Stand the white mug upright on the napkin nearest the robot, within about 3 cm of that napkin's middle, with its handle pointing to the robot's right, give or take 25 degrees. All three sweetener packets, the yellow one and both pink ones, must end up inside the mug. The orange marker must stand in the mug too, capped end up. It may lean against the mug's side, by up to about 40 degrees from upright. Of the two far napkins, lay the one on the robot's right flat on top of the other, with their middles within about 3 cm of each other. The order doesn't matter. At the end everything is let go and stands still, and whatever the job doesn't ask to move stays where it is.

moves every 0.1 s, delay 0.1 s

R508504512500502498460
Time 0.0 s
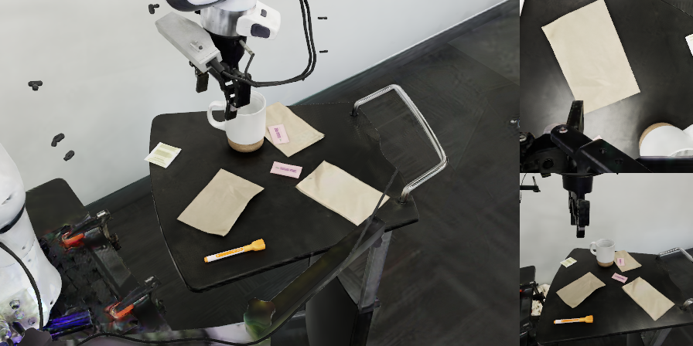C546 R475690482485599495440495580088e390586423

R516507525501504497460
R518508529501505497460
R521512536501506496460
R523516541501507496469
R525518544502508496479
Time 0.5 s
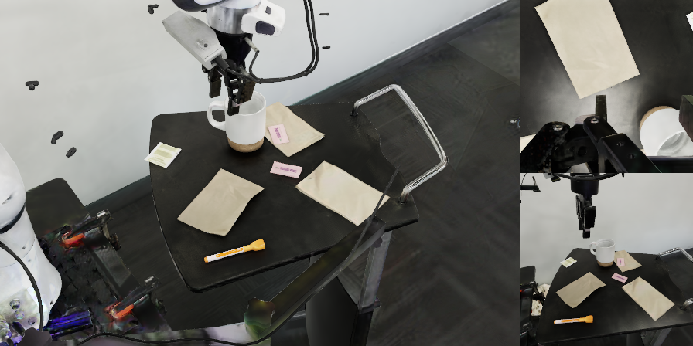C546 R480693488489599496442497582053e394586426

R526522544502509496488
R526524544502509496500
R525523541501509496500
R519518532501507497500
R516517526501506497500
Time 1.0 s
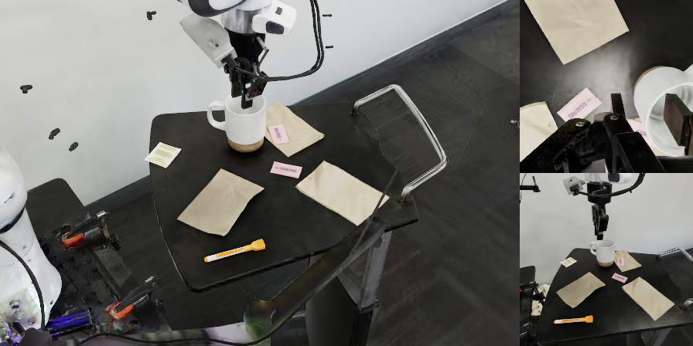C546 R488701501495600499449498586036e403588435

R513516520501505497500
R511515516500505497500
R510513514500504497500
R509511512500504497500
R508509510500503497500
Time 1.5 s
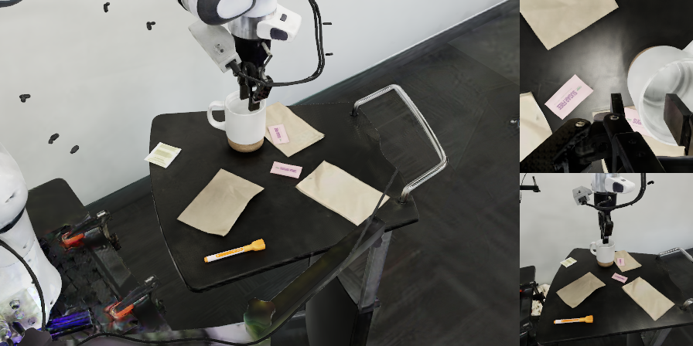C546 R491708507497600500453498588036e408590440

R508508509499503498500
R507507509499503498500
R507507509499503497500
R507506509500502497500
R506504507
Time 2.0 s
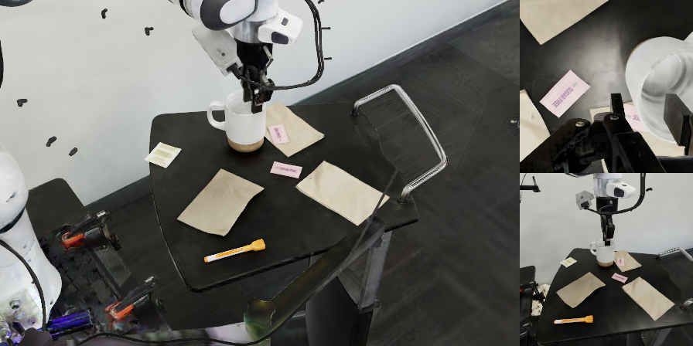C546 R493711509498600500456499590036e411591442

R505502505
R504500503
R504499503
R503499502
R501500502
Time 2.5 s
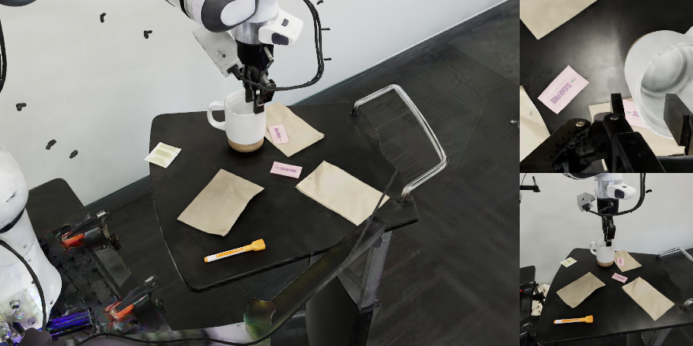C546 R494712510500600501456499590036e411592443

hold
hold
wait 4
R499512498
R498524497
R498532497
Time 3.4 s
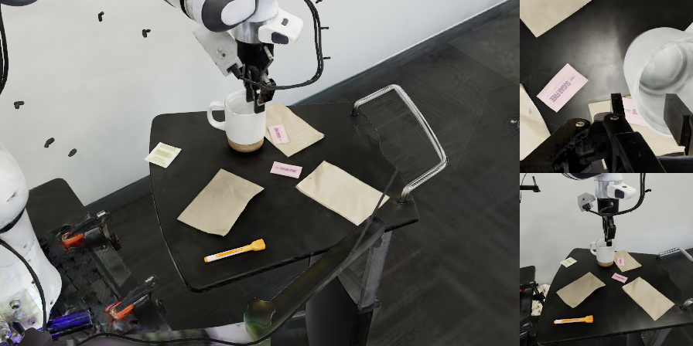C546 R494713511500600501457500590036e412592443

R497536496
R497526496
R497515496
R498505496500501500464
R498500496500501500464
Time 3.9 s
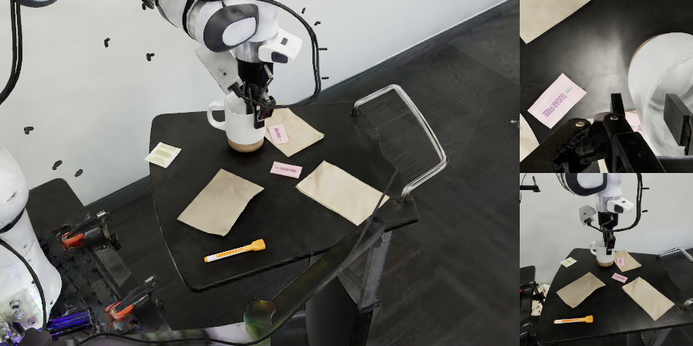C546 R494723511500600500457500590034e416594447

R498498496500500500467
R498498496500500500476
R498498496500500500486
R497499496500500500490
R497499496500500500491
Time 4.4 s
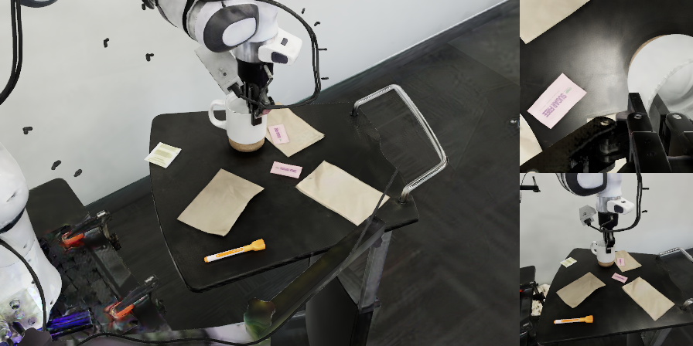C546 R494723511500600500457500590010e416594447

R498499496500500500491
R498499497
R499499498
R499499498
hold
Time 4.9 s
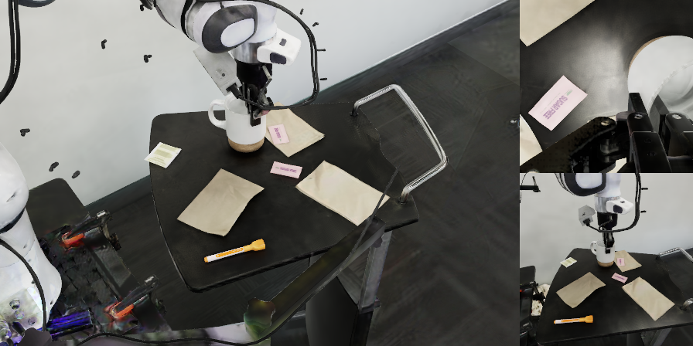C546 R494722511500600500457500590010e415594446

R500490499
R500481499
R500468500
R501455500
R501459502
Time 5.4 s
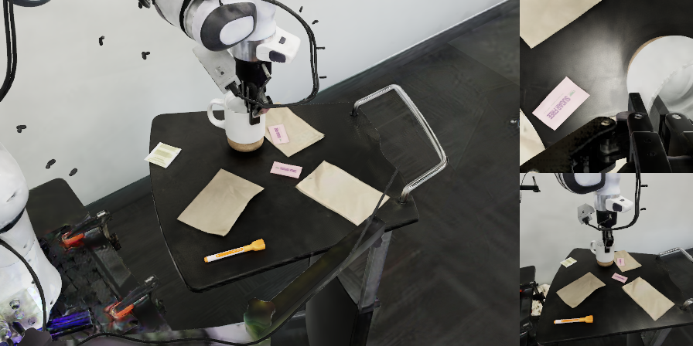C546 R493719510500600500457500590009e414593445

R502468503
R503481503
R503490504
R503493504
R504494504
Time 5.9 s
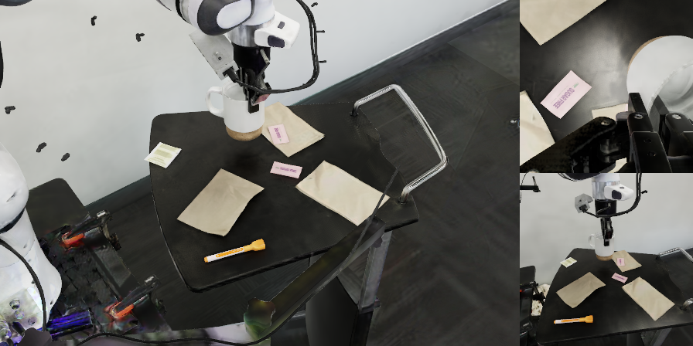C546 R493712509500600500457500590009e410591442

R504494504
R503496504
R502499503
R500501502
R500503501
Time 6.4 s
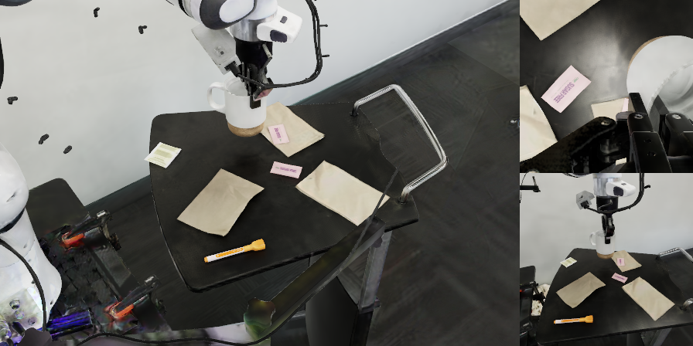C546 R494710510500600500457500590009e410591442

R500503501
R500503501
R500502501
hold
hold
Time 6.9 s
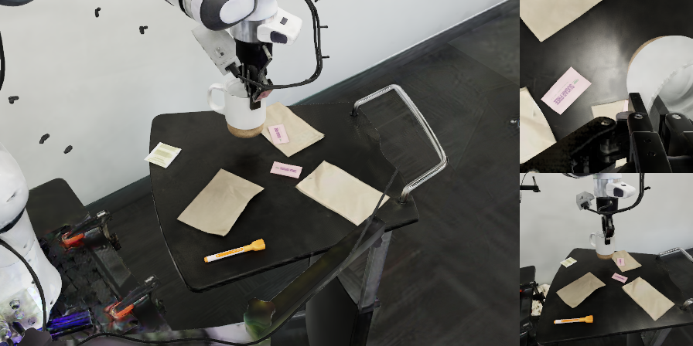C546 R493711510500600500457500590009e411591442

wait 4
R498499498500492500491
R496498494500483500491
R495497491500476500491
R493497487500473500491
R492496484500472500491
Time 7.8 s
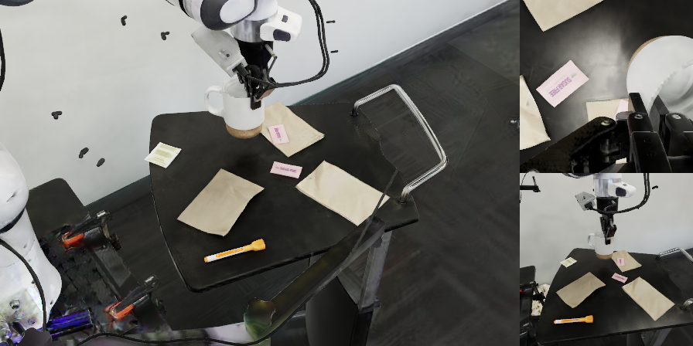C546 R494711510500600500444500583009e411591442

R490495481500471500491
R489494479501471500491
R488493478501471500491
R487494478501471500491
R487494479501471500491
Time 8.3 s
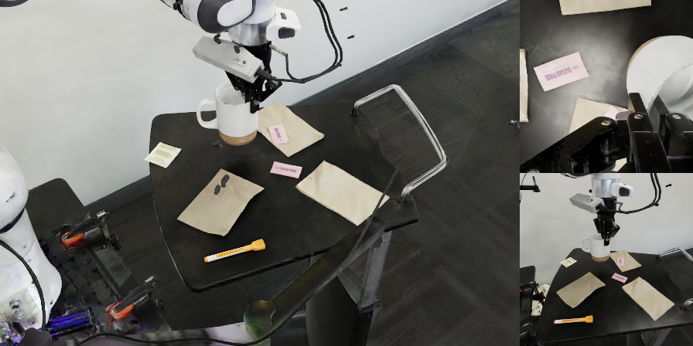C546 R492711506500600499419501558009e409590440

R487495480501471501491
R487495480501471501491
R487495480501471501491
R487495480501471501491
R486496480502471501491
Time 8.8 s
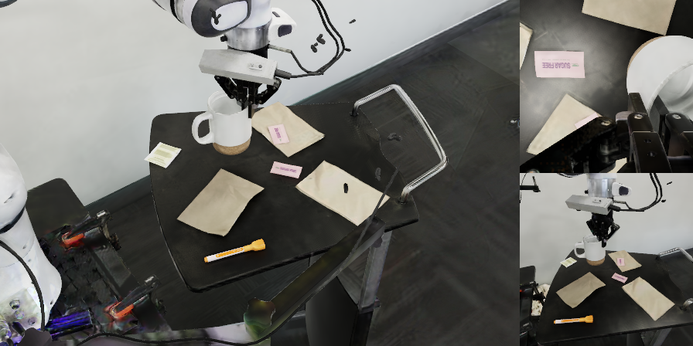C546 R490710502500600498403500526009e407589438

R486496480502471501491
R486496479502471501491
R486496480502471500491
R487496480502472500491
R487497480502472500491
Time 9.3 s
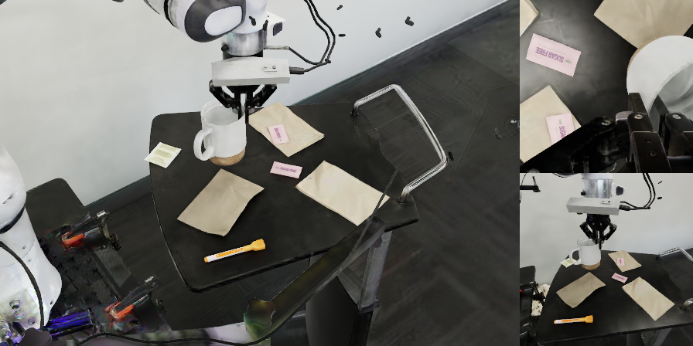C546 R488710497500600498401499489009e404588435

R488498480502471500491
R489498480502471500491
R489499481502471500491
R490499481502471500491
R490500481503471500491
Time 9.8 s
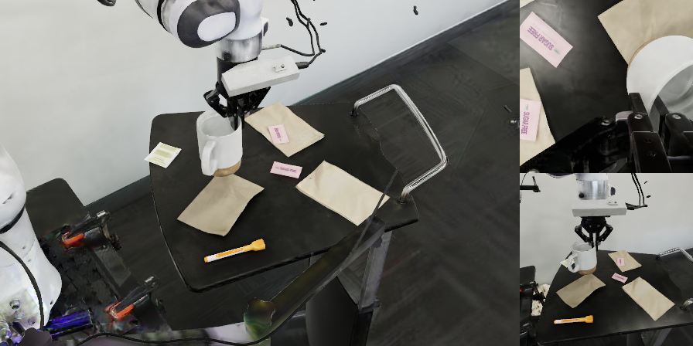C546 R485711493499600498411498455009e402587433

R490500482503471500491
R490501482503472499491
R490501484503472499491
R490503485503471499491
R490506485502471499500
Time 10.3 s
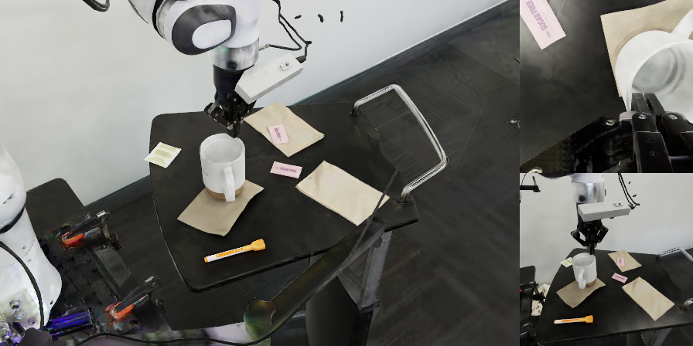C546 R483711488499600498435498424000e400587431

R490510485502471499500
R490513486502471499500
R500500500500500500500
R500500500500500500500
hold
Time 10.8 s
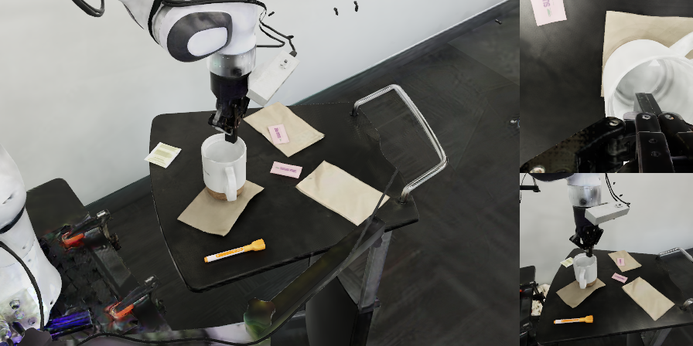C546 R483713486499600499452499412001e399587430

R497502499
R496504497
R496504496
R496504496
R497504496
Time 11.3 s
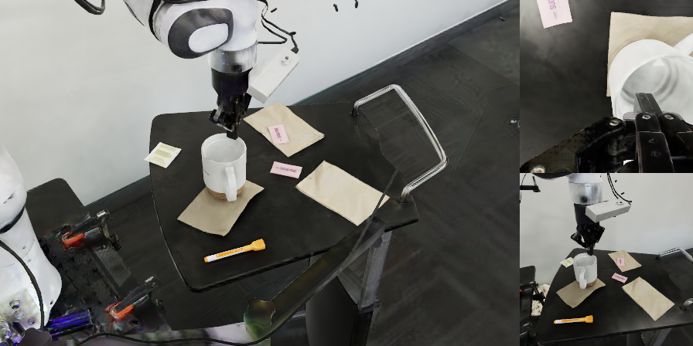C546 R483712487499600499452499412001e399587430

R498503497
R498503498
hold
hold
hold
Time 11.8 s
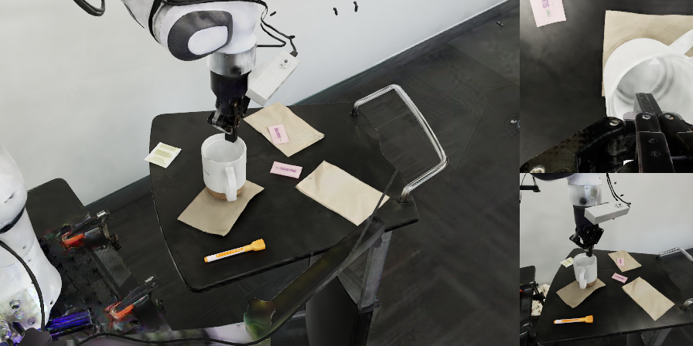C546 R482713486498600498452498412001e399587430

hold
hold
R503499509501505499536
R504500519501511499536
R504507518501511499533
R505514516501508500524
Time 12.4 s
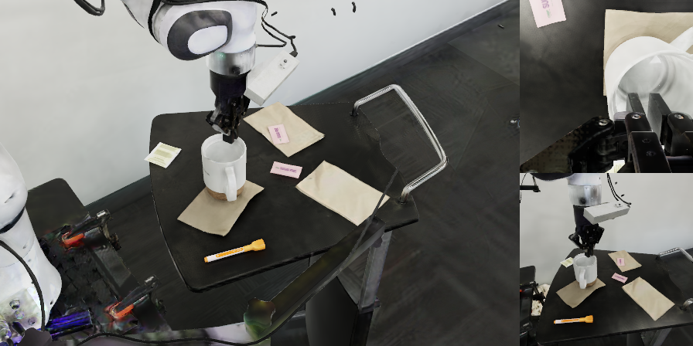C546 R482713487499600498449498414017e399587430

R504521512501505500515
R504524509501504500506
R504525509501504500500
R502524508501504500500
R501517508502504500500
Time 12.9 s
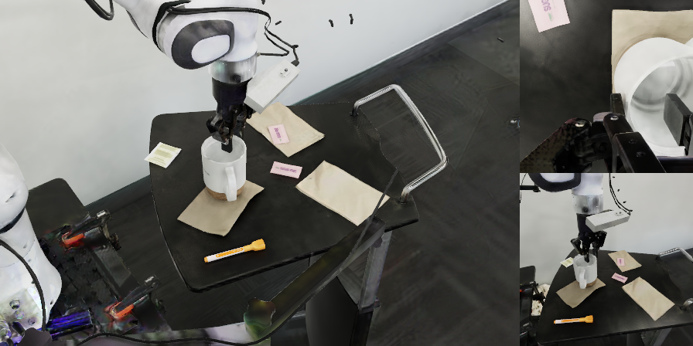C546 R483720489499600498447497415036e403588434

R500510508502504500500
R500505507502504500464
R500501507502504500464
R500500507502504500467
R499501506502504500476
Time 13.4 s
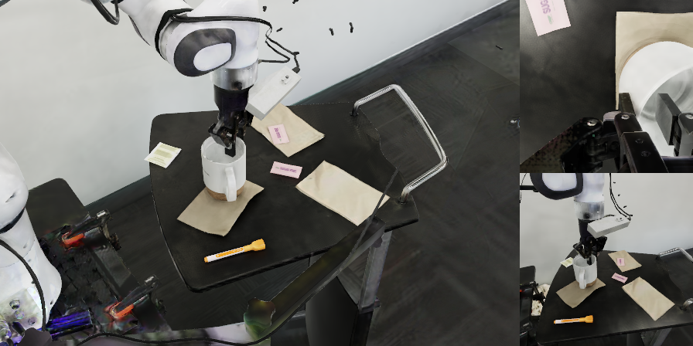C546 R484723490499600498446498416015e406589436

R497502504501503501486
R498502502501502501491
R498501502501501501491
R498501502500501500491
R499501502
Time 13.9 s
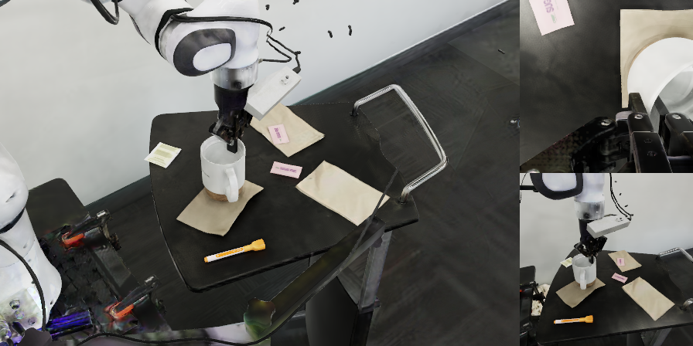C546 R484723490499600499444499417009e406589436

hold
hold
hold
R501492499
R501482499
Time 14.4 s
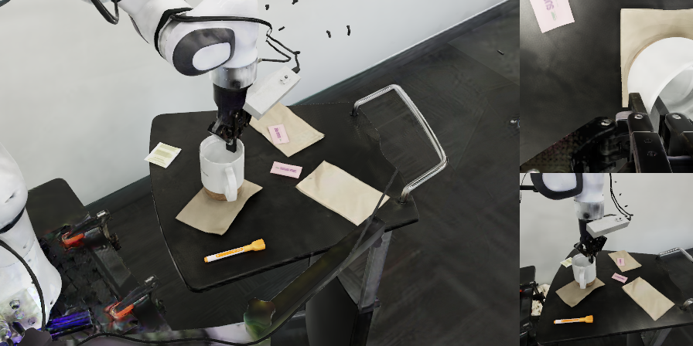C546 R483723491499600499443499418009e405589436

R501469499
R501455499
R502456498
R503462497
R502472495
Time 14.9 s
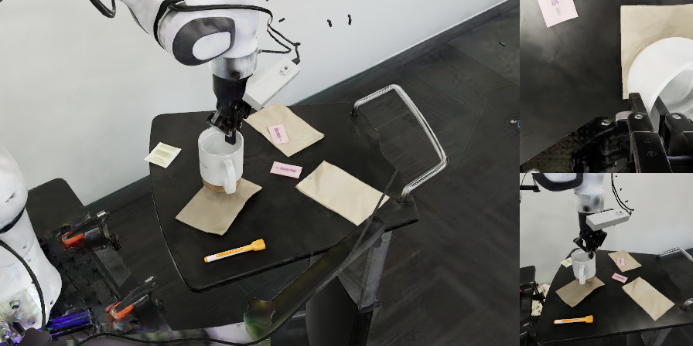C546 R483718492498600499443499418009e403588434

R502480494
R503486495
R503491495
R503496496
R502500498
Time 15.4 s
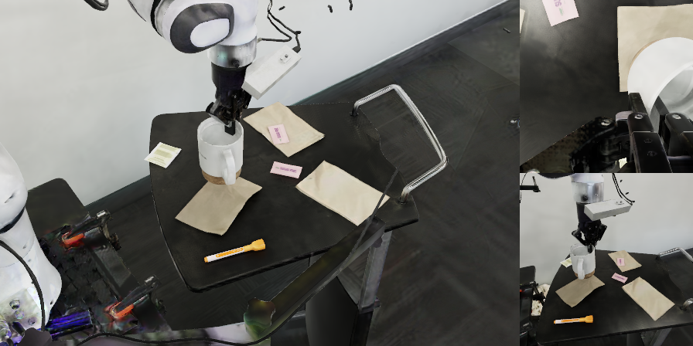C546 R483712491499600500443499418009e400587431

R502501499
R501502500
R501502500
R501502501
R500502501
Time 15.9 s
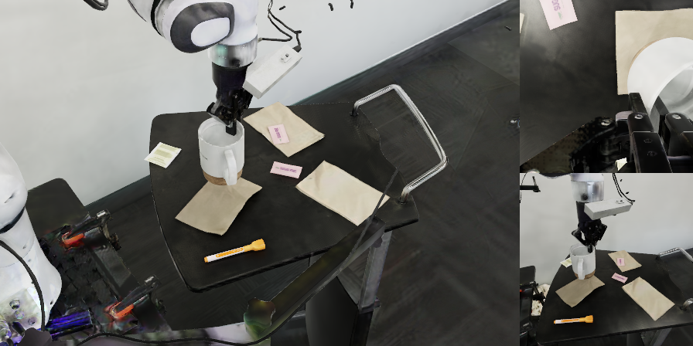C546 R483711490499600499443499418009e400587431

R500502502
R500502502
R496499493501493500491
R492496483501486500491
R489503478501480500491
R486511474501476500491
R487518480502477500491
R490523487503479499491
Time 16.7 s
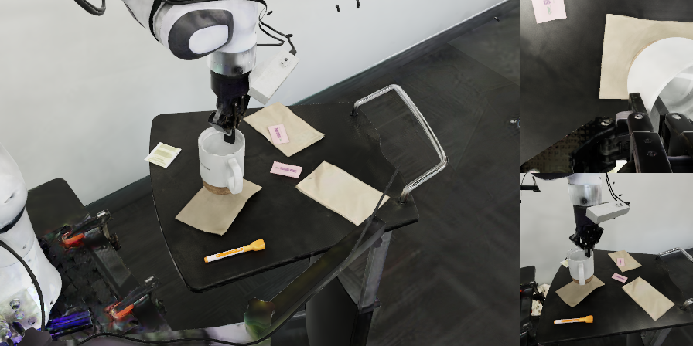C546 R482713485498600498458497409009e399587430

R494522494503486498491
R496521499503491498491
R498520501502494499491
R500519502502496499491
R501514502502497499491
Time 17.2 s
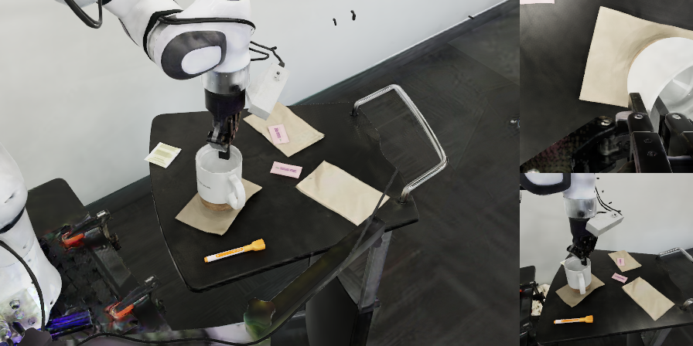C546 R480720482498600498470497405009e400587430

R501510503502497499491
R501505502503497499525
R501503503503498498525
R501502503503498498524
R499502502502498499515
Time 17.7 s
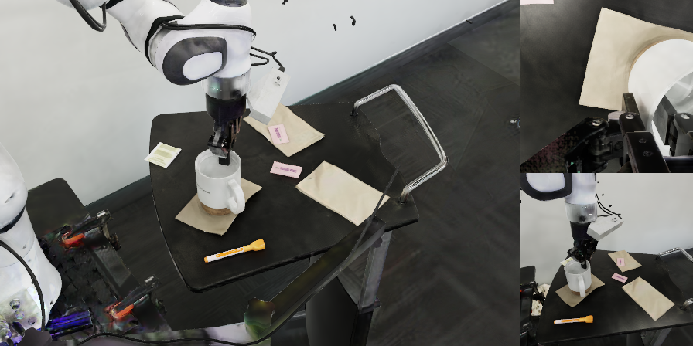C546 R480723483499600498470498405023e402587431

R497503501502498500507
R497503500
R497503500
R497502500
R498501500
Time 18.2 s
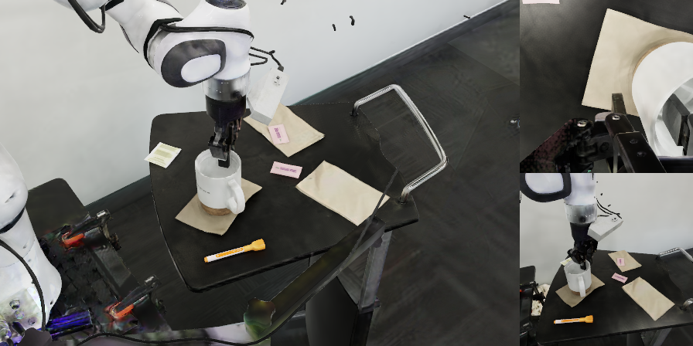C546 R480723483499600500472499404034e402587431

hold
hold
hold
R500482500
R500466500
R509452504498500494516
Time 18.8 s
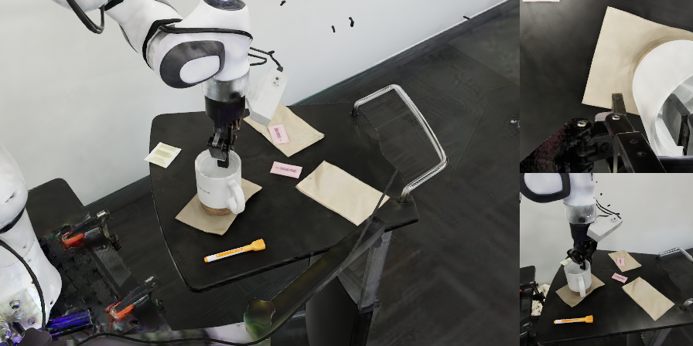C546 R480723483499600500472500404034e401587431

R518442509496501488516
R529460513494502485514
R534481517492503484505
R536501518492504485500
R539519520492504484500
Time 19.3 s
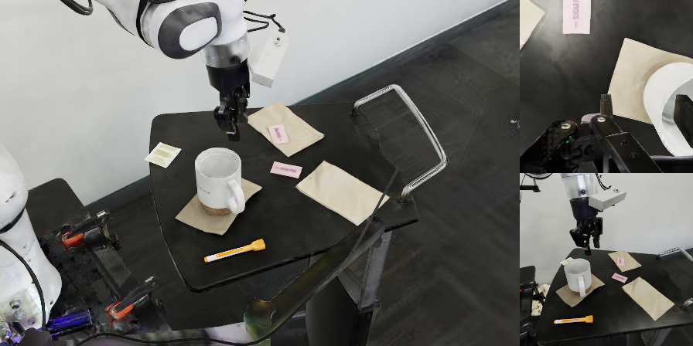C546 R487708487514599498474502404051e395586427

R541530521493504484500
R541536521493504485500
R538541520494504485500
R536543519494504485500
R533543517495504485500
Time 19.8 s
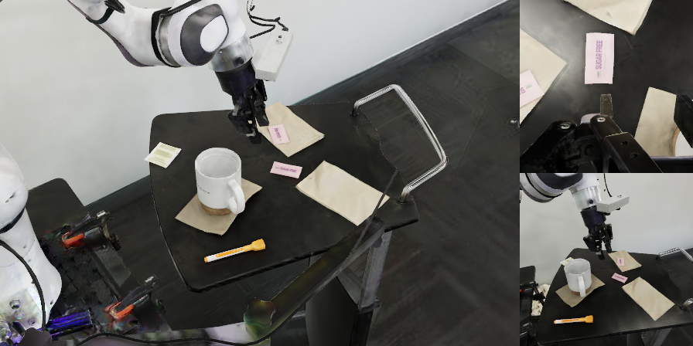C546 R498716492533594490473500404051e405588435

R526534515497503489500
R521530513498503490500
R518526510498503491500
R516524508498503490500
R514522507499503491500
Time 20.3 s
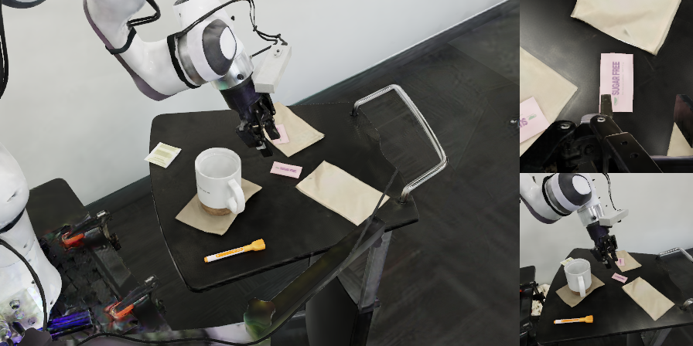C546 R504728495545588485471498404051e414593444

R513520507499502493500
R512517506499502494500
R512515506500502494500
R512515505500502494500
R512515505500502494500
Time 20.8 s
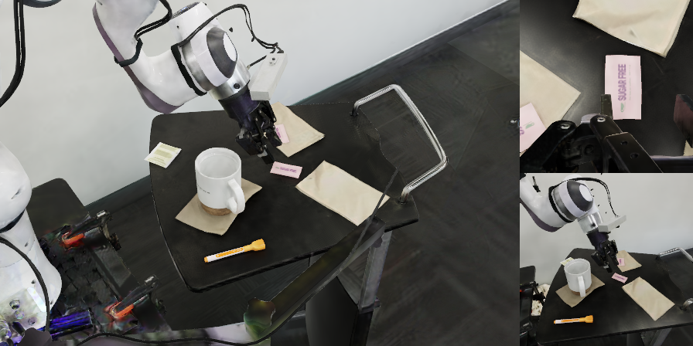C546 R505733496550585484471498404051e417595448

R511514505500502495500
R510511505500502495500
R510508505500502496500
R510506504500502497500
R510504503500502497500
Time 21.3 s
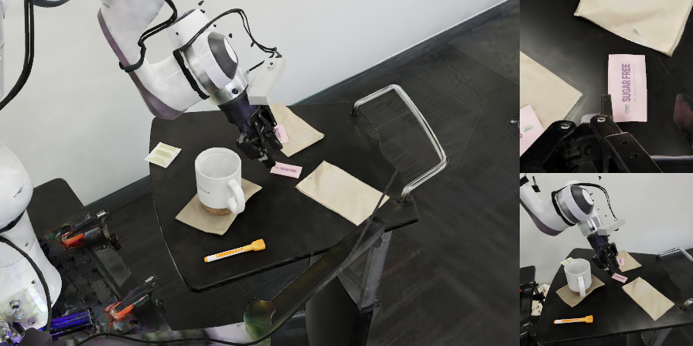C546 R505735497552584483471499404051e419597450

R509504502500502497500
R508504502500502497500
R505504501
R503502500
hold
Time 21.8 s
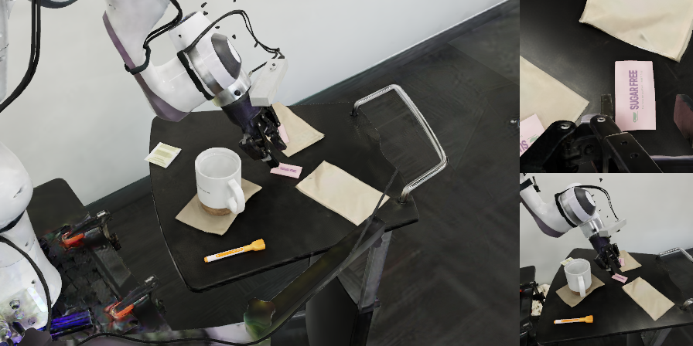C546 R507737498554583483469500405051e420598452

hold
R499498499
R499498499
R498498499
R498498499
R498498499
R498498499
R499498499
R499498499
R499498499
R499498499
R498498499
R498499499
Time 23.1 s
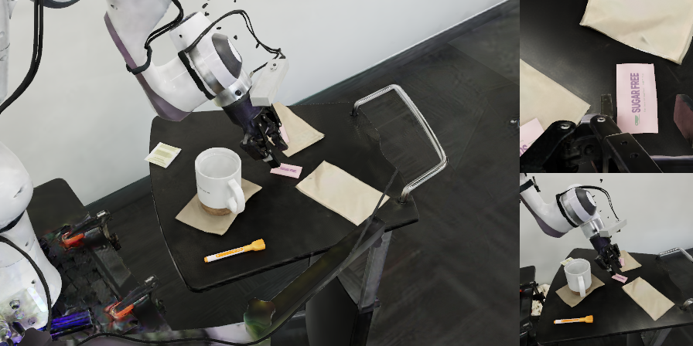C546 R508737498554582482469500405051e421599452

R498500499
R498500499
hold
hold
hold
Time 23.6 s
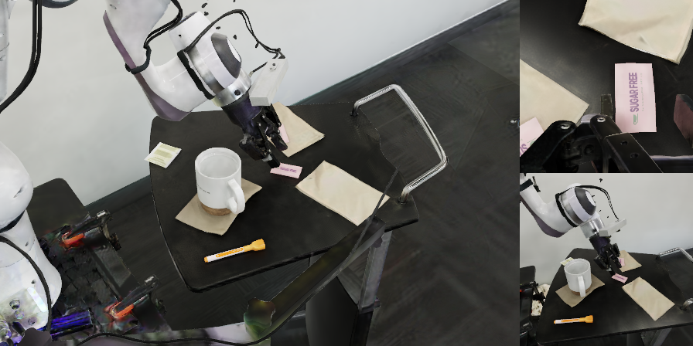C546 R508736497554582482469500405051e420598452

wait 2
R499509501
R498517502
R498523502
R499527503
R501528504
R503526505
R505521506
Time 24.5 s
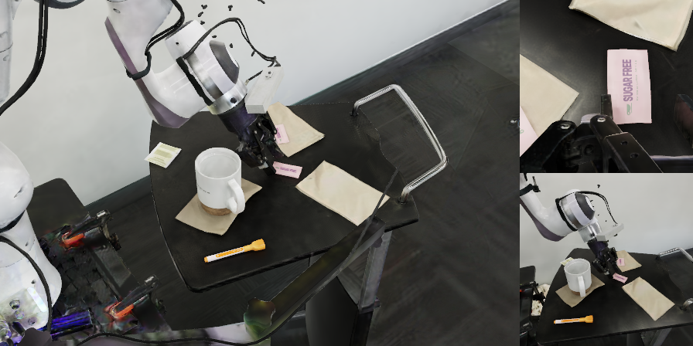C546 R505741496554582481469498405051e422600454

R507516508
R507512508
R507512508
R506512507502500501460
R506512507502500501460
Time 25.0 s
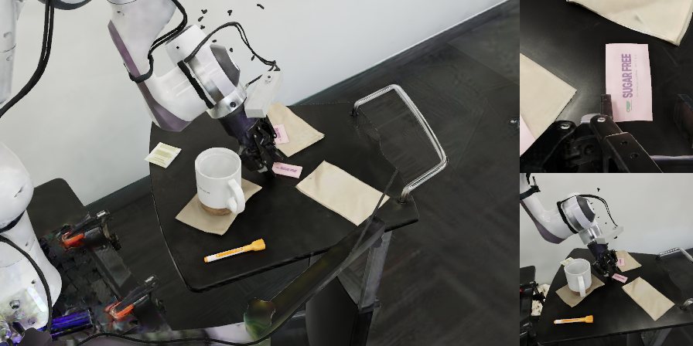C546 R506743496554582481469498405050e423601455

R505512506501500501460
R503512501500501501462
R501513498500501501471
R500514498500501502481
R498514498500501502490
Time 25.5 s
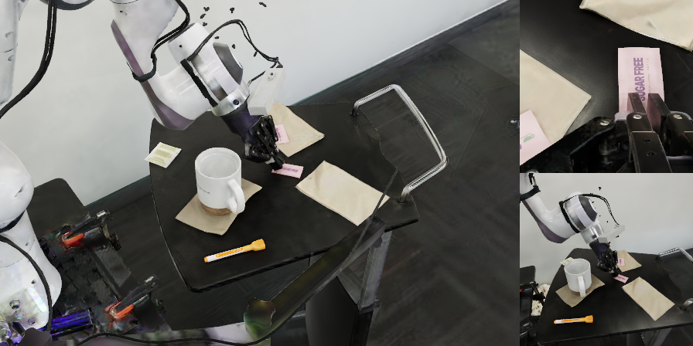C546 R508743498555581482469500405001e423601456

R498514499
R498513499
R498513499
R498513499
R498513499
R498513499
R498513499
R497498499500503503500
R497484499501505504500
R496474498502512508500
R496465497503517511500
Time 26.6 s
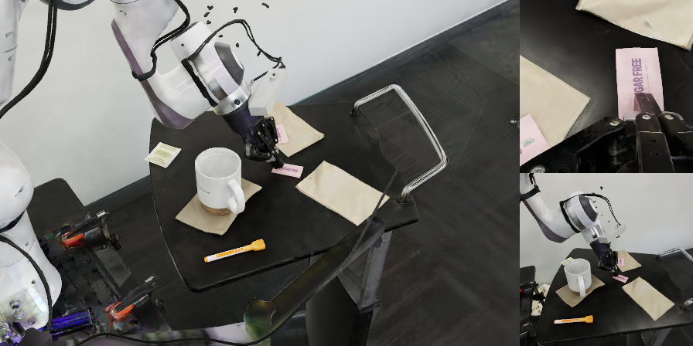C546 R507742498553583481465501406000e423601455

R495458495504520512500
R493457493505521513500
R491459490506521513500
R489461488507522513500
R487463488508522513500
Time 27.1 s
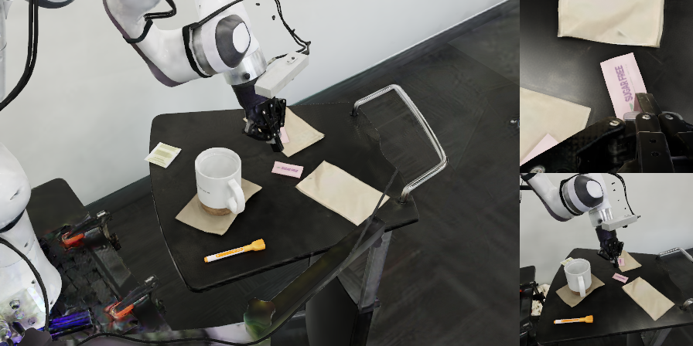C546 R506730498535590475440501420000e419597450

R485463488509522513500
R484464487510521512500
R482464487511521512500
R480465486511521511500
R479466486512521510500
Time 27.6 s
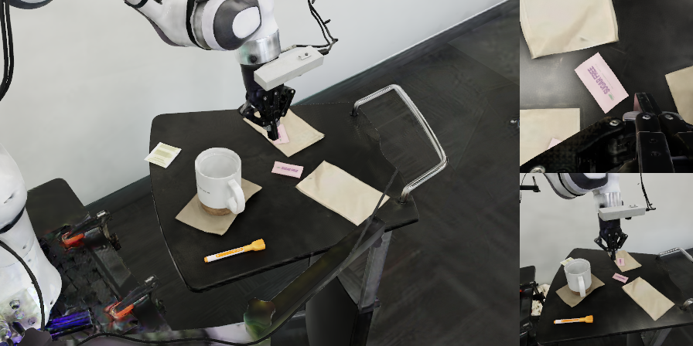C546 R503717494515597480416501445000e414592443

R477467485513521509500
R475468484513522508500
R472470481514523507500
R471471479514524506500
R469473478515524505500
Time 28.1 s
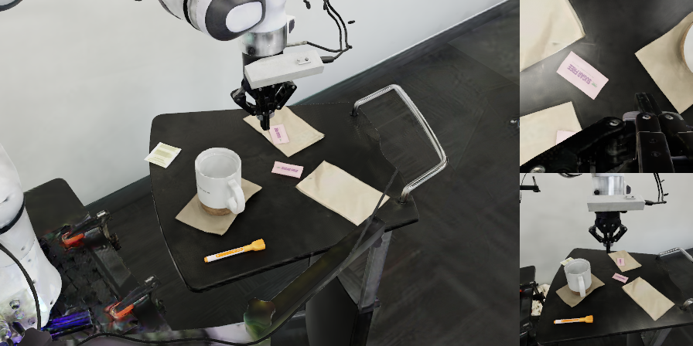C546 R498708490503600491405500468000e407589436

R468474477515525504500
R467476477515525503500
R466477477516525502500
R466480476516525500500
R467483476516525499500
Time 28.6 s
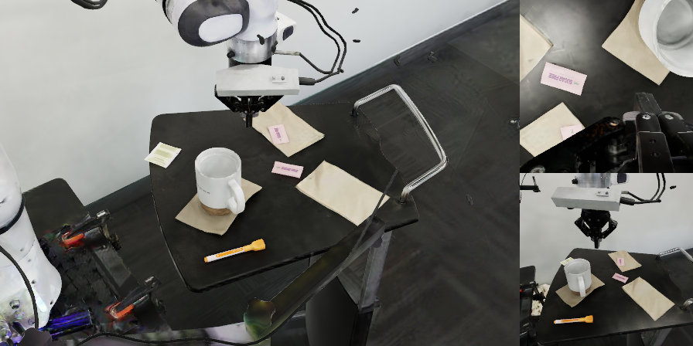C546 R490701484499600508400499499000e396586427

R474488481512518498500
R476492483511516497500
R478495485511515497500
R480497486511515497500
R483497488508512497500
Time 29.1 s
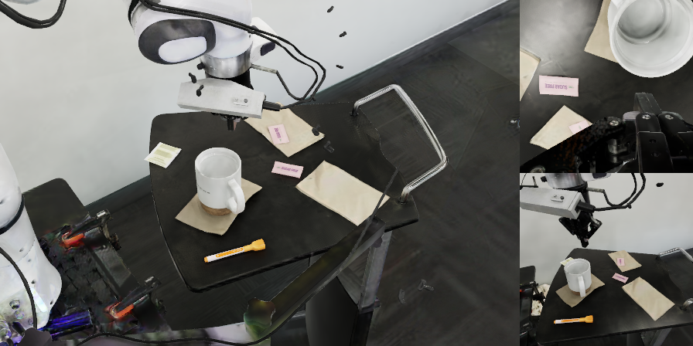C546 R483698478503598521402499521000e383586418

R487499489507510497500
R489501492507509497500
R491503493507509497500
R492505493507509497500
R493505493506509497500
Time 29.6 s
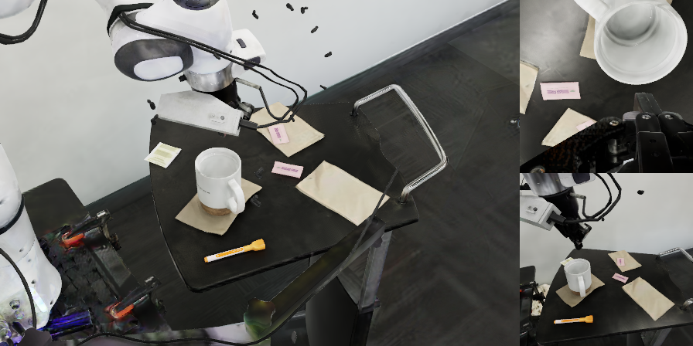C546 R479699476508596526405499532000e376587414

R493505493506509497500
R494502494505507497500
R495499495504505498500
R497497496503503498500
R498496497503502498500
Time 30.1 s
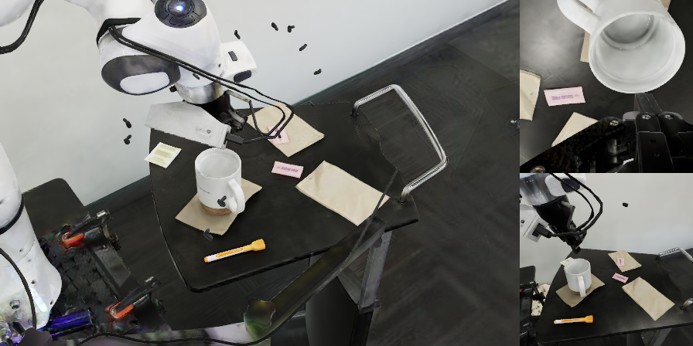C546 R478702474511595529408499539000e374587412

R499496497503502498500
R498497497502502498500
R498497497
R498498497
R499498498
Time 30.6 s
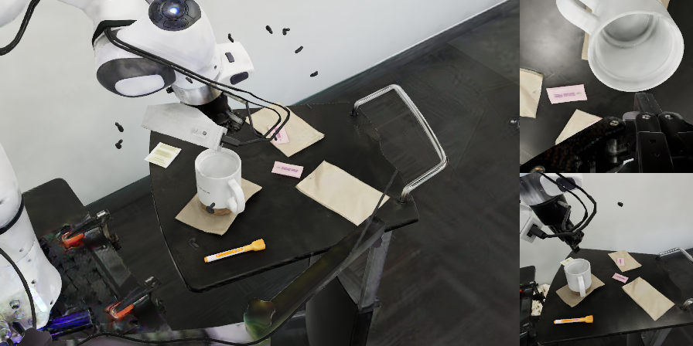C546 R478701474513594531409499541000e372588411

hold
hold
hold
R501501501
R501501501
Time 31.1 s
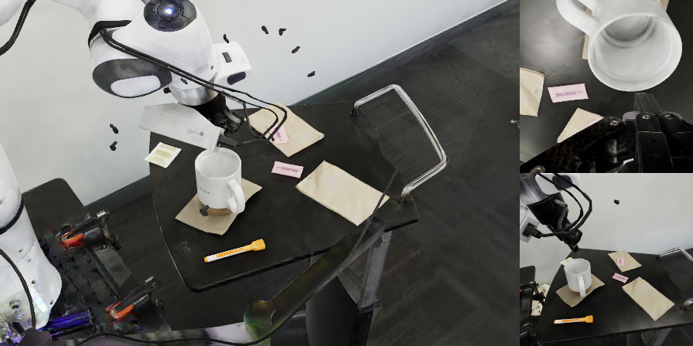C546 R477700473514594531409500542000e371588411

R501501501
R501502500
R502502500
R502502500
R502502500
R502501500
hold
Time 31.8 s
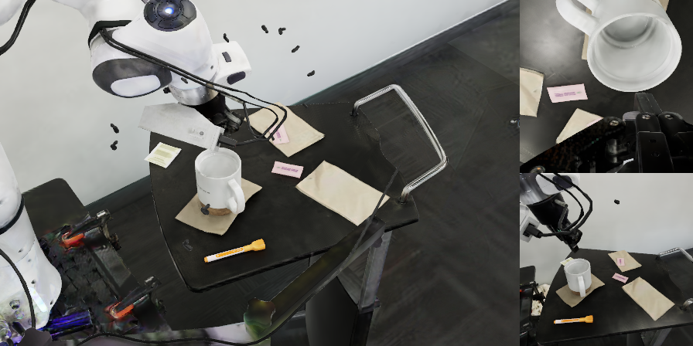C546 R477701474514594531409500541000e371588411

hold
R502499501
R501499501
R501499501
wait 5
R507500505496506503540
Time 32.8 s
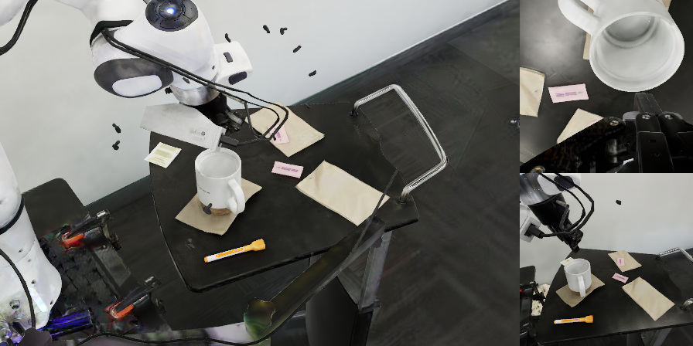C546 R478701474514594531409500541000e372588412

R515501509492513505540
R522505513489520507540
R526511514486523509538
R527516514485524511529
R528518513485525513520
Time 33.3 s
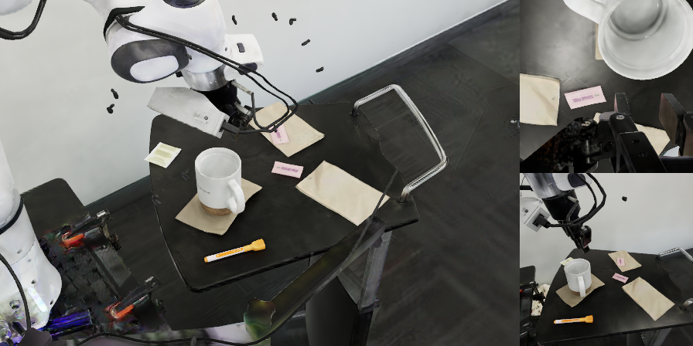C546 R483701477514597521417500556034e378586419

R529519513486525513512
R529519513486526513500
R529519513487526514500
R528519513487526514500
R529519513488526514500
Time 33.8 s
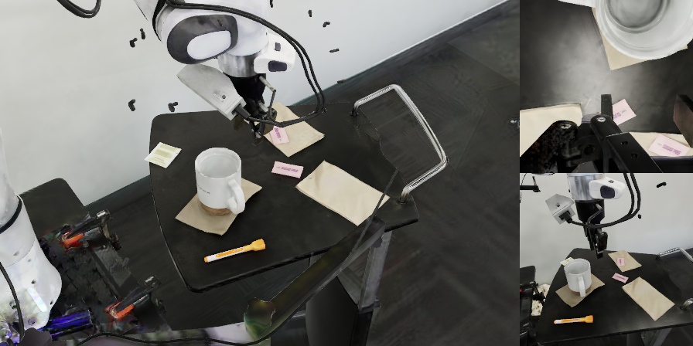C546 R492708483502600505436498577050e397587430

R529519512488526514500
R528520512489526515500
R528520512489526515500
R528520511490526515500
R527520511491526515500
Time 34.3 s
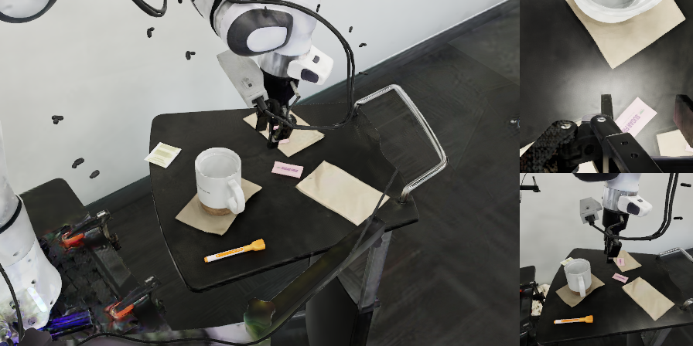C546 R500715488483599497462496592050e418593437

R526521511492526516500
R524521512493526517500
R523522512494526517500
R522523512495526517500
R516516508496519513500
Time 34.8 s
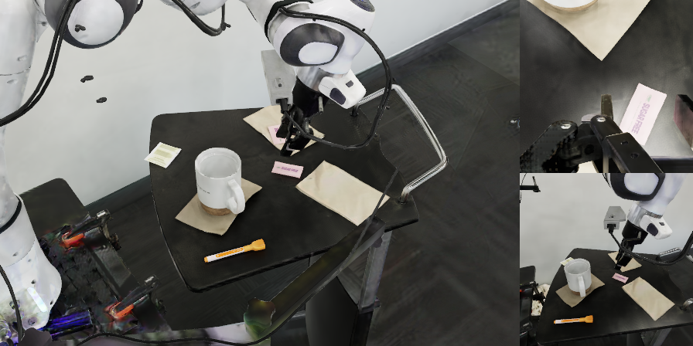C546 R508724492464593500491496600050e436605443

R513515507496518512500
R510512506496517511500
R508510506496517511500
R506506503496513508500
R504506502496511507500
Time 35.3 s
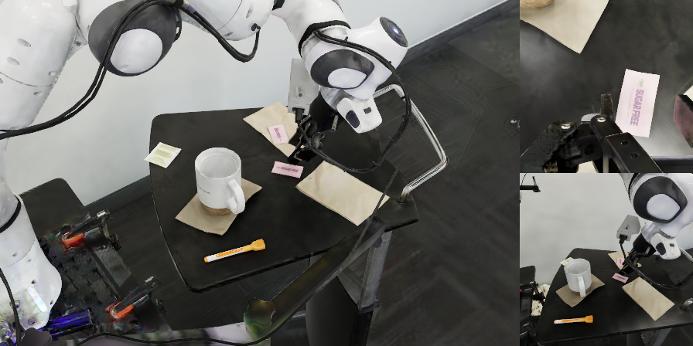C546 R513731495453588509511496599050e447616444

R502505501496510507500
R500504500496510507500
R500504499497510507500
R500504499497510507500
R500504498497510507500
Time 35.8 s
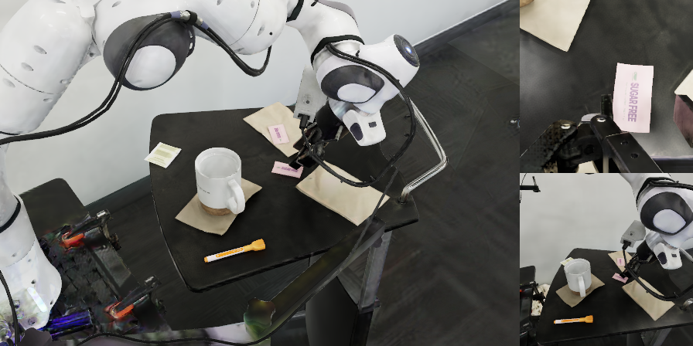C546 R515735496448584515521495598050e452622444

R499502498496509506500
R498500498496507505500
R497497498495505504500
R496495498495503503500
R496494498495503502500
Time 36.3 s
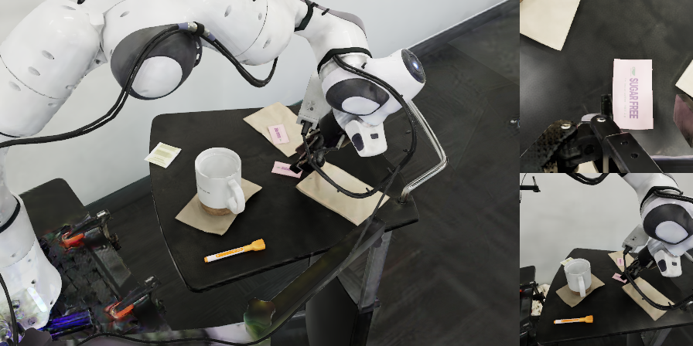C546 R515737496446582518526495596050e454624443

R496494498495503502500
R497495498496502502500
R497496498497501501500
R498498498
R499500498
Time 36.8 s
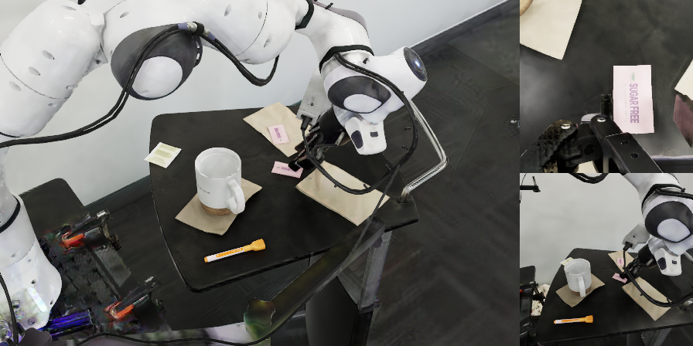C546 R515736496444581518529499596050e454624443

R499500498
R500500498
R500499498
R500499498
R500499498
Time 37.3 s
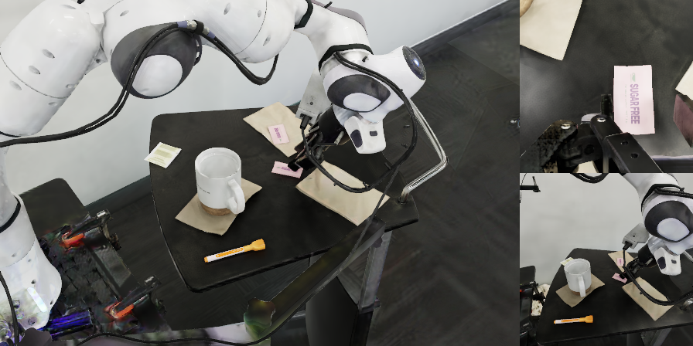C546 R514736496444581517529500596050e454624444

hold
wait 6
R499508499
R500514499500501500500
R500518500
R502521500
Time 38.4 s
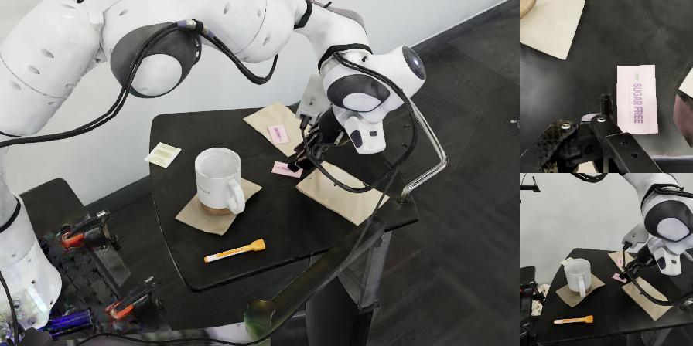C546 R514736495444581516529501596050e454624444

R504522502
R505522503
R505519503
R505519504
R506518504
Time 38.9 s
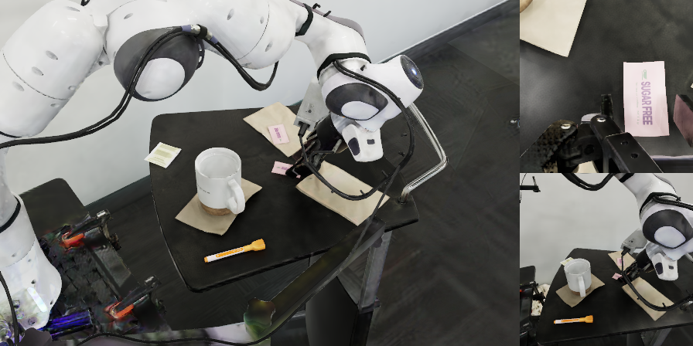C546 R513741495443581516529501596050e454626444

R506519504
R506516504
R506514504
R506512504
R506510504
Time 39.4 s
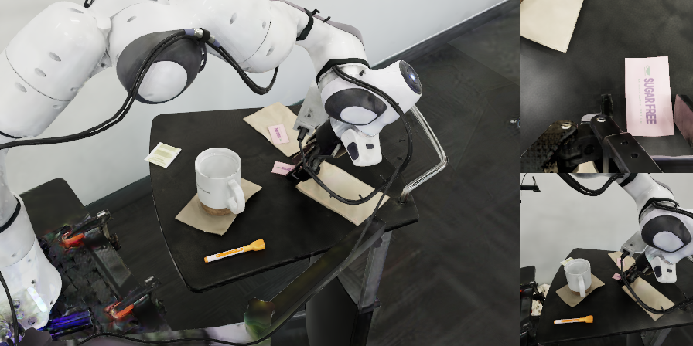C546 R513743495444581516530502595050e455627444

R505508504
R504507503
R504507503
R504507503
R504507503
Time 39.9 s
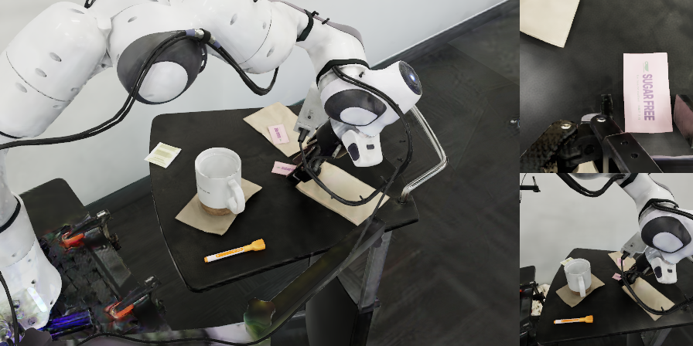C546 R514744495444581516529501596050e455627445

R503508503500501499460
R503508503500501499460
R502493501500499498460
R500479497499496498462
R500500500500500500500
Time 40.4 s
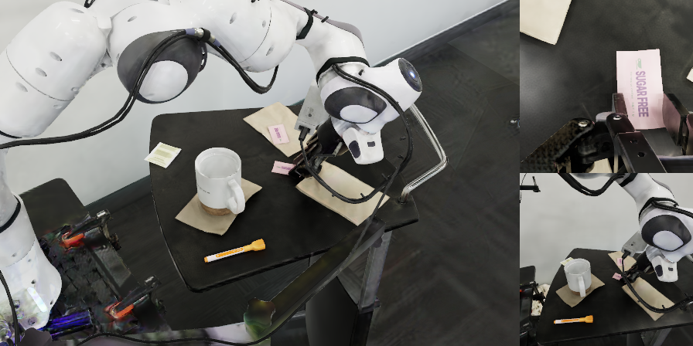C546 R515743496445582517529499596033e455627445

hold
hold
R498500498500501501514
R498500498
R498487498499497498467
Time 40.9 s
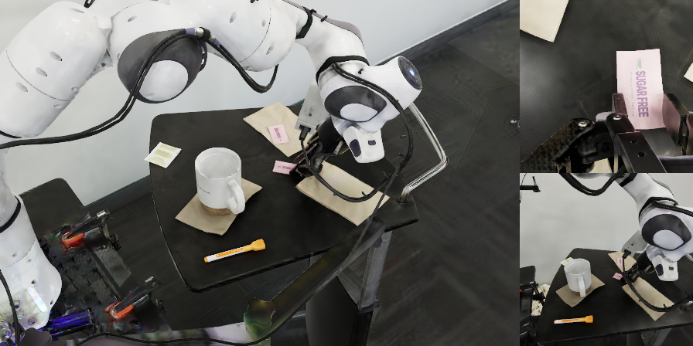C546 R515743497446583517528499596036e455627445

R498475497499493496462
R496463496498487492460
R493455494497482489467
R488450491497479487467
R483449488498478486467
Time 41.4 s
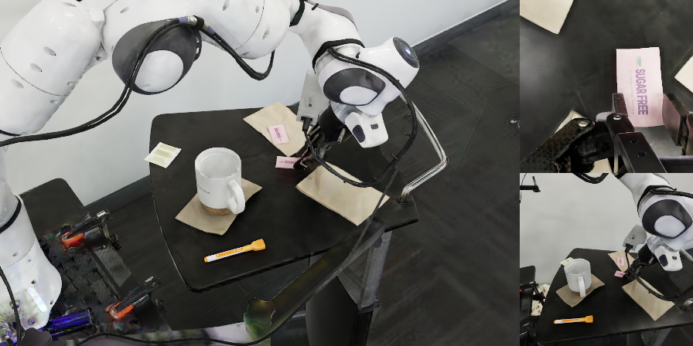C546 R517738498451587509516498599033e452623446

R478451483499478486490
R474454479499478486490
R471457476500478486490
R468458475501477486490
R465460474502477486490
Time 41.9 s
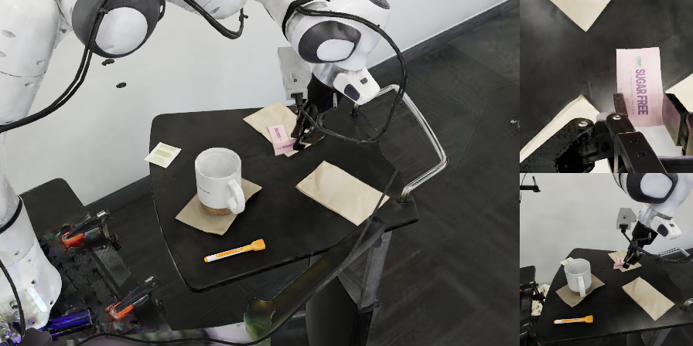C546 R515724496468595498488498599033e439609446

R463461474503477486490
R461463474504477486490
R460464473504478486490
R459466472505478486490
R458467472505478486490
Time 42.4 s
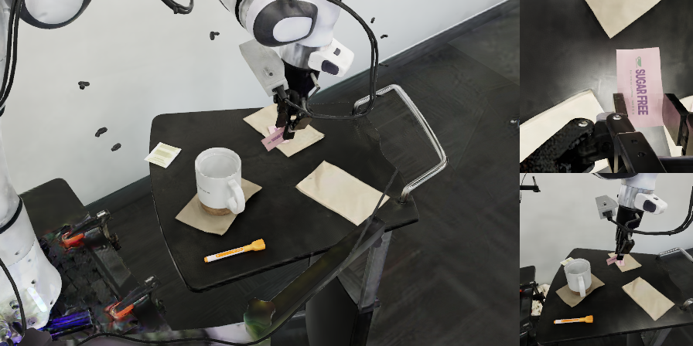C546 R508712492486599497461497592033e422596440

R457470471506477486490
R456471471507477487490
R455474471508478488490
R454475472509478488490
R455478471510478489490
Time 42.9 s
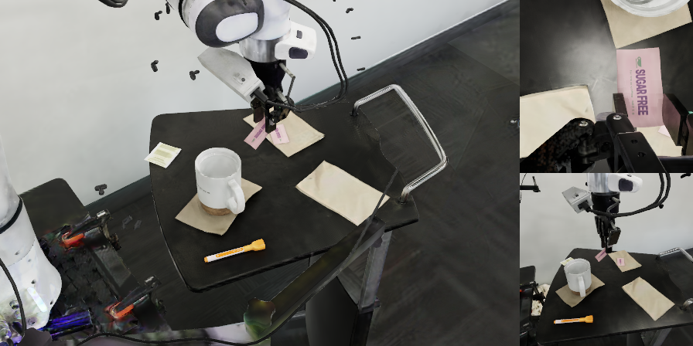C546 R498703486502600504436499577033e401587431

R455480471511479489490
R463485477508485492490
R465489480508486493490
R467492484508487494490
R469494486509487495490
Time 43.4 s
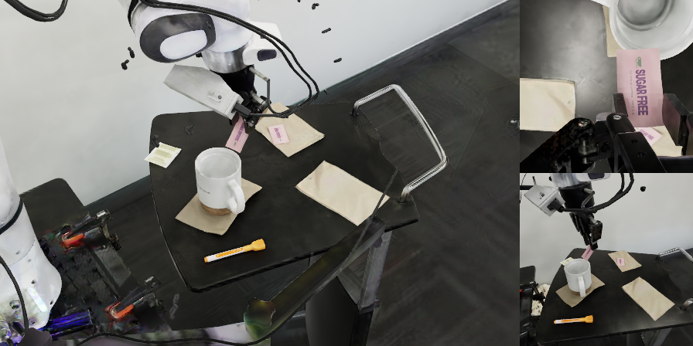C546 R488698479511598515420500560033e383586422

R474496488507490496490
R478499490506491496490
R481501492506492497490
R482504494506493497490
R483504494506493498490
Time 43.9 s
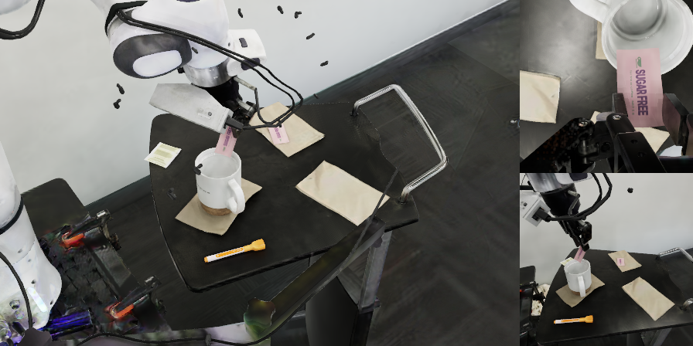C546 R482698475513596523413500550033e375587416

R484504495506493498490
R485504495506493498490
R486502496505494498490
R488500498504496498490
R490498499503498498490
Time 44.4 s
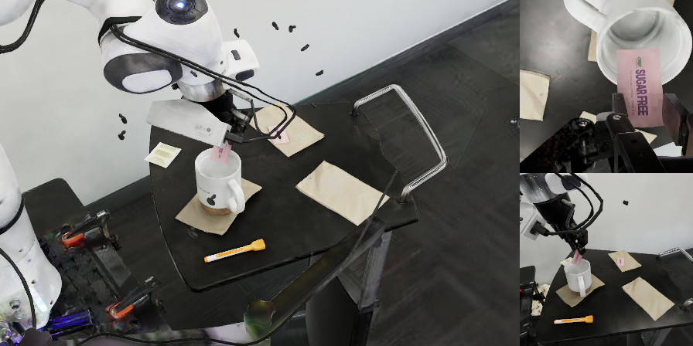C546 R479701474513595529410499543033e374587412

R491497500503499499490
R491497500
R492497499
R493497499
R495497499
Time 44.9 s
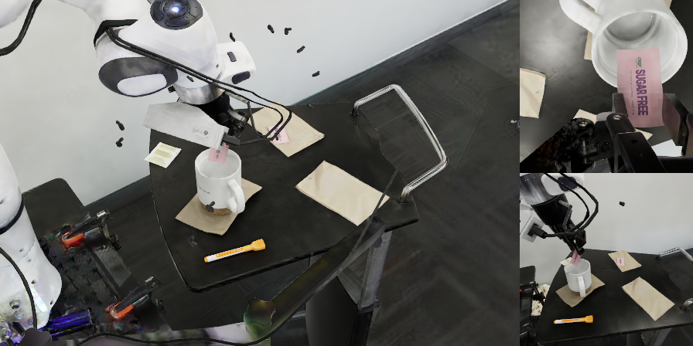C546 R478701474513594530409499542033e373588411

R496498499
hold
hold
hold
hold
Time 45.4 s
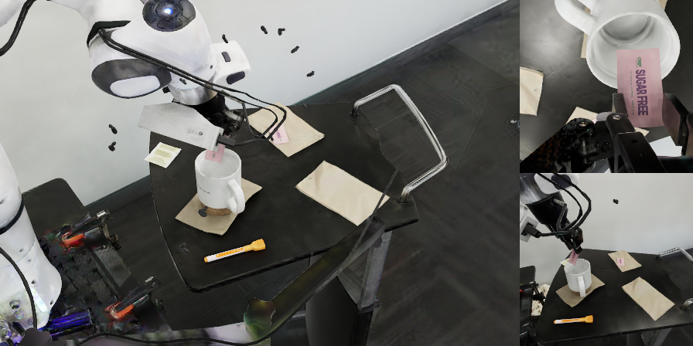C546 R477700474514594532409500542033e371588410

hold
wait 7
R502500501
R502500501
R502499501
hold
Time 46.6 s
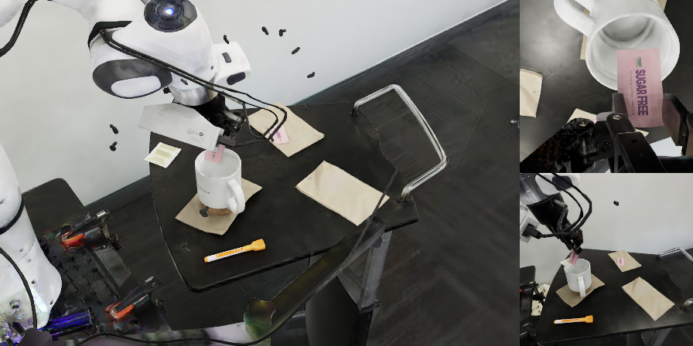C546 R477700474514594531409499542033e371588410

hold
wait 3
R499514499
R499528498499499499490
R499538498
R500545498
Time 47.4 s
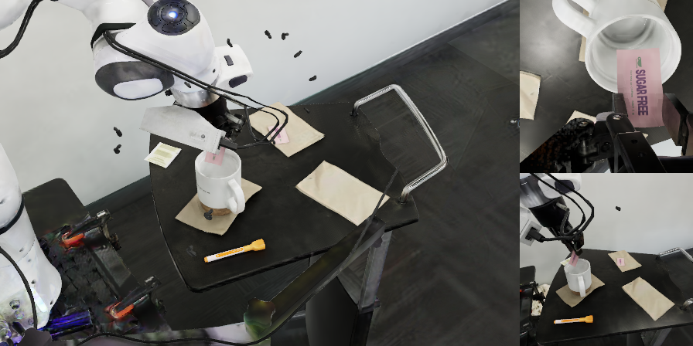C546 R477704474512594532409498541033e375587411

R501543499
R501540499
R502535498
R502531498
R502521497
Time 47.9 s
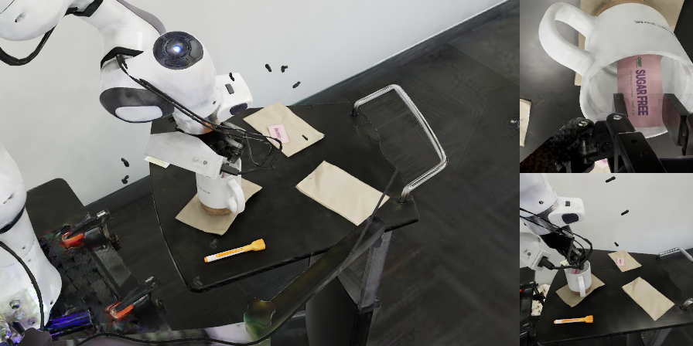C546 R477718474512594532409498541033e386586416

R501513497
R502505497500501497514
R502501498500501497510
R502499498500501497510
R502499498
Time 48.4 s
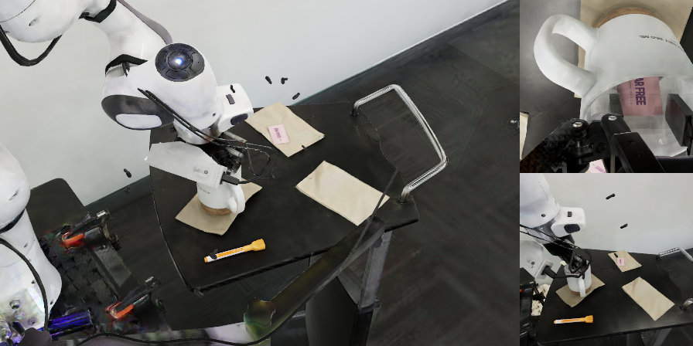C546 R477721474512594531409498541041e390586418

R500500499
R498501499
R498501499
R498500499
hold
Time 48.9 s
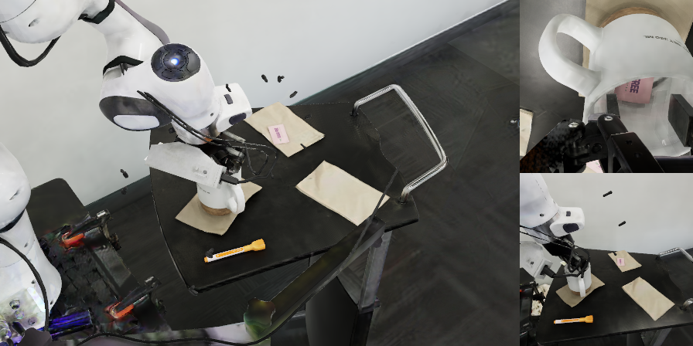C546 R477722473514594531409500541043e390586418

hold
hold
R500479500
R500461501500499500500
R505456512494496503511
R510457522489493506511
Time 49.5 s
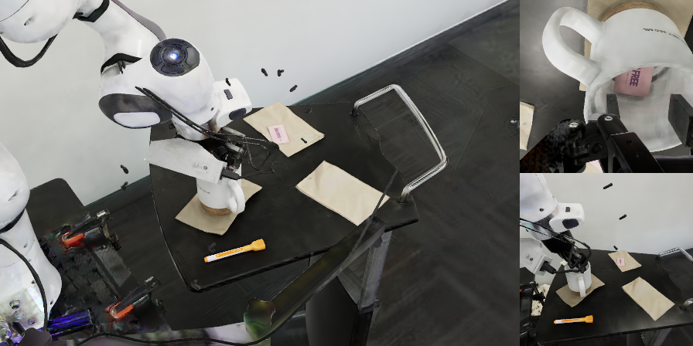C546 R477718474514594531408501540044e388586417

R511470521488493506509
R517488526484493507500
R521503528481492507500
R522511527481493507500
R526518531480493507500
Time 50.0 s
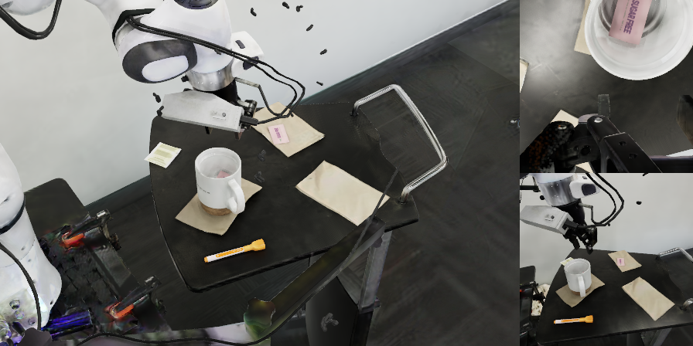C546 R480706484508598520404502528054e386586420

R528522534479492507500
R527520530481493506500
R528522533480493506500
R528523535480492505500
R525521532481493504500
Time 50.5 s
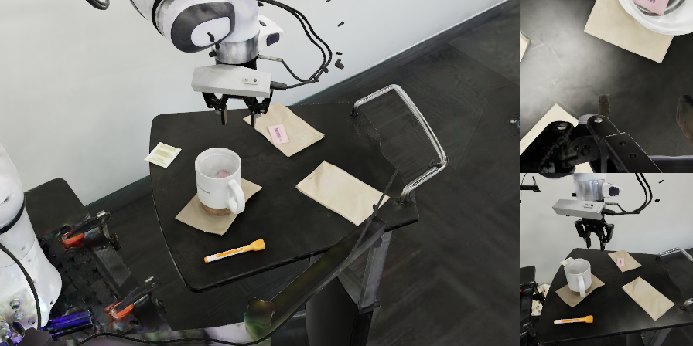C546 R487711496502600501401501515054e402588433

R526522536480493504500
R526524537479493503500
R525522533481494502500
R526525534480493501500
R527527534479492500500
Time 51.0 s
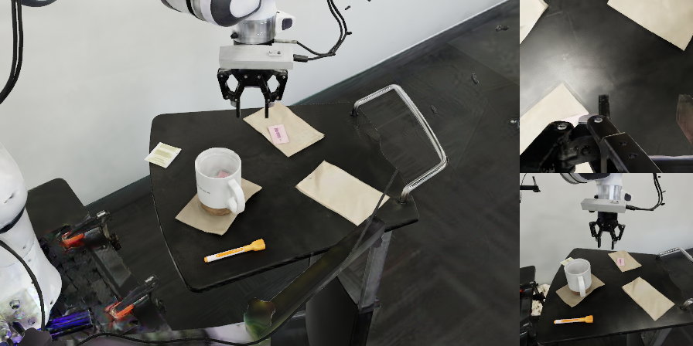C546 R493717508500598481400500502054e416595448

R526524530481494500500
R526527532480494499500
R526528530481494498500
R525527528482494497500
R521522520486497497500
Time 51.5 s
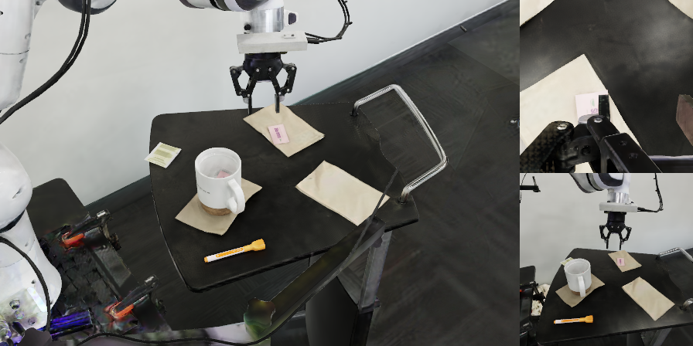C546 R499724519503593463401499488054e426607463

R519520515487498497500
R517518509488499497500
R516516506488499497500
R515516504489499497500
R513515503490499497500
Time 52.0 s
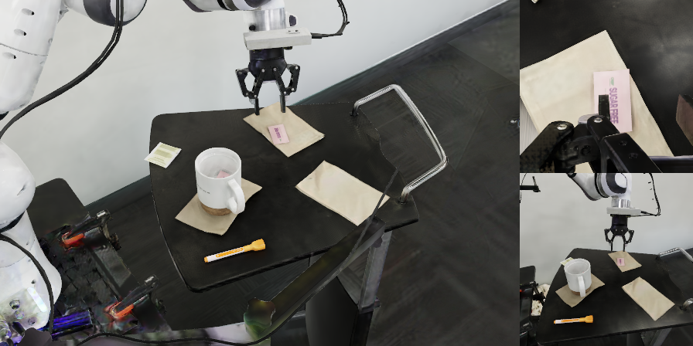C546 R503731526508587452402498481054e431619473

R512513502491500497500
R512512501492500497500
R511511500492500497500
R511511500492499497500
R510509498493500498500
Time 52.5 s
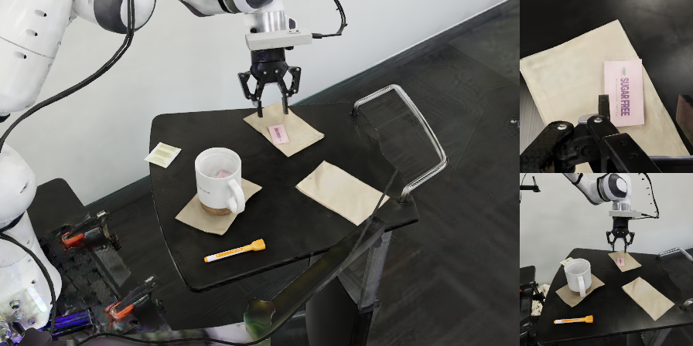C546 R505734529510585448402499479054e432624477

R509507496494501498500
R508505495495501498500
R508503493495501498500
R507502493495501498500
R506502493495501499500
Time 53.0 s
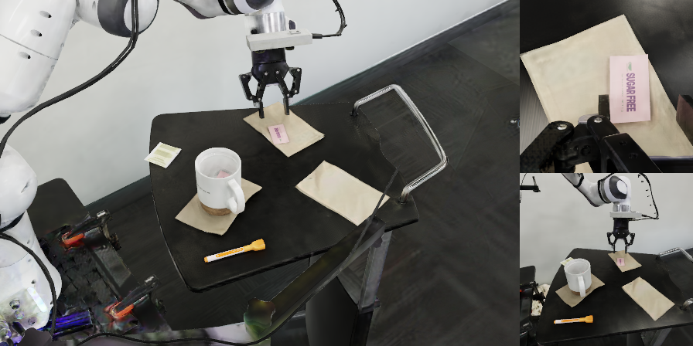C546 R506735529511584446402499478054e432627479

R505503495496501499500
R504504497
R502503499
hold
hold
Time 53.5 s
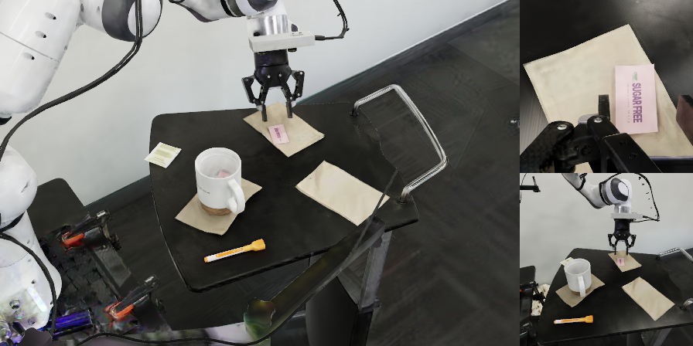C546 R507736528512581443402499478054e433630480

R499498500
R499498500
R498499500
R498499499
R498499499
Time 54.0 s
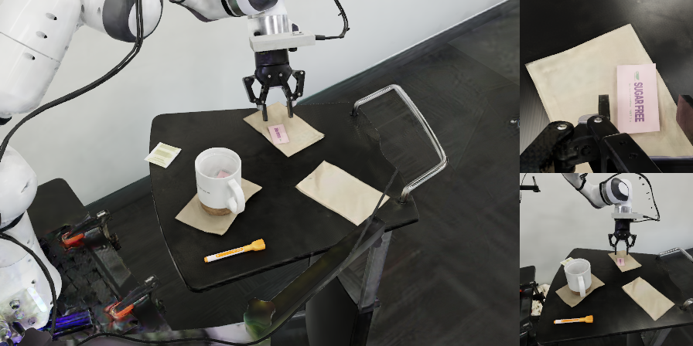C546 R507736528512581443402499479054e433630480

R498499499
R498499499
R498499499
R498499499
R499499499
R499499499
R499499499
R499499499
R499499499
R499508501
R500517504501499500500
R500523504
R501527505
R503528506
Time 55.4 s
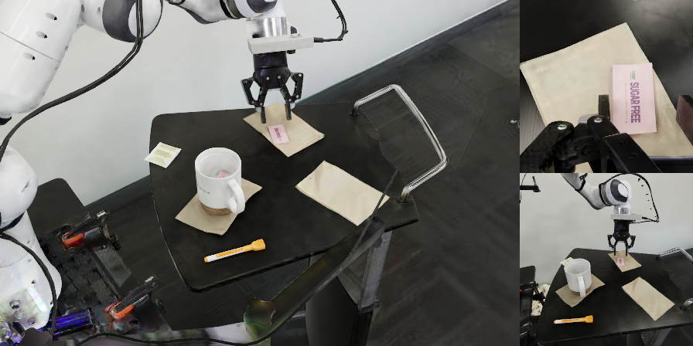C546 R506738527511581443402499479054e433630480

R504528506
R505522507
R506517507
R507513507
R507511507
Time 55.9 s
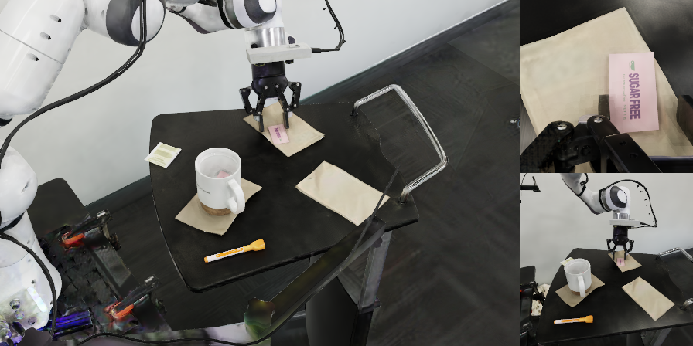C546 R505743527511581442402498479054e434633481

R507510507502499499460
R507510507502499499460
R507511507502499499460
R505512506502500499460
R504512506502500500466
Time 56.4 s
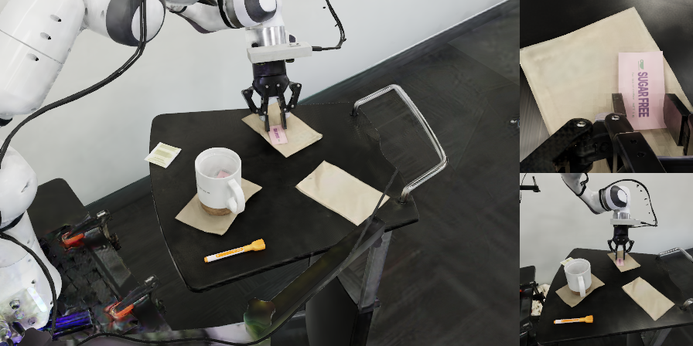C546 R506743528512581443402499478035e434632481

R504512506502500500466
R504512506502500500466
R504512506
R504512506
R504511506
R504511506
R502494504504501500490
R500476502506502501490
R496459494512507502490
R490444485518511504490
R483438471522514504490
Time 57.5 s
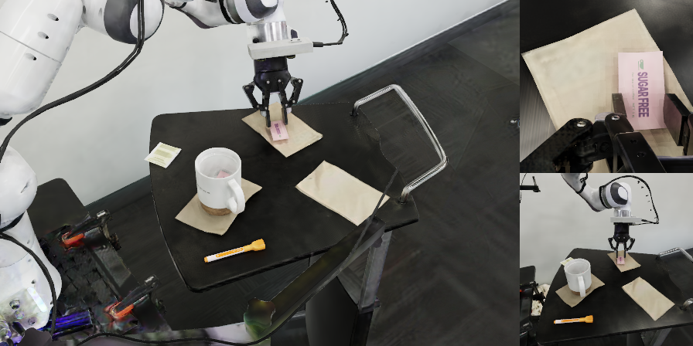C546 R507739529511584446402501481035e433629478

R476437460524515504490
R468442451525516503490
R461447446525516502490
R457453443524515501490
R456457442524515500490
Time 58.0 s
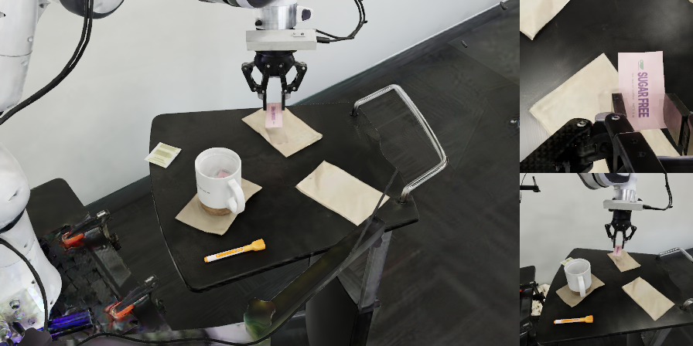C546 R503719517500596471400500501035e426605458

R458462445522513499490
R461466449521511498490
R467471455518508497490
R470474457518507496490
R472476458518507496490
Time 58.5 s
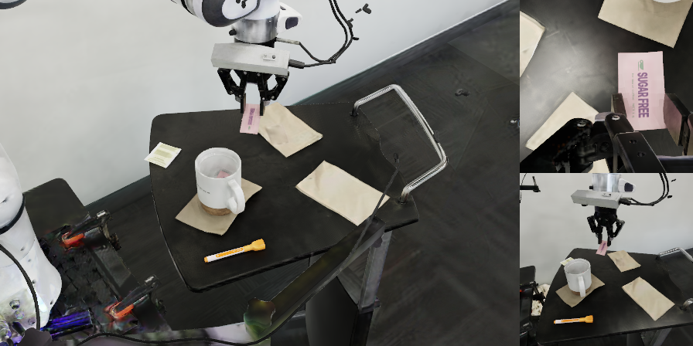C546 R492707500498600495402499520035e407590438

R475477460517507496490
R475478458517507495490
R477479460516507494490
R478481463515506493490
R482484471512504494490
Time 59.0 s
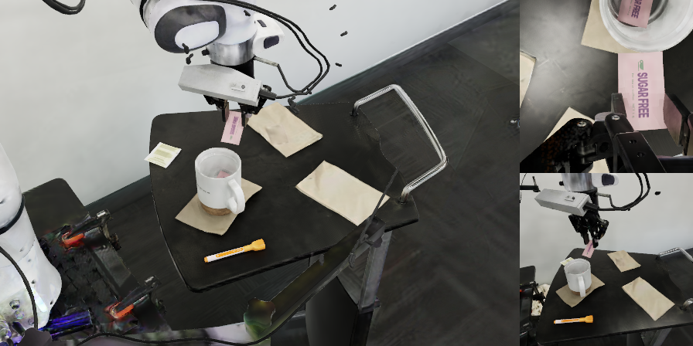C546 R484702486502599513405498532035e390586424

R485490476511503494490
R488494480510503494490
R491497483509502495490
R493498484508502495490
R495497487507501495490
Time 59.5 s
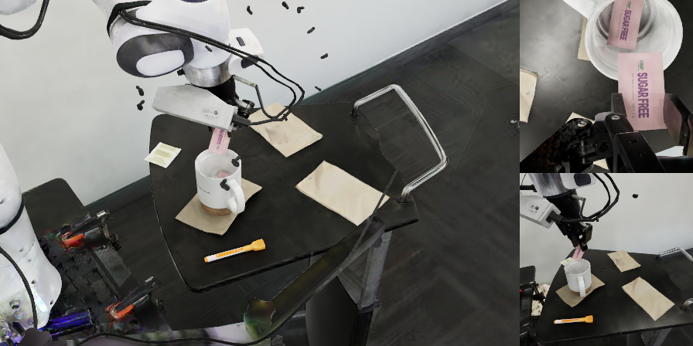C546 R479701478508597523408498539035e378586415

R497496489507500495490
R497495490506500496490
R498495490506500496490
R498495491506500496490
R500494494505499496490
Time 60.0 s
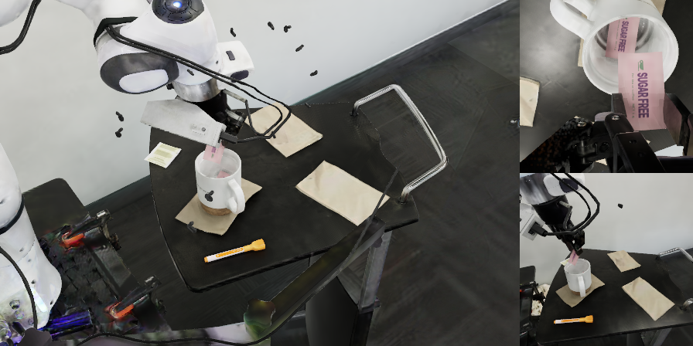C546 R476702474511595528409498542035e374587412

R501493496504498496490
R502493499503498497490
R503493500503498497490
R503493500503498497490
R504493500503498497490
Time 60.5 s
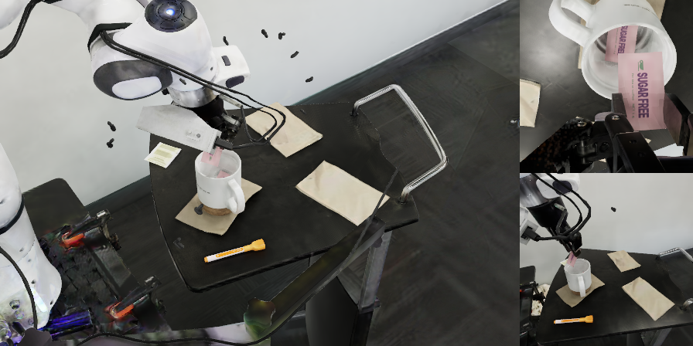C546 R476702473513595529410498543035e372588410

R503494500502498498490
R501495499
R500498500
hold
hold
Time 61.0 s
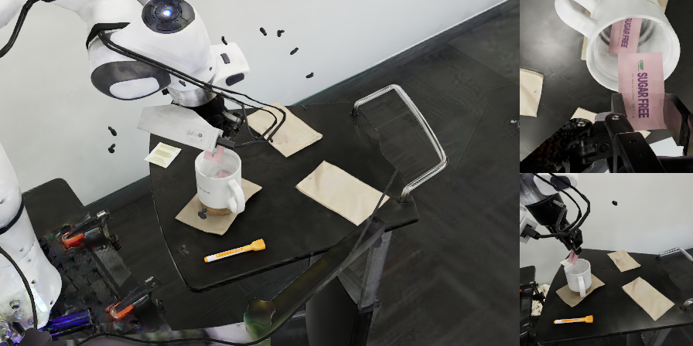C546 R477700473514594532409500542035e371588409

hold
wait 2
R501514500
R501528500
R501538500
R502544501
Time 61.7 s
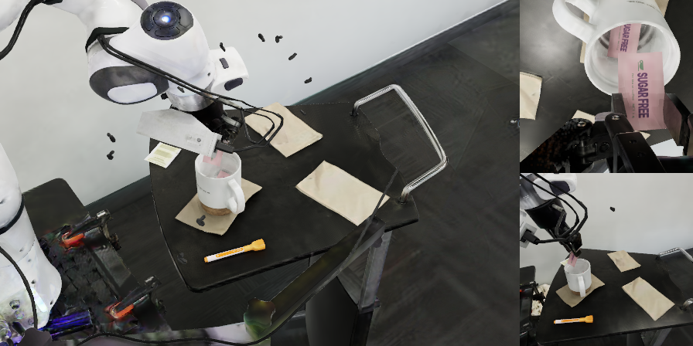C546 R476703473514594532409500542035e372588410

R503543502
R504540503
R504536503
R504532503
R505523503
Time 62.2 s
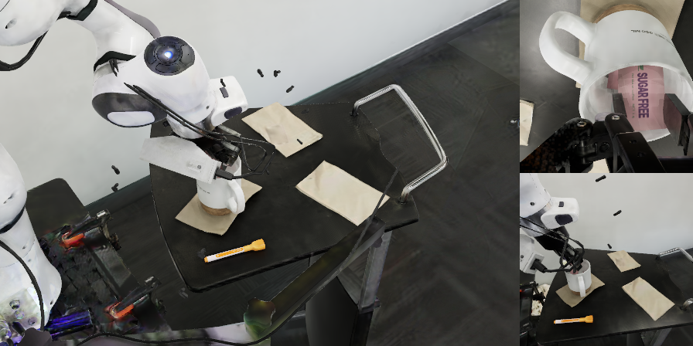C546 R475717472514593533409499542035e383586413

R505515503
R505507503498499499514
R506503504499499499508
R506501504499499499508
R505502504
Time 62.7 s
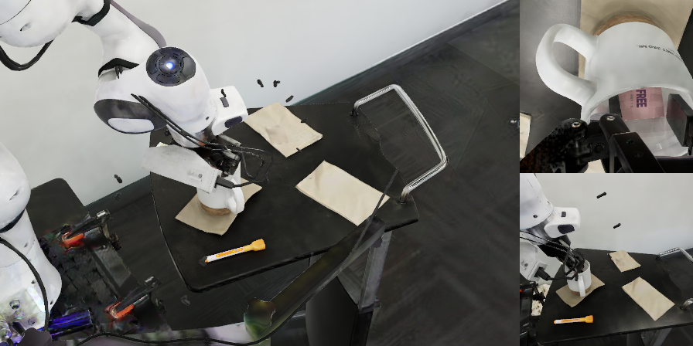C546 R476721472514594532409499542041e388586416

R503503503
R503502502
R503502501
R502500500
hold
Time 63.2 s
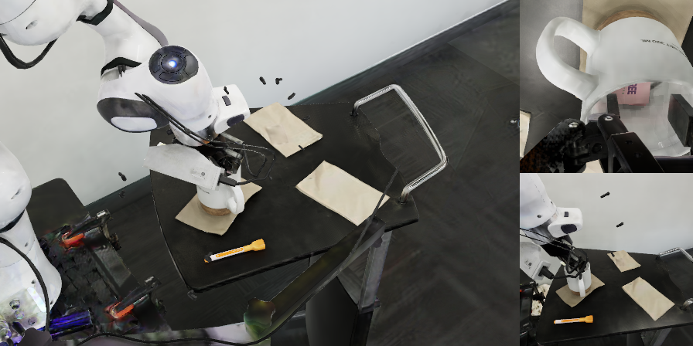C546 R476722473514594531409500541043e389586417

hold
hold
R500481500
R500463500
R503457492495506503500
R505456483490511507500
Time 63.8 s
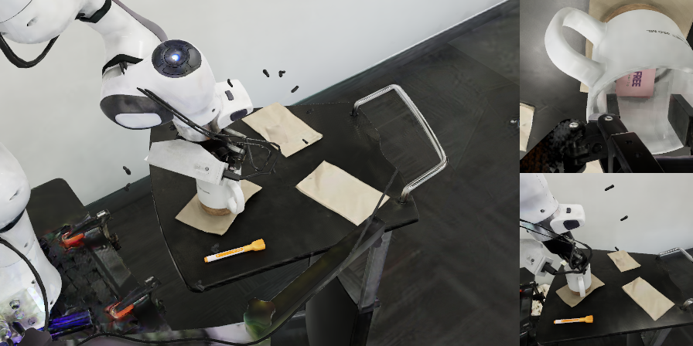C546 R478718474514594530408501540043e388586417

R509466473485515509500
R512476467481517511500
R515486464480519513500
R517493464479519514500
R520500464479519515500
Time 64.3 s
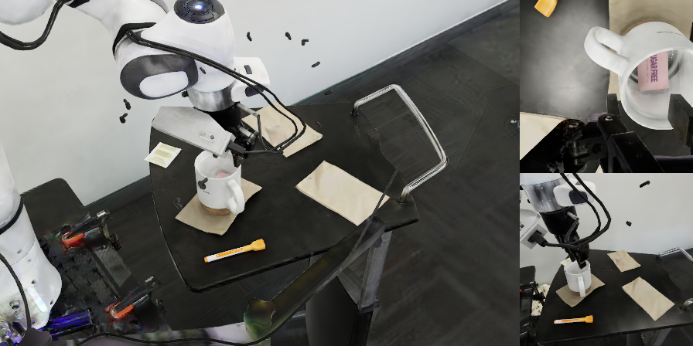C546 R482707465507599513416500554043e382586418

R522505464479519516500
R523511466480519517500
R523514467480519517500
R522520469481519518500
R520523472481518518500
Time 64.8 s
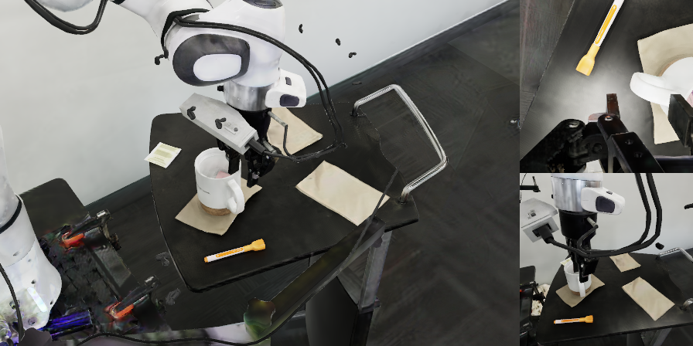C546 R489709453490599492428498570043e396586425

R517528476482518519500
R515531479482518520500
R512533483483518520500
R511535485483518520500
R508533489485517520500
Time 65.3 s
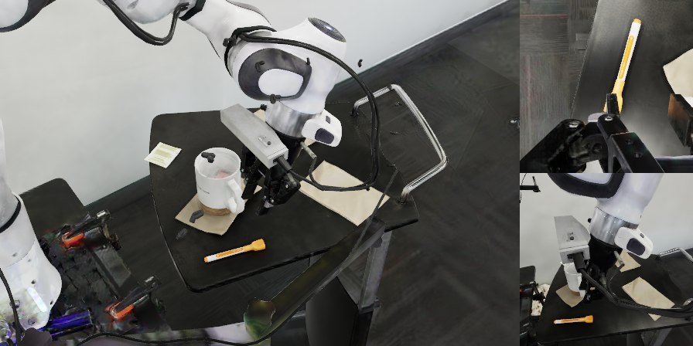C546 R493719446465591479444497583043e419593432

R506530492486516518500
R504524495489514516500
R503514498492511511500
R501509500494510509500
R499505501495510508500
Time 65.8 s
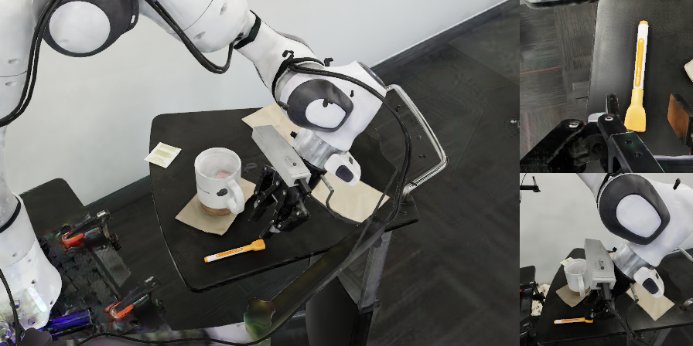C546 R495731443446580474455499590043e438605437

R497503502495510508500
R496503501495509508500
R496504501495509508500
R496505501496509508500
R497504501496509508500
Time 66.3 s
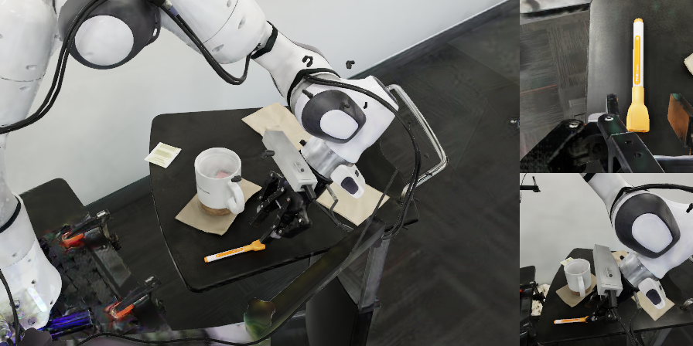C546 R495735444438575475462499592043e444611439

R497501501496507506500
R498498501497506504500
R497496501497505503500
R496493501498505502500
R495492501498505502500
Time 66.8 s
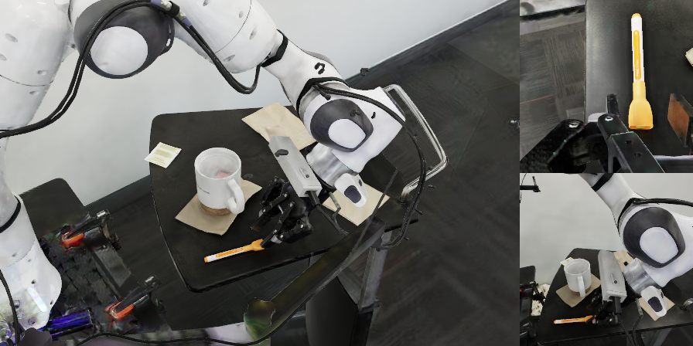C546 R496737444435572476464499593043e447614439

R495493501498505502500
R496494500498504502500
R497496500
R498498501
R499499502
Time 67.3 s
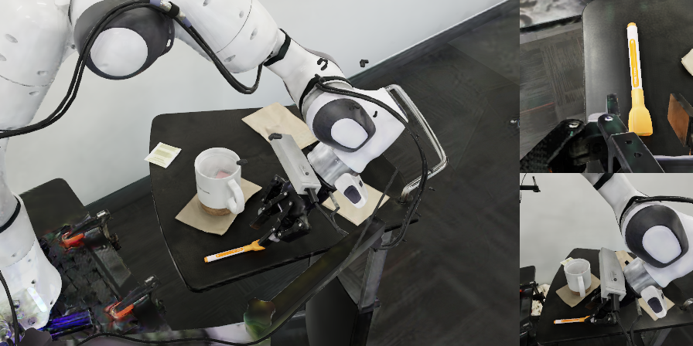C546 R495735444433571477468500595043e447614439

R499500502
hold
hold
hold
hold
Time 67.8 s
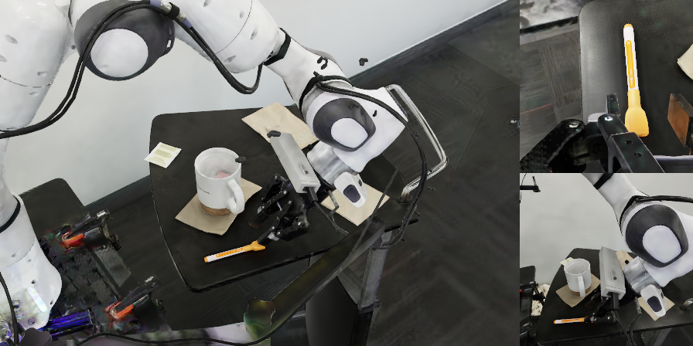C546 R494735444433570477468500595043e447614439

hold
R501510499500499500500
R502520499
R502525499
R503528500
R505522500
R506515500
R506509501
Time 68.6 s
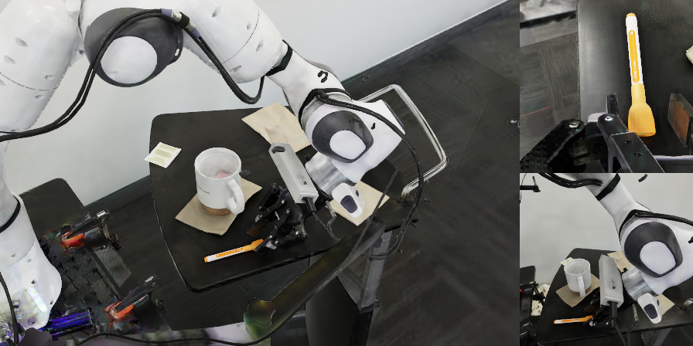C546 R493741444431569477468500595043e450617439

R506507501501498498500
R506506501501498498460
R504505500501498498460
R504505499501498498460
R503504499501499499470
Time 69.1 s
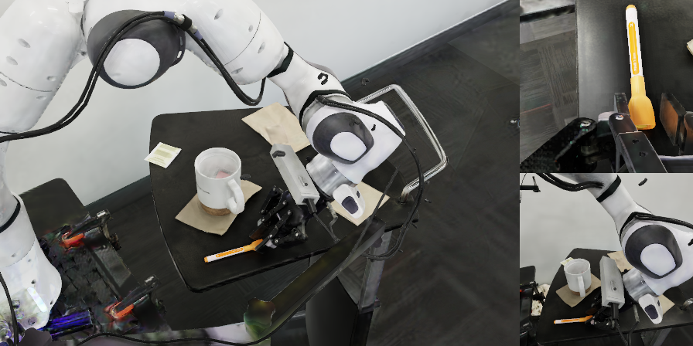C546 R494742444432570477468500595026e450618439

R502504498500499499479
R502504498500499499483
R502503498500499499483
R502503498500499499483
R501503498
R501503498
R501503498
R501503498
R501489499502496496490
R501475499503494493490
R500463501505490488490
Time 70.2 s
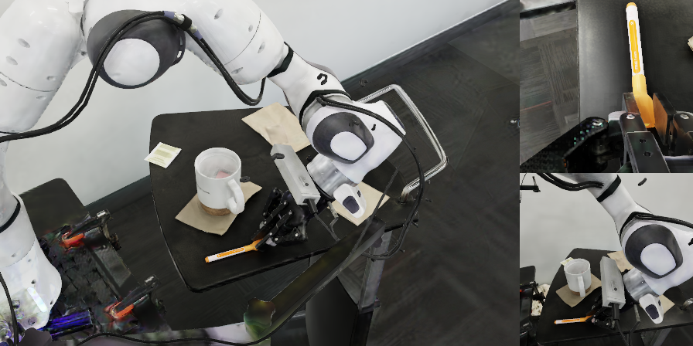C546 R496742444434571477467500594018e449617439

R494451502507487484490
R487444505508485482490
R480440507509484481490
R475441508510484481490
R472444508511484482490
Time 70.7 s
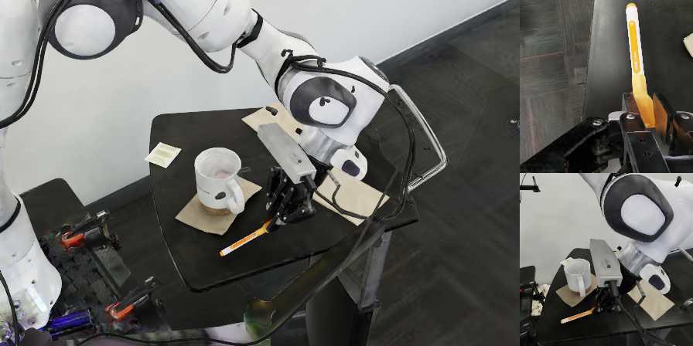C546 R500730447454585476453500588018e436603437

R470447509512484482490
R470450509512484483490
R469452512513484483490
R469454514514484483490
R468456517516484484490
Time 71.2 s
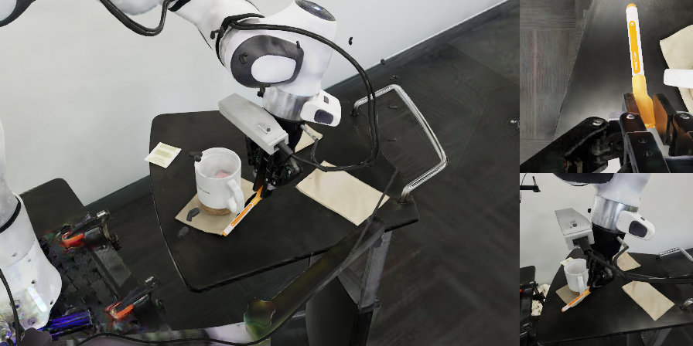C546 R496713452479596483437500577018e411590430

R467457520517485485490
R467459522518485486490
R467460523518485486490
R467462524519485487490
R467464525519484488490
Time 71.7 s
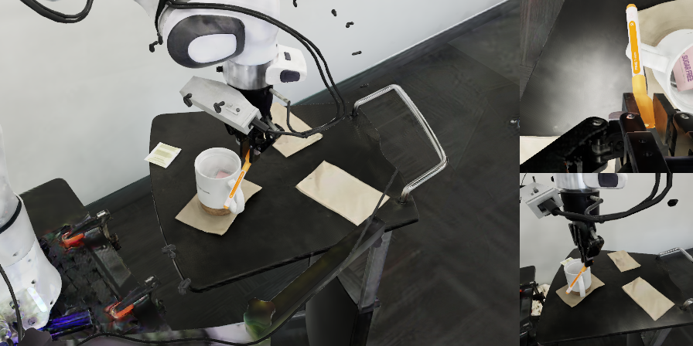C546 R491699461501600500423501564018e387586423

R466466526520484488490
R466468528521484489490
R469477524518487491490
R473485519515490494490
R477493514512492496490
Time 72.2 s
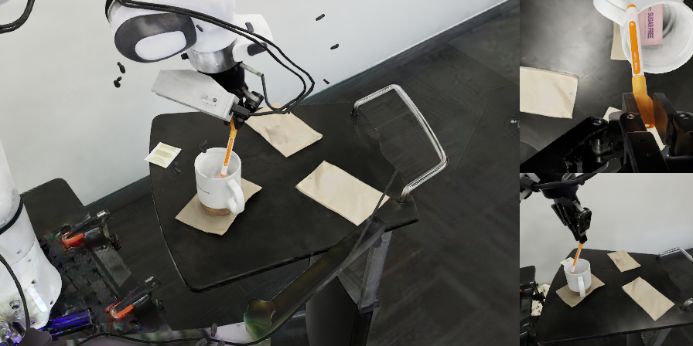C546 R484688470514597521413502550018e371588413

R480496512510493498490
R482498512509494498490
R484497512509494498490
R484497512508494499490
R486497509507495500490
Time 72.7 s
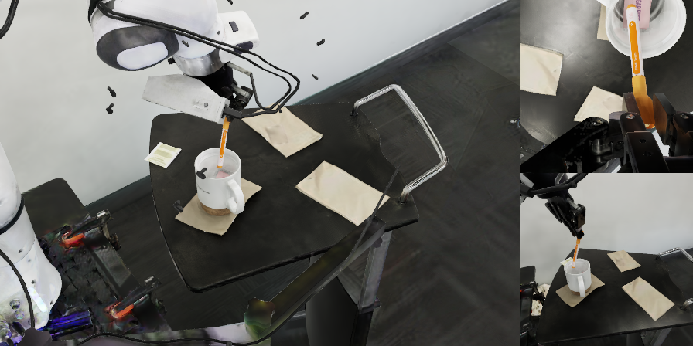C546 R481687474517594530410502544018e367590408

R487497507505497500490
R489497505505498500490
R490497505504498501490
R490497504504498501490
R490497504504498501490
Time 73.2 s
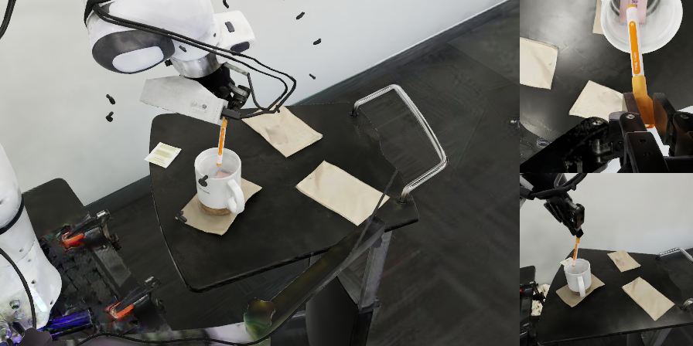C546 R480687475517593533410502543018e366590407

R491498503503498501490
R492498502
R495499501
R497499500
hold
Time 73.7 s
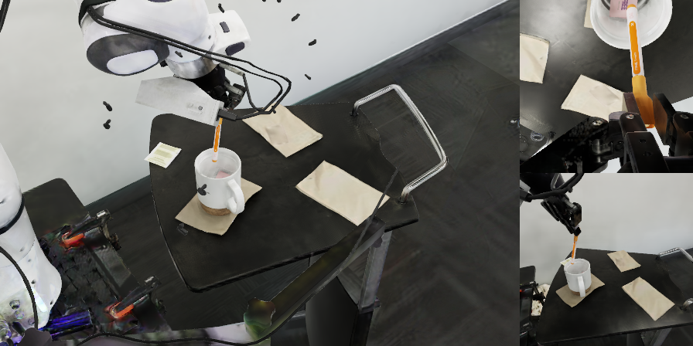C546 R478686476517592536409500541018e364591405

hold
hold
hold
hold
hold
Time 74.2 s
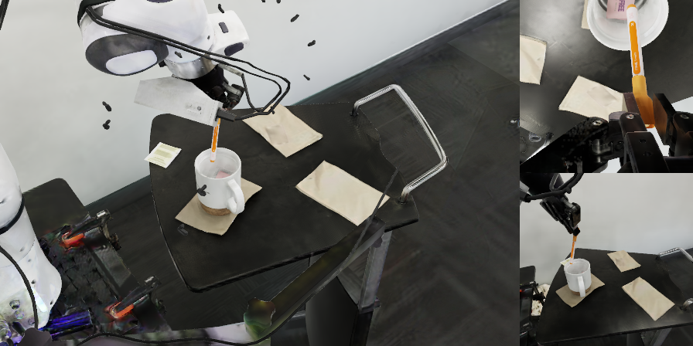C546 R477686476516592536409500541018e364591404

R502500500
R502500500
R502500500
R502500500
R502500500
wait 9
R500512500
R500525500
R500536500
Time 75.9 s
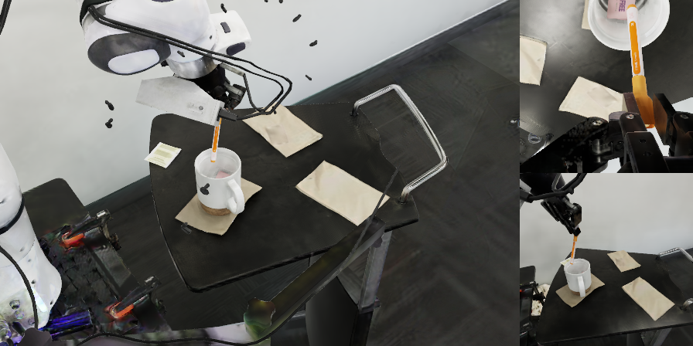C546 R478687476515592536409499541018e365591405

R500543500
R500542502
R499539503
R499534504
R499531503
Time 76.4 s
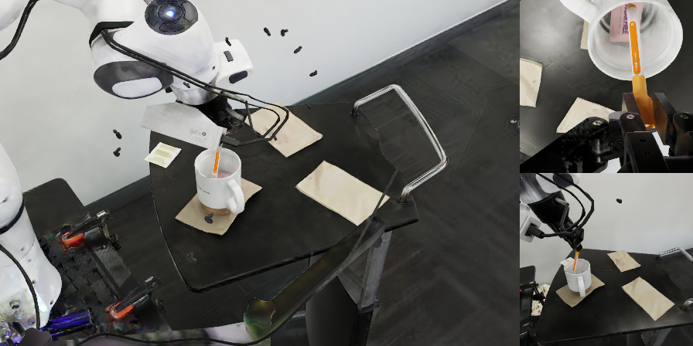C546 R478700475514593535409499541018e373588408

R499529503
R499527503
R499519503
R499512502
R499505502501500498514
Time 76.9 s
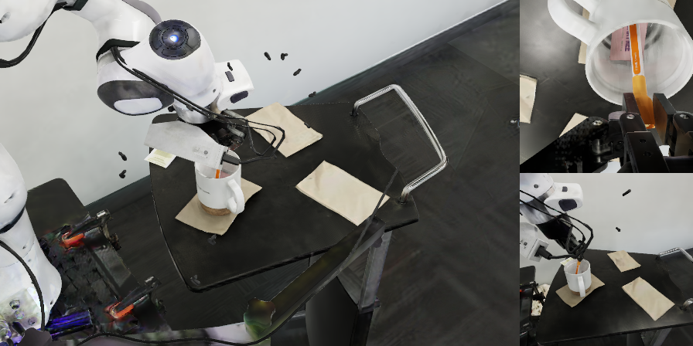C546 R478709475514593535409498541018e380587411

R499502502501500498512
R499501502501501498512
R499500502501500498505
R498501502
R497501501
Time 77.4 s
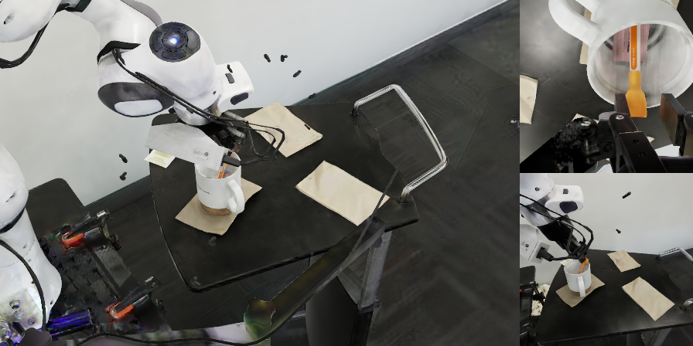C546 R478710476515592535409499541030e381587411

R498501500
hold
hold
hold
R500498500
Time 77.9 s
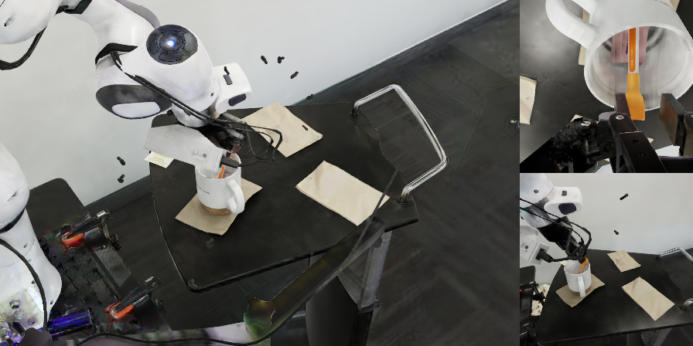C546 R478711476515592535409499541030e381587411

R498482502498500500500
R496466504496501502500
R486469514489501505540
R478478521483502507540
R478490519483503507538
R477505521481504508529
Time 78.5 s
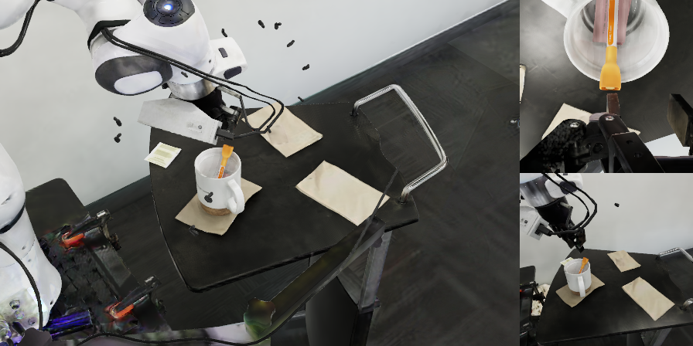C546 R474703481512595529408500539046e375587411

R478514520479504510520
R483516517480504509511
R484521520479504509500
R484525522477504510500
R488523519480504509500
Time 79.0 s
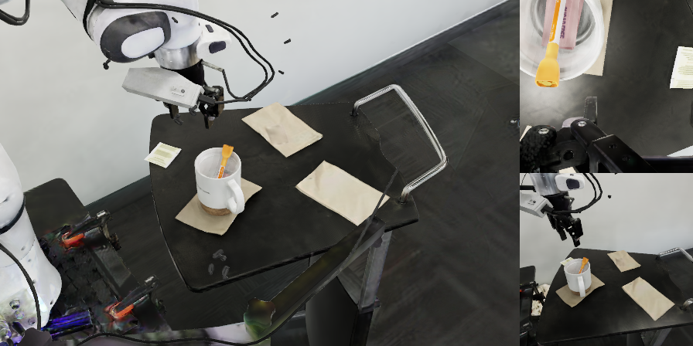C546 R463706490504599510408500539070e377586418

R487526522479504509500
R486528523478504509500
R489525520479504508500
R487528523479504509500
R486530525477504509500
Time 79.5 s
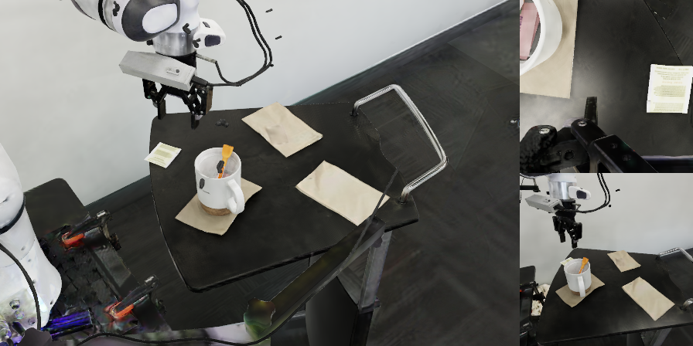C546 R455714498494599489408499540070e390586430

R488527522480504508500
R488531524479504508500
R489531522480504507500
R490530520480504507500
R494523516484503505500
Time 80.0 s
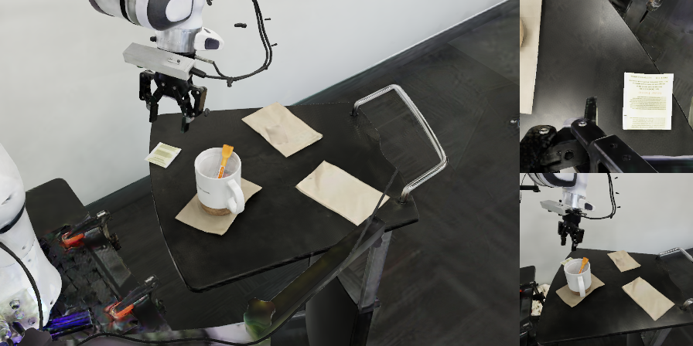C546 R448723505484594470409497541070e405590444

R498522512485503504500
R500519508487503502500
R501517506487503502500
R501515505488502501500
R501513504489502501500
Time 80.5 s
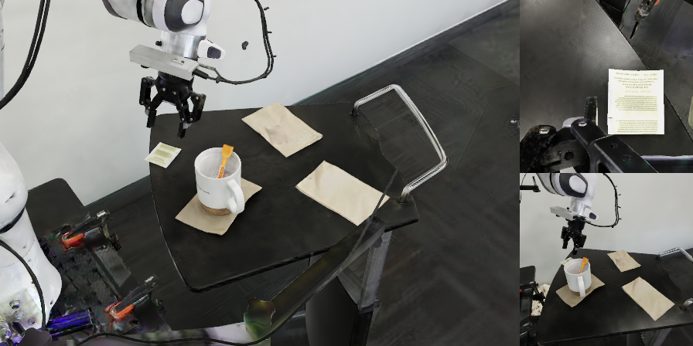C546 R446731509477588459409496542070e415597454

R502512504490502500500
R502511503490502500500
R502510502490502500500
R502510502490502500500
R503507501492502499500
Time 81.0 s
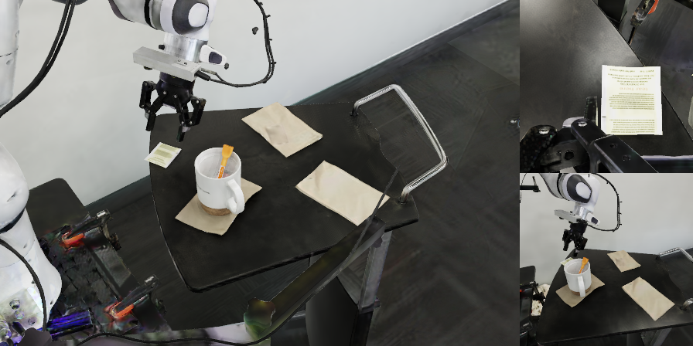C546 R445735511474584453409496542070e419601459

R504505500493502498500
R505503499494502497500
R505501498494502497500
R505500497494502497500
R504500497494502497500
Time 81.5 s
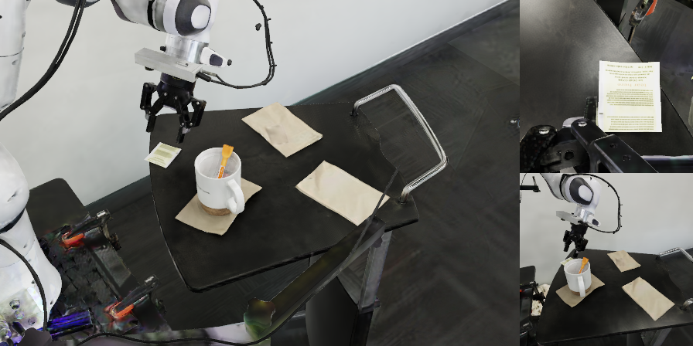C546 R445736511474584452410496543070e421603460

R503501498495502498500
R502502500497501499500
hold
hold
hold
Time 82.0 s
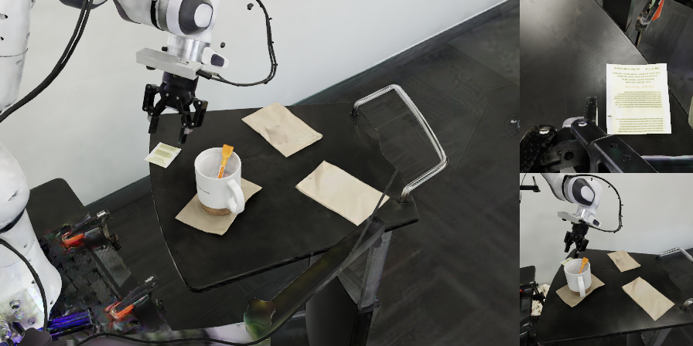C546 R446736511475582448410500544070e422604462

hold
R499498499
R499498499
R499498499
R499498499
R500499499
R500499498
R500499498
R500499498
R500499498
R500499498
R500499498
R500499498
R499499498
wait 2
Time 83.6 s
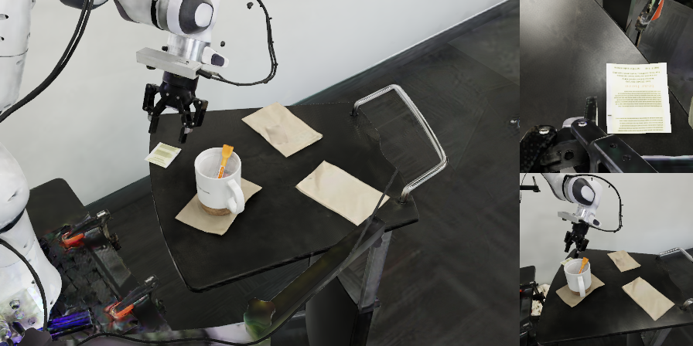C546 R446736511475582448410500544070e422604462

hold
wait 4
R500510502501501500500
R500519502
R500525502
R501529503
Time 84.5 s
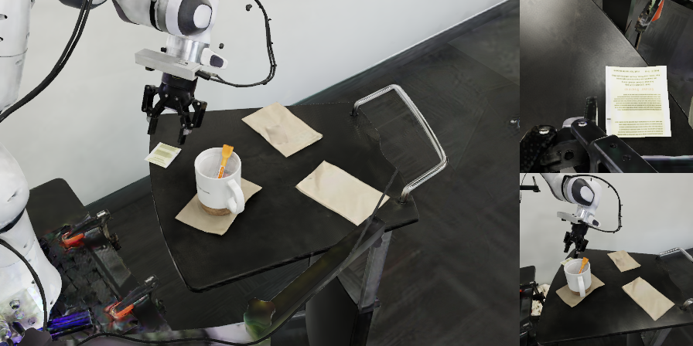C546 R445737510474582449410500544070e423604462

R502529503
R503528504
R504522503
R505517504
R506513504
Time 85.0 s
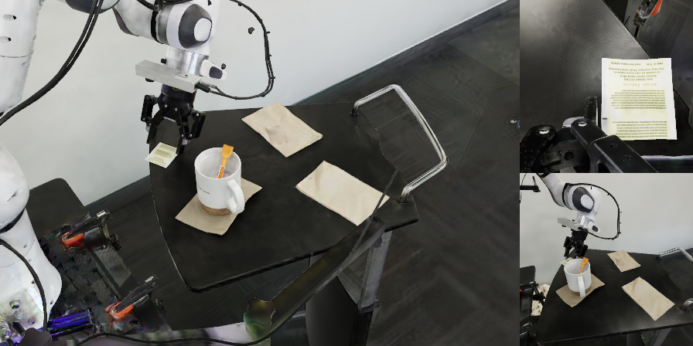C546 R444743510473582449410498544070e425607463

R506510504
R506510504499502498460
R506509504499502498460
R506509504499502498460
R504509505500501499460
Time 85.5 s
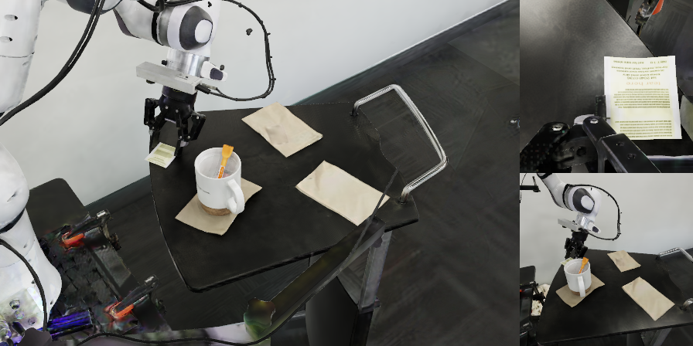C546 R445744510474582449410499545056e425607464

R501510505500501500460
R501510505500500500460
R501510505500500500460
R501510505
R501510505
R501510505
R501510505
R501492505502500499490
R501473505505500497490
R505454501512500494490
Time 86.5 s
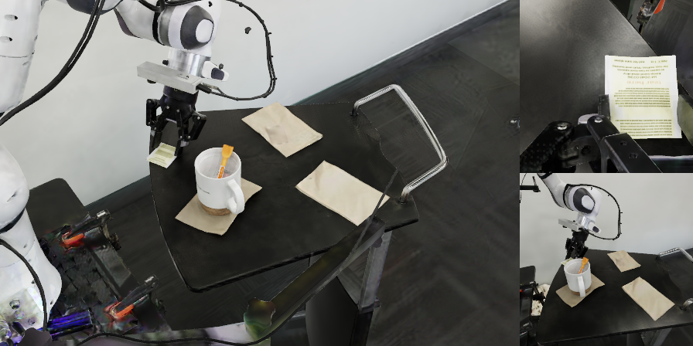C546 R445744510474582449411500545054e424606462

R507437495519500491490
R509429483524499490490
R510427470526498489490
R514432460526498488490
R516438454526497487490
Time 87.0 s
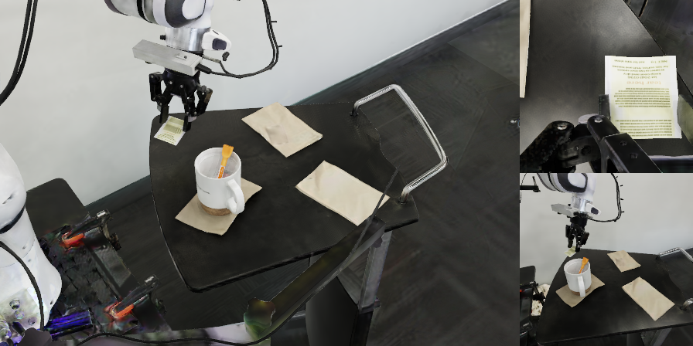C546 R452725511484594469411500545054e410593448

R519445451526497487490
R521450449527497487490
R521458452525497488490
R520465455523497489490
R517472462520497491490
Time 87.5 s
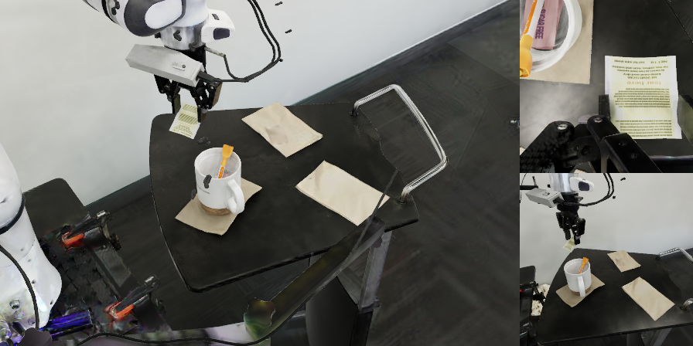C546 R463706495499600499411500545054e384586425

R517477465520497491490
R518481468519497492490
R517484470517497492490
R512487478514497494490
R508494483512497494490
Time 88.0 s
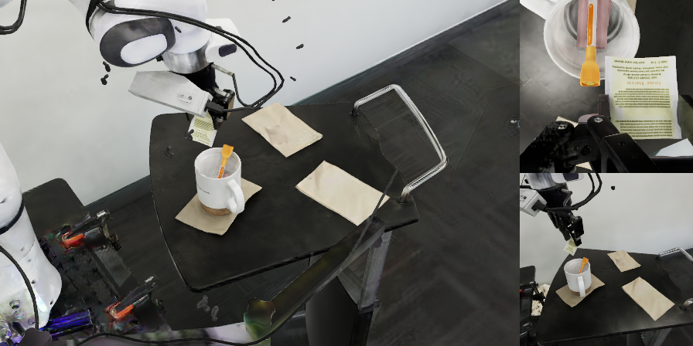C546 R471699482509598520410500544054e372587413

R507499488511497495490
R506502490510497495490
R504503492509497496490
R503502495509497496490
R502500498508497497490
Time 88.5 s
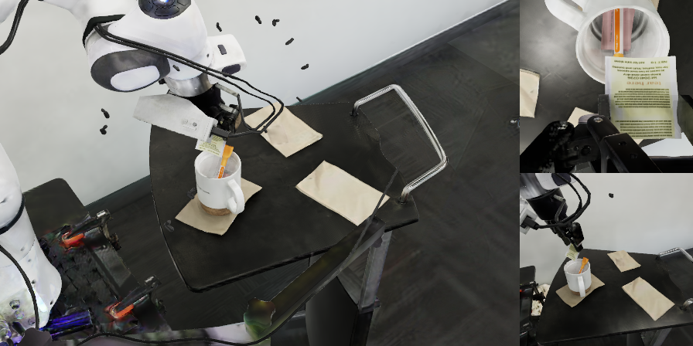C546 R475700475515594529410500544054e370589408

R502500499508497497490
R502499499507497497490
R502499499507497497490
R501498500506497497490
R499497502505497498490
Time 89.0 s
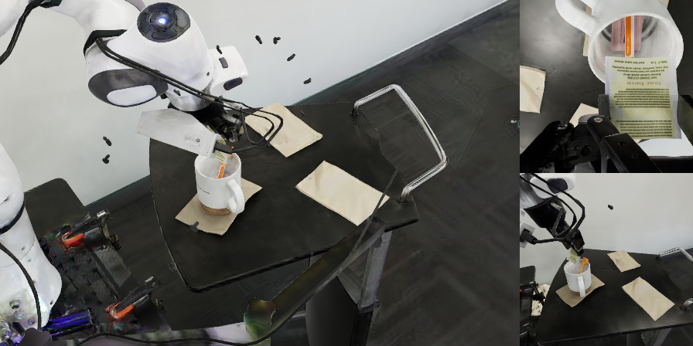C546 R477701473517592535410500543054e371589406

R498497504504497498490
R498496505503498498490
R498496505503498498490
R498496505503498499490
R497497504503498499490
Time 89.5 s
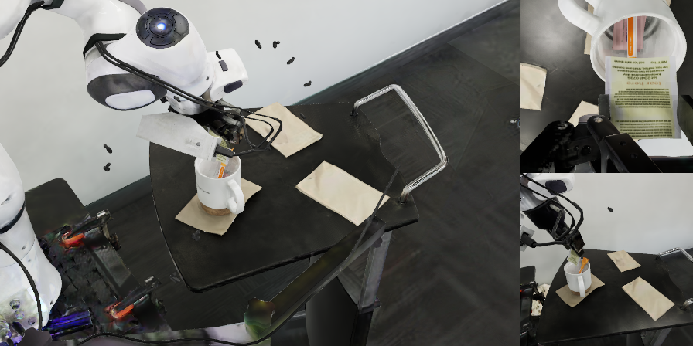C546 R477701473517591537410500543054e371589405

R498498502
hold
hold
hold
hold
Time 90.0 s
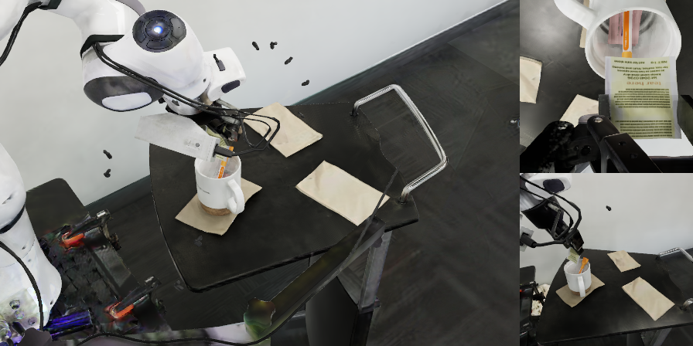C546 R477700474517590539409500541054e371590403

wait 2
R501512500
R501524500
R501533499
R502538499
R503536499
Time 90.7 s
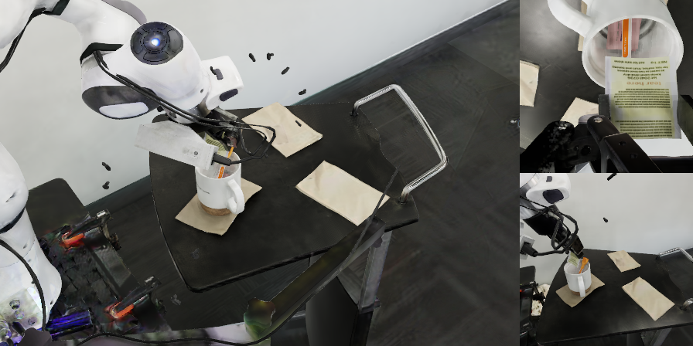C546 R476705474518590541409500542054e374589403

R504532499497500501490
R505522499497500500490
R505514499
R505507500498500500514
R504503500499500500509
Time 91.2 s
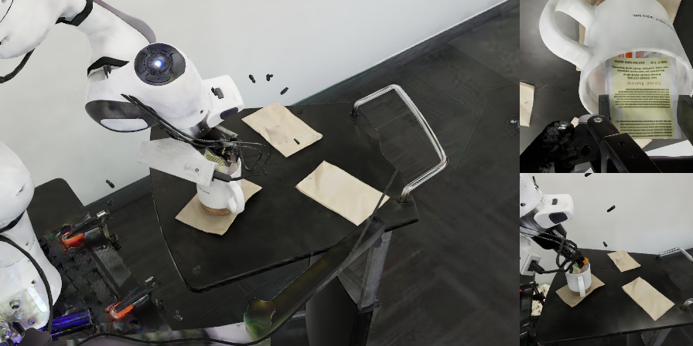C546 R476714473518590539409500542054e382587406

R504502500499499500509
R504502500
R504502500
R504501501
R504501501
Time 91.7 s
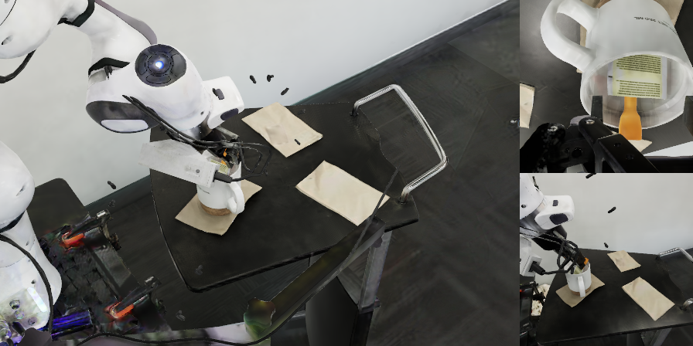C546 R476714473518590539409500541063e383587407

R503500501
hold
hold
hold
R502483501498502501500
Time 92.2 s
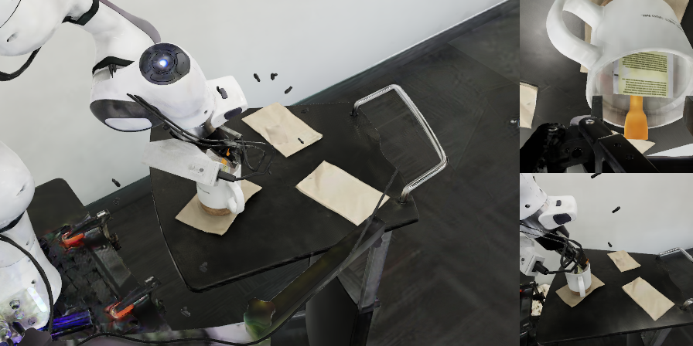C546 R477714473518591538409501541063e384587408

R507467503497503502500
R519466507494505504480
R530470510493507505480
R535480510492508505482
R539496510490508506492
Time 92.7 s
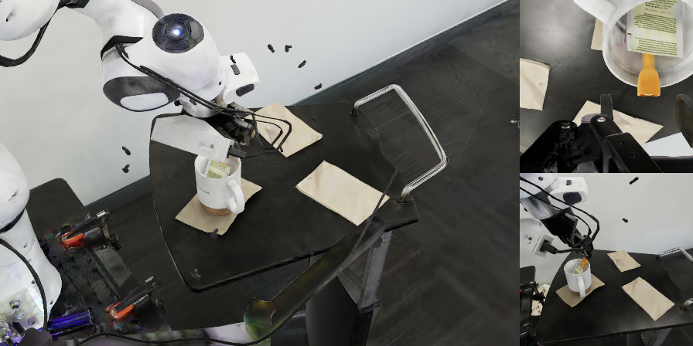C546 R483705477518592535410501543046e383587411

R542509511489509507500
R544516511488509507500
R545522512488509508500
R546524513489508508500
R544525512489508507500
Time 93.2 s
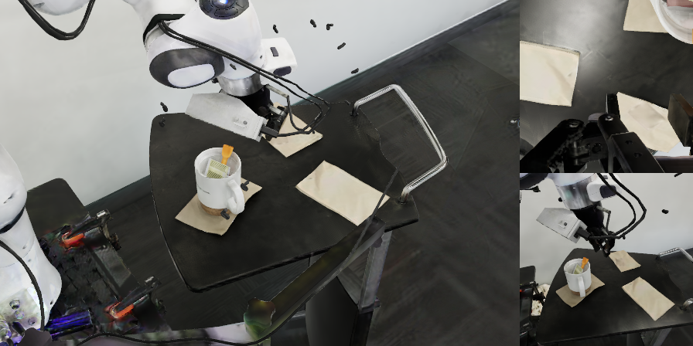C546 R498706482515596525413500550042e395586424

R543527512489509507500
R542529511489509507500
R540530511490509507500
R538533510490509508500
R535536509491509508500
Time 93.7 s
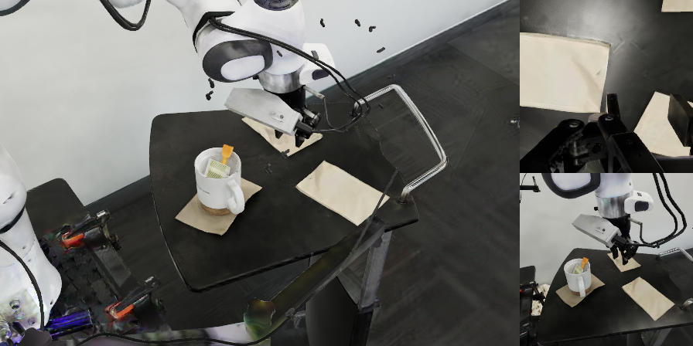C546 R513715488510598515417500556042e413591437

R531536508491509507500
R524528504493507506500
R517525502493507505500
R512521499494506505500
R508518498494506504500
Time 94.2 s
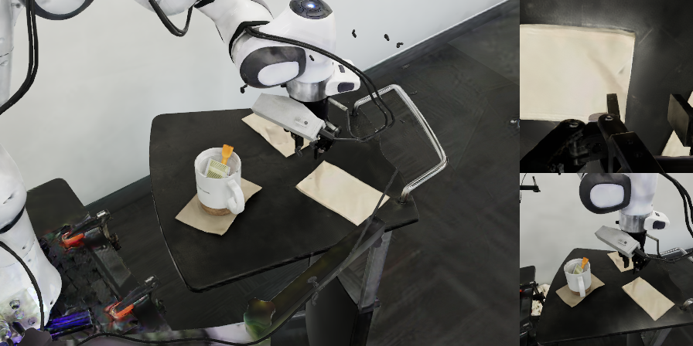C546 R522727491505600507421500561042e426599448

R506516497495506504500
R504513496495506504500
R503511496496505503500
R502509496496505503500
R502508496496505503500
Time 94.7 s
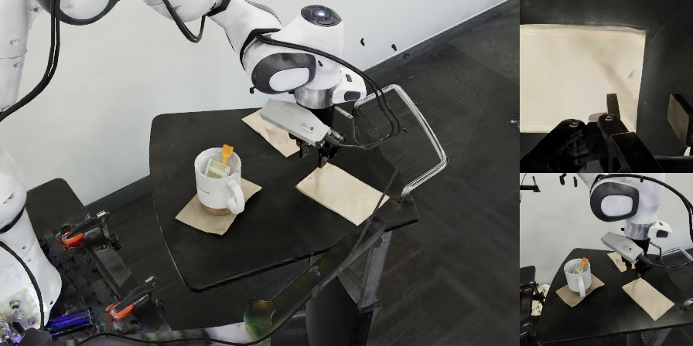C546 R524733492503600504423500563042e430604451

R501507496496505503500
R501507496496504503500
R500504495497504502500
R499502495497504502500
R498499494497504502500
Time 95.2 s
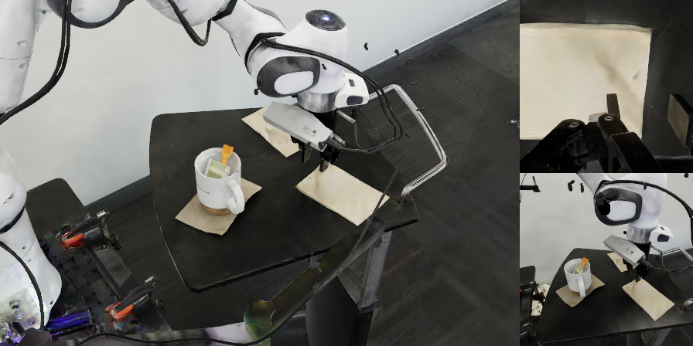C546 R525736492501600502423500564042e433606453

R498498494497504502500
R498497494498503502500
R498498494498503502500
R498498495498503501500
R498498497
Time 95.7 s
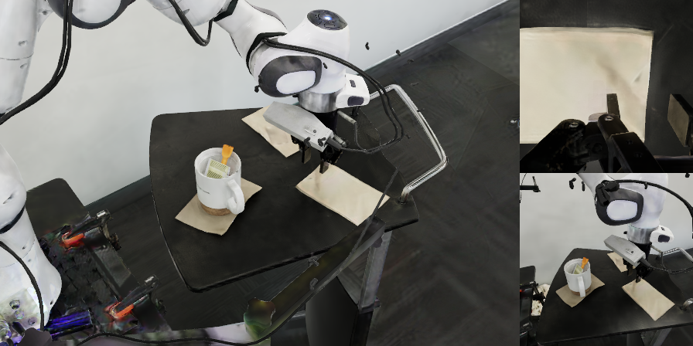C546 R525736492500600500424500565042e433606453

R498499500
R498498501
R498498501
R499498500
R499498500
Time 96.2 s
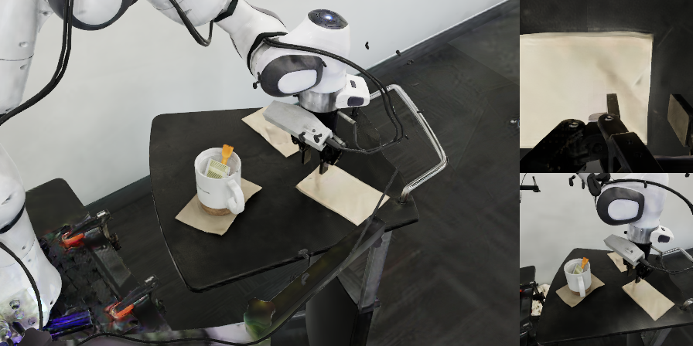C546 R525736491500600500426500567042e433606452

R499498499
R499498499
R499499499
R498499499
hold
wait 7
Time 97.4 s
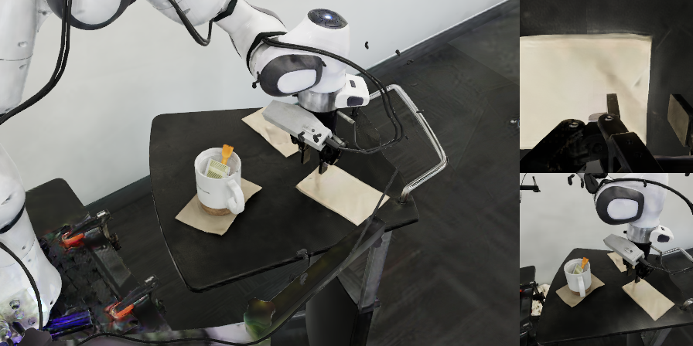C546 R525736491500600500426500567042e433606452

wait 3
R503510502
R504521502500498500500
R504526502
R506530502
R508530502
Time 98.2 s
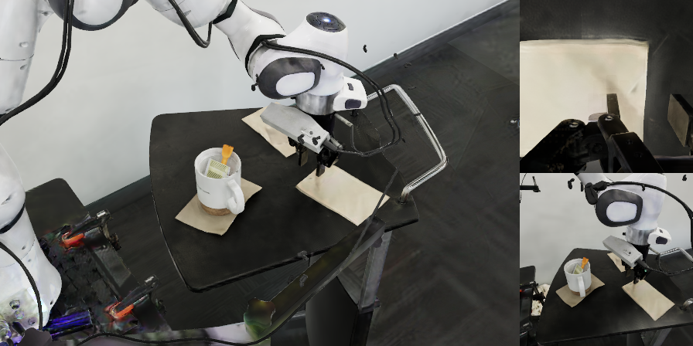C546 R523739491499600499425500566042e434607453

R508528502
R509521502
R509515503
R509511503
R509511503
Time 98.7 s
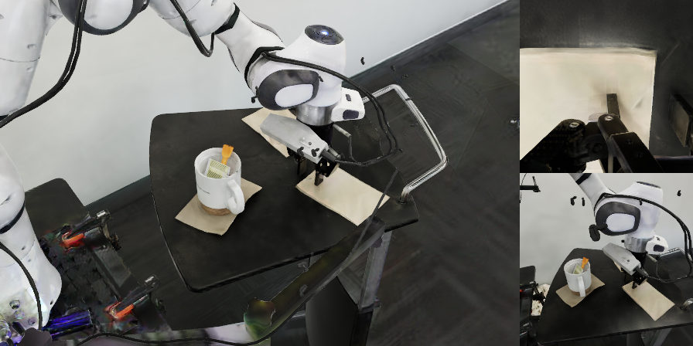C546 R523744491499600498425500566042e436609454

R509511503502499499460
R508511503502499499460
R507511503502499500460
R504512505501500500470
R503513505501500501479
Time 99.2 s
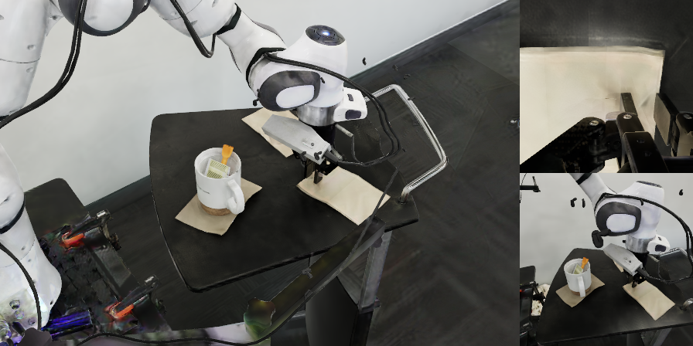C546 R525744491500600499424500565017e436609453

R504513502500500501488
R505512500500500500492
R505512500500500500492
R505512500500500500492
R505512500
R505512500
R505512500
R505512500
R504496503500502500492
R503480505500503500492
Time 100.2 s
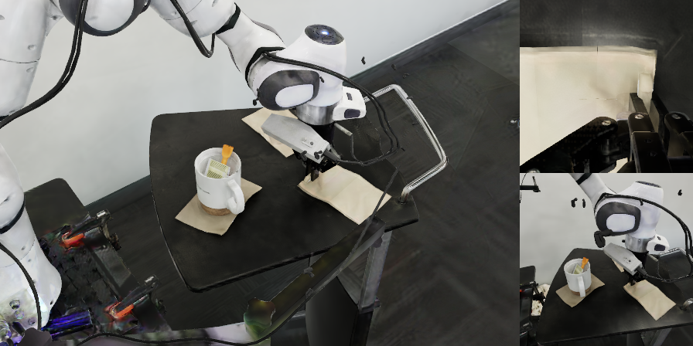C546 R524744491500600500424500565009e436609454

R502463513500506500492
R500447521500508501492
R497437531500510501492
R494435538499511501492
R491441544498511501492
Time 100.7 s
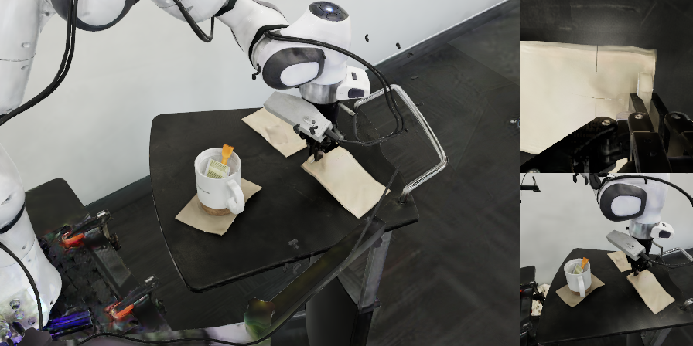C546 R526732498500600502428499569009e433607453

R489448547498511501492
R488462539497509500492
R489474528497508500492
R491483517497506500492
R493487510497506500492
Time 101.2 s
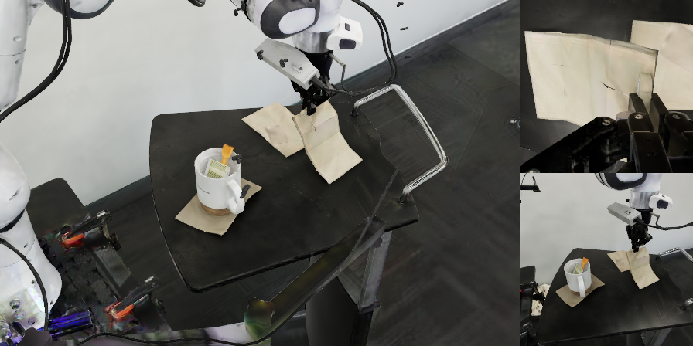C546 R522718515500600503434498575009e428604455

R494488506497505500492
R495488505497504500492
R494488506497504500492
R494488506497504500492
R493488506497504500492
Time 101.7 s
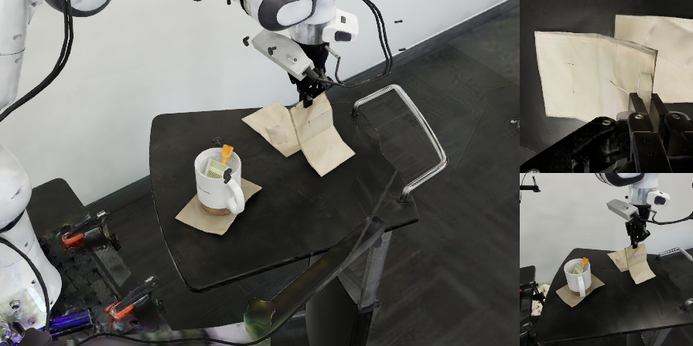C546 R521716518500600503437498577009e427604456

R494489504497503500492
R495490502497503500492
R497491500497503500492
R497492498497503500492
R498492498497502500492
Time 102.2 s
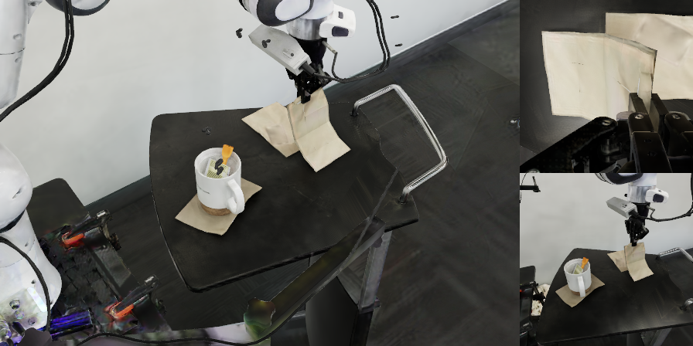C546 R520715520500600503438498578009e427604457

R497492498497502500492
R498493499498502500492
R498495499
R499497499
hold
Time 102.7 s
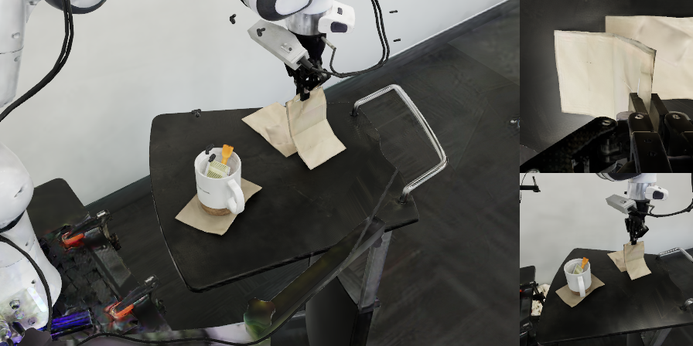C546 R519713520500600500439499579009e426604457

hold
hold
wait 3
R490503511
R480505523
R480505523
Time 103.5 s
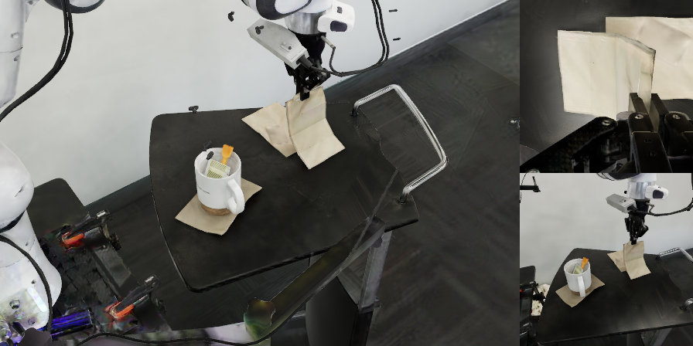C546 R518713521500600500439500580009e426604457

R476511528
R475517529
R478519527
R480527529
R482533530
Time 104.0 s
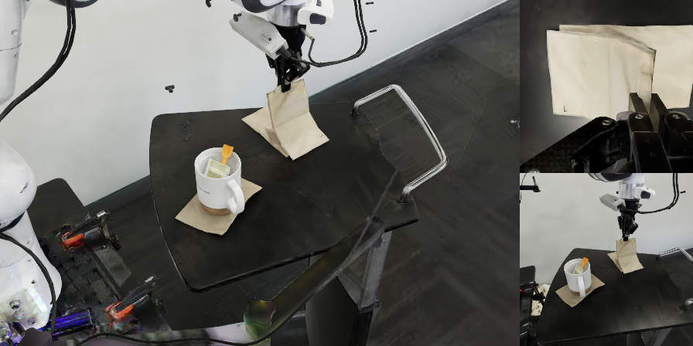C546 R508716531498600499439500579009e423604461

R485534527
R487538526
R488541526
R490539523
R490542522
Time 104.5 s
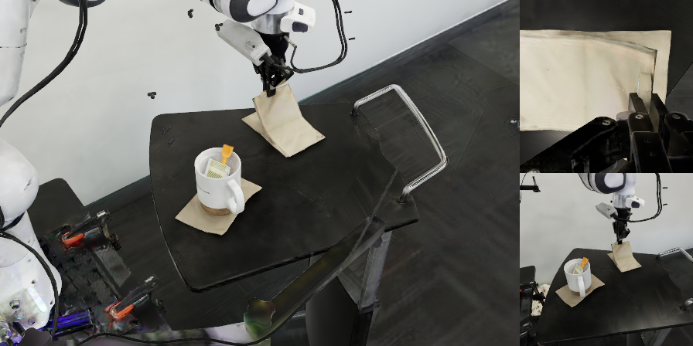C546 R501726539498600499439500579009e424608466

R491545522
R493542520
R495538518
R499526514
R502515511
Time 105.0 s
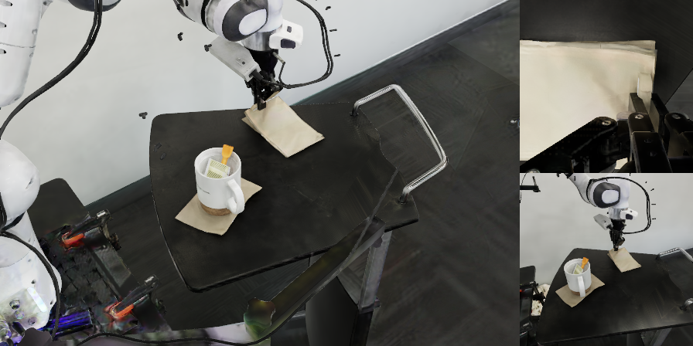C546 R497740544499600498439501579009e425613471

R505507510502501499528
R505504509502501499528
R505504509502501499527
R504505508502500499518
R503506507502500499509
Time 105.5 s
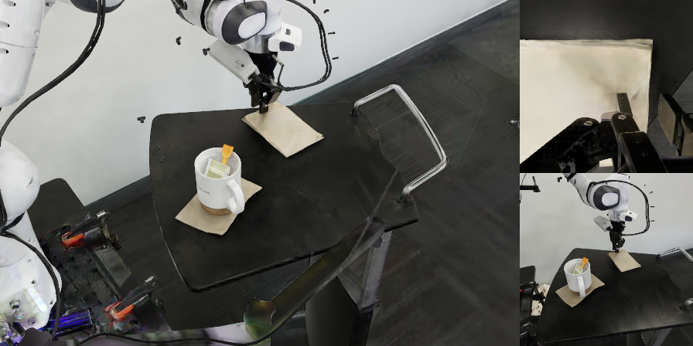C546 R497741545499600499439501579032e426614473

R502505505
R502504503
R501501501
hold
hold
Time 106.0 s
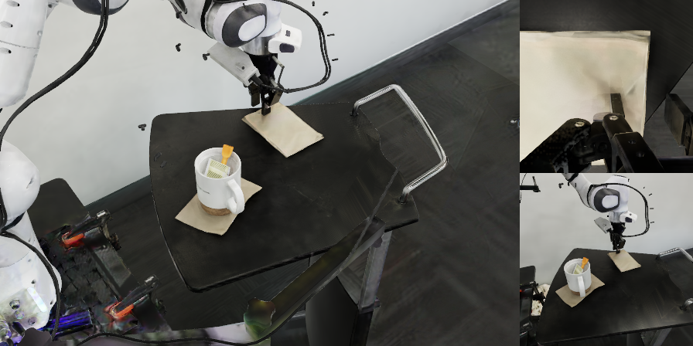C546 R498743547500600500439501579037e426616473

hold
hold
R499486499
R499472499
R498455499
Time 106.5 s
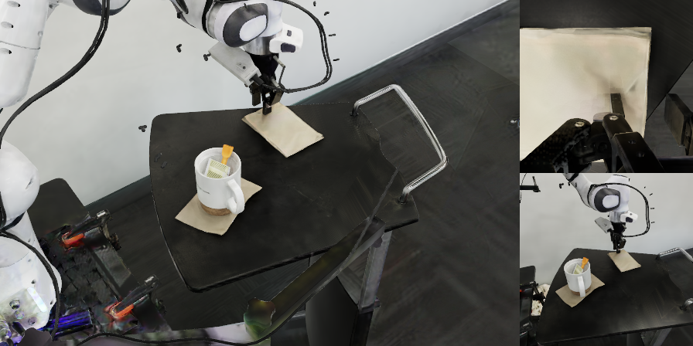C546 R498742547501600500439500579037e426615473

R496441496
R494433493498500502540
R494430491498500502540
R495450490497500501540
R495470489497500500540
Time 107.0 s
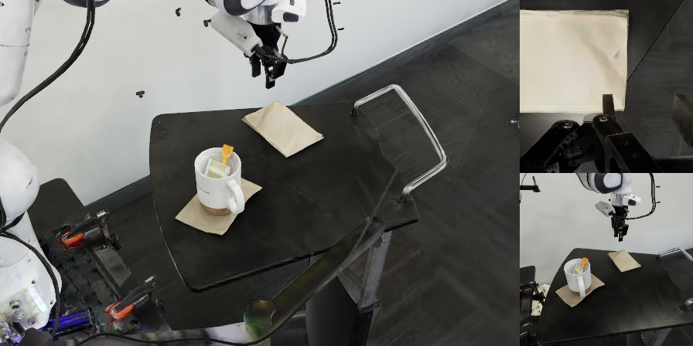C546 R499723549500600503439498579053e423609468

R496489489496500500531
R496499490496500501522
R495501490496500501514
R496501491497500501505
R497500493
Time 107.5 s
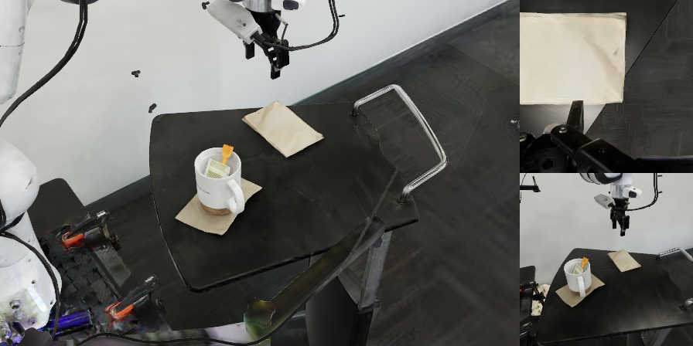C546 R498718548500600501439499579088e422607466

R498500494
R499499496
R499499498
R498498499
R498498500
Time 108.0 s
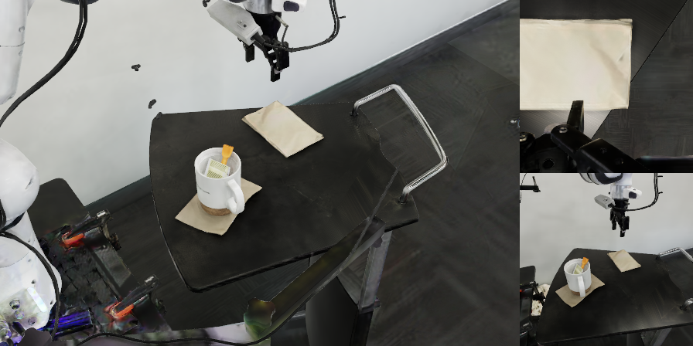C546 R498718547499600500439500580088e422607466

R498498500
R498498500
R499498499
hold
hold
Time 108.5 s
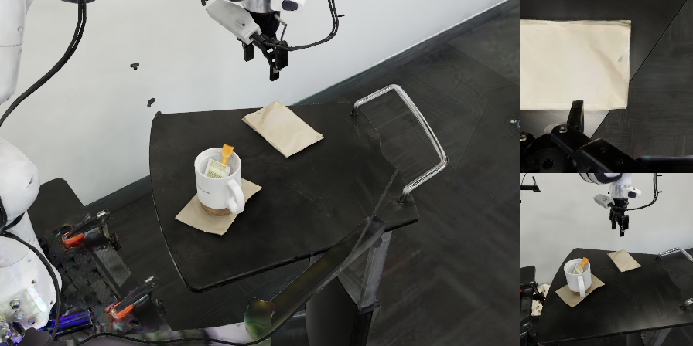C546 R498718547499600500439500579088e421606466

hold
hold
hold
hold
hold
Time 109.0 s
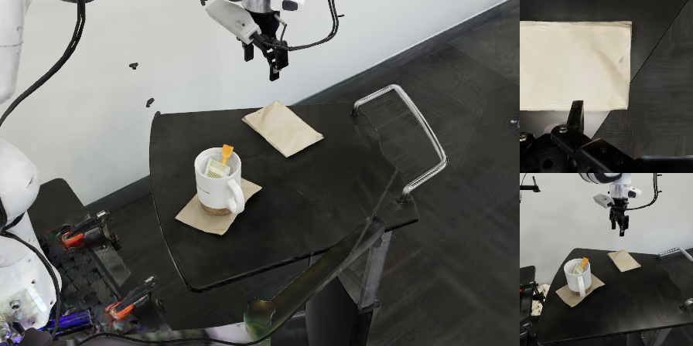C546 R498717546499600500439500580088e421606466

hold
hold
hold
hold
hold
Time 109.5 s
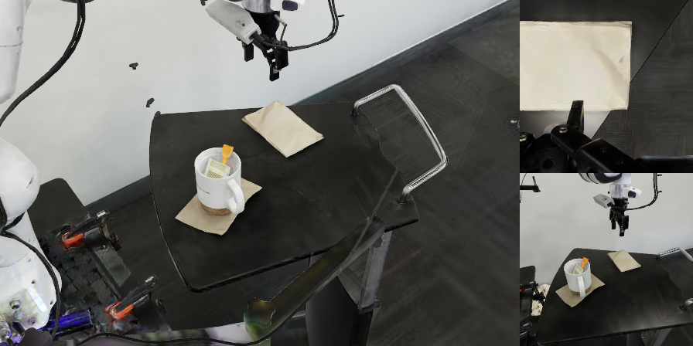C546 R498717546499600500439500580088e421606466

hold
hold
hold
hold
hold
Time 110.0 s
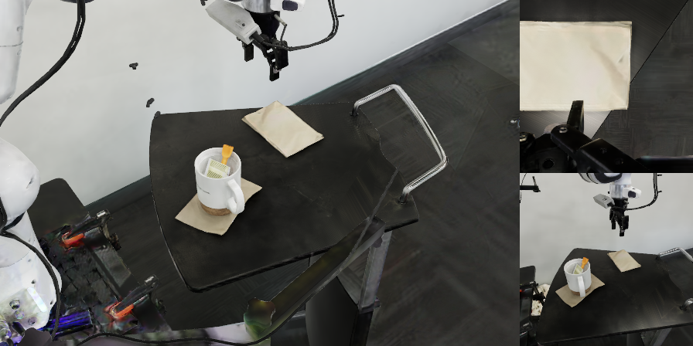C546 R498717546499600500439500580088e421606466

done
